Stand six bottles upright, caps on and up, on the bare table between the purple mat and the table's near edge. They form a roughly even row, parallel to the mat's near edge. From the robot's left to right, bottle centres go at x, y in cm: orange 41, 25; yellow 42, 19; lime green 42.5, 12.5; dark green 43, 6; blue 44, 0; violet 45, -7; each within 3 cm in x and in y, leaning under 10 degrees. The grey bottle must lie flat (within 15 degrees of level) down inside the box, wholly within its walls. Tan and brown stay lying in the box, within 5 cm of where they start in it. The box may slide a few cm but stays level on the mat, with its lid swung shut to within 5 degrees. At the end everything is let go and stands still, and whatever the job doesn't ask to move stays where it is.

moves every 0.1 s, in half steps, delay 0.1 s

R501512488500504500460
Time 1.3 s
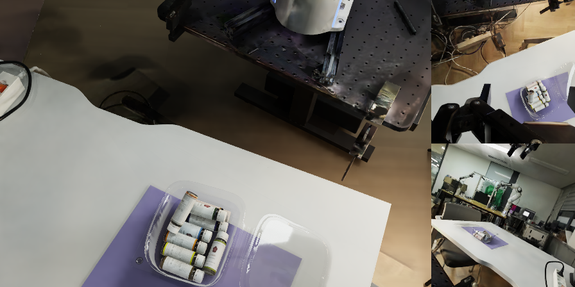C557 R486579398524597498568481429088e563516474

R499522478502508502460
R498542460502512502460
R498550450502516502468
R498542458500512502477
R500540458502512504486
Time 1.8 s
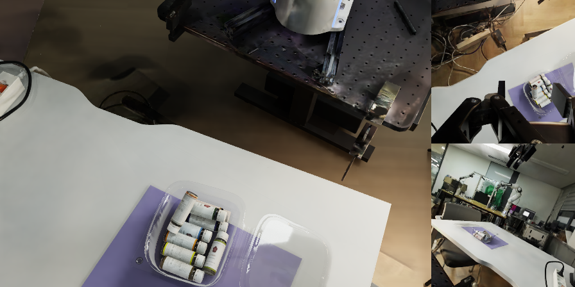C557 R486588390522597497561483423053e561515470

R500540456502516504495
R501554446502518502500
R498540462500512502500
R496534464500512502500
R500536458502514502500
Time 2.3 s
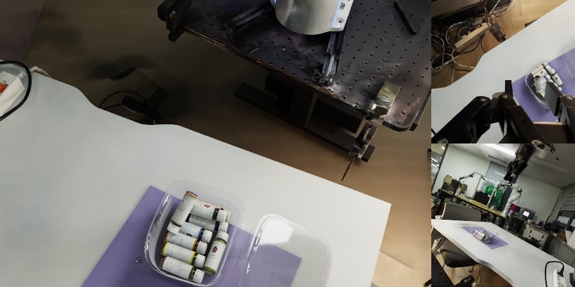C557 R485598380519598496551486415043e557514464

R501554444504516502500
R498542458502512502500
R498534464500512502500
R498536462500516502500
R499554446502516504500
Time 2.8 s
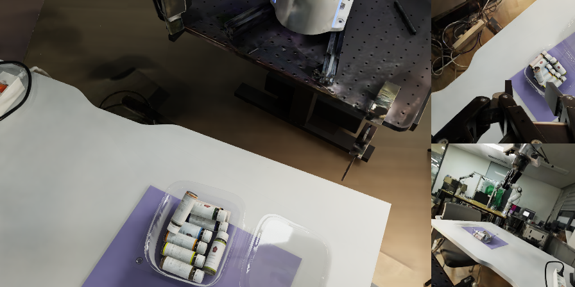C557 R485608370517598495540489409043e553513457

R498542458502510502500
R500532464502512502500
R498534460502516502500
R499554444502516504500
R498542458502512502500
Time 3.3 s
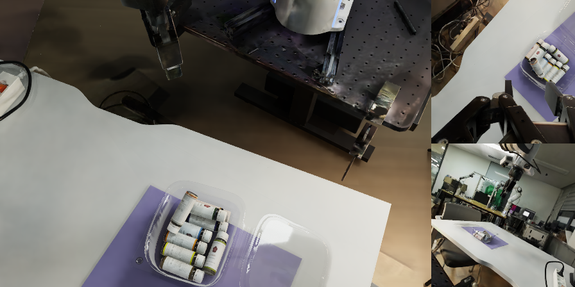C557 R485620358514599495528492405043e548513448

R496532464500512502500
R498534460500514502500
R499554444502516504500
R500542458502512502500
R496532462502512502500
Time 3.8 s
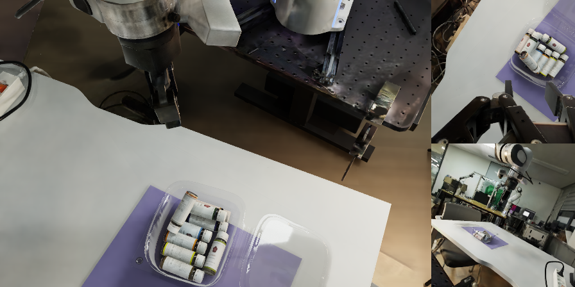C557 R485632347511599495517493402043e541516437

R496534462502516502500
R497554446504516504500
R496542458502510504500
R496532462502512504500
R496534460502516502500
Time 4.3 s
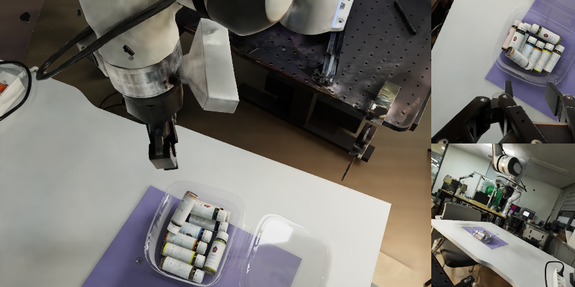C557 R485642337509600496505495400043e535520426

R499554446504516502500
R496542458502510502500
R494532464502512504500
R496534460502516504500
R499554446502516504500
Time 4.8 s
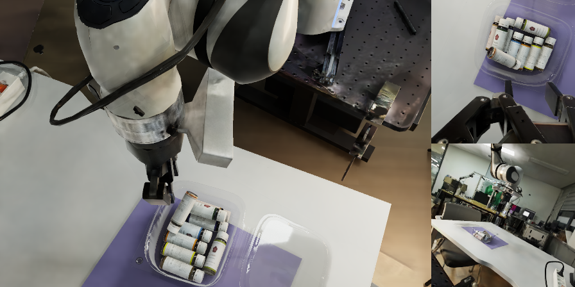C557 R484652327506600497491497400043e531526416

R498544458502510502500
R492532464502512502500
R494532460502516504500
R498548450504516504500
R500542460502510504500
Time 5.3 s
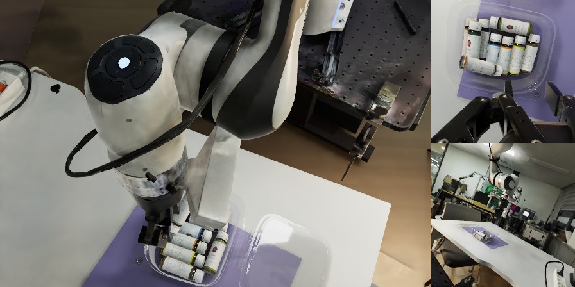C557 R484664315504600498478499402043e528534406

R493524470502508502500
R493516478502508502500
R497524476502508502500
R499524476500506502500
R497514484500506502500
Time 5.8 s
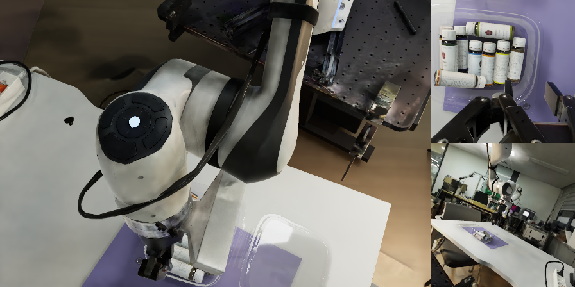C557 R484672308502600499471500404043e527542398

R497508488
R499508488502504500500
R499510488
R497510488500504500500
R498510490
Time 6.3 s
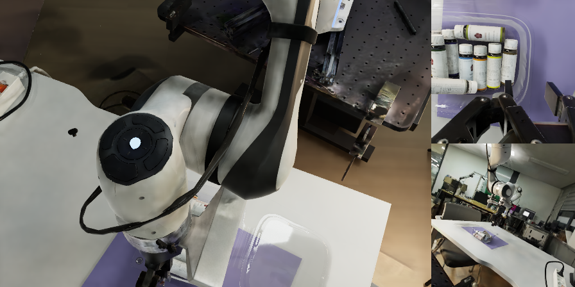C557 R483674305502600500468500405043e527545395

R500506492
R500502494
hold
hold
hold
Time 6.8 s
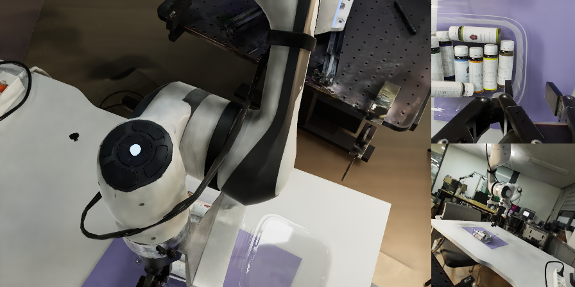C557 R483676304501600499467500406043e527547394

hold
R502510498
R502522498
R502538498
R500544496
R502544496
R502542496
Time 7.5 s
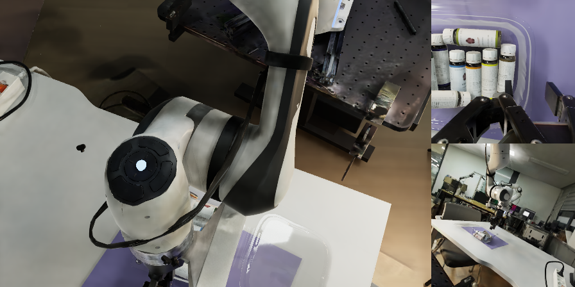C557 R484683304502600499467500406043e526551391

R502530496
R500522496
R500508496500500502460
R500502498500500502460
R500500500500500500460
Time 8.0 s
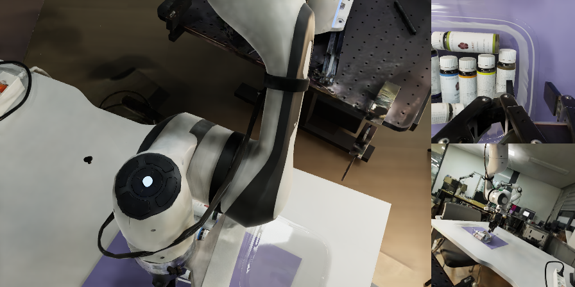C557 R484690303501600499467500406036e525555389

R498500500500500500468
R498500502500500500477
R500500500500500500486
R502500502500500500494
R502500502500500500494
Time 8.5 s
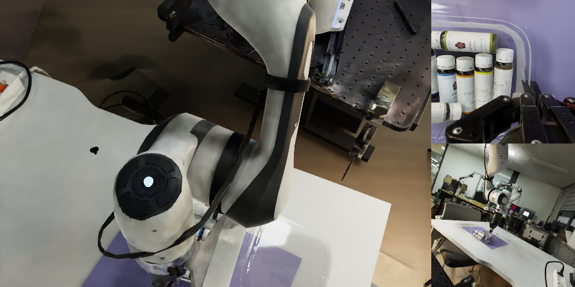C557 R484689303501600499467500406006e526555389

R502500502500500500494
hold
hold
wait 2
R494500500500508500494
R488500499500516500494
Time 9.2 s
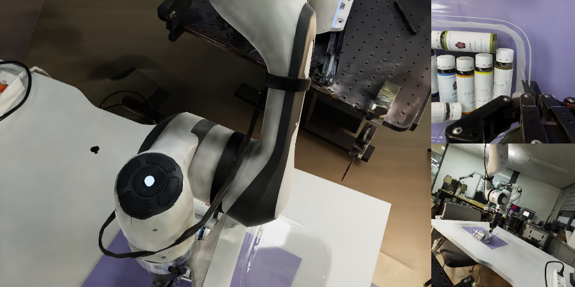C557 R484689303501600499466500406006e526554389

R480500499500526500494
R476500495500532500494
R480500493500524500494
R488502491498516500494
R494500490498508500538
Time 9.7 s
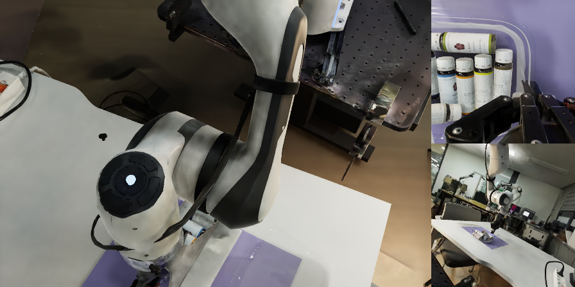C557 R480689304501600500447501415006e525555388

R496500492498502500538
R498500492498500500537
R496498496500500502528
R496498496500500500520
R498498496500500500511
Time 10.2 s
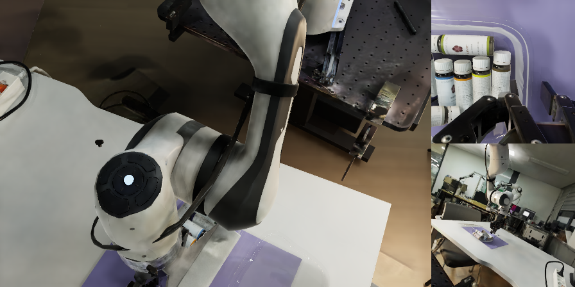C557 R479690304501600499445500417037e525556388

hold
hold
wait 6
R500484500
R500468500
R500438502
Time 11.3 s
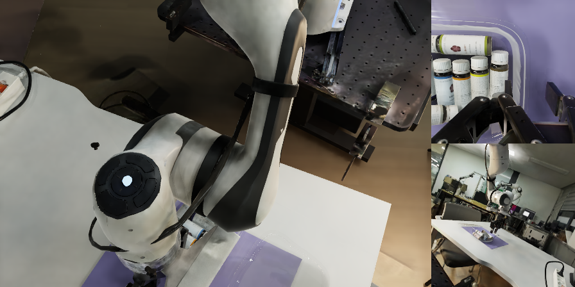C557 R479688303501600499445500417044e526555389

R502420504
R502428506
R502446504
R500480504
R500496504
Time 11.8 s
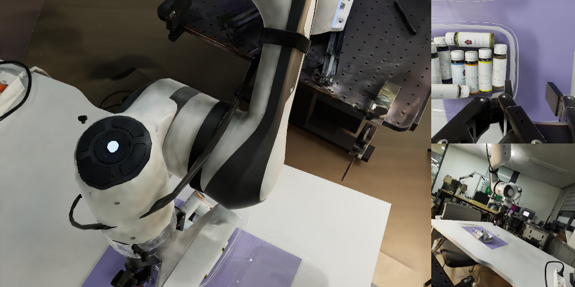C557 R479672303502600499445500417044e528547393

hold
hold
hold
hold
R502498506500494500500
R504498510502486498500
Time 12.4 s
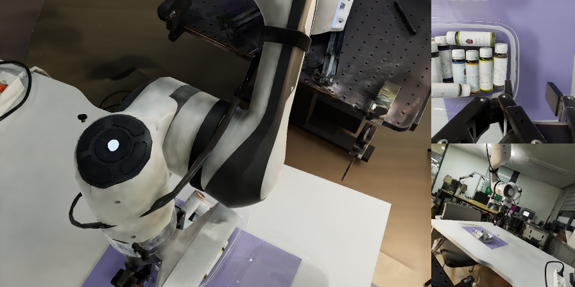C557 R479672303501600500446500416044e528547393

R507496516504476494500
R507496520504470492500
R507494524504466492500
R509492526504466492500
R513494527506466492500
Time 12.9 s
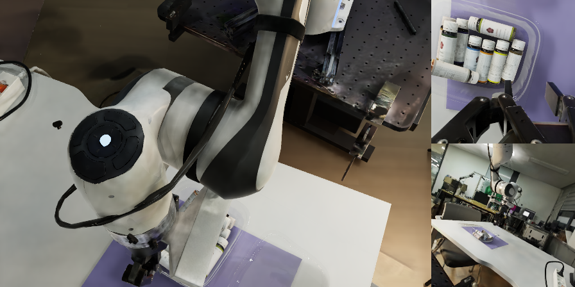C557 R481671308505600504468505405044e526545395

R511494525506464490500
R509496524506464490500
R509494522504466492500
R509492522504466492500
R513494525504464492500
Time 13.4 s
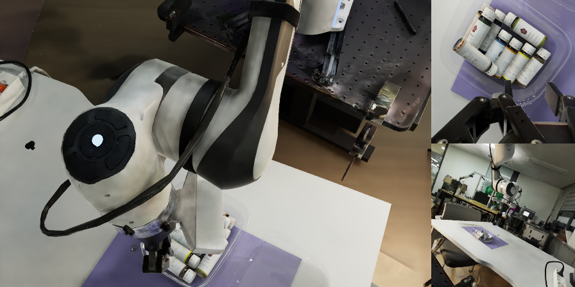C557 R483670315510599512501512401044e525544397

R509494526506464490500
R507494526506466492500
R509494524504466492500
R509494524504464492500
R511494527506464490500
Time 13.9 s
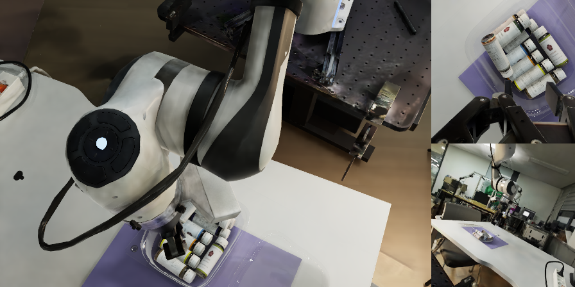C557 R485669322511597520534515407044e524542399

R509494524506466492500
R509494522504468492500
R507494522504470492500
R505496518502478494500
R503496512502482496500
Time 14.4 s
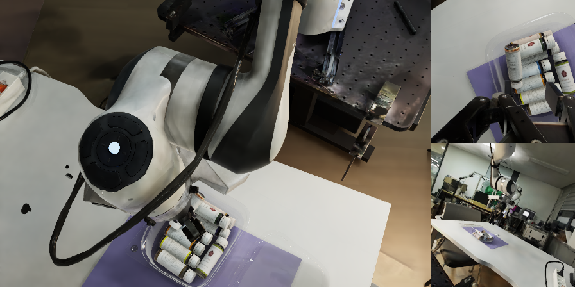C557 R487667328511595528560516422044e524541401

R505496512502482496500
R505496514504480496500
R502496510502488496500
R502498508502490496500
R502498508500490496500
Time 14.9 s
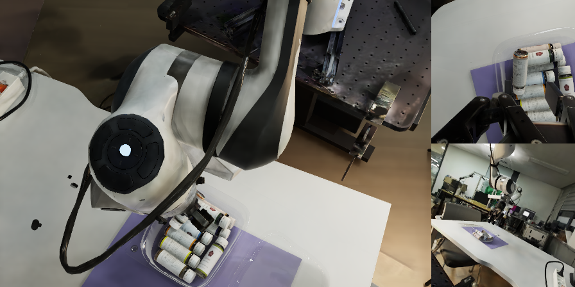C557 R488667331509594532571516432044e524540401

R504498506500494498500
hold
hold
hold
hold
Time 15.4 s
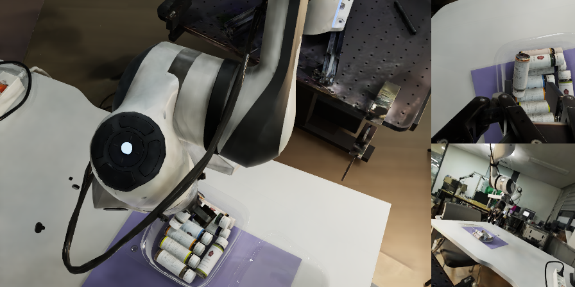C557 R488667332509594532574515434044e524539402

R500514504
R502530508
R505554514
R505566518
R503544514
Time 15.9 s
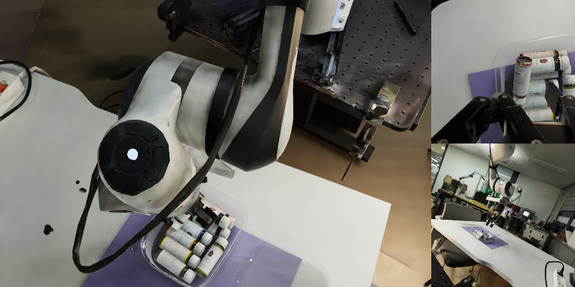C557 R489674334510594532574515434044e523541401

R501536512
R501536512
R503542512
R502534508
R500508502
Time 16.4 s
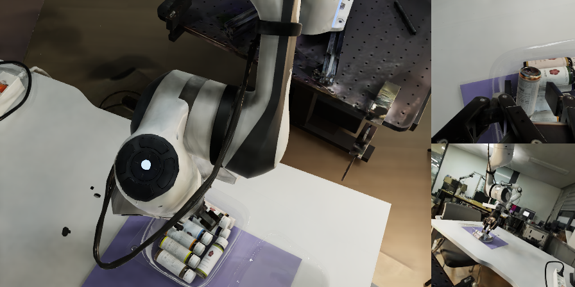C557 R490685337510594532574515434044e522544398

hold
R500500502502500500460
R498500500502500500460
R498500500502500500460
R498500498500500500468
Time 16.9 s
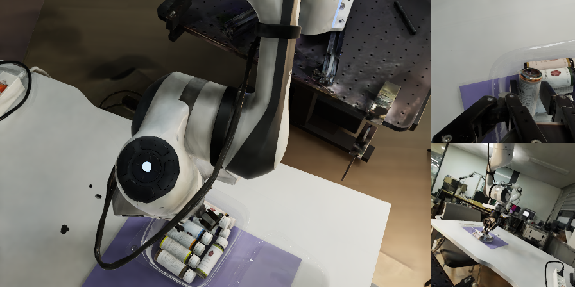C557 R490685338510594533574515434028e522545398

R500490500500500500476
R500478500500500500476
R500456500500500500476
R502442502
R504446502
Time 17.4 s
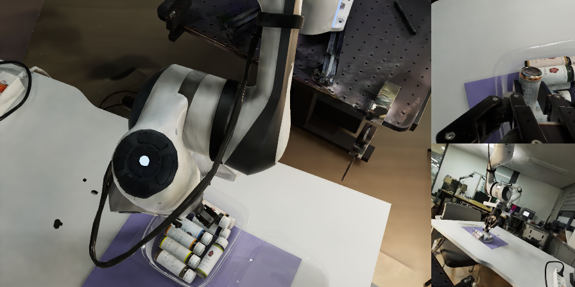C557 R489680337509594533574516434024e523542400

R504458502
R502482502
R502494500
hold
hold
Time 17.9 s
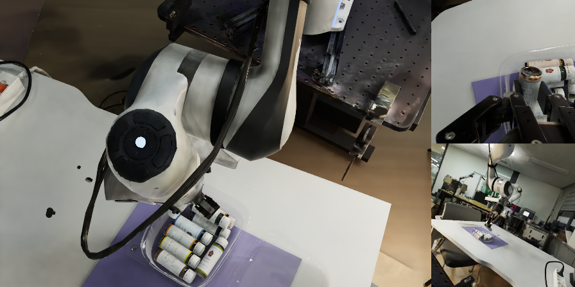C557 R490673337509594533574516434024e524538403

hold
R494502502494500502490
R486502503490502504490
R469504511480502509490
R459504512473502513490
R447516518469502517490
R441526521469502517490
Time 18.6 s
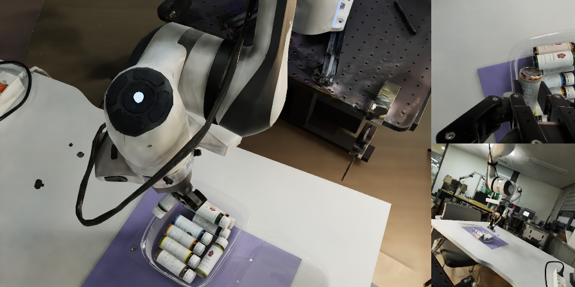C557 R483674338503598517572510431024e524535407

R459520514479502511490
R463520514484502507490
R456522506482500509490
R441534513479500511490
R443546521484502509490
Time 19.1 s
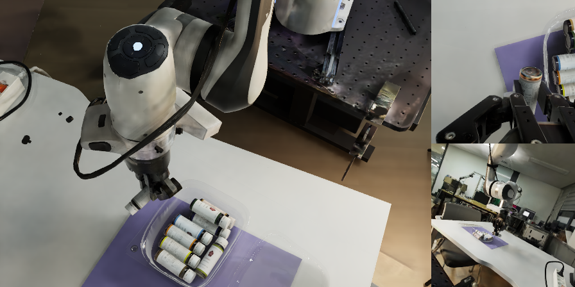C557 R470680342493600498570504428024e521534410

R453540510486502507490
R460534506488500505490
R472524509494500504490
R482522503496500502490
R490522498
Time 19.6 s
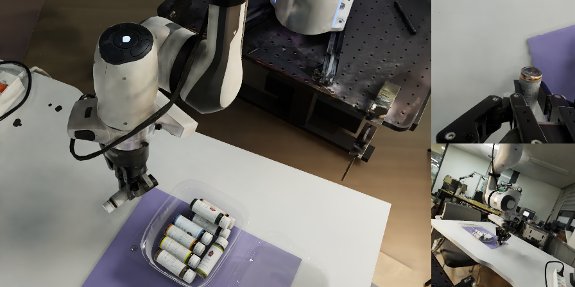C557 R459690345487599488569500427024e513540409

R488526499
R488522503498500502490
R490512500
R498512500
R498514500
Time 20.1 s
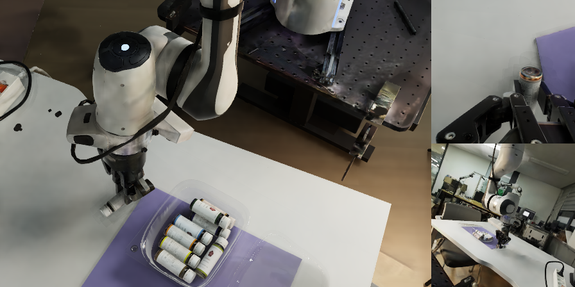C557 R457695345487598487569500427024e511544407

R498512498
R498512498
R498512498
R498508498
hold
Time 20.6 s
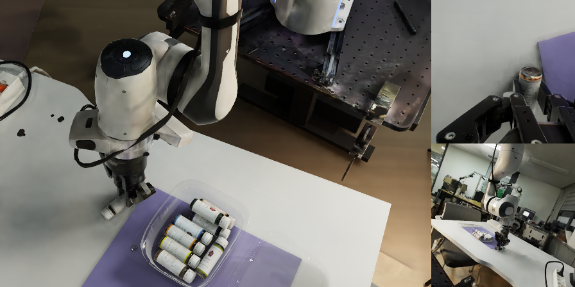C557 R457697345487598487569500427024e510546405

hold
hold
R500500500500500500516
R500498500500500500516
R500498500500500500516
R500496500500500500510
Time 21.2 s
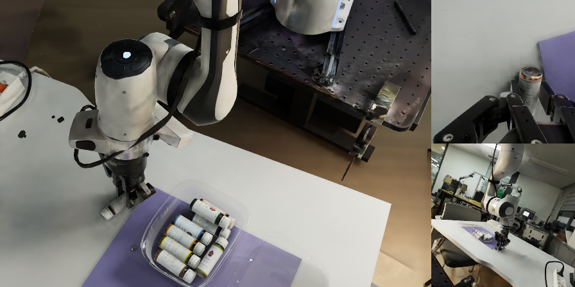C557 R457698345486598487569500427034e510546406

R502480502
R506466506
R516444507504508500500
R524436505508516502500
R530444495516524505500
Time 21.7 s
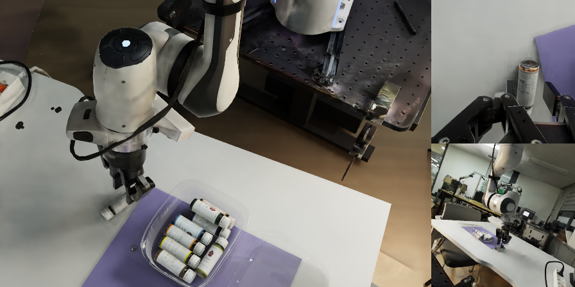C557 R458691346485598489566501425039e514541407

R532460494520530507500
R526472493520532509500
R522474493520532509500
R524474495520532509500
R526472491520532509500
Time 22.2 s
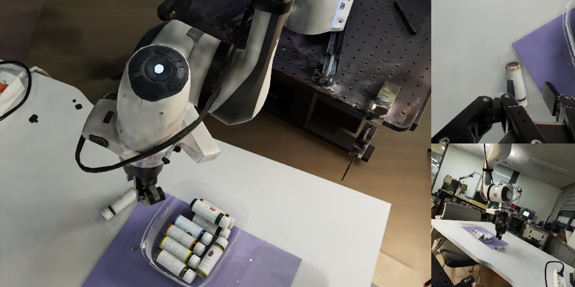C557 R466681343479597509543518411039e531537401

R531476489518530511500
R533478490518530511500
R535478488515532513500
R537478486515532515500
R541478484513530517500
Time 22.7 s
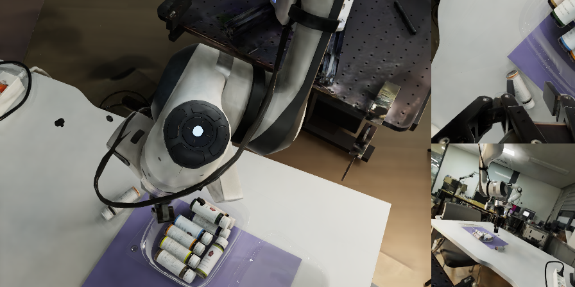C557 R474676340474592530513534407039e542540395

R543482484513530517500
R545482482513530517500
R547484482511532517500
R551486478509532518500
R555488481507530518500
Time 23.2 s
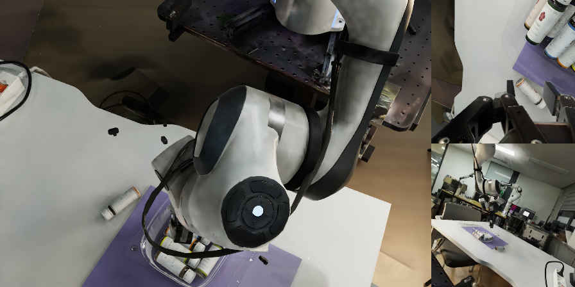C557 R486672334470583547481543412039e550546389

R553494478501528518500
R547498480495522516500
R537500486493518512500
R520500497498510506500
R516502497498506504500
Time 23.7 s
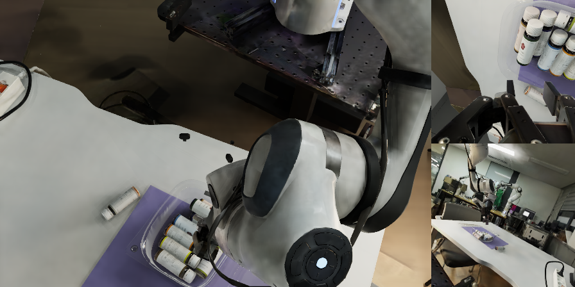C557 R497671329468579552458537417039e557551386

R516506497494508506500
R524504493494506506500
R522504497496504504500
R514502499496506502500
R508502500496504500500
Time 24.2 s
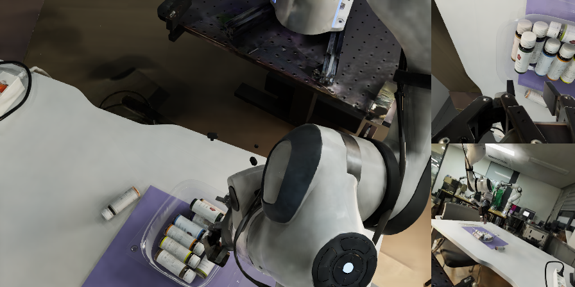C557 R501672326466580550452531418039e560551386

R510502500496504502500
R514504499496504504500
R516502499
R508500502
R502500504
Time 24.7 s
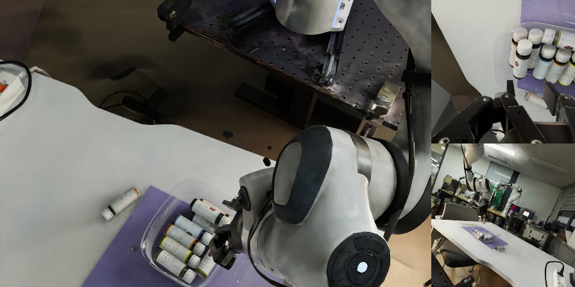C557 R503673325465580548449527418039e561551386

R500498504
R504500504
R504500504
R504500504
hold
hold
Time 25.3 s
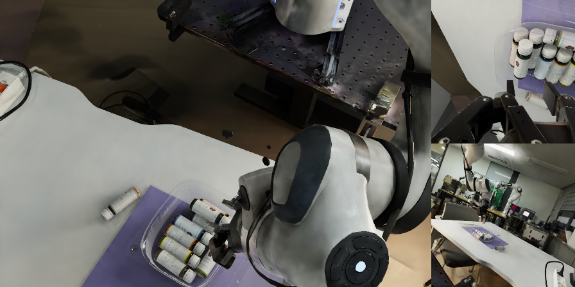C557 R503673326465580549449527419039e561551386

hold
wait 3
R496514506
R489526512
R481550519
R477562525
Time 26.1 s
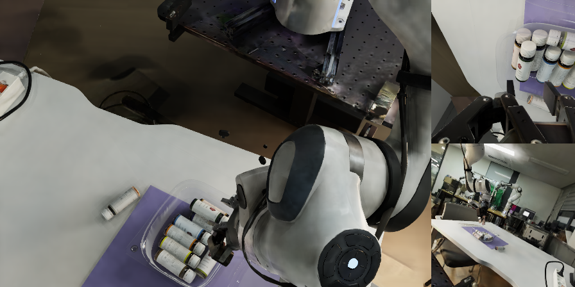C557 R502676328466580549449528419039e560552385

R485544517
R485536515
R485532515
R485538519
R487530513
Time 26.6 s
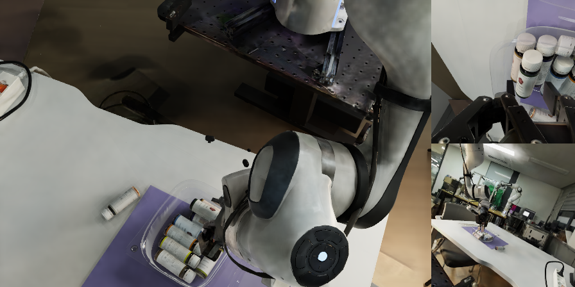C557 R498688333466580549449528419039e559555383

R496508502
hold
R500500500500500502460
R500500500500500502460
R500500500500500502463
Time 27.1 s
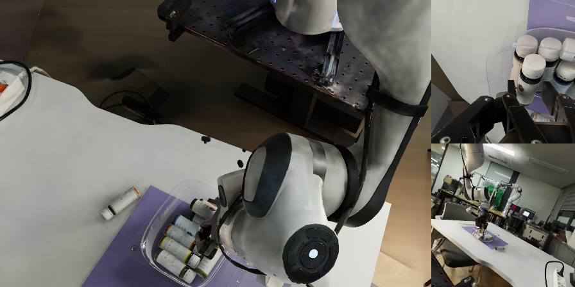C557 R497690334466580549449528419032e559557382

R498500500500500502472
R498490500500500500477
R498478498500498500477
R500456500500498500477
R502442502
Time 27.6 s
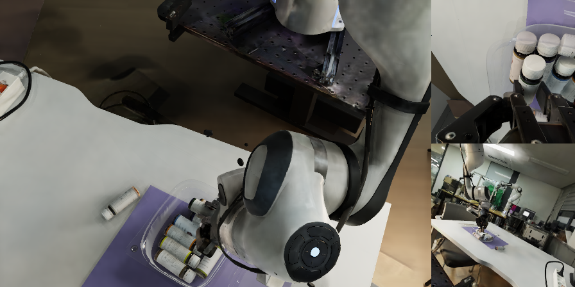C557 R497687334465580548449527418023e559555383

R504446504
R502458502
R500480502
R500494502
hold
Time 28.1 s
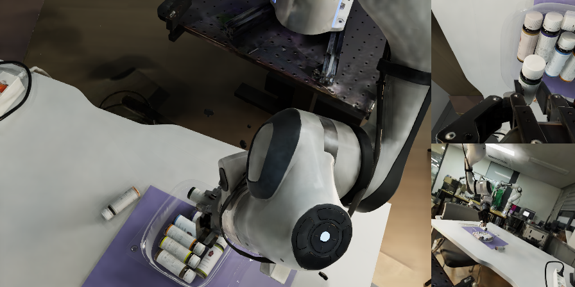C557 R497677334465580548449527418023e559549387

hold
hold
hold
R502494502494502496490
R504488506490502490490
R507476518483504479490
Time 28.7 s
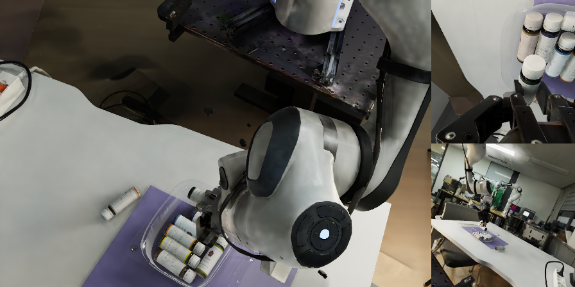C557 R497677334467582547449526418023e559547388

R509472524479506473490
R511472527475506469490
R511476525473506469490
R513486523473506469490
R515490523473506469490
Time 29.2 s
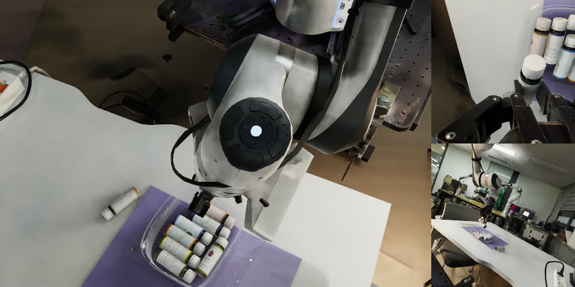C557 R499670339490595530451522416023e550533401

R515498523473506471490
R513498521473506471490
R513502523473506469490
R513504519473506469490
R513508521473506469490
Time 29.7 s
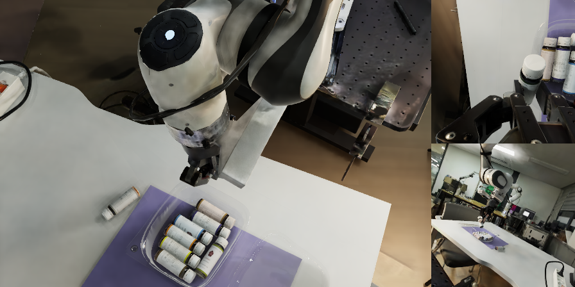C557 R502669345517598507451515414023e542526412

R515510519473506471490
R513512519473506471490
R513512519473506469490
R511516519473506469490
R509522518471506471490
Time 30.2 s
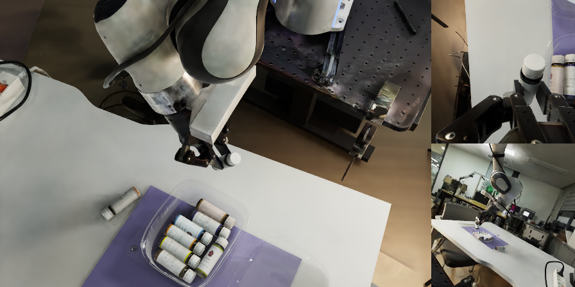C557 R505671351543589484449509414023e534525416

R511530519473506471490
R513534517473506471490
R509540514473504471490
R505542514473506471490
R502528508483504481490
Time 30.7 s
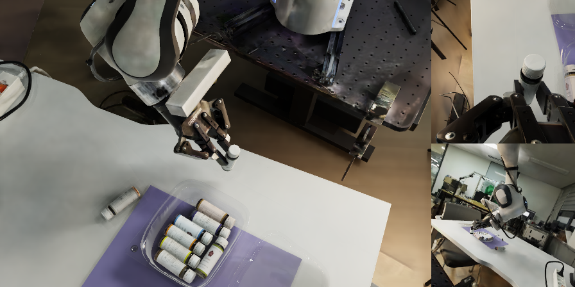C557 R507679357563569463446504416023e522532412

R500522502488502489490
R506516494492500494490
R508524498492502490490
R500524506492504492490
R496514500494502496490
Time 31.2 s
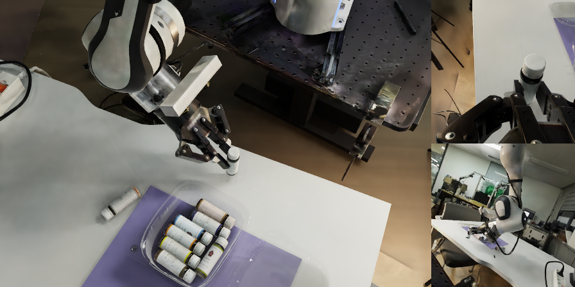C557 R508686359568558456445502416023e513540408

R500508494
R502512492
R500512496
R498512498
R498510496
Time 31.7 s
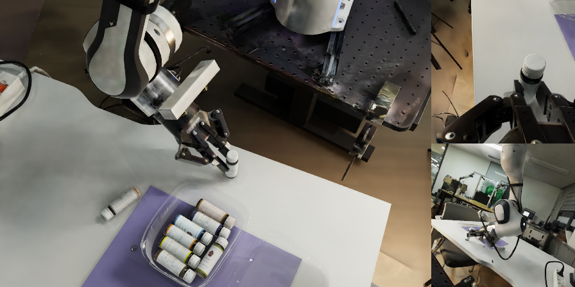C557 R508689359569557456445501416023e510544407

R498506496
R500502496
hold
hold
hold
hold
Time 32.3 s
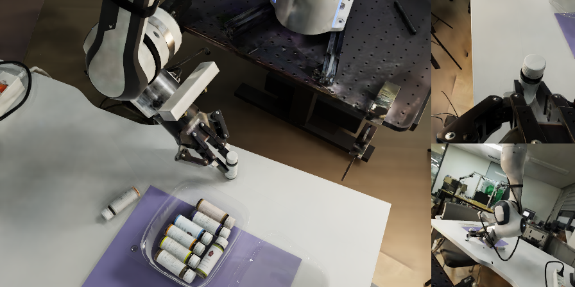C557 R508690359569557455445501417023e510544407

hold
hold
R500500500500500500517
R498500500500500500517
R498498500500500500517
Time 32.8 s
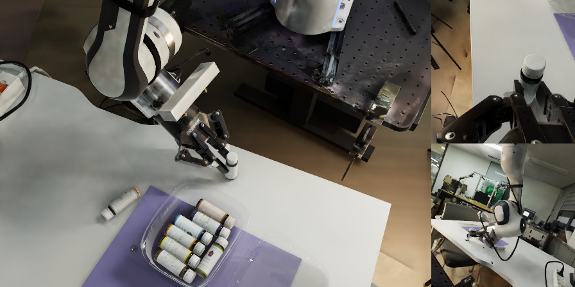C557 R508690359569557455445501417026e510544407

R500496502500500500510
R490484510
R477472517
R467450516508500504500
R467438510518500511500
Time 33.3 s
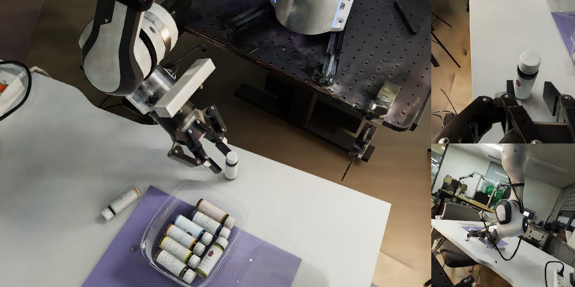C557 R505688360568558455444501417040e511542408

R484436491527498519488
R497444480533500524488
R501458478533500526490
R495462480529500525500
R493468482527500527500
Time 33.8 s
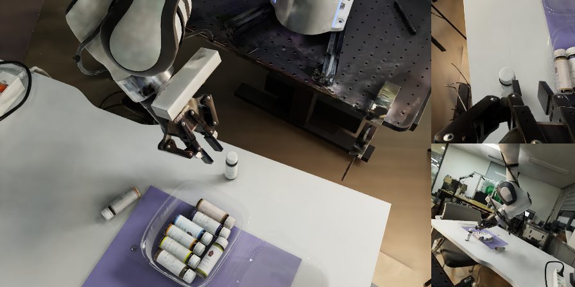C557 R500675356555579471443509418027e525529414

R493472480525500531500
R495478480522498533500
R493482480522498533500
R489486481520498533500
R491488478518498535500
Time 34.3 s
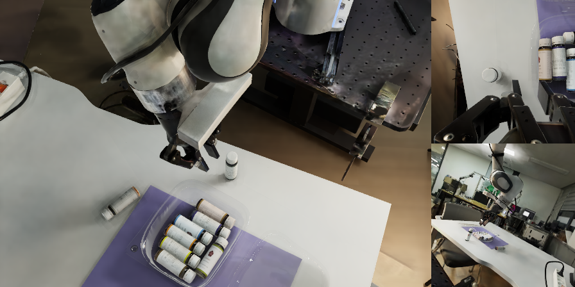C557 R498670349529595489441509420027e537525416

R491490478516498537500
R491494480518498537500
R489500481516500539500
R485502477514500539500
R487508477510500541500
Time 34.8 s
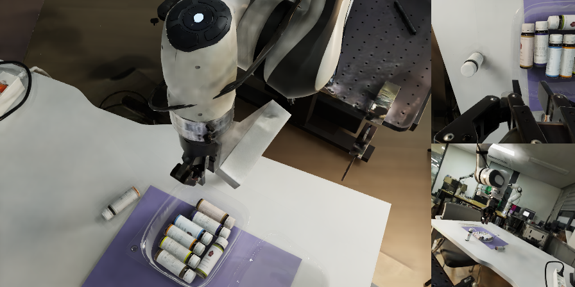C557 R496669341497600502442500419027e545525412

R485510477508502540500
R485516479504502540500
R487518481502502534500
R488514489501502526500
R488508491499502520500
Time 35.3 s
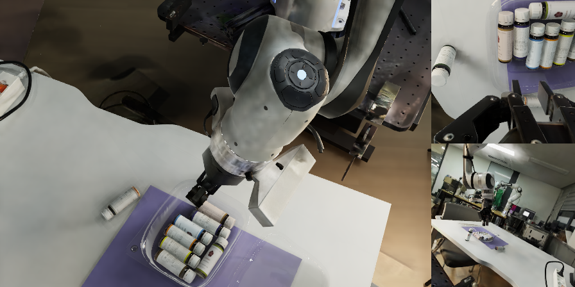C557 R494674335466594507444485419027e558532403

R488506493499500518500
R492508494499500516500
R494508494501502516500
R494502494499502512500
R492502496499502512500
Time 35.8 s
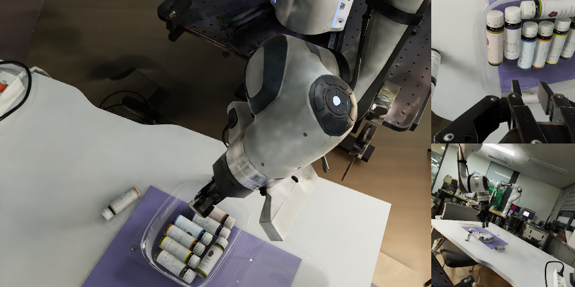C557 R493677332453588506446477419027e567538398

R492504496499502514500
R492502498502500510500
hold
R494492504
R494492506
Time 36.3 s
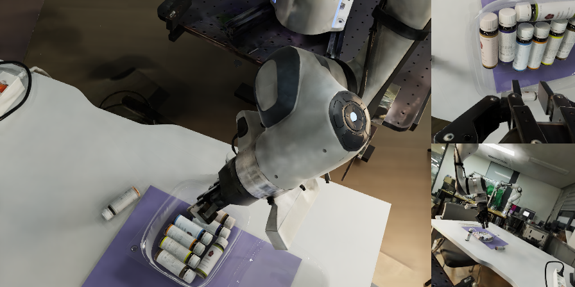C557 R493678331447585506448473419027e572542395

R500496506
R500498504
hold
hold
hold
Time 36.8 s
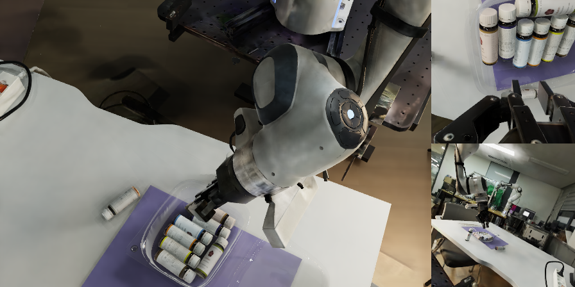C557 R492678332447585506448474419027e571542395

hold
R494512502
R488524501
R476546501
R468560500
R470556501
R474546499
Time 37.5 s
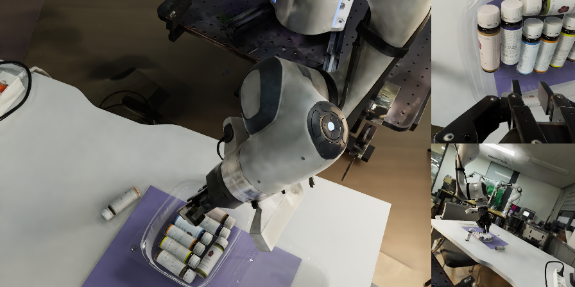C557 R487686333447585507447474419027e570547390

R482532495
R482532497
R496522494
R509510488
R515504487
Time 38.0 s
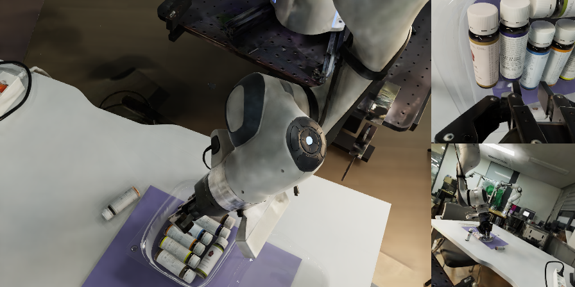C557 R484694333447585507448474419027e567553385

R508510492
R500512496
R500510496
R500510496498500500472
R502510496498500500472
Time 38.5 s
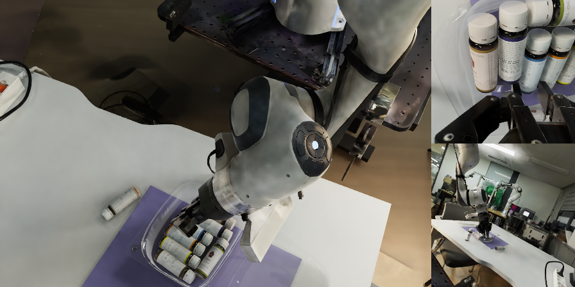C557 R485694332447585507447474419026e568554385

R502510496500500500474
R502510498500500500479
R502494498500500500479
R502478498500498498479
R502448498
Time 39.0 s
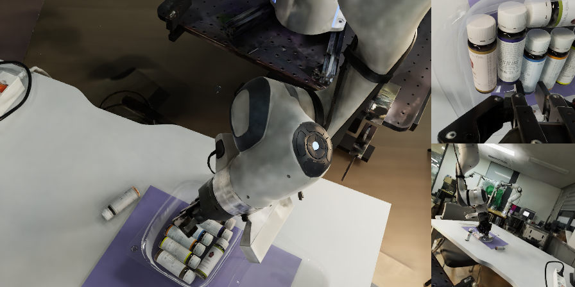C557 R485693331447585506448473419021e568553386

R500426502
R500432504
R502448504
R500476502
R498492500
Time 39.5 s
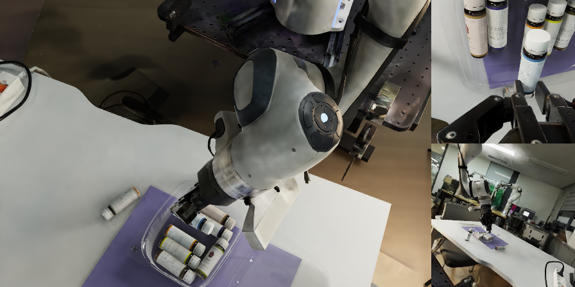C557 R485679331448585506448474419021e568543393

hold
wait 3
R500498502500500494490
R502494508501500488490
R503484516501498474490
R505478524502496464490
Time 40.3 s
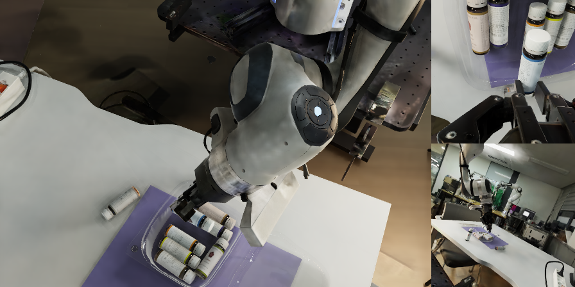C557 R485678332452588507447477418021e564540395

R507478526500496460490
R507480526500498460490
R515490525500498460490
R515492523498496460490
R509494524494496460490
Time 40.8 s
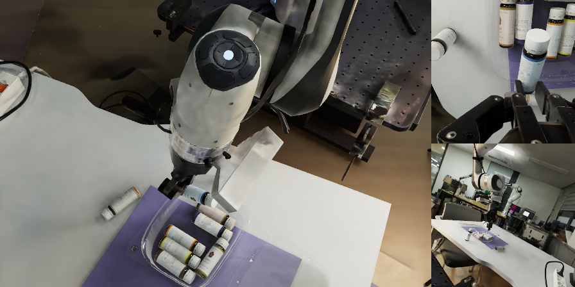C557 R487672339484599506444496417021e545529406

R509498526492498460490
R511500525490498461490
R511502523490498461490
R513508523488498461490
R507508522486498461490
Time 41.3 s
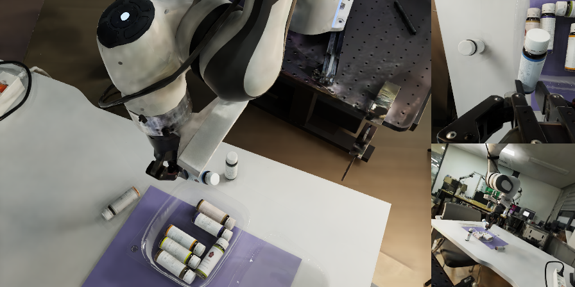C557 R489672347519598499447509416021e533528412

R505514524486498463490
R509514524486498463490
R509518522484500465490
R507518522482500465490
R507524524480498467490
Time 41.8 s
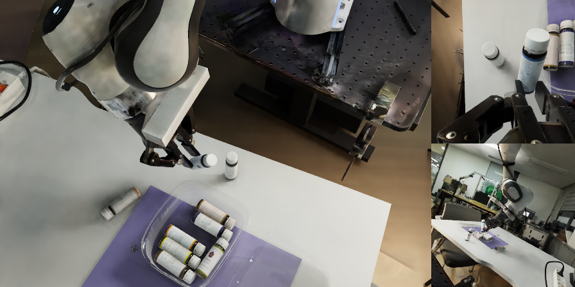C557 R491675354549586487451515414021e521532413

R507526522478496467490
R505534522475496469490
R505540522473496471490
R503544522473498473490
R505542520475498475490
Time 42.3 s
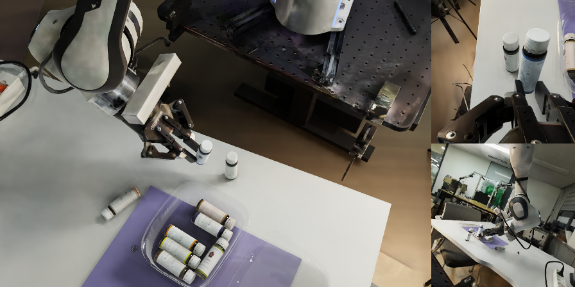C557 R492684362571565473458509410021e506542413

R502526510483498485490
R500522504488498491490
R504518500492498494490
R504522502492498492490
R500522506492500494490
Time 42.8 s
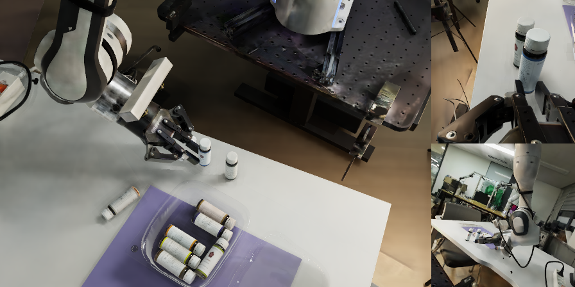C557 R493691365579553467460503408021e496553413

R498506500
R500504496
R502508496
R500516498
R500512498
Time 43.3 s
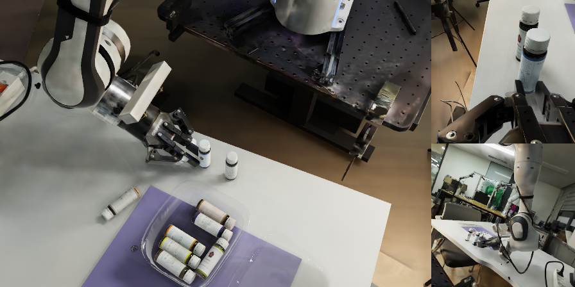C557 R493695366580550466460501408021e494557413

R498508496
R500508498
R500508498
R500508498
R500508498
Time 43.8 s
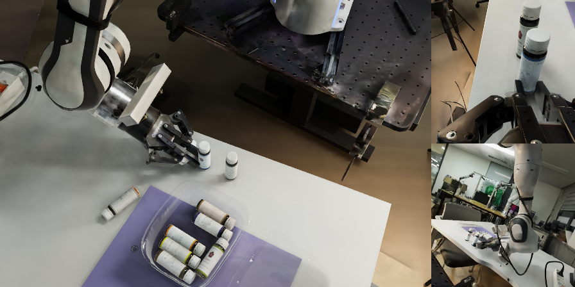C557 R493696366580550466460501408021e493558413

R500508498
R500508498
R500508498
R500508498
R500508498
R500508498
R500508498
R500508498
R500508498
R500508498
R498504498500500500519
R498500498500500500519
R498500498500500502519
R500494500500500500512
R488484505
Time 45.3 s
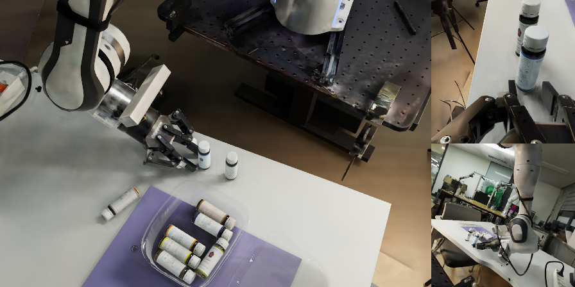C557 R493696365580550466460501408038e493558413

R475474511
R468440506504500504500
R472416497508498506500
R497394474511496515490
R516392461515496517490
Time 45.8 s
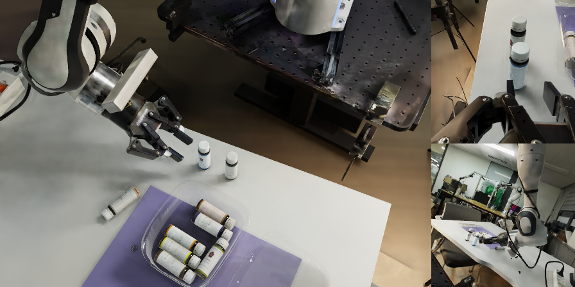C557 R486684365577554468460502408038e497550416

R526400453519498523492
R524404451521496527500
R520426451523496529500
R522444453525496531500
R518468455525496531500
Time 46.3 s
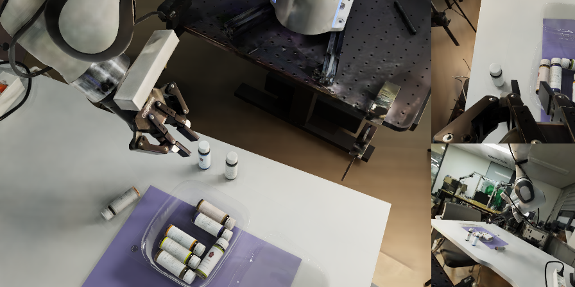C557 R491661351563575481462509408029e518531418

R518476457525496531500
R516484459527496531500
R514490461526496533500
R512498463526496533500
R510504464525496531500
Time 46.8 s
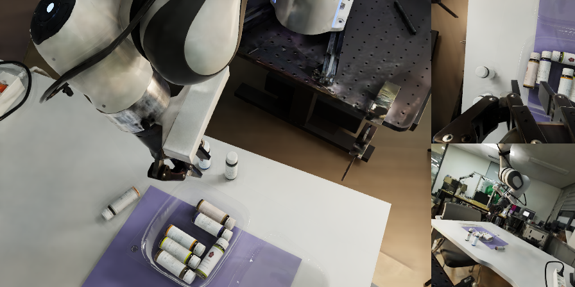C557 R496657339538592502462518409029e530527414

R506514466525496531500
R506518468524498533500
R505524470526498533500
R505526472526496533500
R501534474526496533500
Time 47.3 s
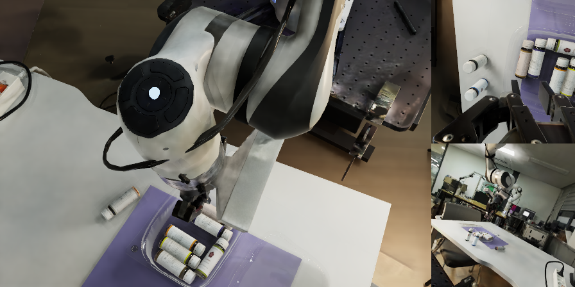C557 R499662330510597524458526413029e537533404

R501538476524496533500
R503538480525498531500
R501532482521498527500
R497522486515498521500
R496514490513498517500
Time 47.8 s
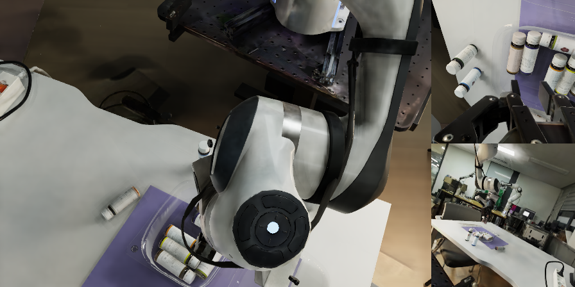C557 R500673324484589542454531417029e544546390

R496510494511500515500
R500510490509500512500
R500508492508500510500
R498506496508500508500
R496502498506500506500
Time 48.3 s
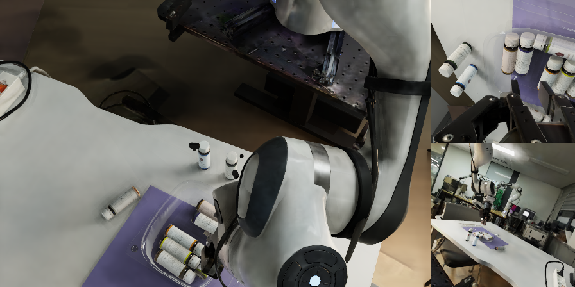C557 R501677322474583549451533419029e547554384

R498504498506500506500
R498502496506500508500
R498504496506500508500
R498502498504500504500
R498494502
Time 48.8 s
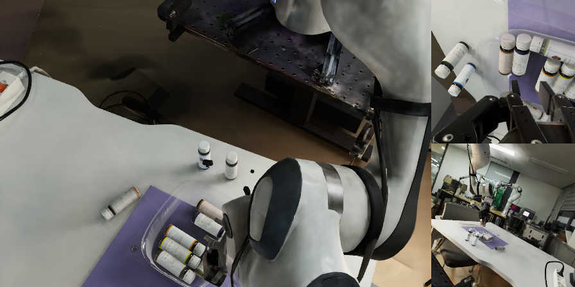C557 R501679321470580552450533420029e549558382

R496492502
R500494502
R500496504
R500496502
hold
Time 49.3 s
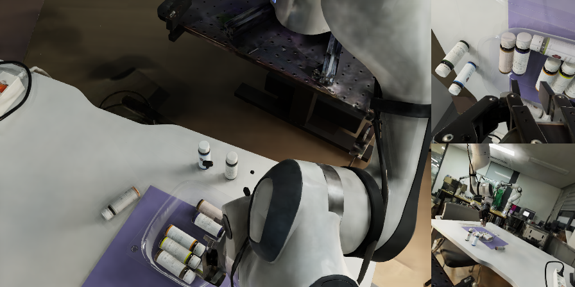C557 R501679321470579553450534420029e549559381

hold
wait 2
R496512508
R491526514
R485548523
R481562529500498502500
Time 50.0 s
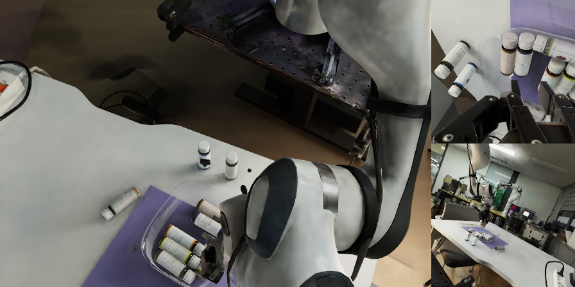C557 R500681323470579553450534420029e549559381

R487542519
R487532515
R487528515
R485534521
R487530515
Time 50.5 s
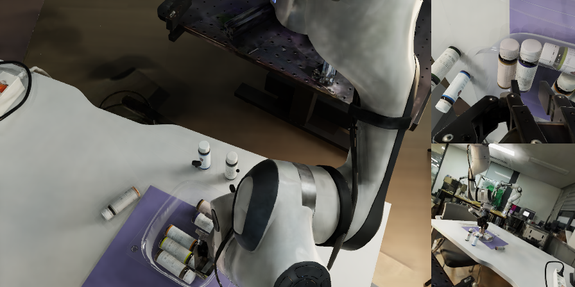C557 R496692329469579553450534420029e548561380

R496508502
hold
R502502500500500500470
R502504500500500500470
R500504500498500500472
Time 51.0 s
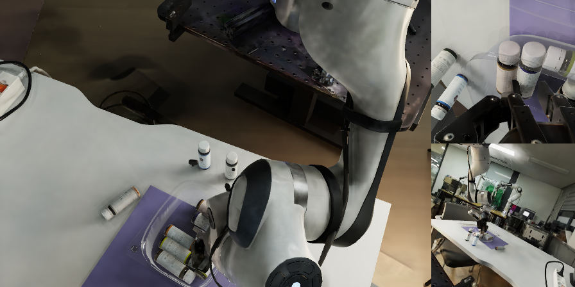C557 R495694331469579553450534420025e547562380

R498506498498500500477
R498490498498500500477
R498474496498498500477
R498444498
R498424502
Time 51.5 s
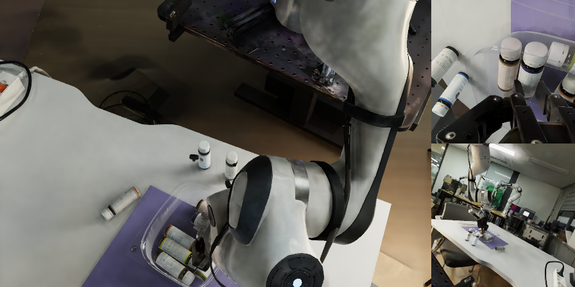C557 R495691330469580552451533420022e547560381

R500430504
R500446502
R500478502
R498494502
hold
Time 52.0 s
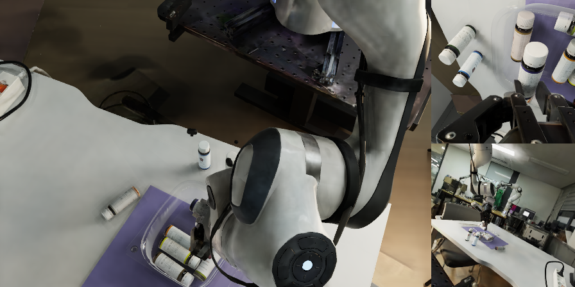C557 R495678330469580552451533420022e548551385

hold
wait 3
R498494506498500494490
R495490512497498488490
R489480525491498476490
R486474533486496467490
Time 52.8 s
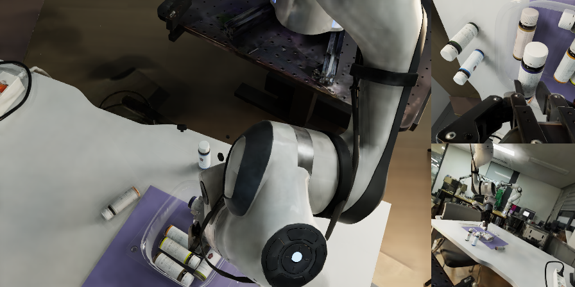C557 R494677332473582550454535418022e546549387

R486474539484496463490
R486476539484494463490
R490488538484494463490
R490492536484494463490
R488496537484494461490
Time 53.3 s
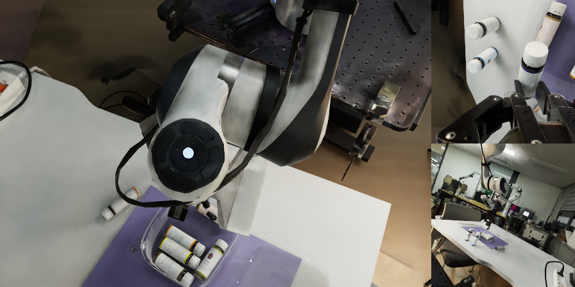C557 R490670341499593538470536412022e536537399

R488498535484494461490
R488504535484494463490
R488506535486494463490
R490508534486494463490
R488510531484496461490
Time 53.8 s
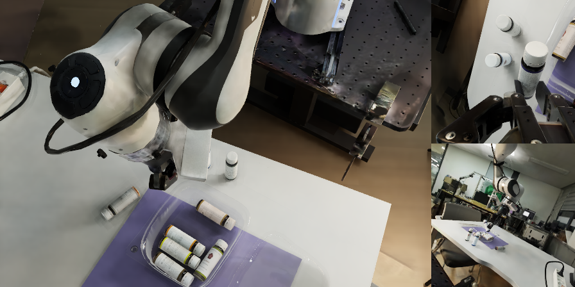C557 R486671351528592526487531406022e526535406

R486514533484496461490
R486516531484494461490
R485520529486494463490
R485522529486494463490
R484530531484494463490
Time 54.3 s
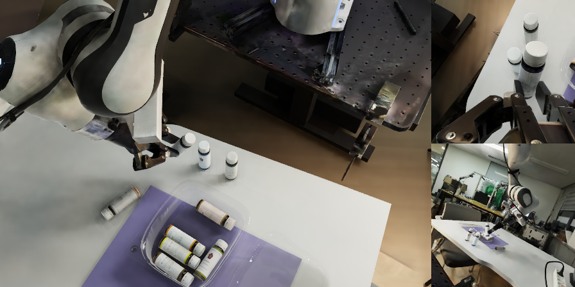C557 R482675361557581517501520402022e512542409

R484534531484494463490
R484540531486494463490
R485540525488496465490
R487526513491498478490
R492520508493498486490
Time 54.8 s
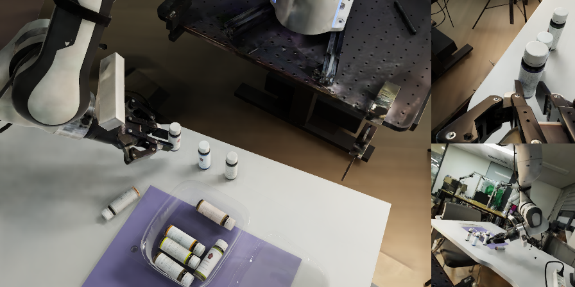C557 R478684370578561511509506401022e496558409

R498516504494496490490
R498522506497498488490
R494524510496500490490
R494512504496500494490
R498508498
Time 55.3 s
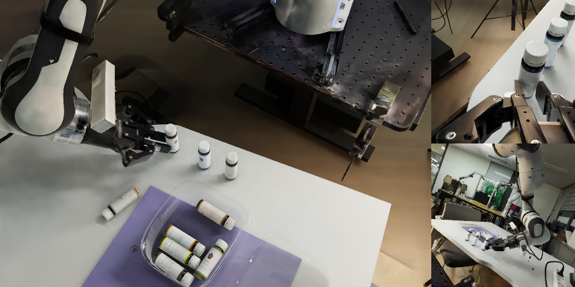C557 R477690373583554510511501401022e490567410

R502510494
R502512498
R498512498
R498510498
R498506498
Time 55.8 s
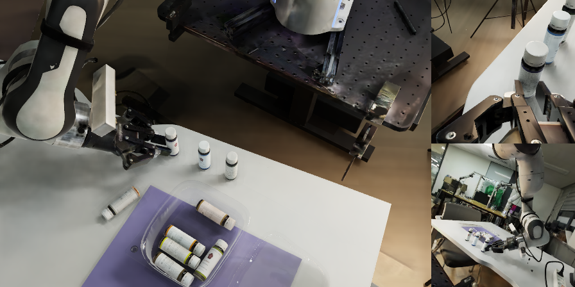C557 R477693372583554510512501401022e489570410

hold
hold
hold
hold
R500500500500500500517
R500500500500500500517
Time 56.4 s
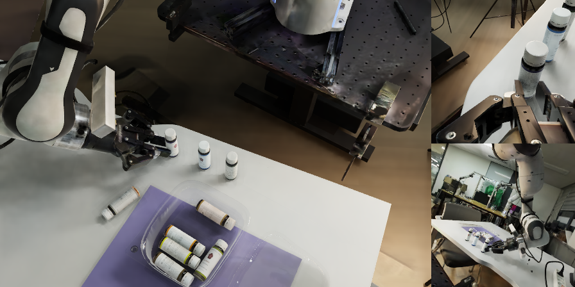C557 R477693372584554510512501401022e489571410

R500500500500500500517
R498498500500500500511
R486488499
R474478497
R471452489502502504500
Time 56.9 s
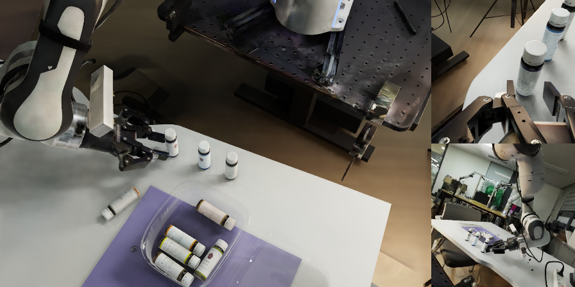C557 R475692372583554510512500401039e489569410

R473434483502504508500
R497412470501508514490
R520402465501512520490
R536408458499514526492
R538412458499514528500
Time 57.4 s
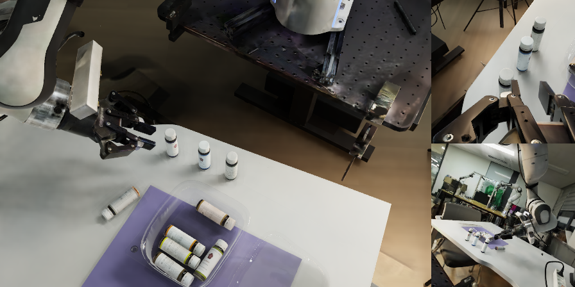C557 R472672365577564505505502400029e496554413

R534434456501518530500
R532452457500520532500
R532470459500518534500
R532476461500518534500
R528484463498518534500
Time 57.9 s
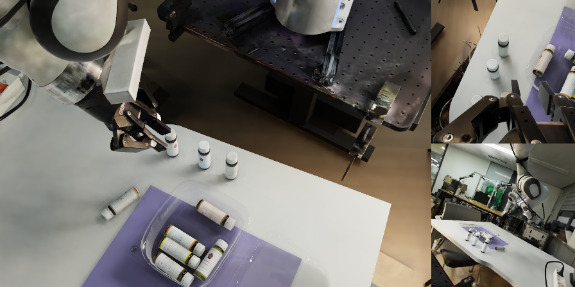C557 R480657352555583495489501401029e517531418

R526490465498518534500
R526498467500520534500
R524502465500518534500
R523508469500518534500
R519510471500518534500
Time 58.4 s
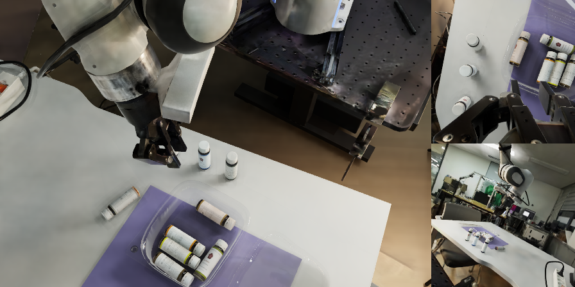C557 R487655342526596487473495404029e531523423

R517514475500518534500
R517518475500520534500
R513524479500520534500
R513528479500518534500
R509532480500518534500
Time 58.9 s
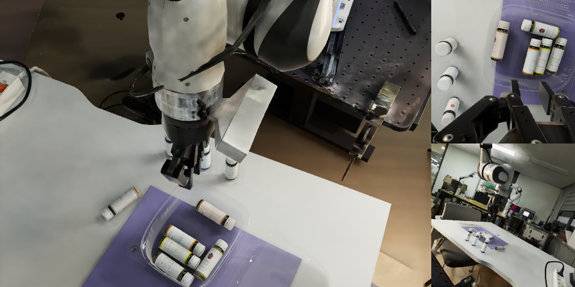C557 R491660335495599485460484410029e539522421

R507536480500520534500
R507538480500520536500
R507538480500518536500
R505536480500518534500
R501530482501516530500
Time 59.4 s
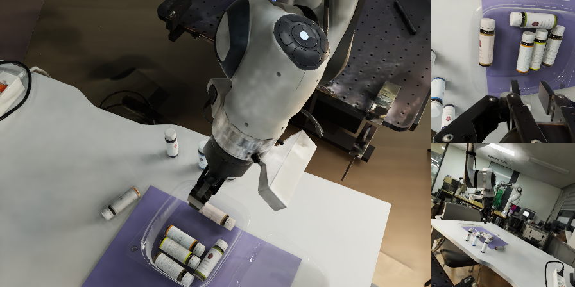C557 R495670330464593489452472417029e550528408

R499522486501512524500
R499516488499508518500
R498512492499508514500
R498510494499506514500
R500510492499506514500e555532481
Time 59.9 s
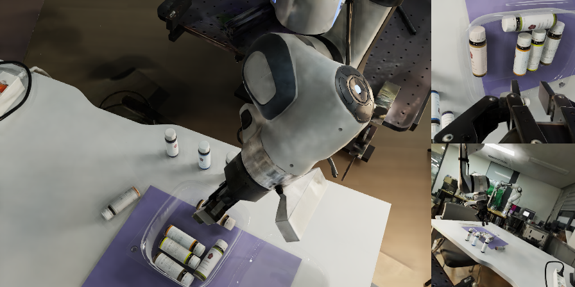C557 R495676326448585494451464421029e564536399

R502508494500506510500e557532485
R500508494500506510500
R500508492500504510500
R496504496500504508500
Re522514497
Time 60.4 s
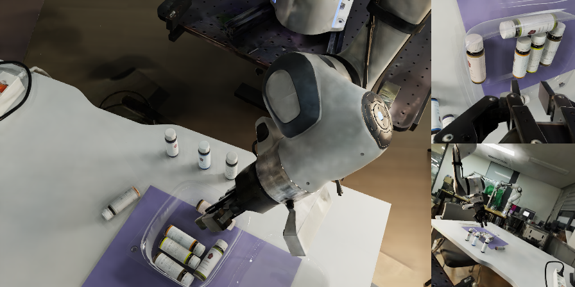C557 R496679325440580496451459423029e575543395

R496494500e514506501
R498496500
hold
hold
hold
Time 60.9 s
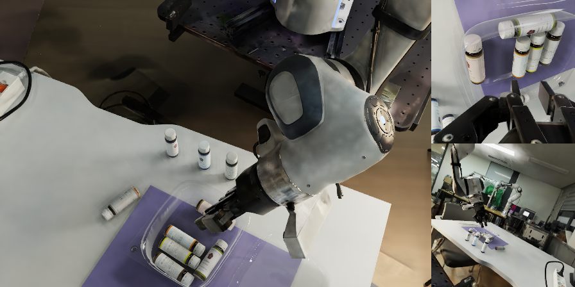C557 R496678325439579497450459424029e577545394

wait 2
R492512500
R484526499
R472550497
R466562494e500562458
R476542493e505548470
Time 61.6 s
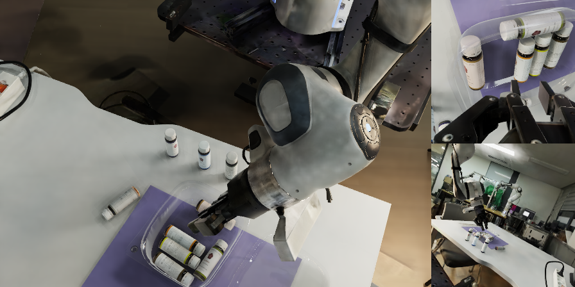C557 R492685325439579497451459424029e576550391

R480534493
R480530495
R474532499
R478530495
R496510496
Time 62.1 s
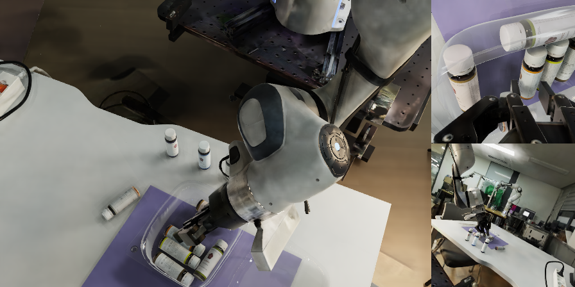C557 R485694325439579496451459424029e575559384

R502502496
R502502500500498500470e510506500
R502502498500498500470e510508498
R502504500500500500472
R502504502500502500477
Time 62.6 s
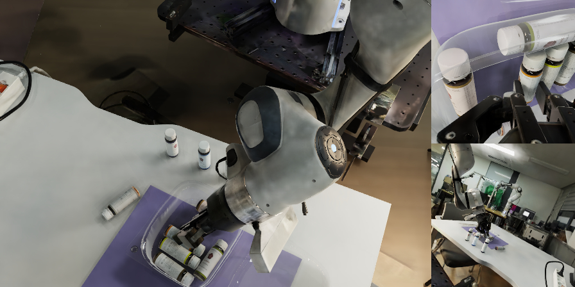C557 R485695324439579495451458423023e575561384

R502488502500500498477
R502472502502500498477
R502442502
R500422502
R502430502
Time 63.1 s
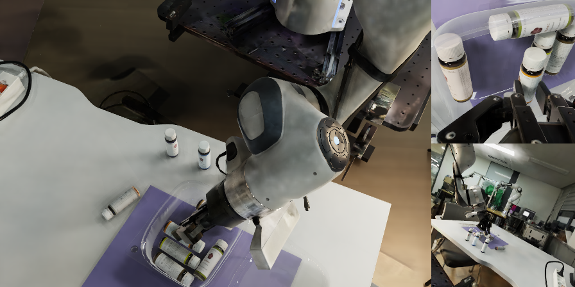C557 R485687324440580496451459423023e575556386

R502446504e511464527
R500474502e511488513
R502492502
hold
hold
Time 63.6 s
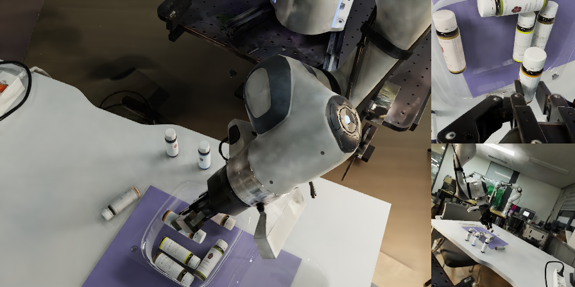C557 R486678324440580496451459423023e576548391

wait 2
R506496500500502494490
R514492503503502488490
R528484507507502476490
R536478510512502469490
R543476512514504463490
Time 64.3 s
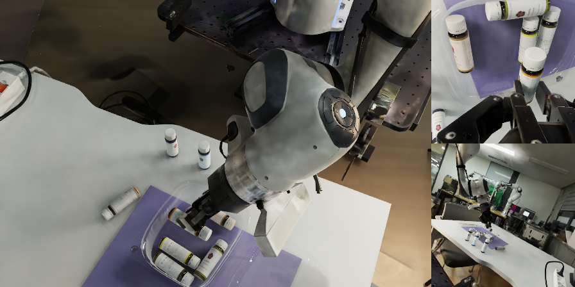C557 R489676325448586499446467423023e570543394

R544478510514504463490
R550484510510504460490
R554486511506504460490
R557488513502506460490
R562490511498506460490
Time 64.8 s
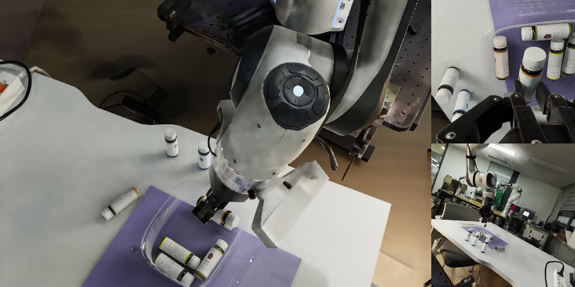C557 R501671328480598509436494424022e554531403

R566498511492508462490
R563500513488510463490
R563504517486510465490
R565506513482510467490
R563510513479510469490
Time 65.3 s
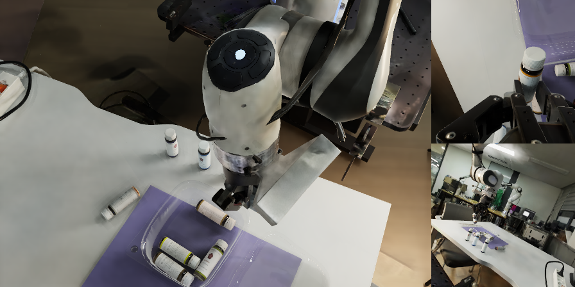C557 R517670331513599500430510429022e547527410

R561512513477510469490
R558514511473510471490
R554516509471508473490
R554520511469506475490
R550520506469506475490
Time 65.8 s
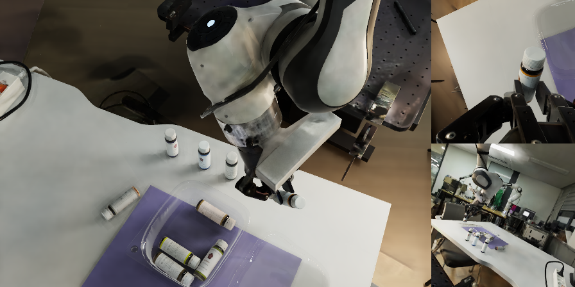C557 R532673335537590478427514433022e543525413

R544524506467506478490
R540528506465504480490
R538528506465504482490
R534528504465504482490
R532528504465502482490
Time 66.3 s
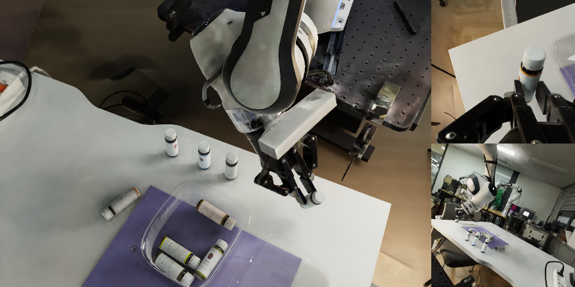C557 R543679337552571452426508433022e537529409

R534526506465502482490
R520516503478502489490
R512516501486502495490
R512514497490500498490
R516522501488500493490
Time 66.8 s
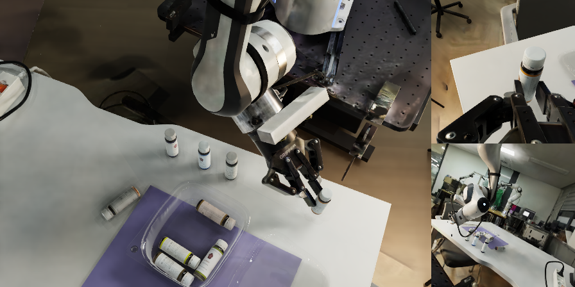C557 R548685338557554438426502433022e529536403

R508522502490500496490
R498512498494502498490
R500508498
R504512498
R504510498
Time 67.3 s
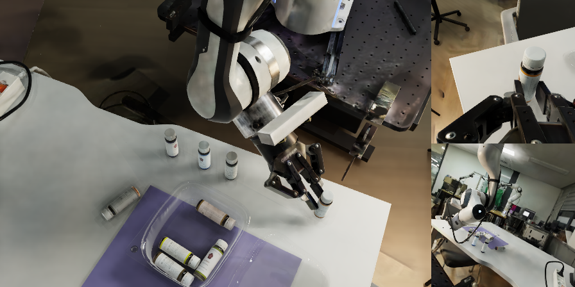C557 R550689338558549435425501434022e526541399

R502510498
R502508498
R502508498
R502504498e490504502
Re492500504
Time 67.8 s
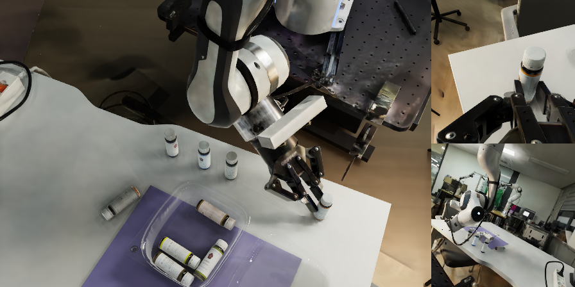C557 R550691338558549435425500434022e526543398

hold
hold
hold
hold
R500500500500498500517
R500500500500500500517
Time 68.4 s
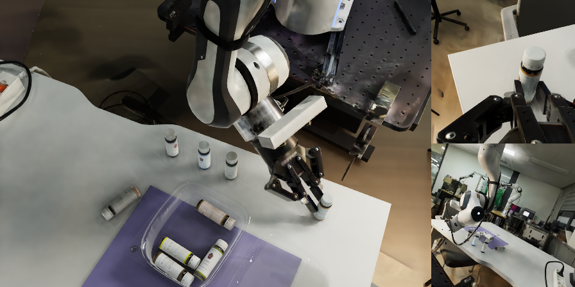C557 R550691338558549435425500434022e525543398

R500498502500500500517
R500498502500500500511
R489486512
R479476521
R463460524508502506500
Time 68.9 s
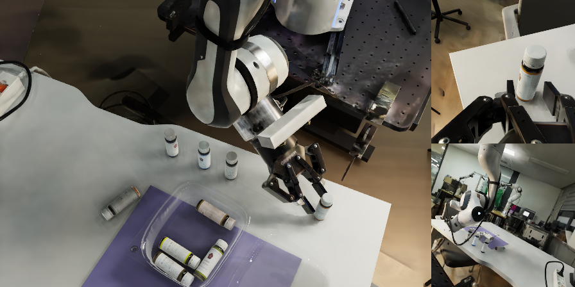C557 R549691339558549435426500433039e526541399

R455452518517502515500
R462456500527500523490
R471464487529498525490
R471478485531500525492
R465480484529502525500
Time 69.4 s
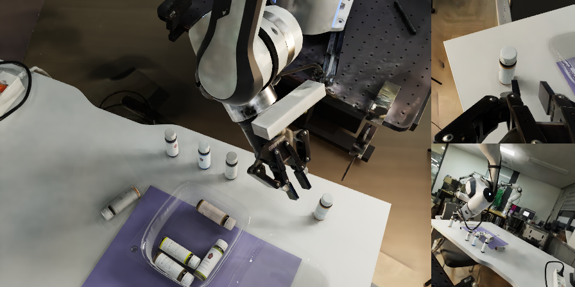C557 R539682340548570446425500434029e535529409

R461478482527500527500
R465480482527500529500
R463484482527500531500
R463486482524498533500
R459488480522498533500
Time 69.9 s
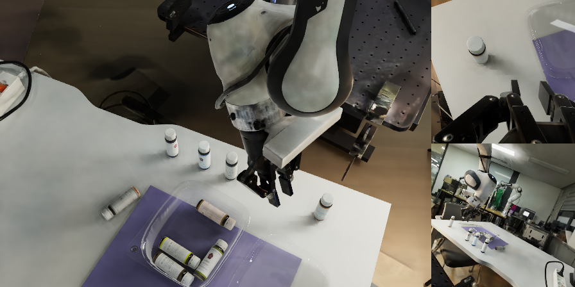C557 R529678335525590465426495433029e543526411

R457488482522500533500
R455492482520500533500
R455492482520498535500
R453494480520498537500
R453496480520500537500
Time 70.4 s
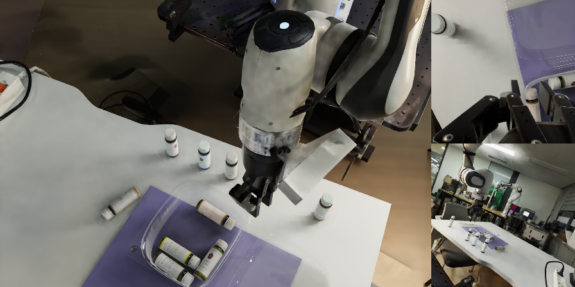C557 R519676329497598482430485430029e554528408

R453498480516500539500
R451498480514500539500
R453500482512500539500
R453502480510502539500
R455506482506502538500
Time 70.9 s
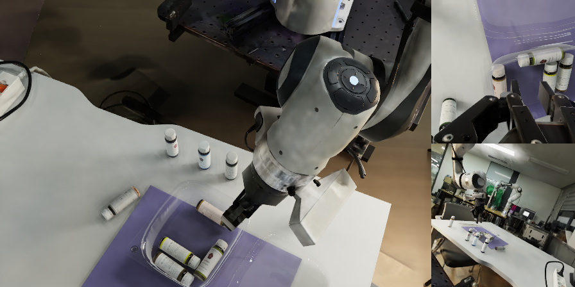C557 R508676323464593494439472426029e574538400

R461510484504502534500
R473506489503502526500
R476502491501502520500
R478500495501502516500
R482502497501502514500
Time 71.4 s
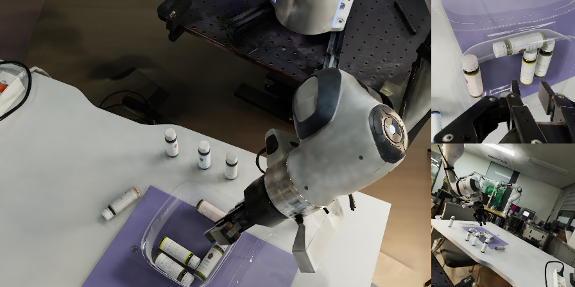C557 R500679319442581496447459426029e591554394

R484504497499502514500
R486502495499502512500
R486502495501502512500
R484502495501502512500
R488500499500502508500
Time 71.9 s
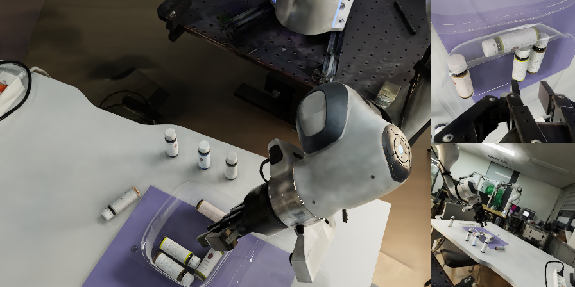C557 R497680318433574497452454426029e596563393

R496500504
R498496504
R498496504
R498498504
R498500504
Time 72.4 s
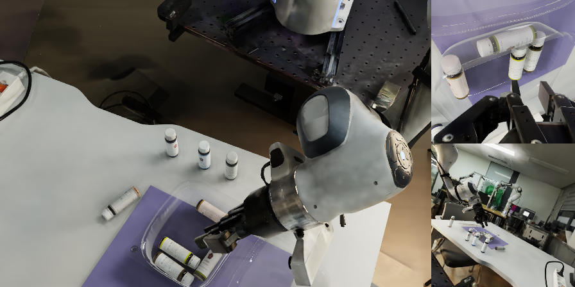C557 R496680317431573497453452426029e598566393

hold
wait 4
R492512502
R482524501
R466546496
R456558492
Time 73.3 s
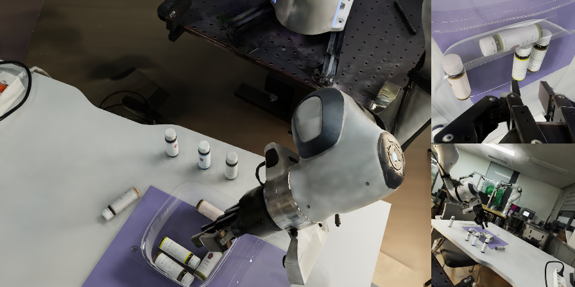C557 R493683318432573498452453426029e596567391

R472540493
R476530495
R478526497
R472532499
R474528495
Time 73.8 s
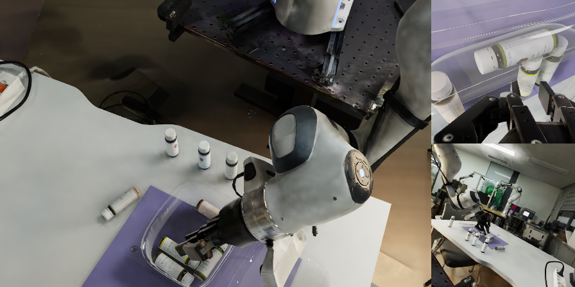C557 R486693318432573498452453426029e592575386

R492510494
R502502496
R502500500502498502470
R500500500500498502470
R500500500500500502472
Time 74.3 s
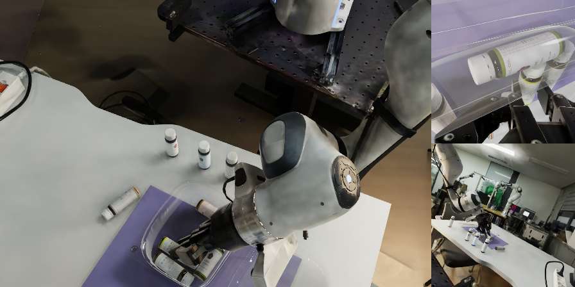C557 R484695317432573497453453426025e589577384

R498500500500500500477
R498484500500500500477
R500470500500500500477
R502444500
R504428502
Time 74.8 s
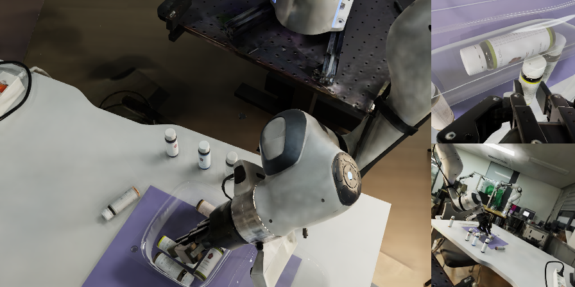C557 R483691317431573497453452426023e590575384

R502432504
R502446504
R502476504
R502492502e496488504
Re494492500
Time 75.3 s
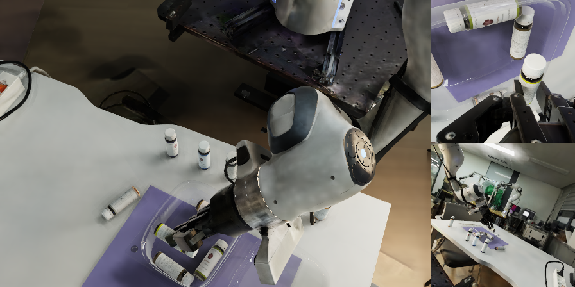C557 R484679317431573497453452426023e592567388

hold
hold
hold
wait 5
R506496502500502494490
R512492507503504488490
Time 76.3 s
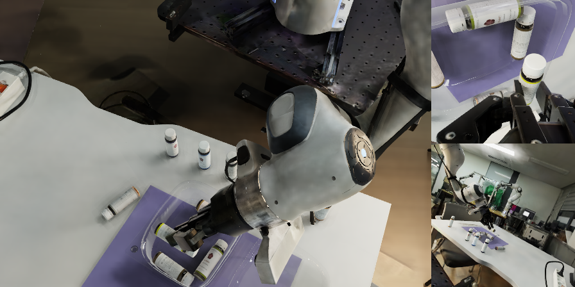C557 R484679317432573497453453426023e590564389

R523482513507506478490
R529478515507508472490
R537476520508508466490
R537478522508508464490
R541482522506510464490
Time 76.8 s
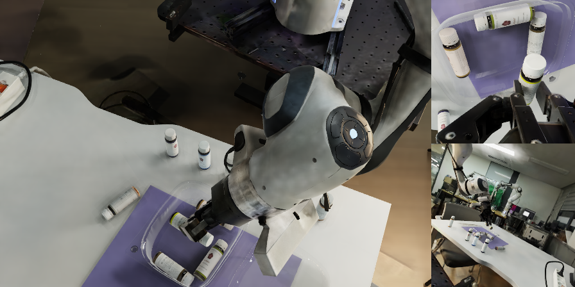C557 R491673321449586505439468427023e581549393

R545484522502512466490
R549492522496514466490
R551494524492514468490
R547498526487514469490
R549502526485514471490
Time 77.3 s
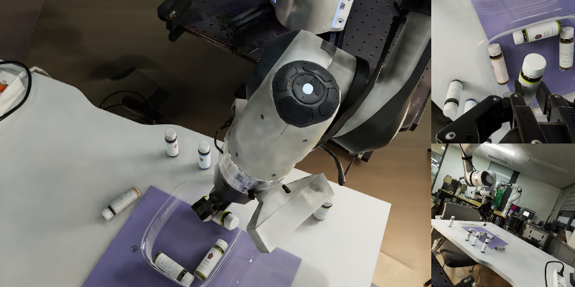C557 R502669327478597506424487436023e568535401

R551508524481516473490
R549510524479516475490
R547510524477516475490
R547512522475516477490
R543514520473514479490
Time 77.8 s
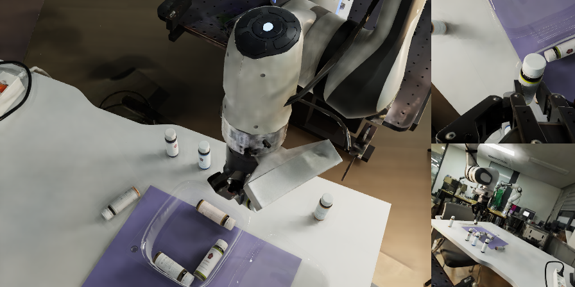C557 R514670333501600490413496450023e559526410

R543518520471514481490
R539520518471512481490
R535518516471510483490
R533520512469508483490
R533522512469508484490
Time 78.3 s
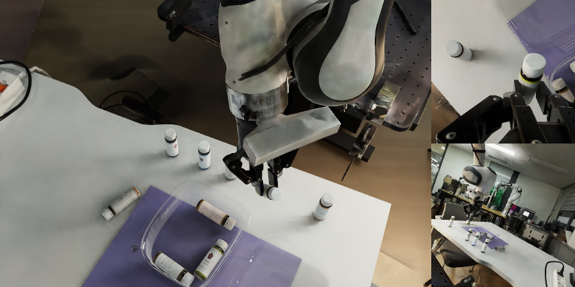C557 R524674338515593465408500461023e552524414

R531524512467508486490
R527526511465508488490
R527528511465508488490
R523528511465508488490
R522528511464508490490
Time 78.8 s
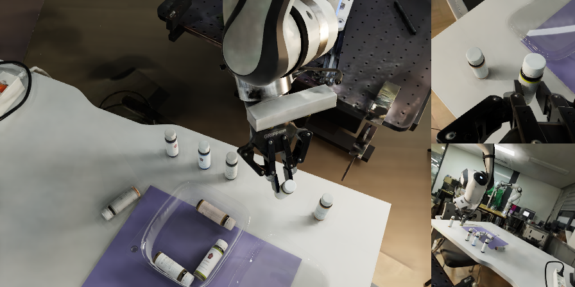C557 R532679341523576439406501467023e549525411

R522528509466506490490
R512518507480504495490
R506518500488502497490
R504514494490502498490
R508522500488502497490
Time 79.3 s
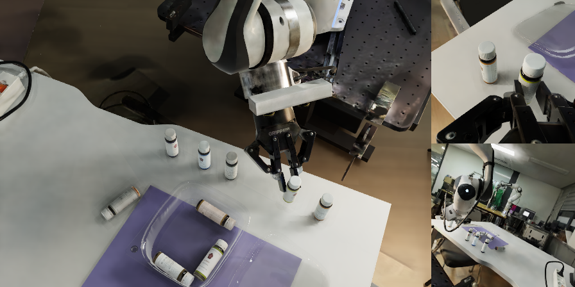C557 R536684343524561424405501470023e546531404

R504520504492502498490
R500512498e485514487
R500510496e488510491
R496516498
R498518498
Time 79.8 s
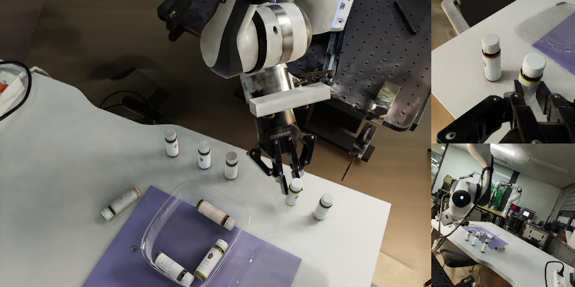C557 R537688344525557422404502471023e544535400

R500516496
R500508498
R498502498
hold
hold
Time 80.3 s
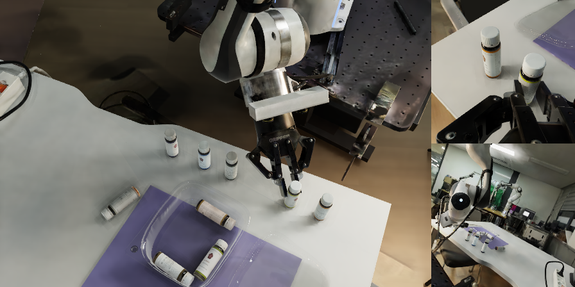C557 R537690344525557422404502471023e544537397

R498500498498502502517
R498500500498502502517
R500500500500500500517
R500500502500500500510
R495488512
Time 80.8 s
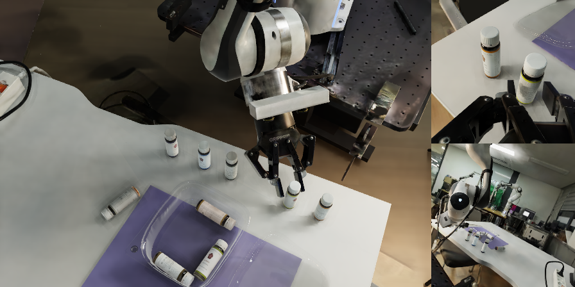C557 R537690344524556421404501471039e544536398

R491476526
R483458531502490508500
R475452525505480514500
R472458507507474520494
R476468495509470522494
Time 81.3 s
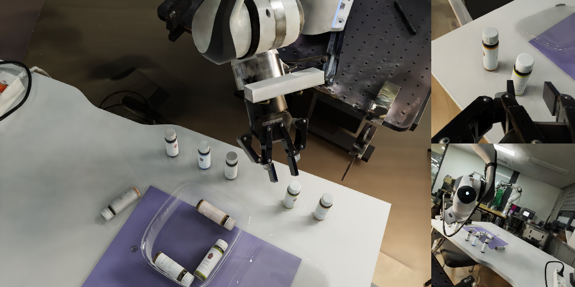C557 R533682349527560425407494463039e543530406

R481480487509470524495
R477480485507470524500
R477480487503470524500
R474484491503470524500
R475486487501470524500
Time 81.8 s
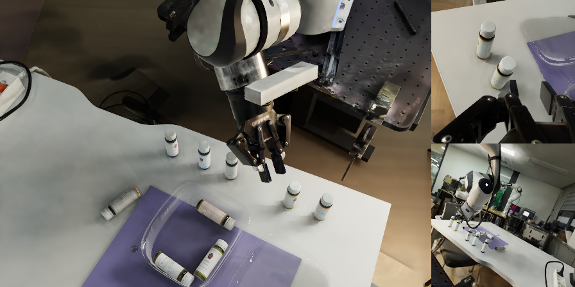C557 R527677346531570436425477438033e545525413

R477488487499468524500
R477490487497468524500
R475492489497470524500
R477494487495470522500
R479496487495470522500
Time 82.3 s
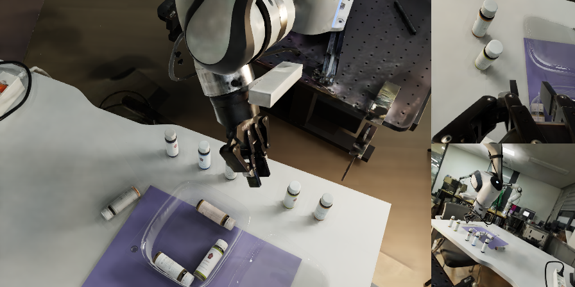C557 R521674342532576443452462421033e545524414

R475498487493470524500
R477498487493470524500
R477498487493470524500
R477500487493470524500
R477500487491470524500
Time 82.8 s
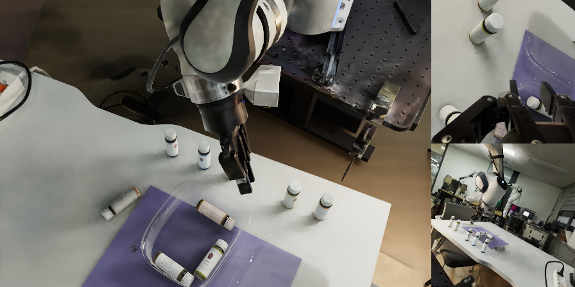C557 R515674339531579447485449415033e545525412

R477502487491470524500
R477502489491472526500
R477504487491472526500
R479506487489474525500
R477508485487474525500
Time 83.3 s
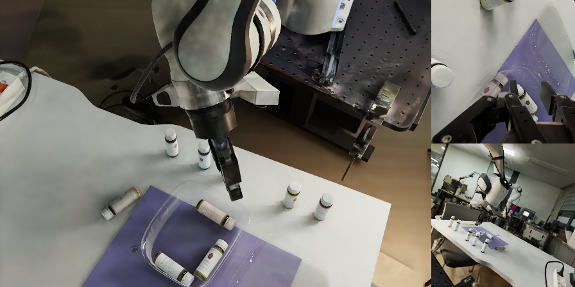C557 R509674336527581448521443421033e545527409

R477510487485476527500
R479510487485476527500
R481510487485478525500
R482510489487480521500e491510488
R486508491489486516500
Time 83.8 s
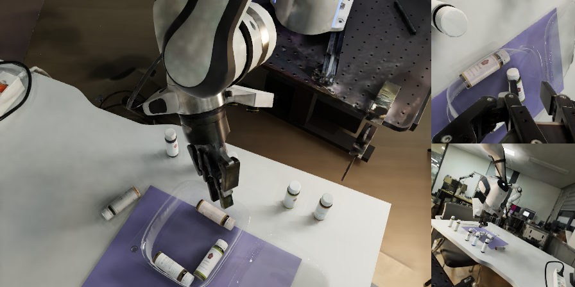C557 R504677333520580443551442436033e545530406

R488508493491488514500
R488508493491488516500
R488508489489486516500
R492504494492492510500
R492504496494494508500
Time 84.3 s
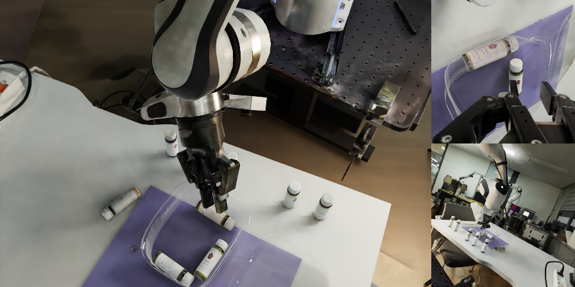C557 R500679331517577439565445448033e544532403

R494502496496492510500
R496504496498496506500
hold
hold
hold
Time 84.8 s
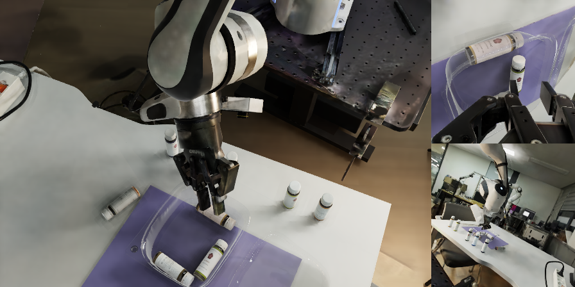C557 R499679331516577438569447452033e544533402

hold
R502512492
R505526484
R507548470500498500500
R510558460
R505540470
R505532474
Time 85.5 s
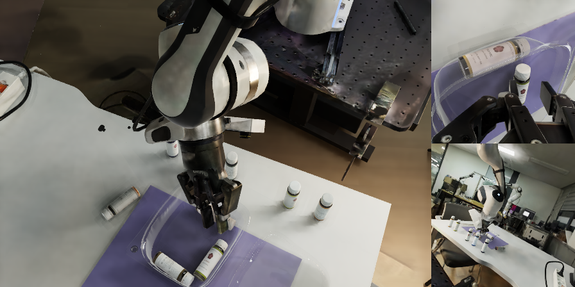C557 R501689325516577438570447452033e544540395

R503528474
R505532474
R505530480
R500508490
R500504496
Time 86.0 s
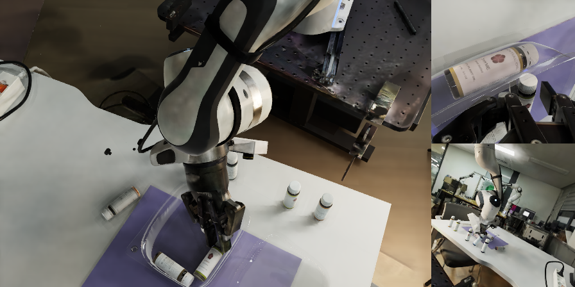C557 R502695320516577438570447452033e545546389

R500502500500498500467
R500502502500498500467
R500502500500500500469
R500502500500500500477
R500486500500500500477
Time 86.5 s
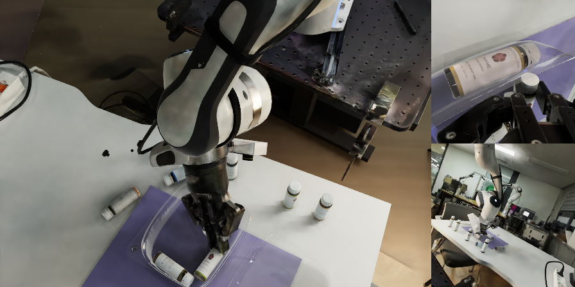C557 R502695319516577438570447452022e545546389

R500472502500500500477
R500442502
R502424504
R502428502
R504444502
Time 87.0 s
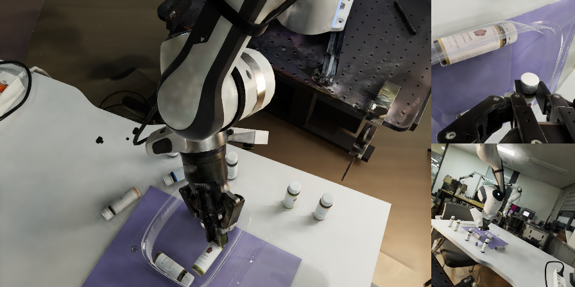C557 R502684319516576437570446453022e545540395

R504476504
R502492504
hold
hold
hold
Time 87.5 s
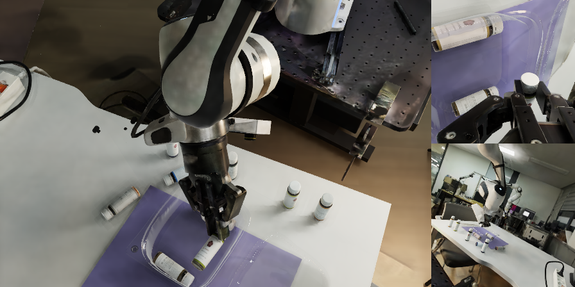C557 R502679319516577438570447452022e546535399

hold
R504490504504498498490
R506482508510496496490
R511464517520494491490
R513452521529494489490
R517446527535492488490
R517446527537492488490
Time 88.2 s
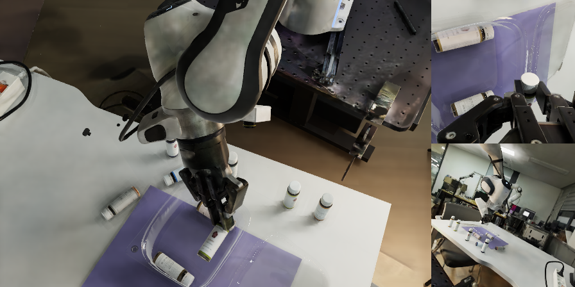C557 R504672322524584451569450447022e546531404

R519458531537490488490
R515464531537490488490
R515474527537492488490
R513478525537492488490
R513486525535492488490
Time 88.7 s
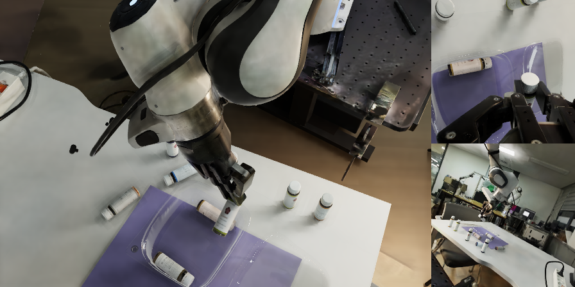C557 R509662330536591482568461438022e547527409

R515492525535490488490
R513494525535490488490
R513496523537492488490
R511500523537492488490
R513504523535490488490
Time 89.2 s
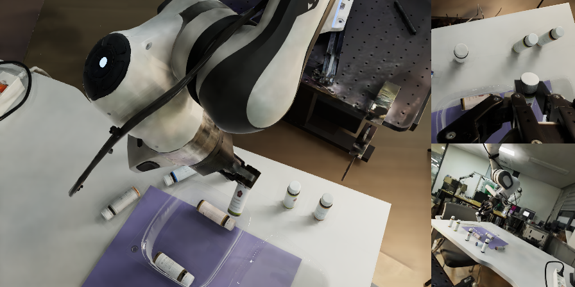C557 R513660337547587515570474433022e547533401

R515508521535490488490
R515510521535492488490
R513518521535492488490e472558455
R513522521535492486490e470566455
R511534521535490486490
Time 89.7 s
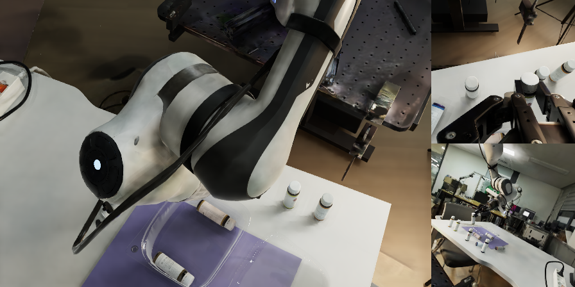C557 R518663344553572545573488433022e544547389

R511540519535490486490
R515548517533490488490
R513544515529494489490
R504528508518496493490
R502522504512498495490
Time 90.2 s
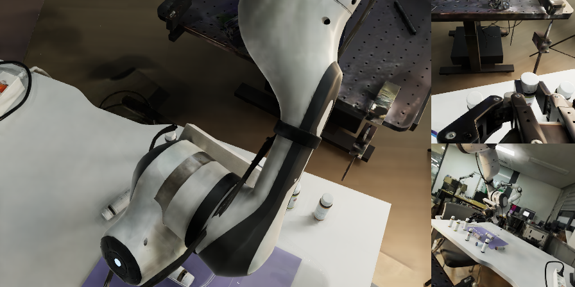C557 R521674350556550566577499436022e539567379

R504518502508498496490
R506524502508498496490
R502522502506498496490
R500510500
R498506498
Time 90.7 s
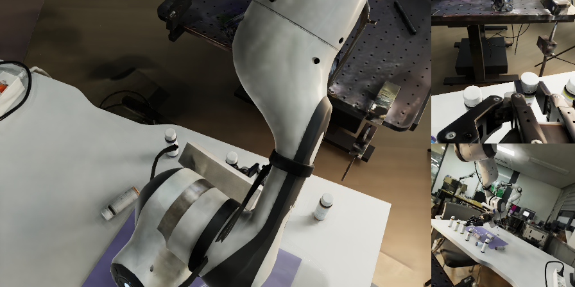C557 R522679351555543571578501438022e536577377

R500508498
R502514498
R500512498
R500510496
R500510496
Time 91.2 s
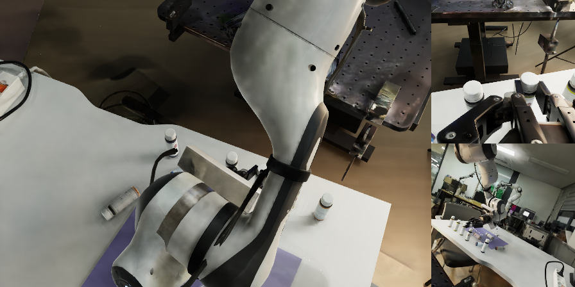C557 R521681351555543571579501438022e536578376

R502508498
R502506498
R502500496
R502500496
hold
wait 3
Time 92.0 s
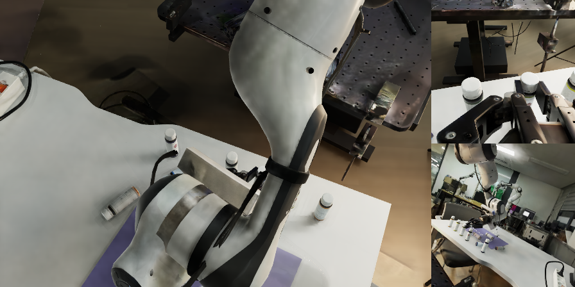C557 R522682351556543571578501438022e535579376

hold
hold
R500500500500500500518
R498500500502500500518
R498498498502500500518
R498498498500500500511
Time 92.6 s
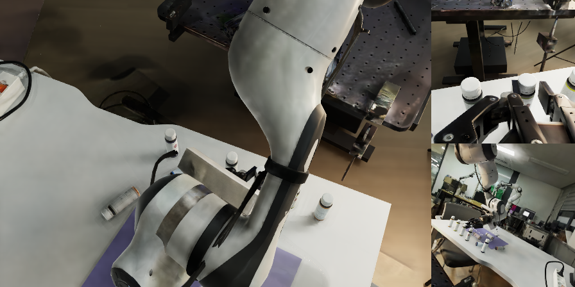C557 R522682351556543571578501438033e535579376

R489490487
R481480479
R463472474496488504500
R451472480492476508500
R454480492487466511493
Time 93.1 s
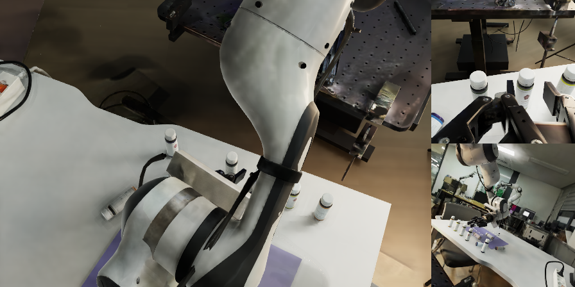C557 R516678346552546572581501441039e534580377

R462486504485466511493
R461494514483464511495
R463494516484464509500
R465496512482464507500
R467496512482466505500
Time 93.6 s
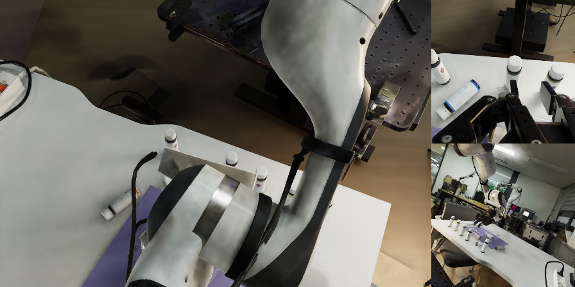C557 R506675346524560576595502469032e543569378

R467498514480466503500
R467498514480466501500
R471498513480464501500
R471500511480464501500
R473500511478466499500e510438539
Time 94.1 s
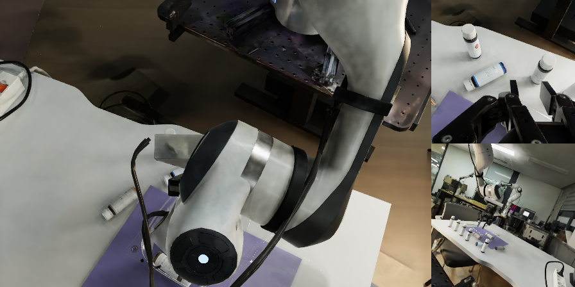C557 R498675348500574567600500500032e551554384

R471500511478466499500e502438542
R471498511478466499500
R473502511478466497500
R477504511480466497500
R473502511480466497500
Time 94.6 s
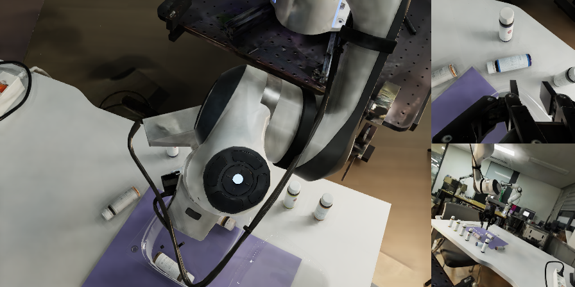C557 R491675349484586549595501530032e551541393

R476500509478466495500
R476500509478466495500
R475500511480466493500
R478502509482464491500
R480504505483464487500
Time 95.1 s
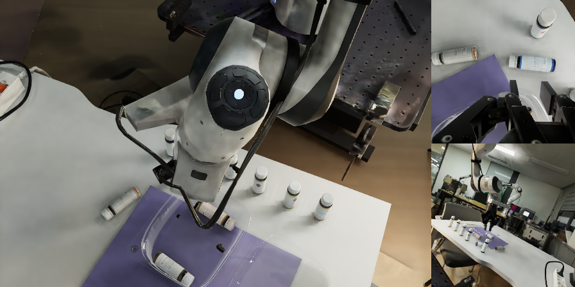C557 R484675349477594525582505558032e548532402

R478504507483466487500
R480504507485468485500
R484504505485466483500
R486504503487466481500
R484504505487466481500
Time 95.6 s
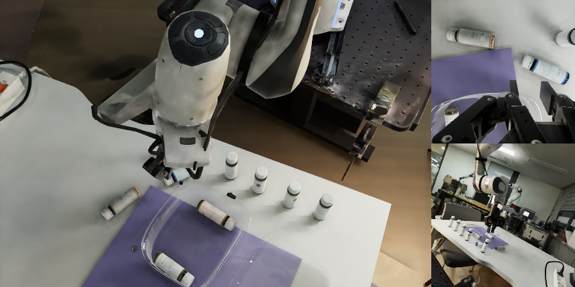C557 R479676350484599505561505579032e538528409

R486504505489466481500
R490504502489466479500
R490504502491466478500
R488504501491466478500
R486506501493466478500
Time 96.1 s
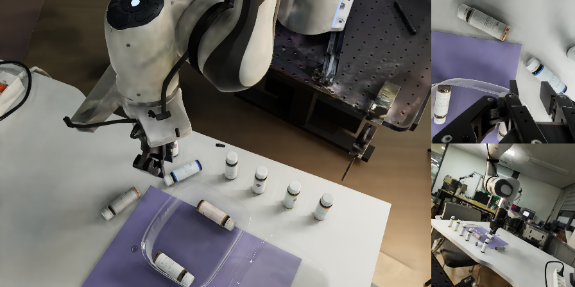C557 R475677351502600494534505594032e526528415

R490506502493466478500
R490504500495466476500
R490504502495468476500
R490506502495468476500
R490506502495466476500
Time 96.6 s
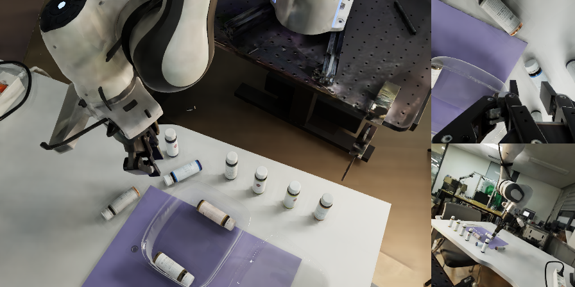C557 R472678351524597493506506600032e515532418

R490506502495466476500e441534511
R488506501497466478500e437540515
R486506505495468478500
R488504503495466478500
R490504500495466478500
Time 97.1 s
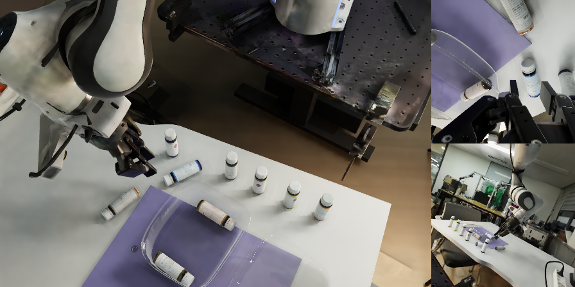C557 R469679352545589499477513597032e501542421

R490504504495466478500e409572554
R486506507493468478500e403586571
R484506507493472480500
R494506498497478486500
R502504494498482492500e467560516
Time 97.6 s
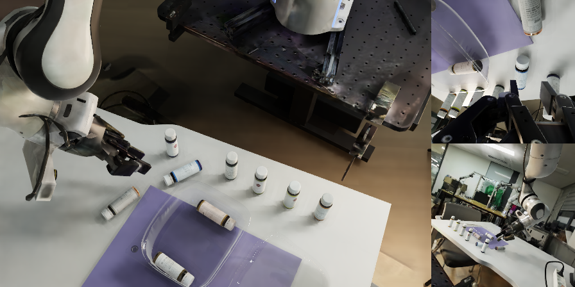C557 R467680353560580507456525586032e484559431

R500500500500492496500e483530513
R498502506
R502504504
R508502498
R506502500
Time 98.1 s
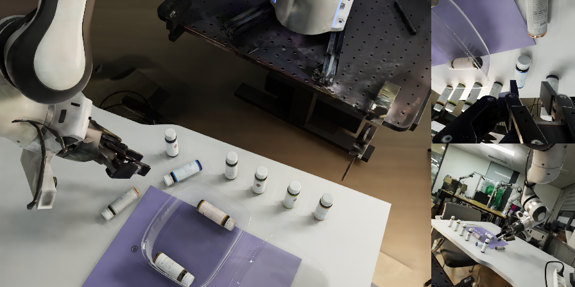C557 R466680352561578510452527583032e480565434

R500502504
hold
hold
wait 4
R508512502
R514526505
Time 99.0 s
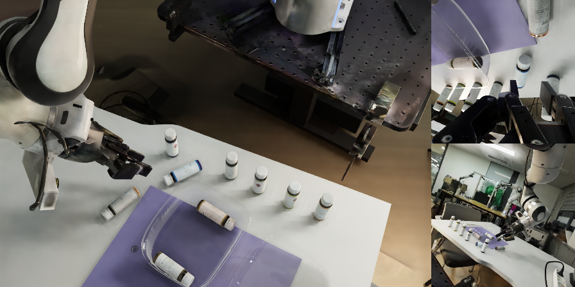C557 R467680352562578511452527583032e480566433

R526550507500502500500e483530523
R532564508500504502500e477542531
R522544505
R520532507
R522526501e489526520
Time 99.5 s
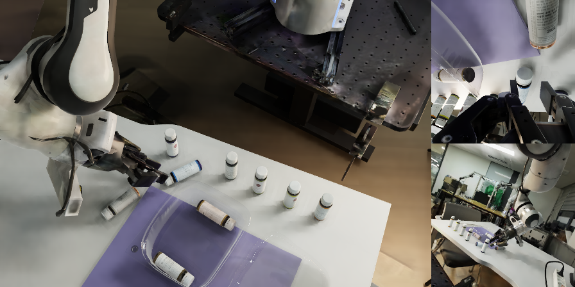C557 R473691354562578509453527584032e476572438

R528532499e485538523
R518530501
R502510504
R500498498
R500500496500500500467e491524518
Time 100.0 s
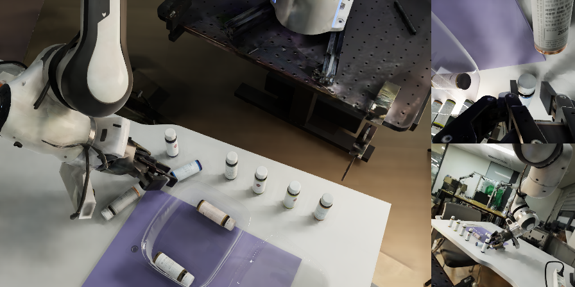C557 R477696355562578510453527584032e474577441

R498502500500502500467e489532525
R496502502500502500470
R500502502500500500479
R502490498502498502479e498510510
R500478496500500500479e495514522
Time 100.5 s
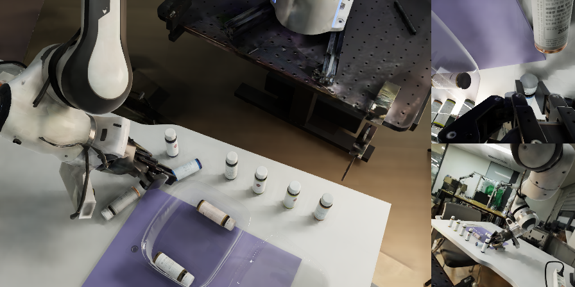C557 R478696355561578510453526584021e474579444

R494458504
R494444506
R502444500
R502452500e499494526
R498478502e495510524
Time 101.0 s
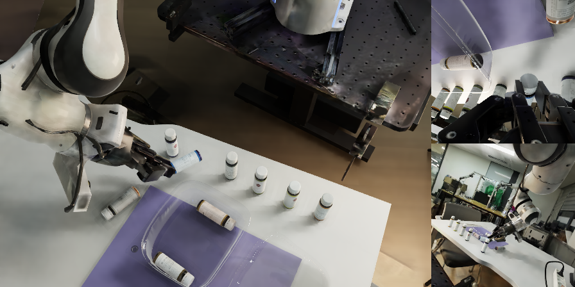C557 R478686354561579510452526584021e474576447

R496494506
R496502504
hold
R496496500
R496496500
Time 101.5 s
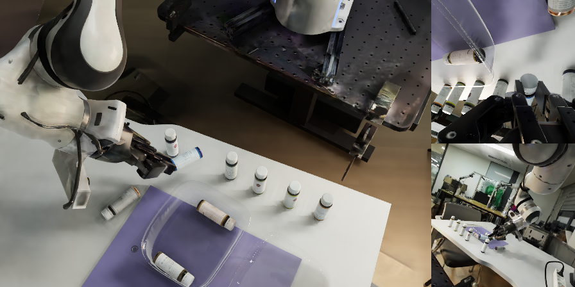C557 R478684355562578510453526584021e474577449

hold
hold
hold
hold
hold
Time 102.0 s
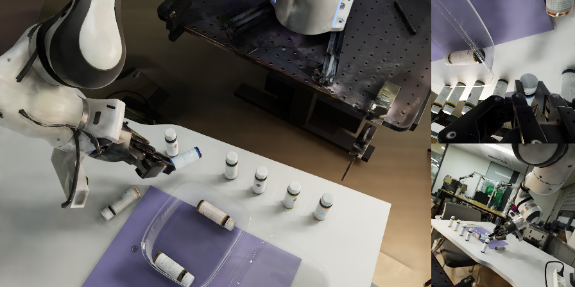C557 R477684355562578510453526584021e473577450

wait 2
R500484500
R500466500
R502460504510512504490
R506466506520522509490
R510482504523526513490
R510490500525526513490
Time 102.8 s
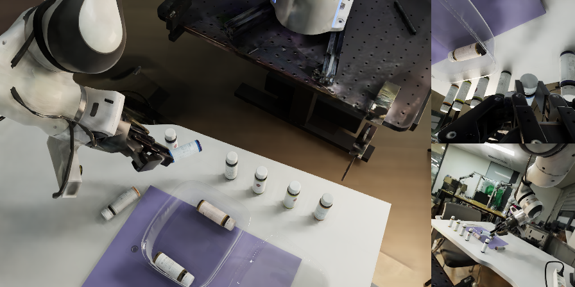C557 R477677355559580511462516591021e475571451

R508496502525526511490
R508498502525526511490
R508498502525528513490
R508498502525526515490
R508498502523524517490
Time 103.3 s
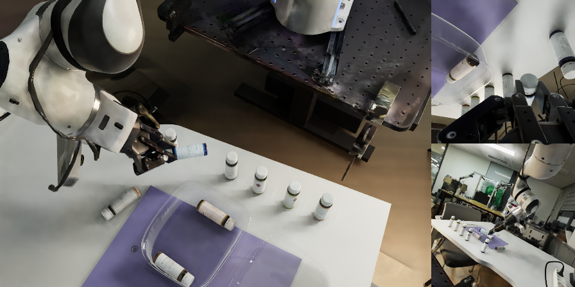C557 R479676357553583516485490598021e478563447

R508498502523524517490
R508498502525524519490
R506498502525524519490
R506498500525520523490
R506498502525520523490
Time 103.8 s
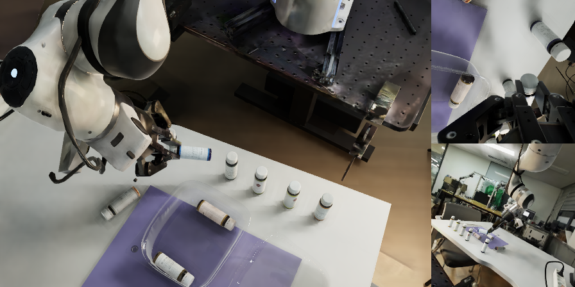C557 R481675358543587525510467594021e483555440

R506498504525518525490
R504498504525518525490
R504498504525518525490
R504498504525516525490
R502498504525516527490
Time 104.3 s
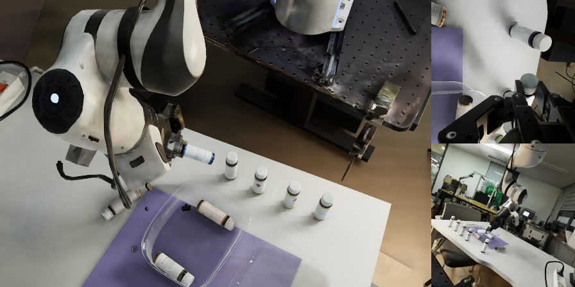C557 R483674359529587539535452581021e489550431

R502496502525514527490
R504494502525514527490
R504494502525514527490
R502496502525514527490
R502496502525514527490
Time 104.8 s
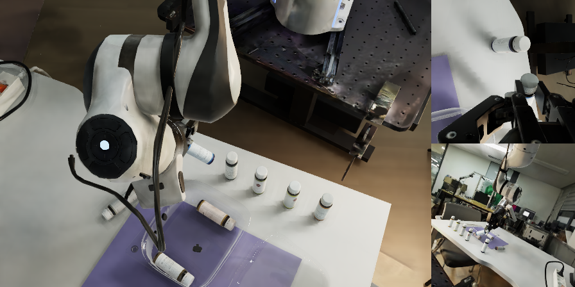C557 R485673361515582556557447563021e495549420

R502496500525516527490e529510447
R504498500523516527490e528512449
R506496500523518527490
R508494500523520525490
R506494500521520525490
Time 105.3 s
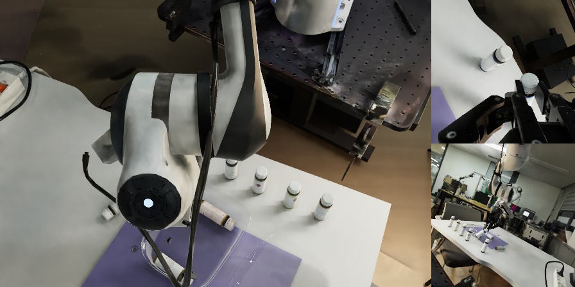C557 R486672363505570571578453541021e501552408

R506494498519522525490
R508492498519524525490
R508494498517526525490
R506496500515526523490
R510494500511528523490
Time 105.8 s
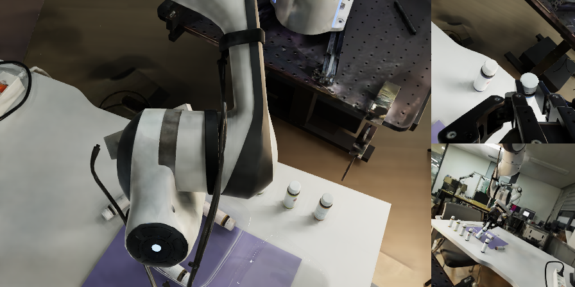C557 R488671364506558581594469515020e504558400

R508492498507532522490
R508494498505532522490
R510496500503532522490
R512500501503532522490
R512504499501532520490
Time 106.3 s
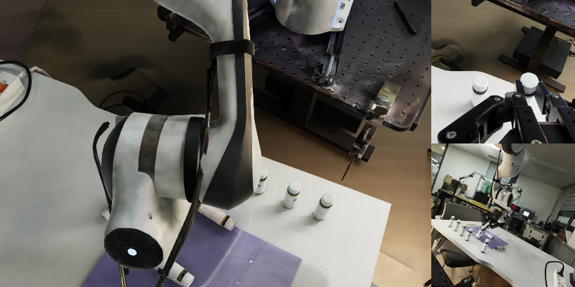C557 R491670365518555581598489486020e504560399

R510508500501532520490
R506526500499520514490
R504532500500508504490
R502534498
R498528496500502502490e507514484
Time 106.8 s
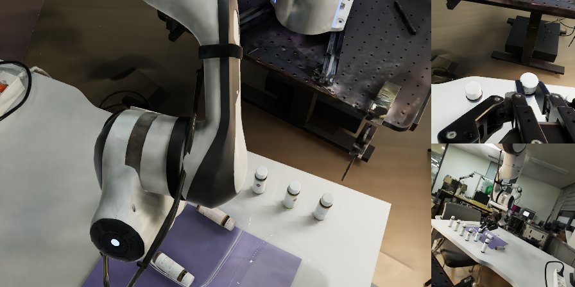C557 R493675366526557578595500468020e503561399

R496516494e511506488
R500510494
R500510494
R496514496
R496512496
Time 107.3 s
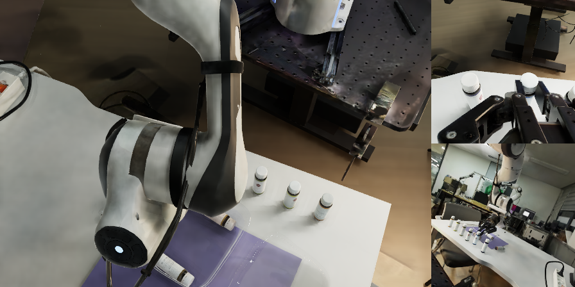C557 R493680365526557578595501468020e503564397

R498510496
R498508496
R498506496
R496502496
R496502496
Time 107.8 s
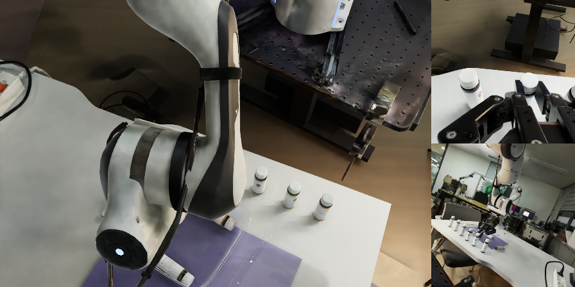C557 R493682365526557578595501468020e503565397

R496502496
R496502496
R498502496
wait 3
R498500498500500500519
R498500498500500500519
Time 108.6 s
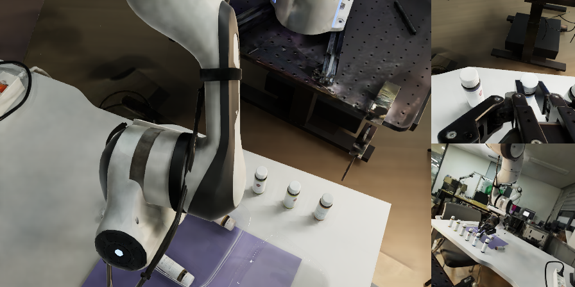C557 R493682365526557578595501468020e503566397

R500498498500500500519
R502494504502500500513
R498480490
R493470478
R480460463494504504500
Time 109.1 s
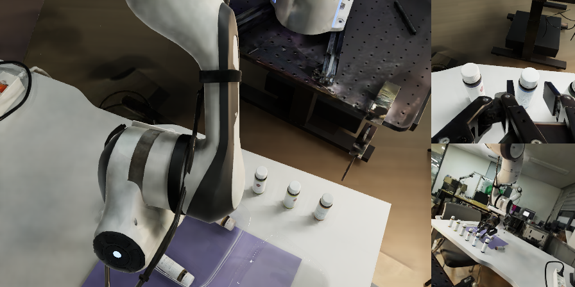C557 R492682363525558578595502468040e503566397

R468462456488508507500
R455476468479516511508
R451490478475520515508
R451500486471520517506
R455498486473518517500
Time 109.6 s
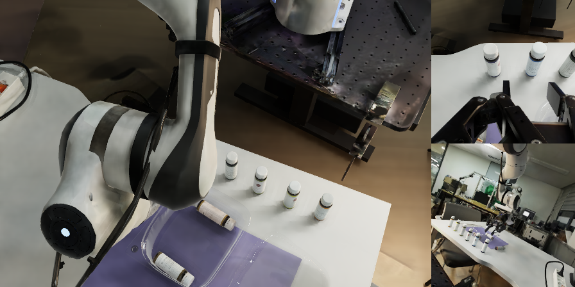C557 R481677354527573563590505457048e502561400

R457494482473518517500
R455498482473518515500
R453500484471518515500
R453498486473520517500
R459496484475518517500
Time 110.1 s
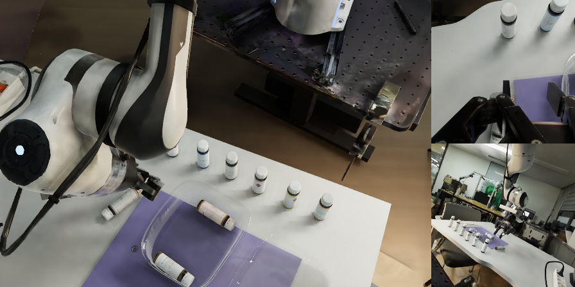C557 R467678348522590538580505441048e500552410

R469496486479514513500
R476500491484512509500
R480498495486510507500
R484496495488508505500
R488496497492506506500e508486504
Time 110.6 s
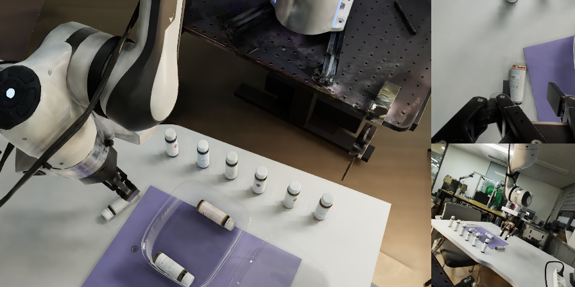C557 R458678344515597519573502431048e500547415

R492498498494506504500e508490500
R492498496494506504500
R498496500
R494496502496502502500
R494496500496504502500
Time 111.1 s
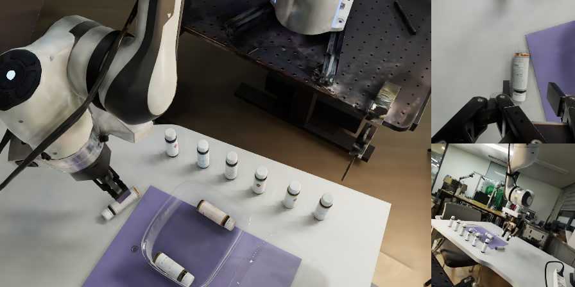C557 R455679343512598513570501428048e501545416

R496496500496504502500
R502496504
R506496502
R506496502
R504496502
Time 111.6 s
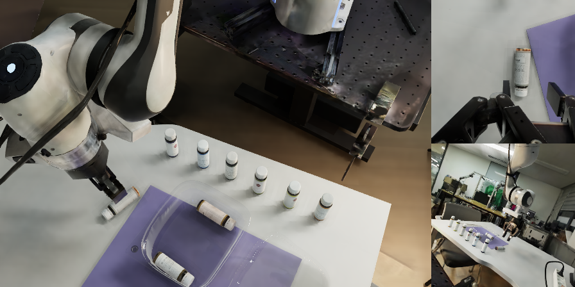C557 R454679342511599510569500427048e500545416

R504496502
hold
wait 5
R502516502
R504532502
R504558504
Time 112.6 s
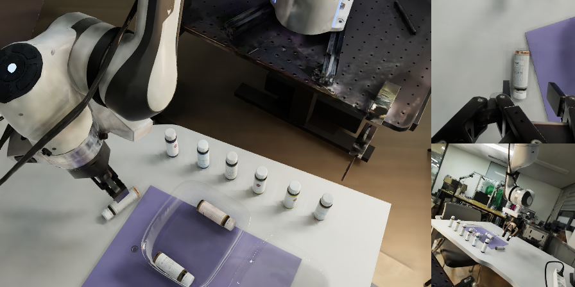C557 R455679343512599511568500427048e500545416

R504572504
R502548502
R500540500
R500538500
R502544502
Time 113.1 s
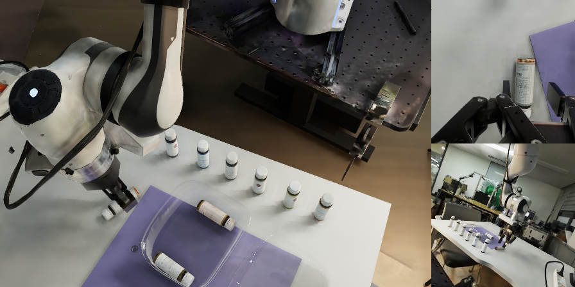C557 R456692344512599510568499427048e497551414

R500538500
R494510500
R496502498
R498502498500498502460
R498502500500498502460
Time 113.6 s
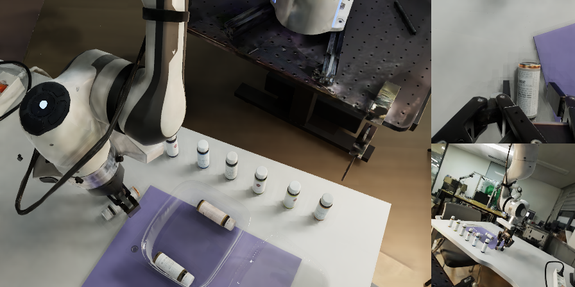C557 R457697344512599510568499427046e496554413

R498502500500498502460
R498502500500500500464
R498490500500500500473
R500478498500500500476
R500456500500500500476
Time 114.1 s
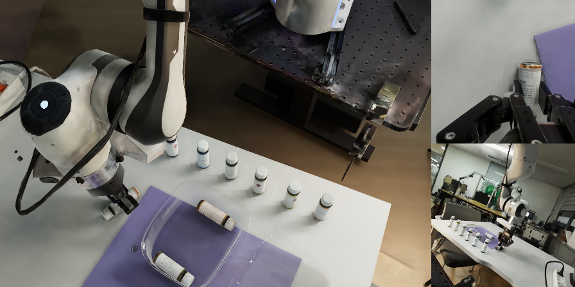C557 R456697344511599510569500427024e496553413

R504444500500500500476
R502448502
R502458502
R502482502
R502494502
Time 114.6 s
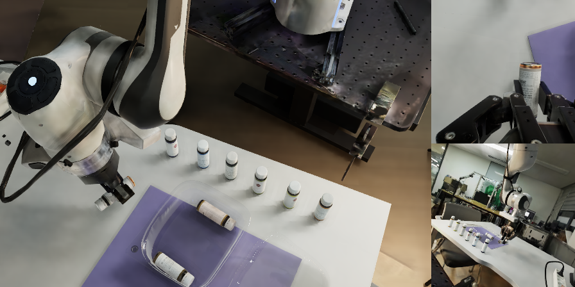C557 R456685344510599510569500427024e499547415

hold
hold
hold
hold
hold
hold
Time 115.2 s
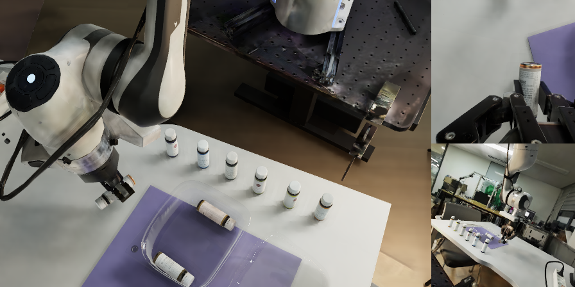C557 R456685344511599510569500427024e500546416

hold
R510490494500496500490
R518478491500492500490
R539458482500484500490
R549446478502478500490
R559460473502470500490
R561478471502466500490
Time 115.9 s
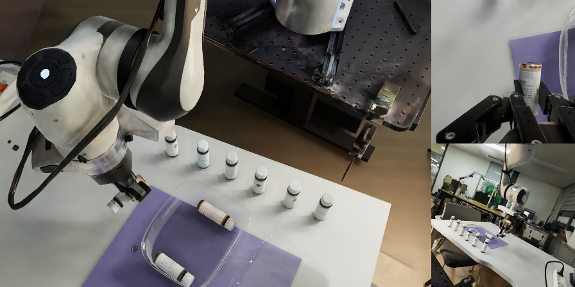C557 R464677339510599511578499438024e504542416

R539496484500478500490
R535502484500476502490
R541506480500466502490
R557518471502462502490
R553526472502462502490
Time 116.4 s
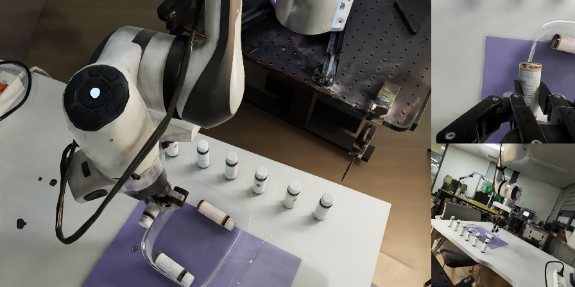C557 R477676333506599514593499463024e507541414

R535534480500462502490
R531538481500462500490
R531544481500462500490
R527542481500466500490
R513528489500478502490
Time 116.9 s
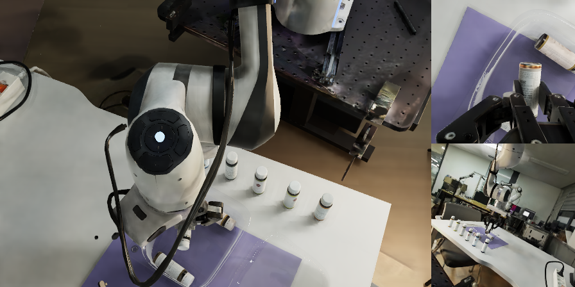C557 R487686327502599515600499497024e507546408

R504522494500486502490e507510484
R504522496500488502490
R510526494500488502490
R508522494500490500490
R498514498
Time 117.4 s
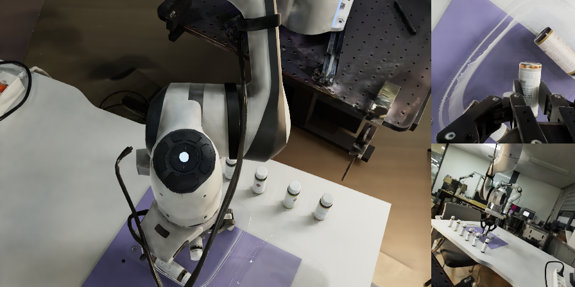C557 R490692325499599515599499511024e507550404

R496514500
R498516500
R498514500
R498512500
R498510500
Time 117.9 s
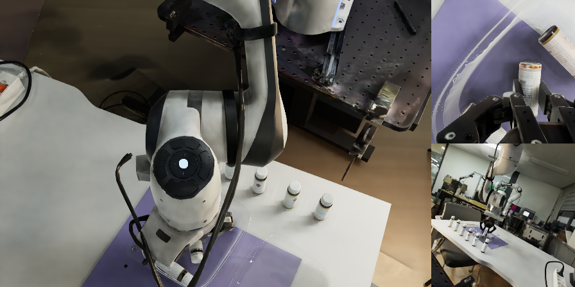C557 R490696325500599515599498512024e506552403

R498508500
R498504498
R498502500
R498502500
R498502500
R498502500
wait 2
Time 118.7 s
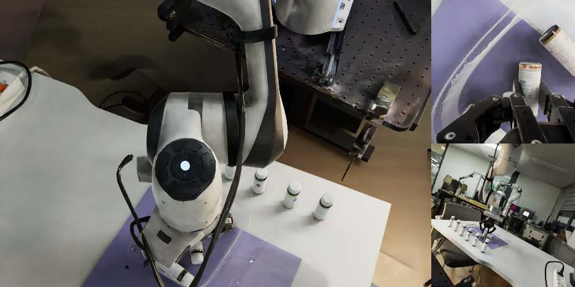C557 R490696325499599515599499512024e506553402

hold
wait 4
R498500500500500502514
R498498500500500502512
R500498500500500500512
R502496500500500498506
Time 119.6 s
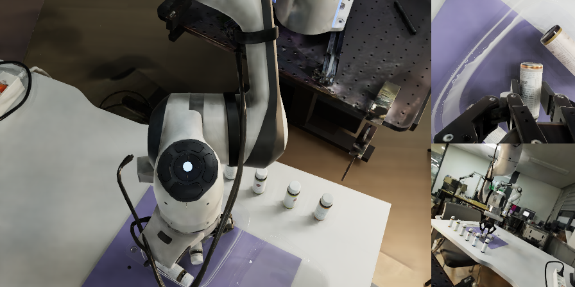C557 R489697325498599515599500512032e507552402

R504478498
R504462498
R506432498
R510414498500498500500
R530430495498482502540
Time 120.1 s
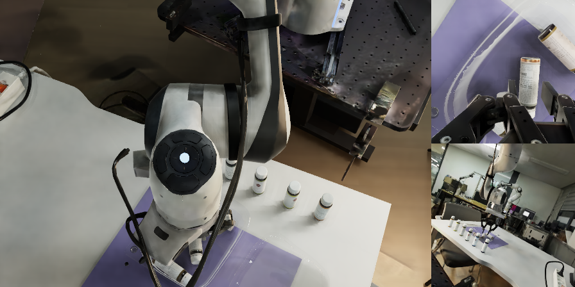C557 R489688324498599514599501512035e508549404

R548454494494470502540
R560488495492466502540
R552494494490464504540
R552496494490464506533
R556496493490464506524
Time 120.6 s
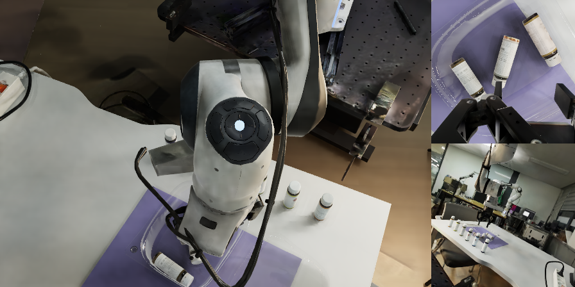C557 R500681321492599506592505539068e514541407

R554496495492464506515
R550496494492466506507
R550496494492466506500
R552496494490464506500
R548496494492466506500
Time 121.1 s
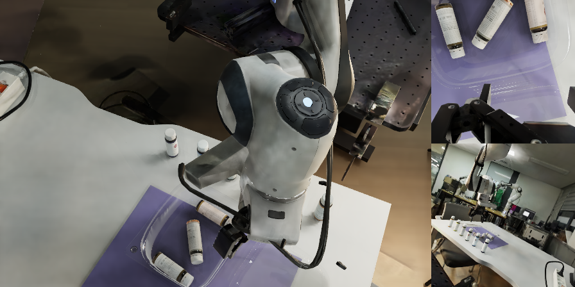C557 R514681318487599494574514566088e518538407

R538496496492472504500
R530496495494478504500
R524496497496482504500e518492497
R520496501498486504500
R518496499498488502500
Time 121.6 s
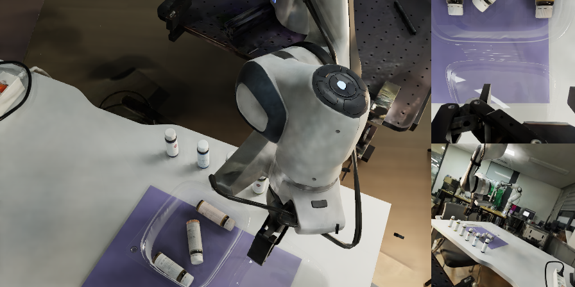C557 R523681316486598485557520580088e521537406

R514496501498490502500
R512498501496490502500
R516496501498490502500
R516496501498490502500
R508496500498494502500
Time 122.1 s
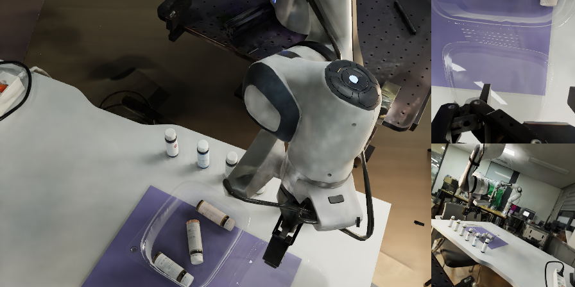C557 R527681315487597481548523584088e523537406

R504496502
R500496504
R500496502
R500496502
R502496502
R502496502
hold
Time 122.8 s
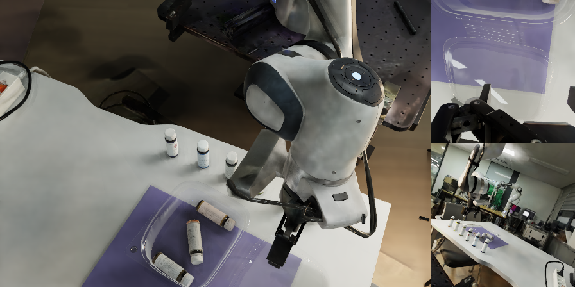C557 R527680315486597480547524585088e523536405

hold
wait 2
R498516500
R498532500498500502500
R496554496492498506500
R496562490488498507500
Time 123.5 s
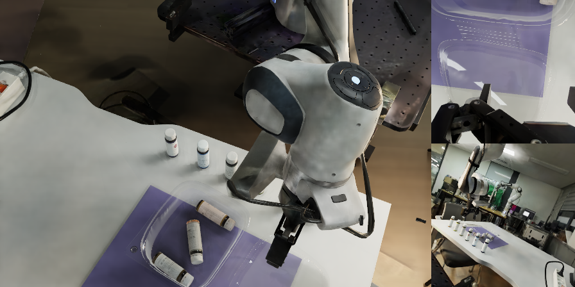C557 R527684315485597479546525585088e524538403

R493552484479498511500
R489534477477500513500
R491516482481500511500
R493510484484500509500
R491508484484500509500
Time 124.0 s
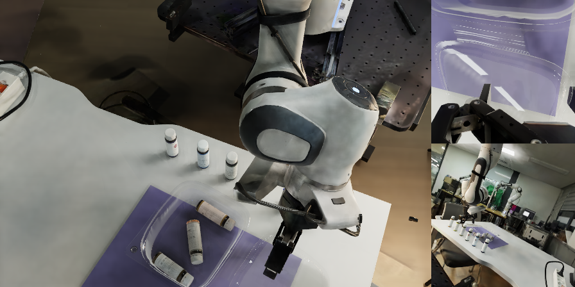C557 R525694312477591466543541580088e529545395

R491496484484504505500
R497490488488508499500
R494474494492516494500
R494466500492524492500
R494464506493530488500
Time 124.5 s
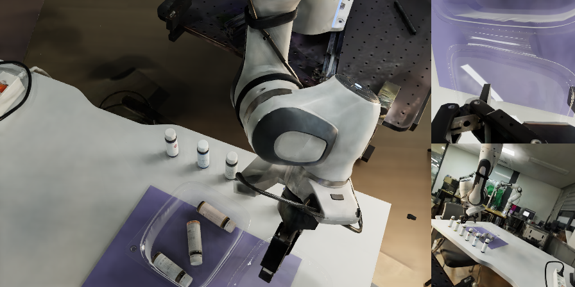C557 R523691309473587458550550571088e528544396

R492466508491532488500
R487474511491532486500
R485476515491532486500
R487478515491532488500
R487480515491534488500
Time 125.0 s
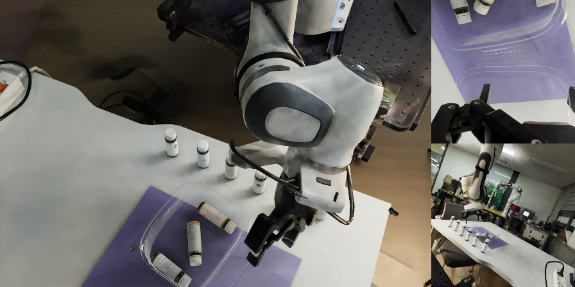C557 R521683312472587459574547548088e528538401

R487482517493534488500
R487484517493534488500
R485484519491534488500
R487486519491532488500
R487490519491532488500
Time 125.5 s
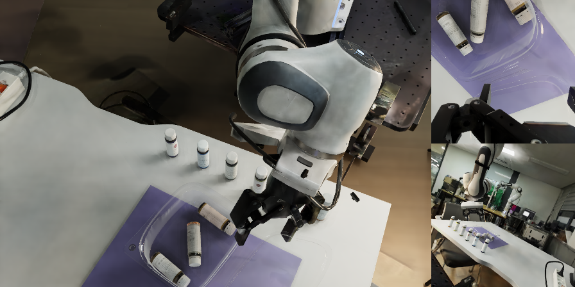C557 R517679316469587462590540518088e527534406

R487492519491534488500
R491492518489532487500
R493492518489532485500
R493492518489532485494
R495494516489532483494
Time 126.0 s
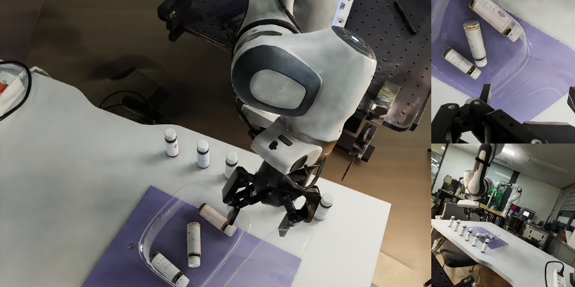C557 R515677321469588463595528486087e527532409

R501492514489530483487
R506490510489530483492
R508486510489530481482
R512482509489530481488
R512474507489530479477
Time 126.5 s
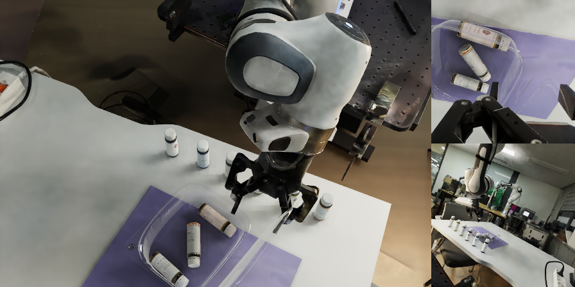C557 R516675324472589463590510457067e527530413

R514468507489528479486
R506464508489526477483
R495464514489524477492
R479478521487520475504
R467492526485516475506
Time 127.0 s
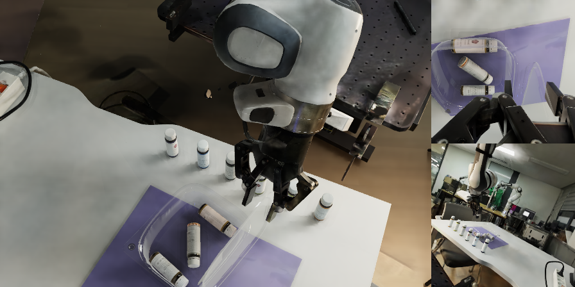C557 R517667326480589460576488436045e526526419

R455522530483514477513
R449538524483514481507
R474532509489508487507
R480530503490506492500
R486528499490510492500
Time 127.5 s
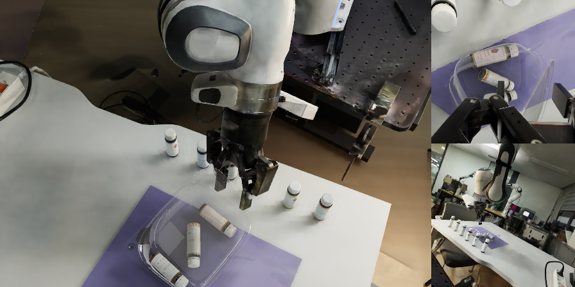C557 R507673333489587452564469430059e510532425

R484532501490510492500
R484534509494506492505e420550542
R490522502494504496505e434544543
R496516500494504498500
R502512510
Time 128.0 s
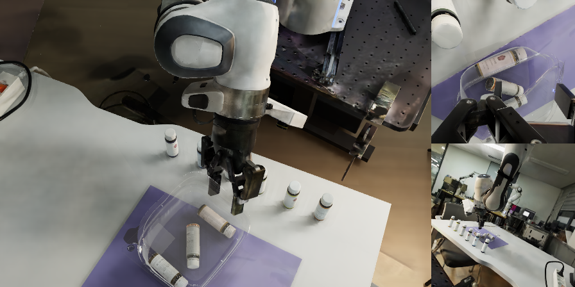C557 R504680334491584447557461428064e496541432

R508500506
R510496510e491504522
R507500514e485508527
R505502516
R507502514
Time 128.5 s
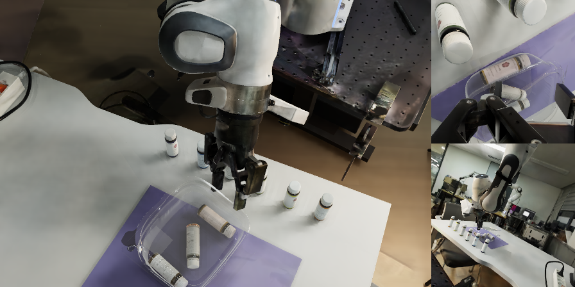C557 R506680336491584447557460428064e492543436

R506498502
hold
Re494504508
Re494504508
hold
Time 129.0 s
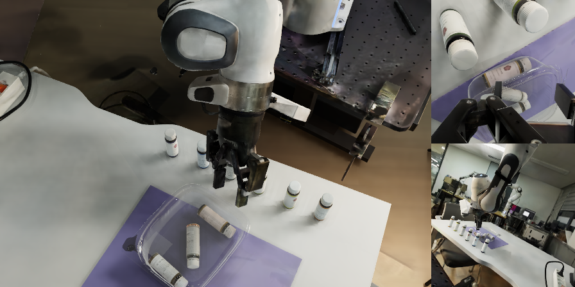C557 R507680337491584446557460428064e492543438

hold
hold
hold
R502486506500500500509
R503472512500500500509
R503442524500500500521
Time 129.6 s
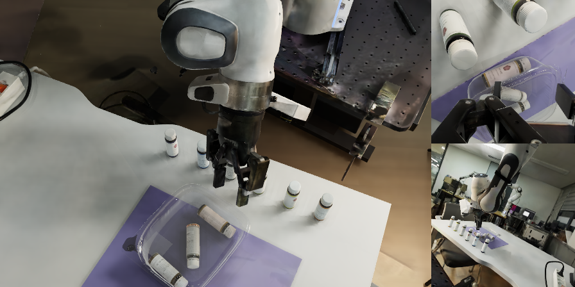C557 R507679338491584446557460428070e493542439

R503422528500500500514
R503410522500502500512
R503408514
R504426508e577446514
R500444508e562462511
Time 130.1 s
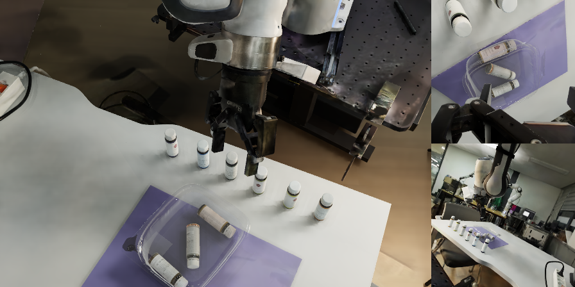C557 R508659342490584446557460428088e509527443

R500476508
R498494504
R502502500
hold
hold
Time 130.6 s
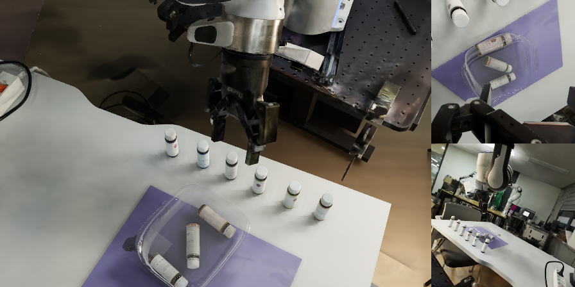C557 R508654343491584446557460428088e516522445

hold
hold
hold
hold
hold
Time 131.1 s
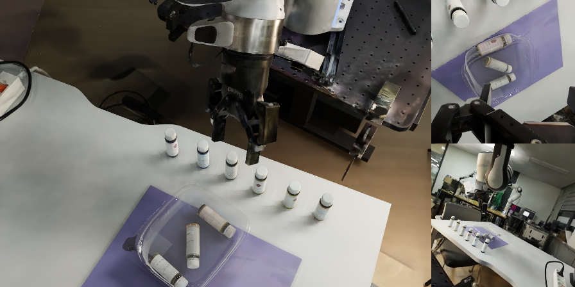C557 R508655343491584446557460428088e516522445

hold
hold
hold
hold
hold
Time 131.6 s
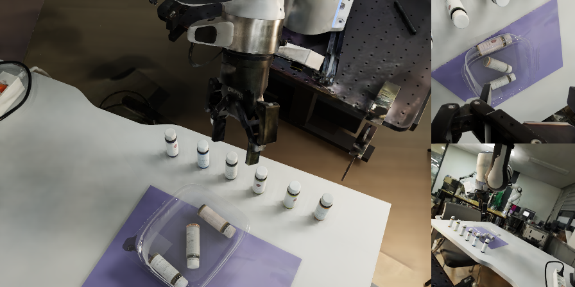C557 R508655343491584446557460428088e516522445

hold
hold
hold
hold
hold
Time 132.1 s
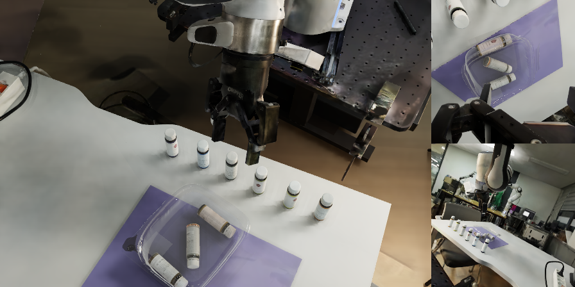C557 R508655343491584446557460428088e516522445

done
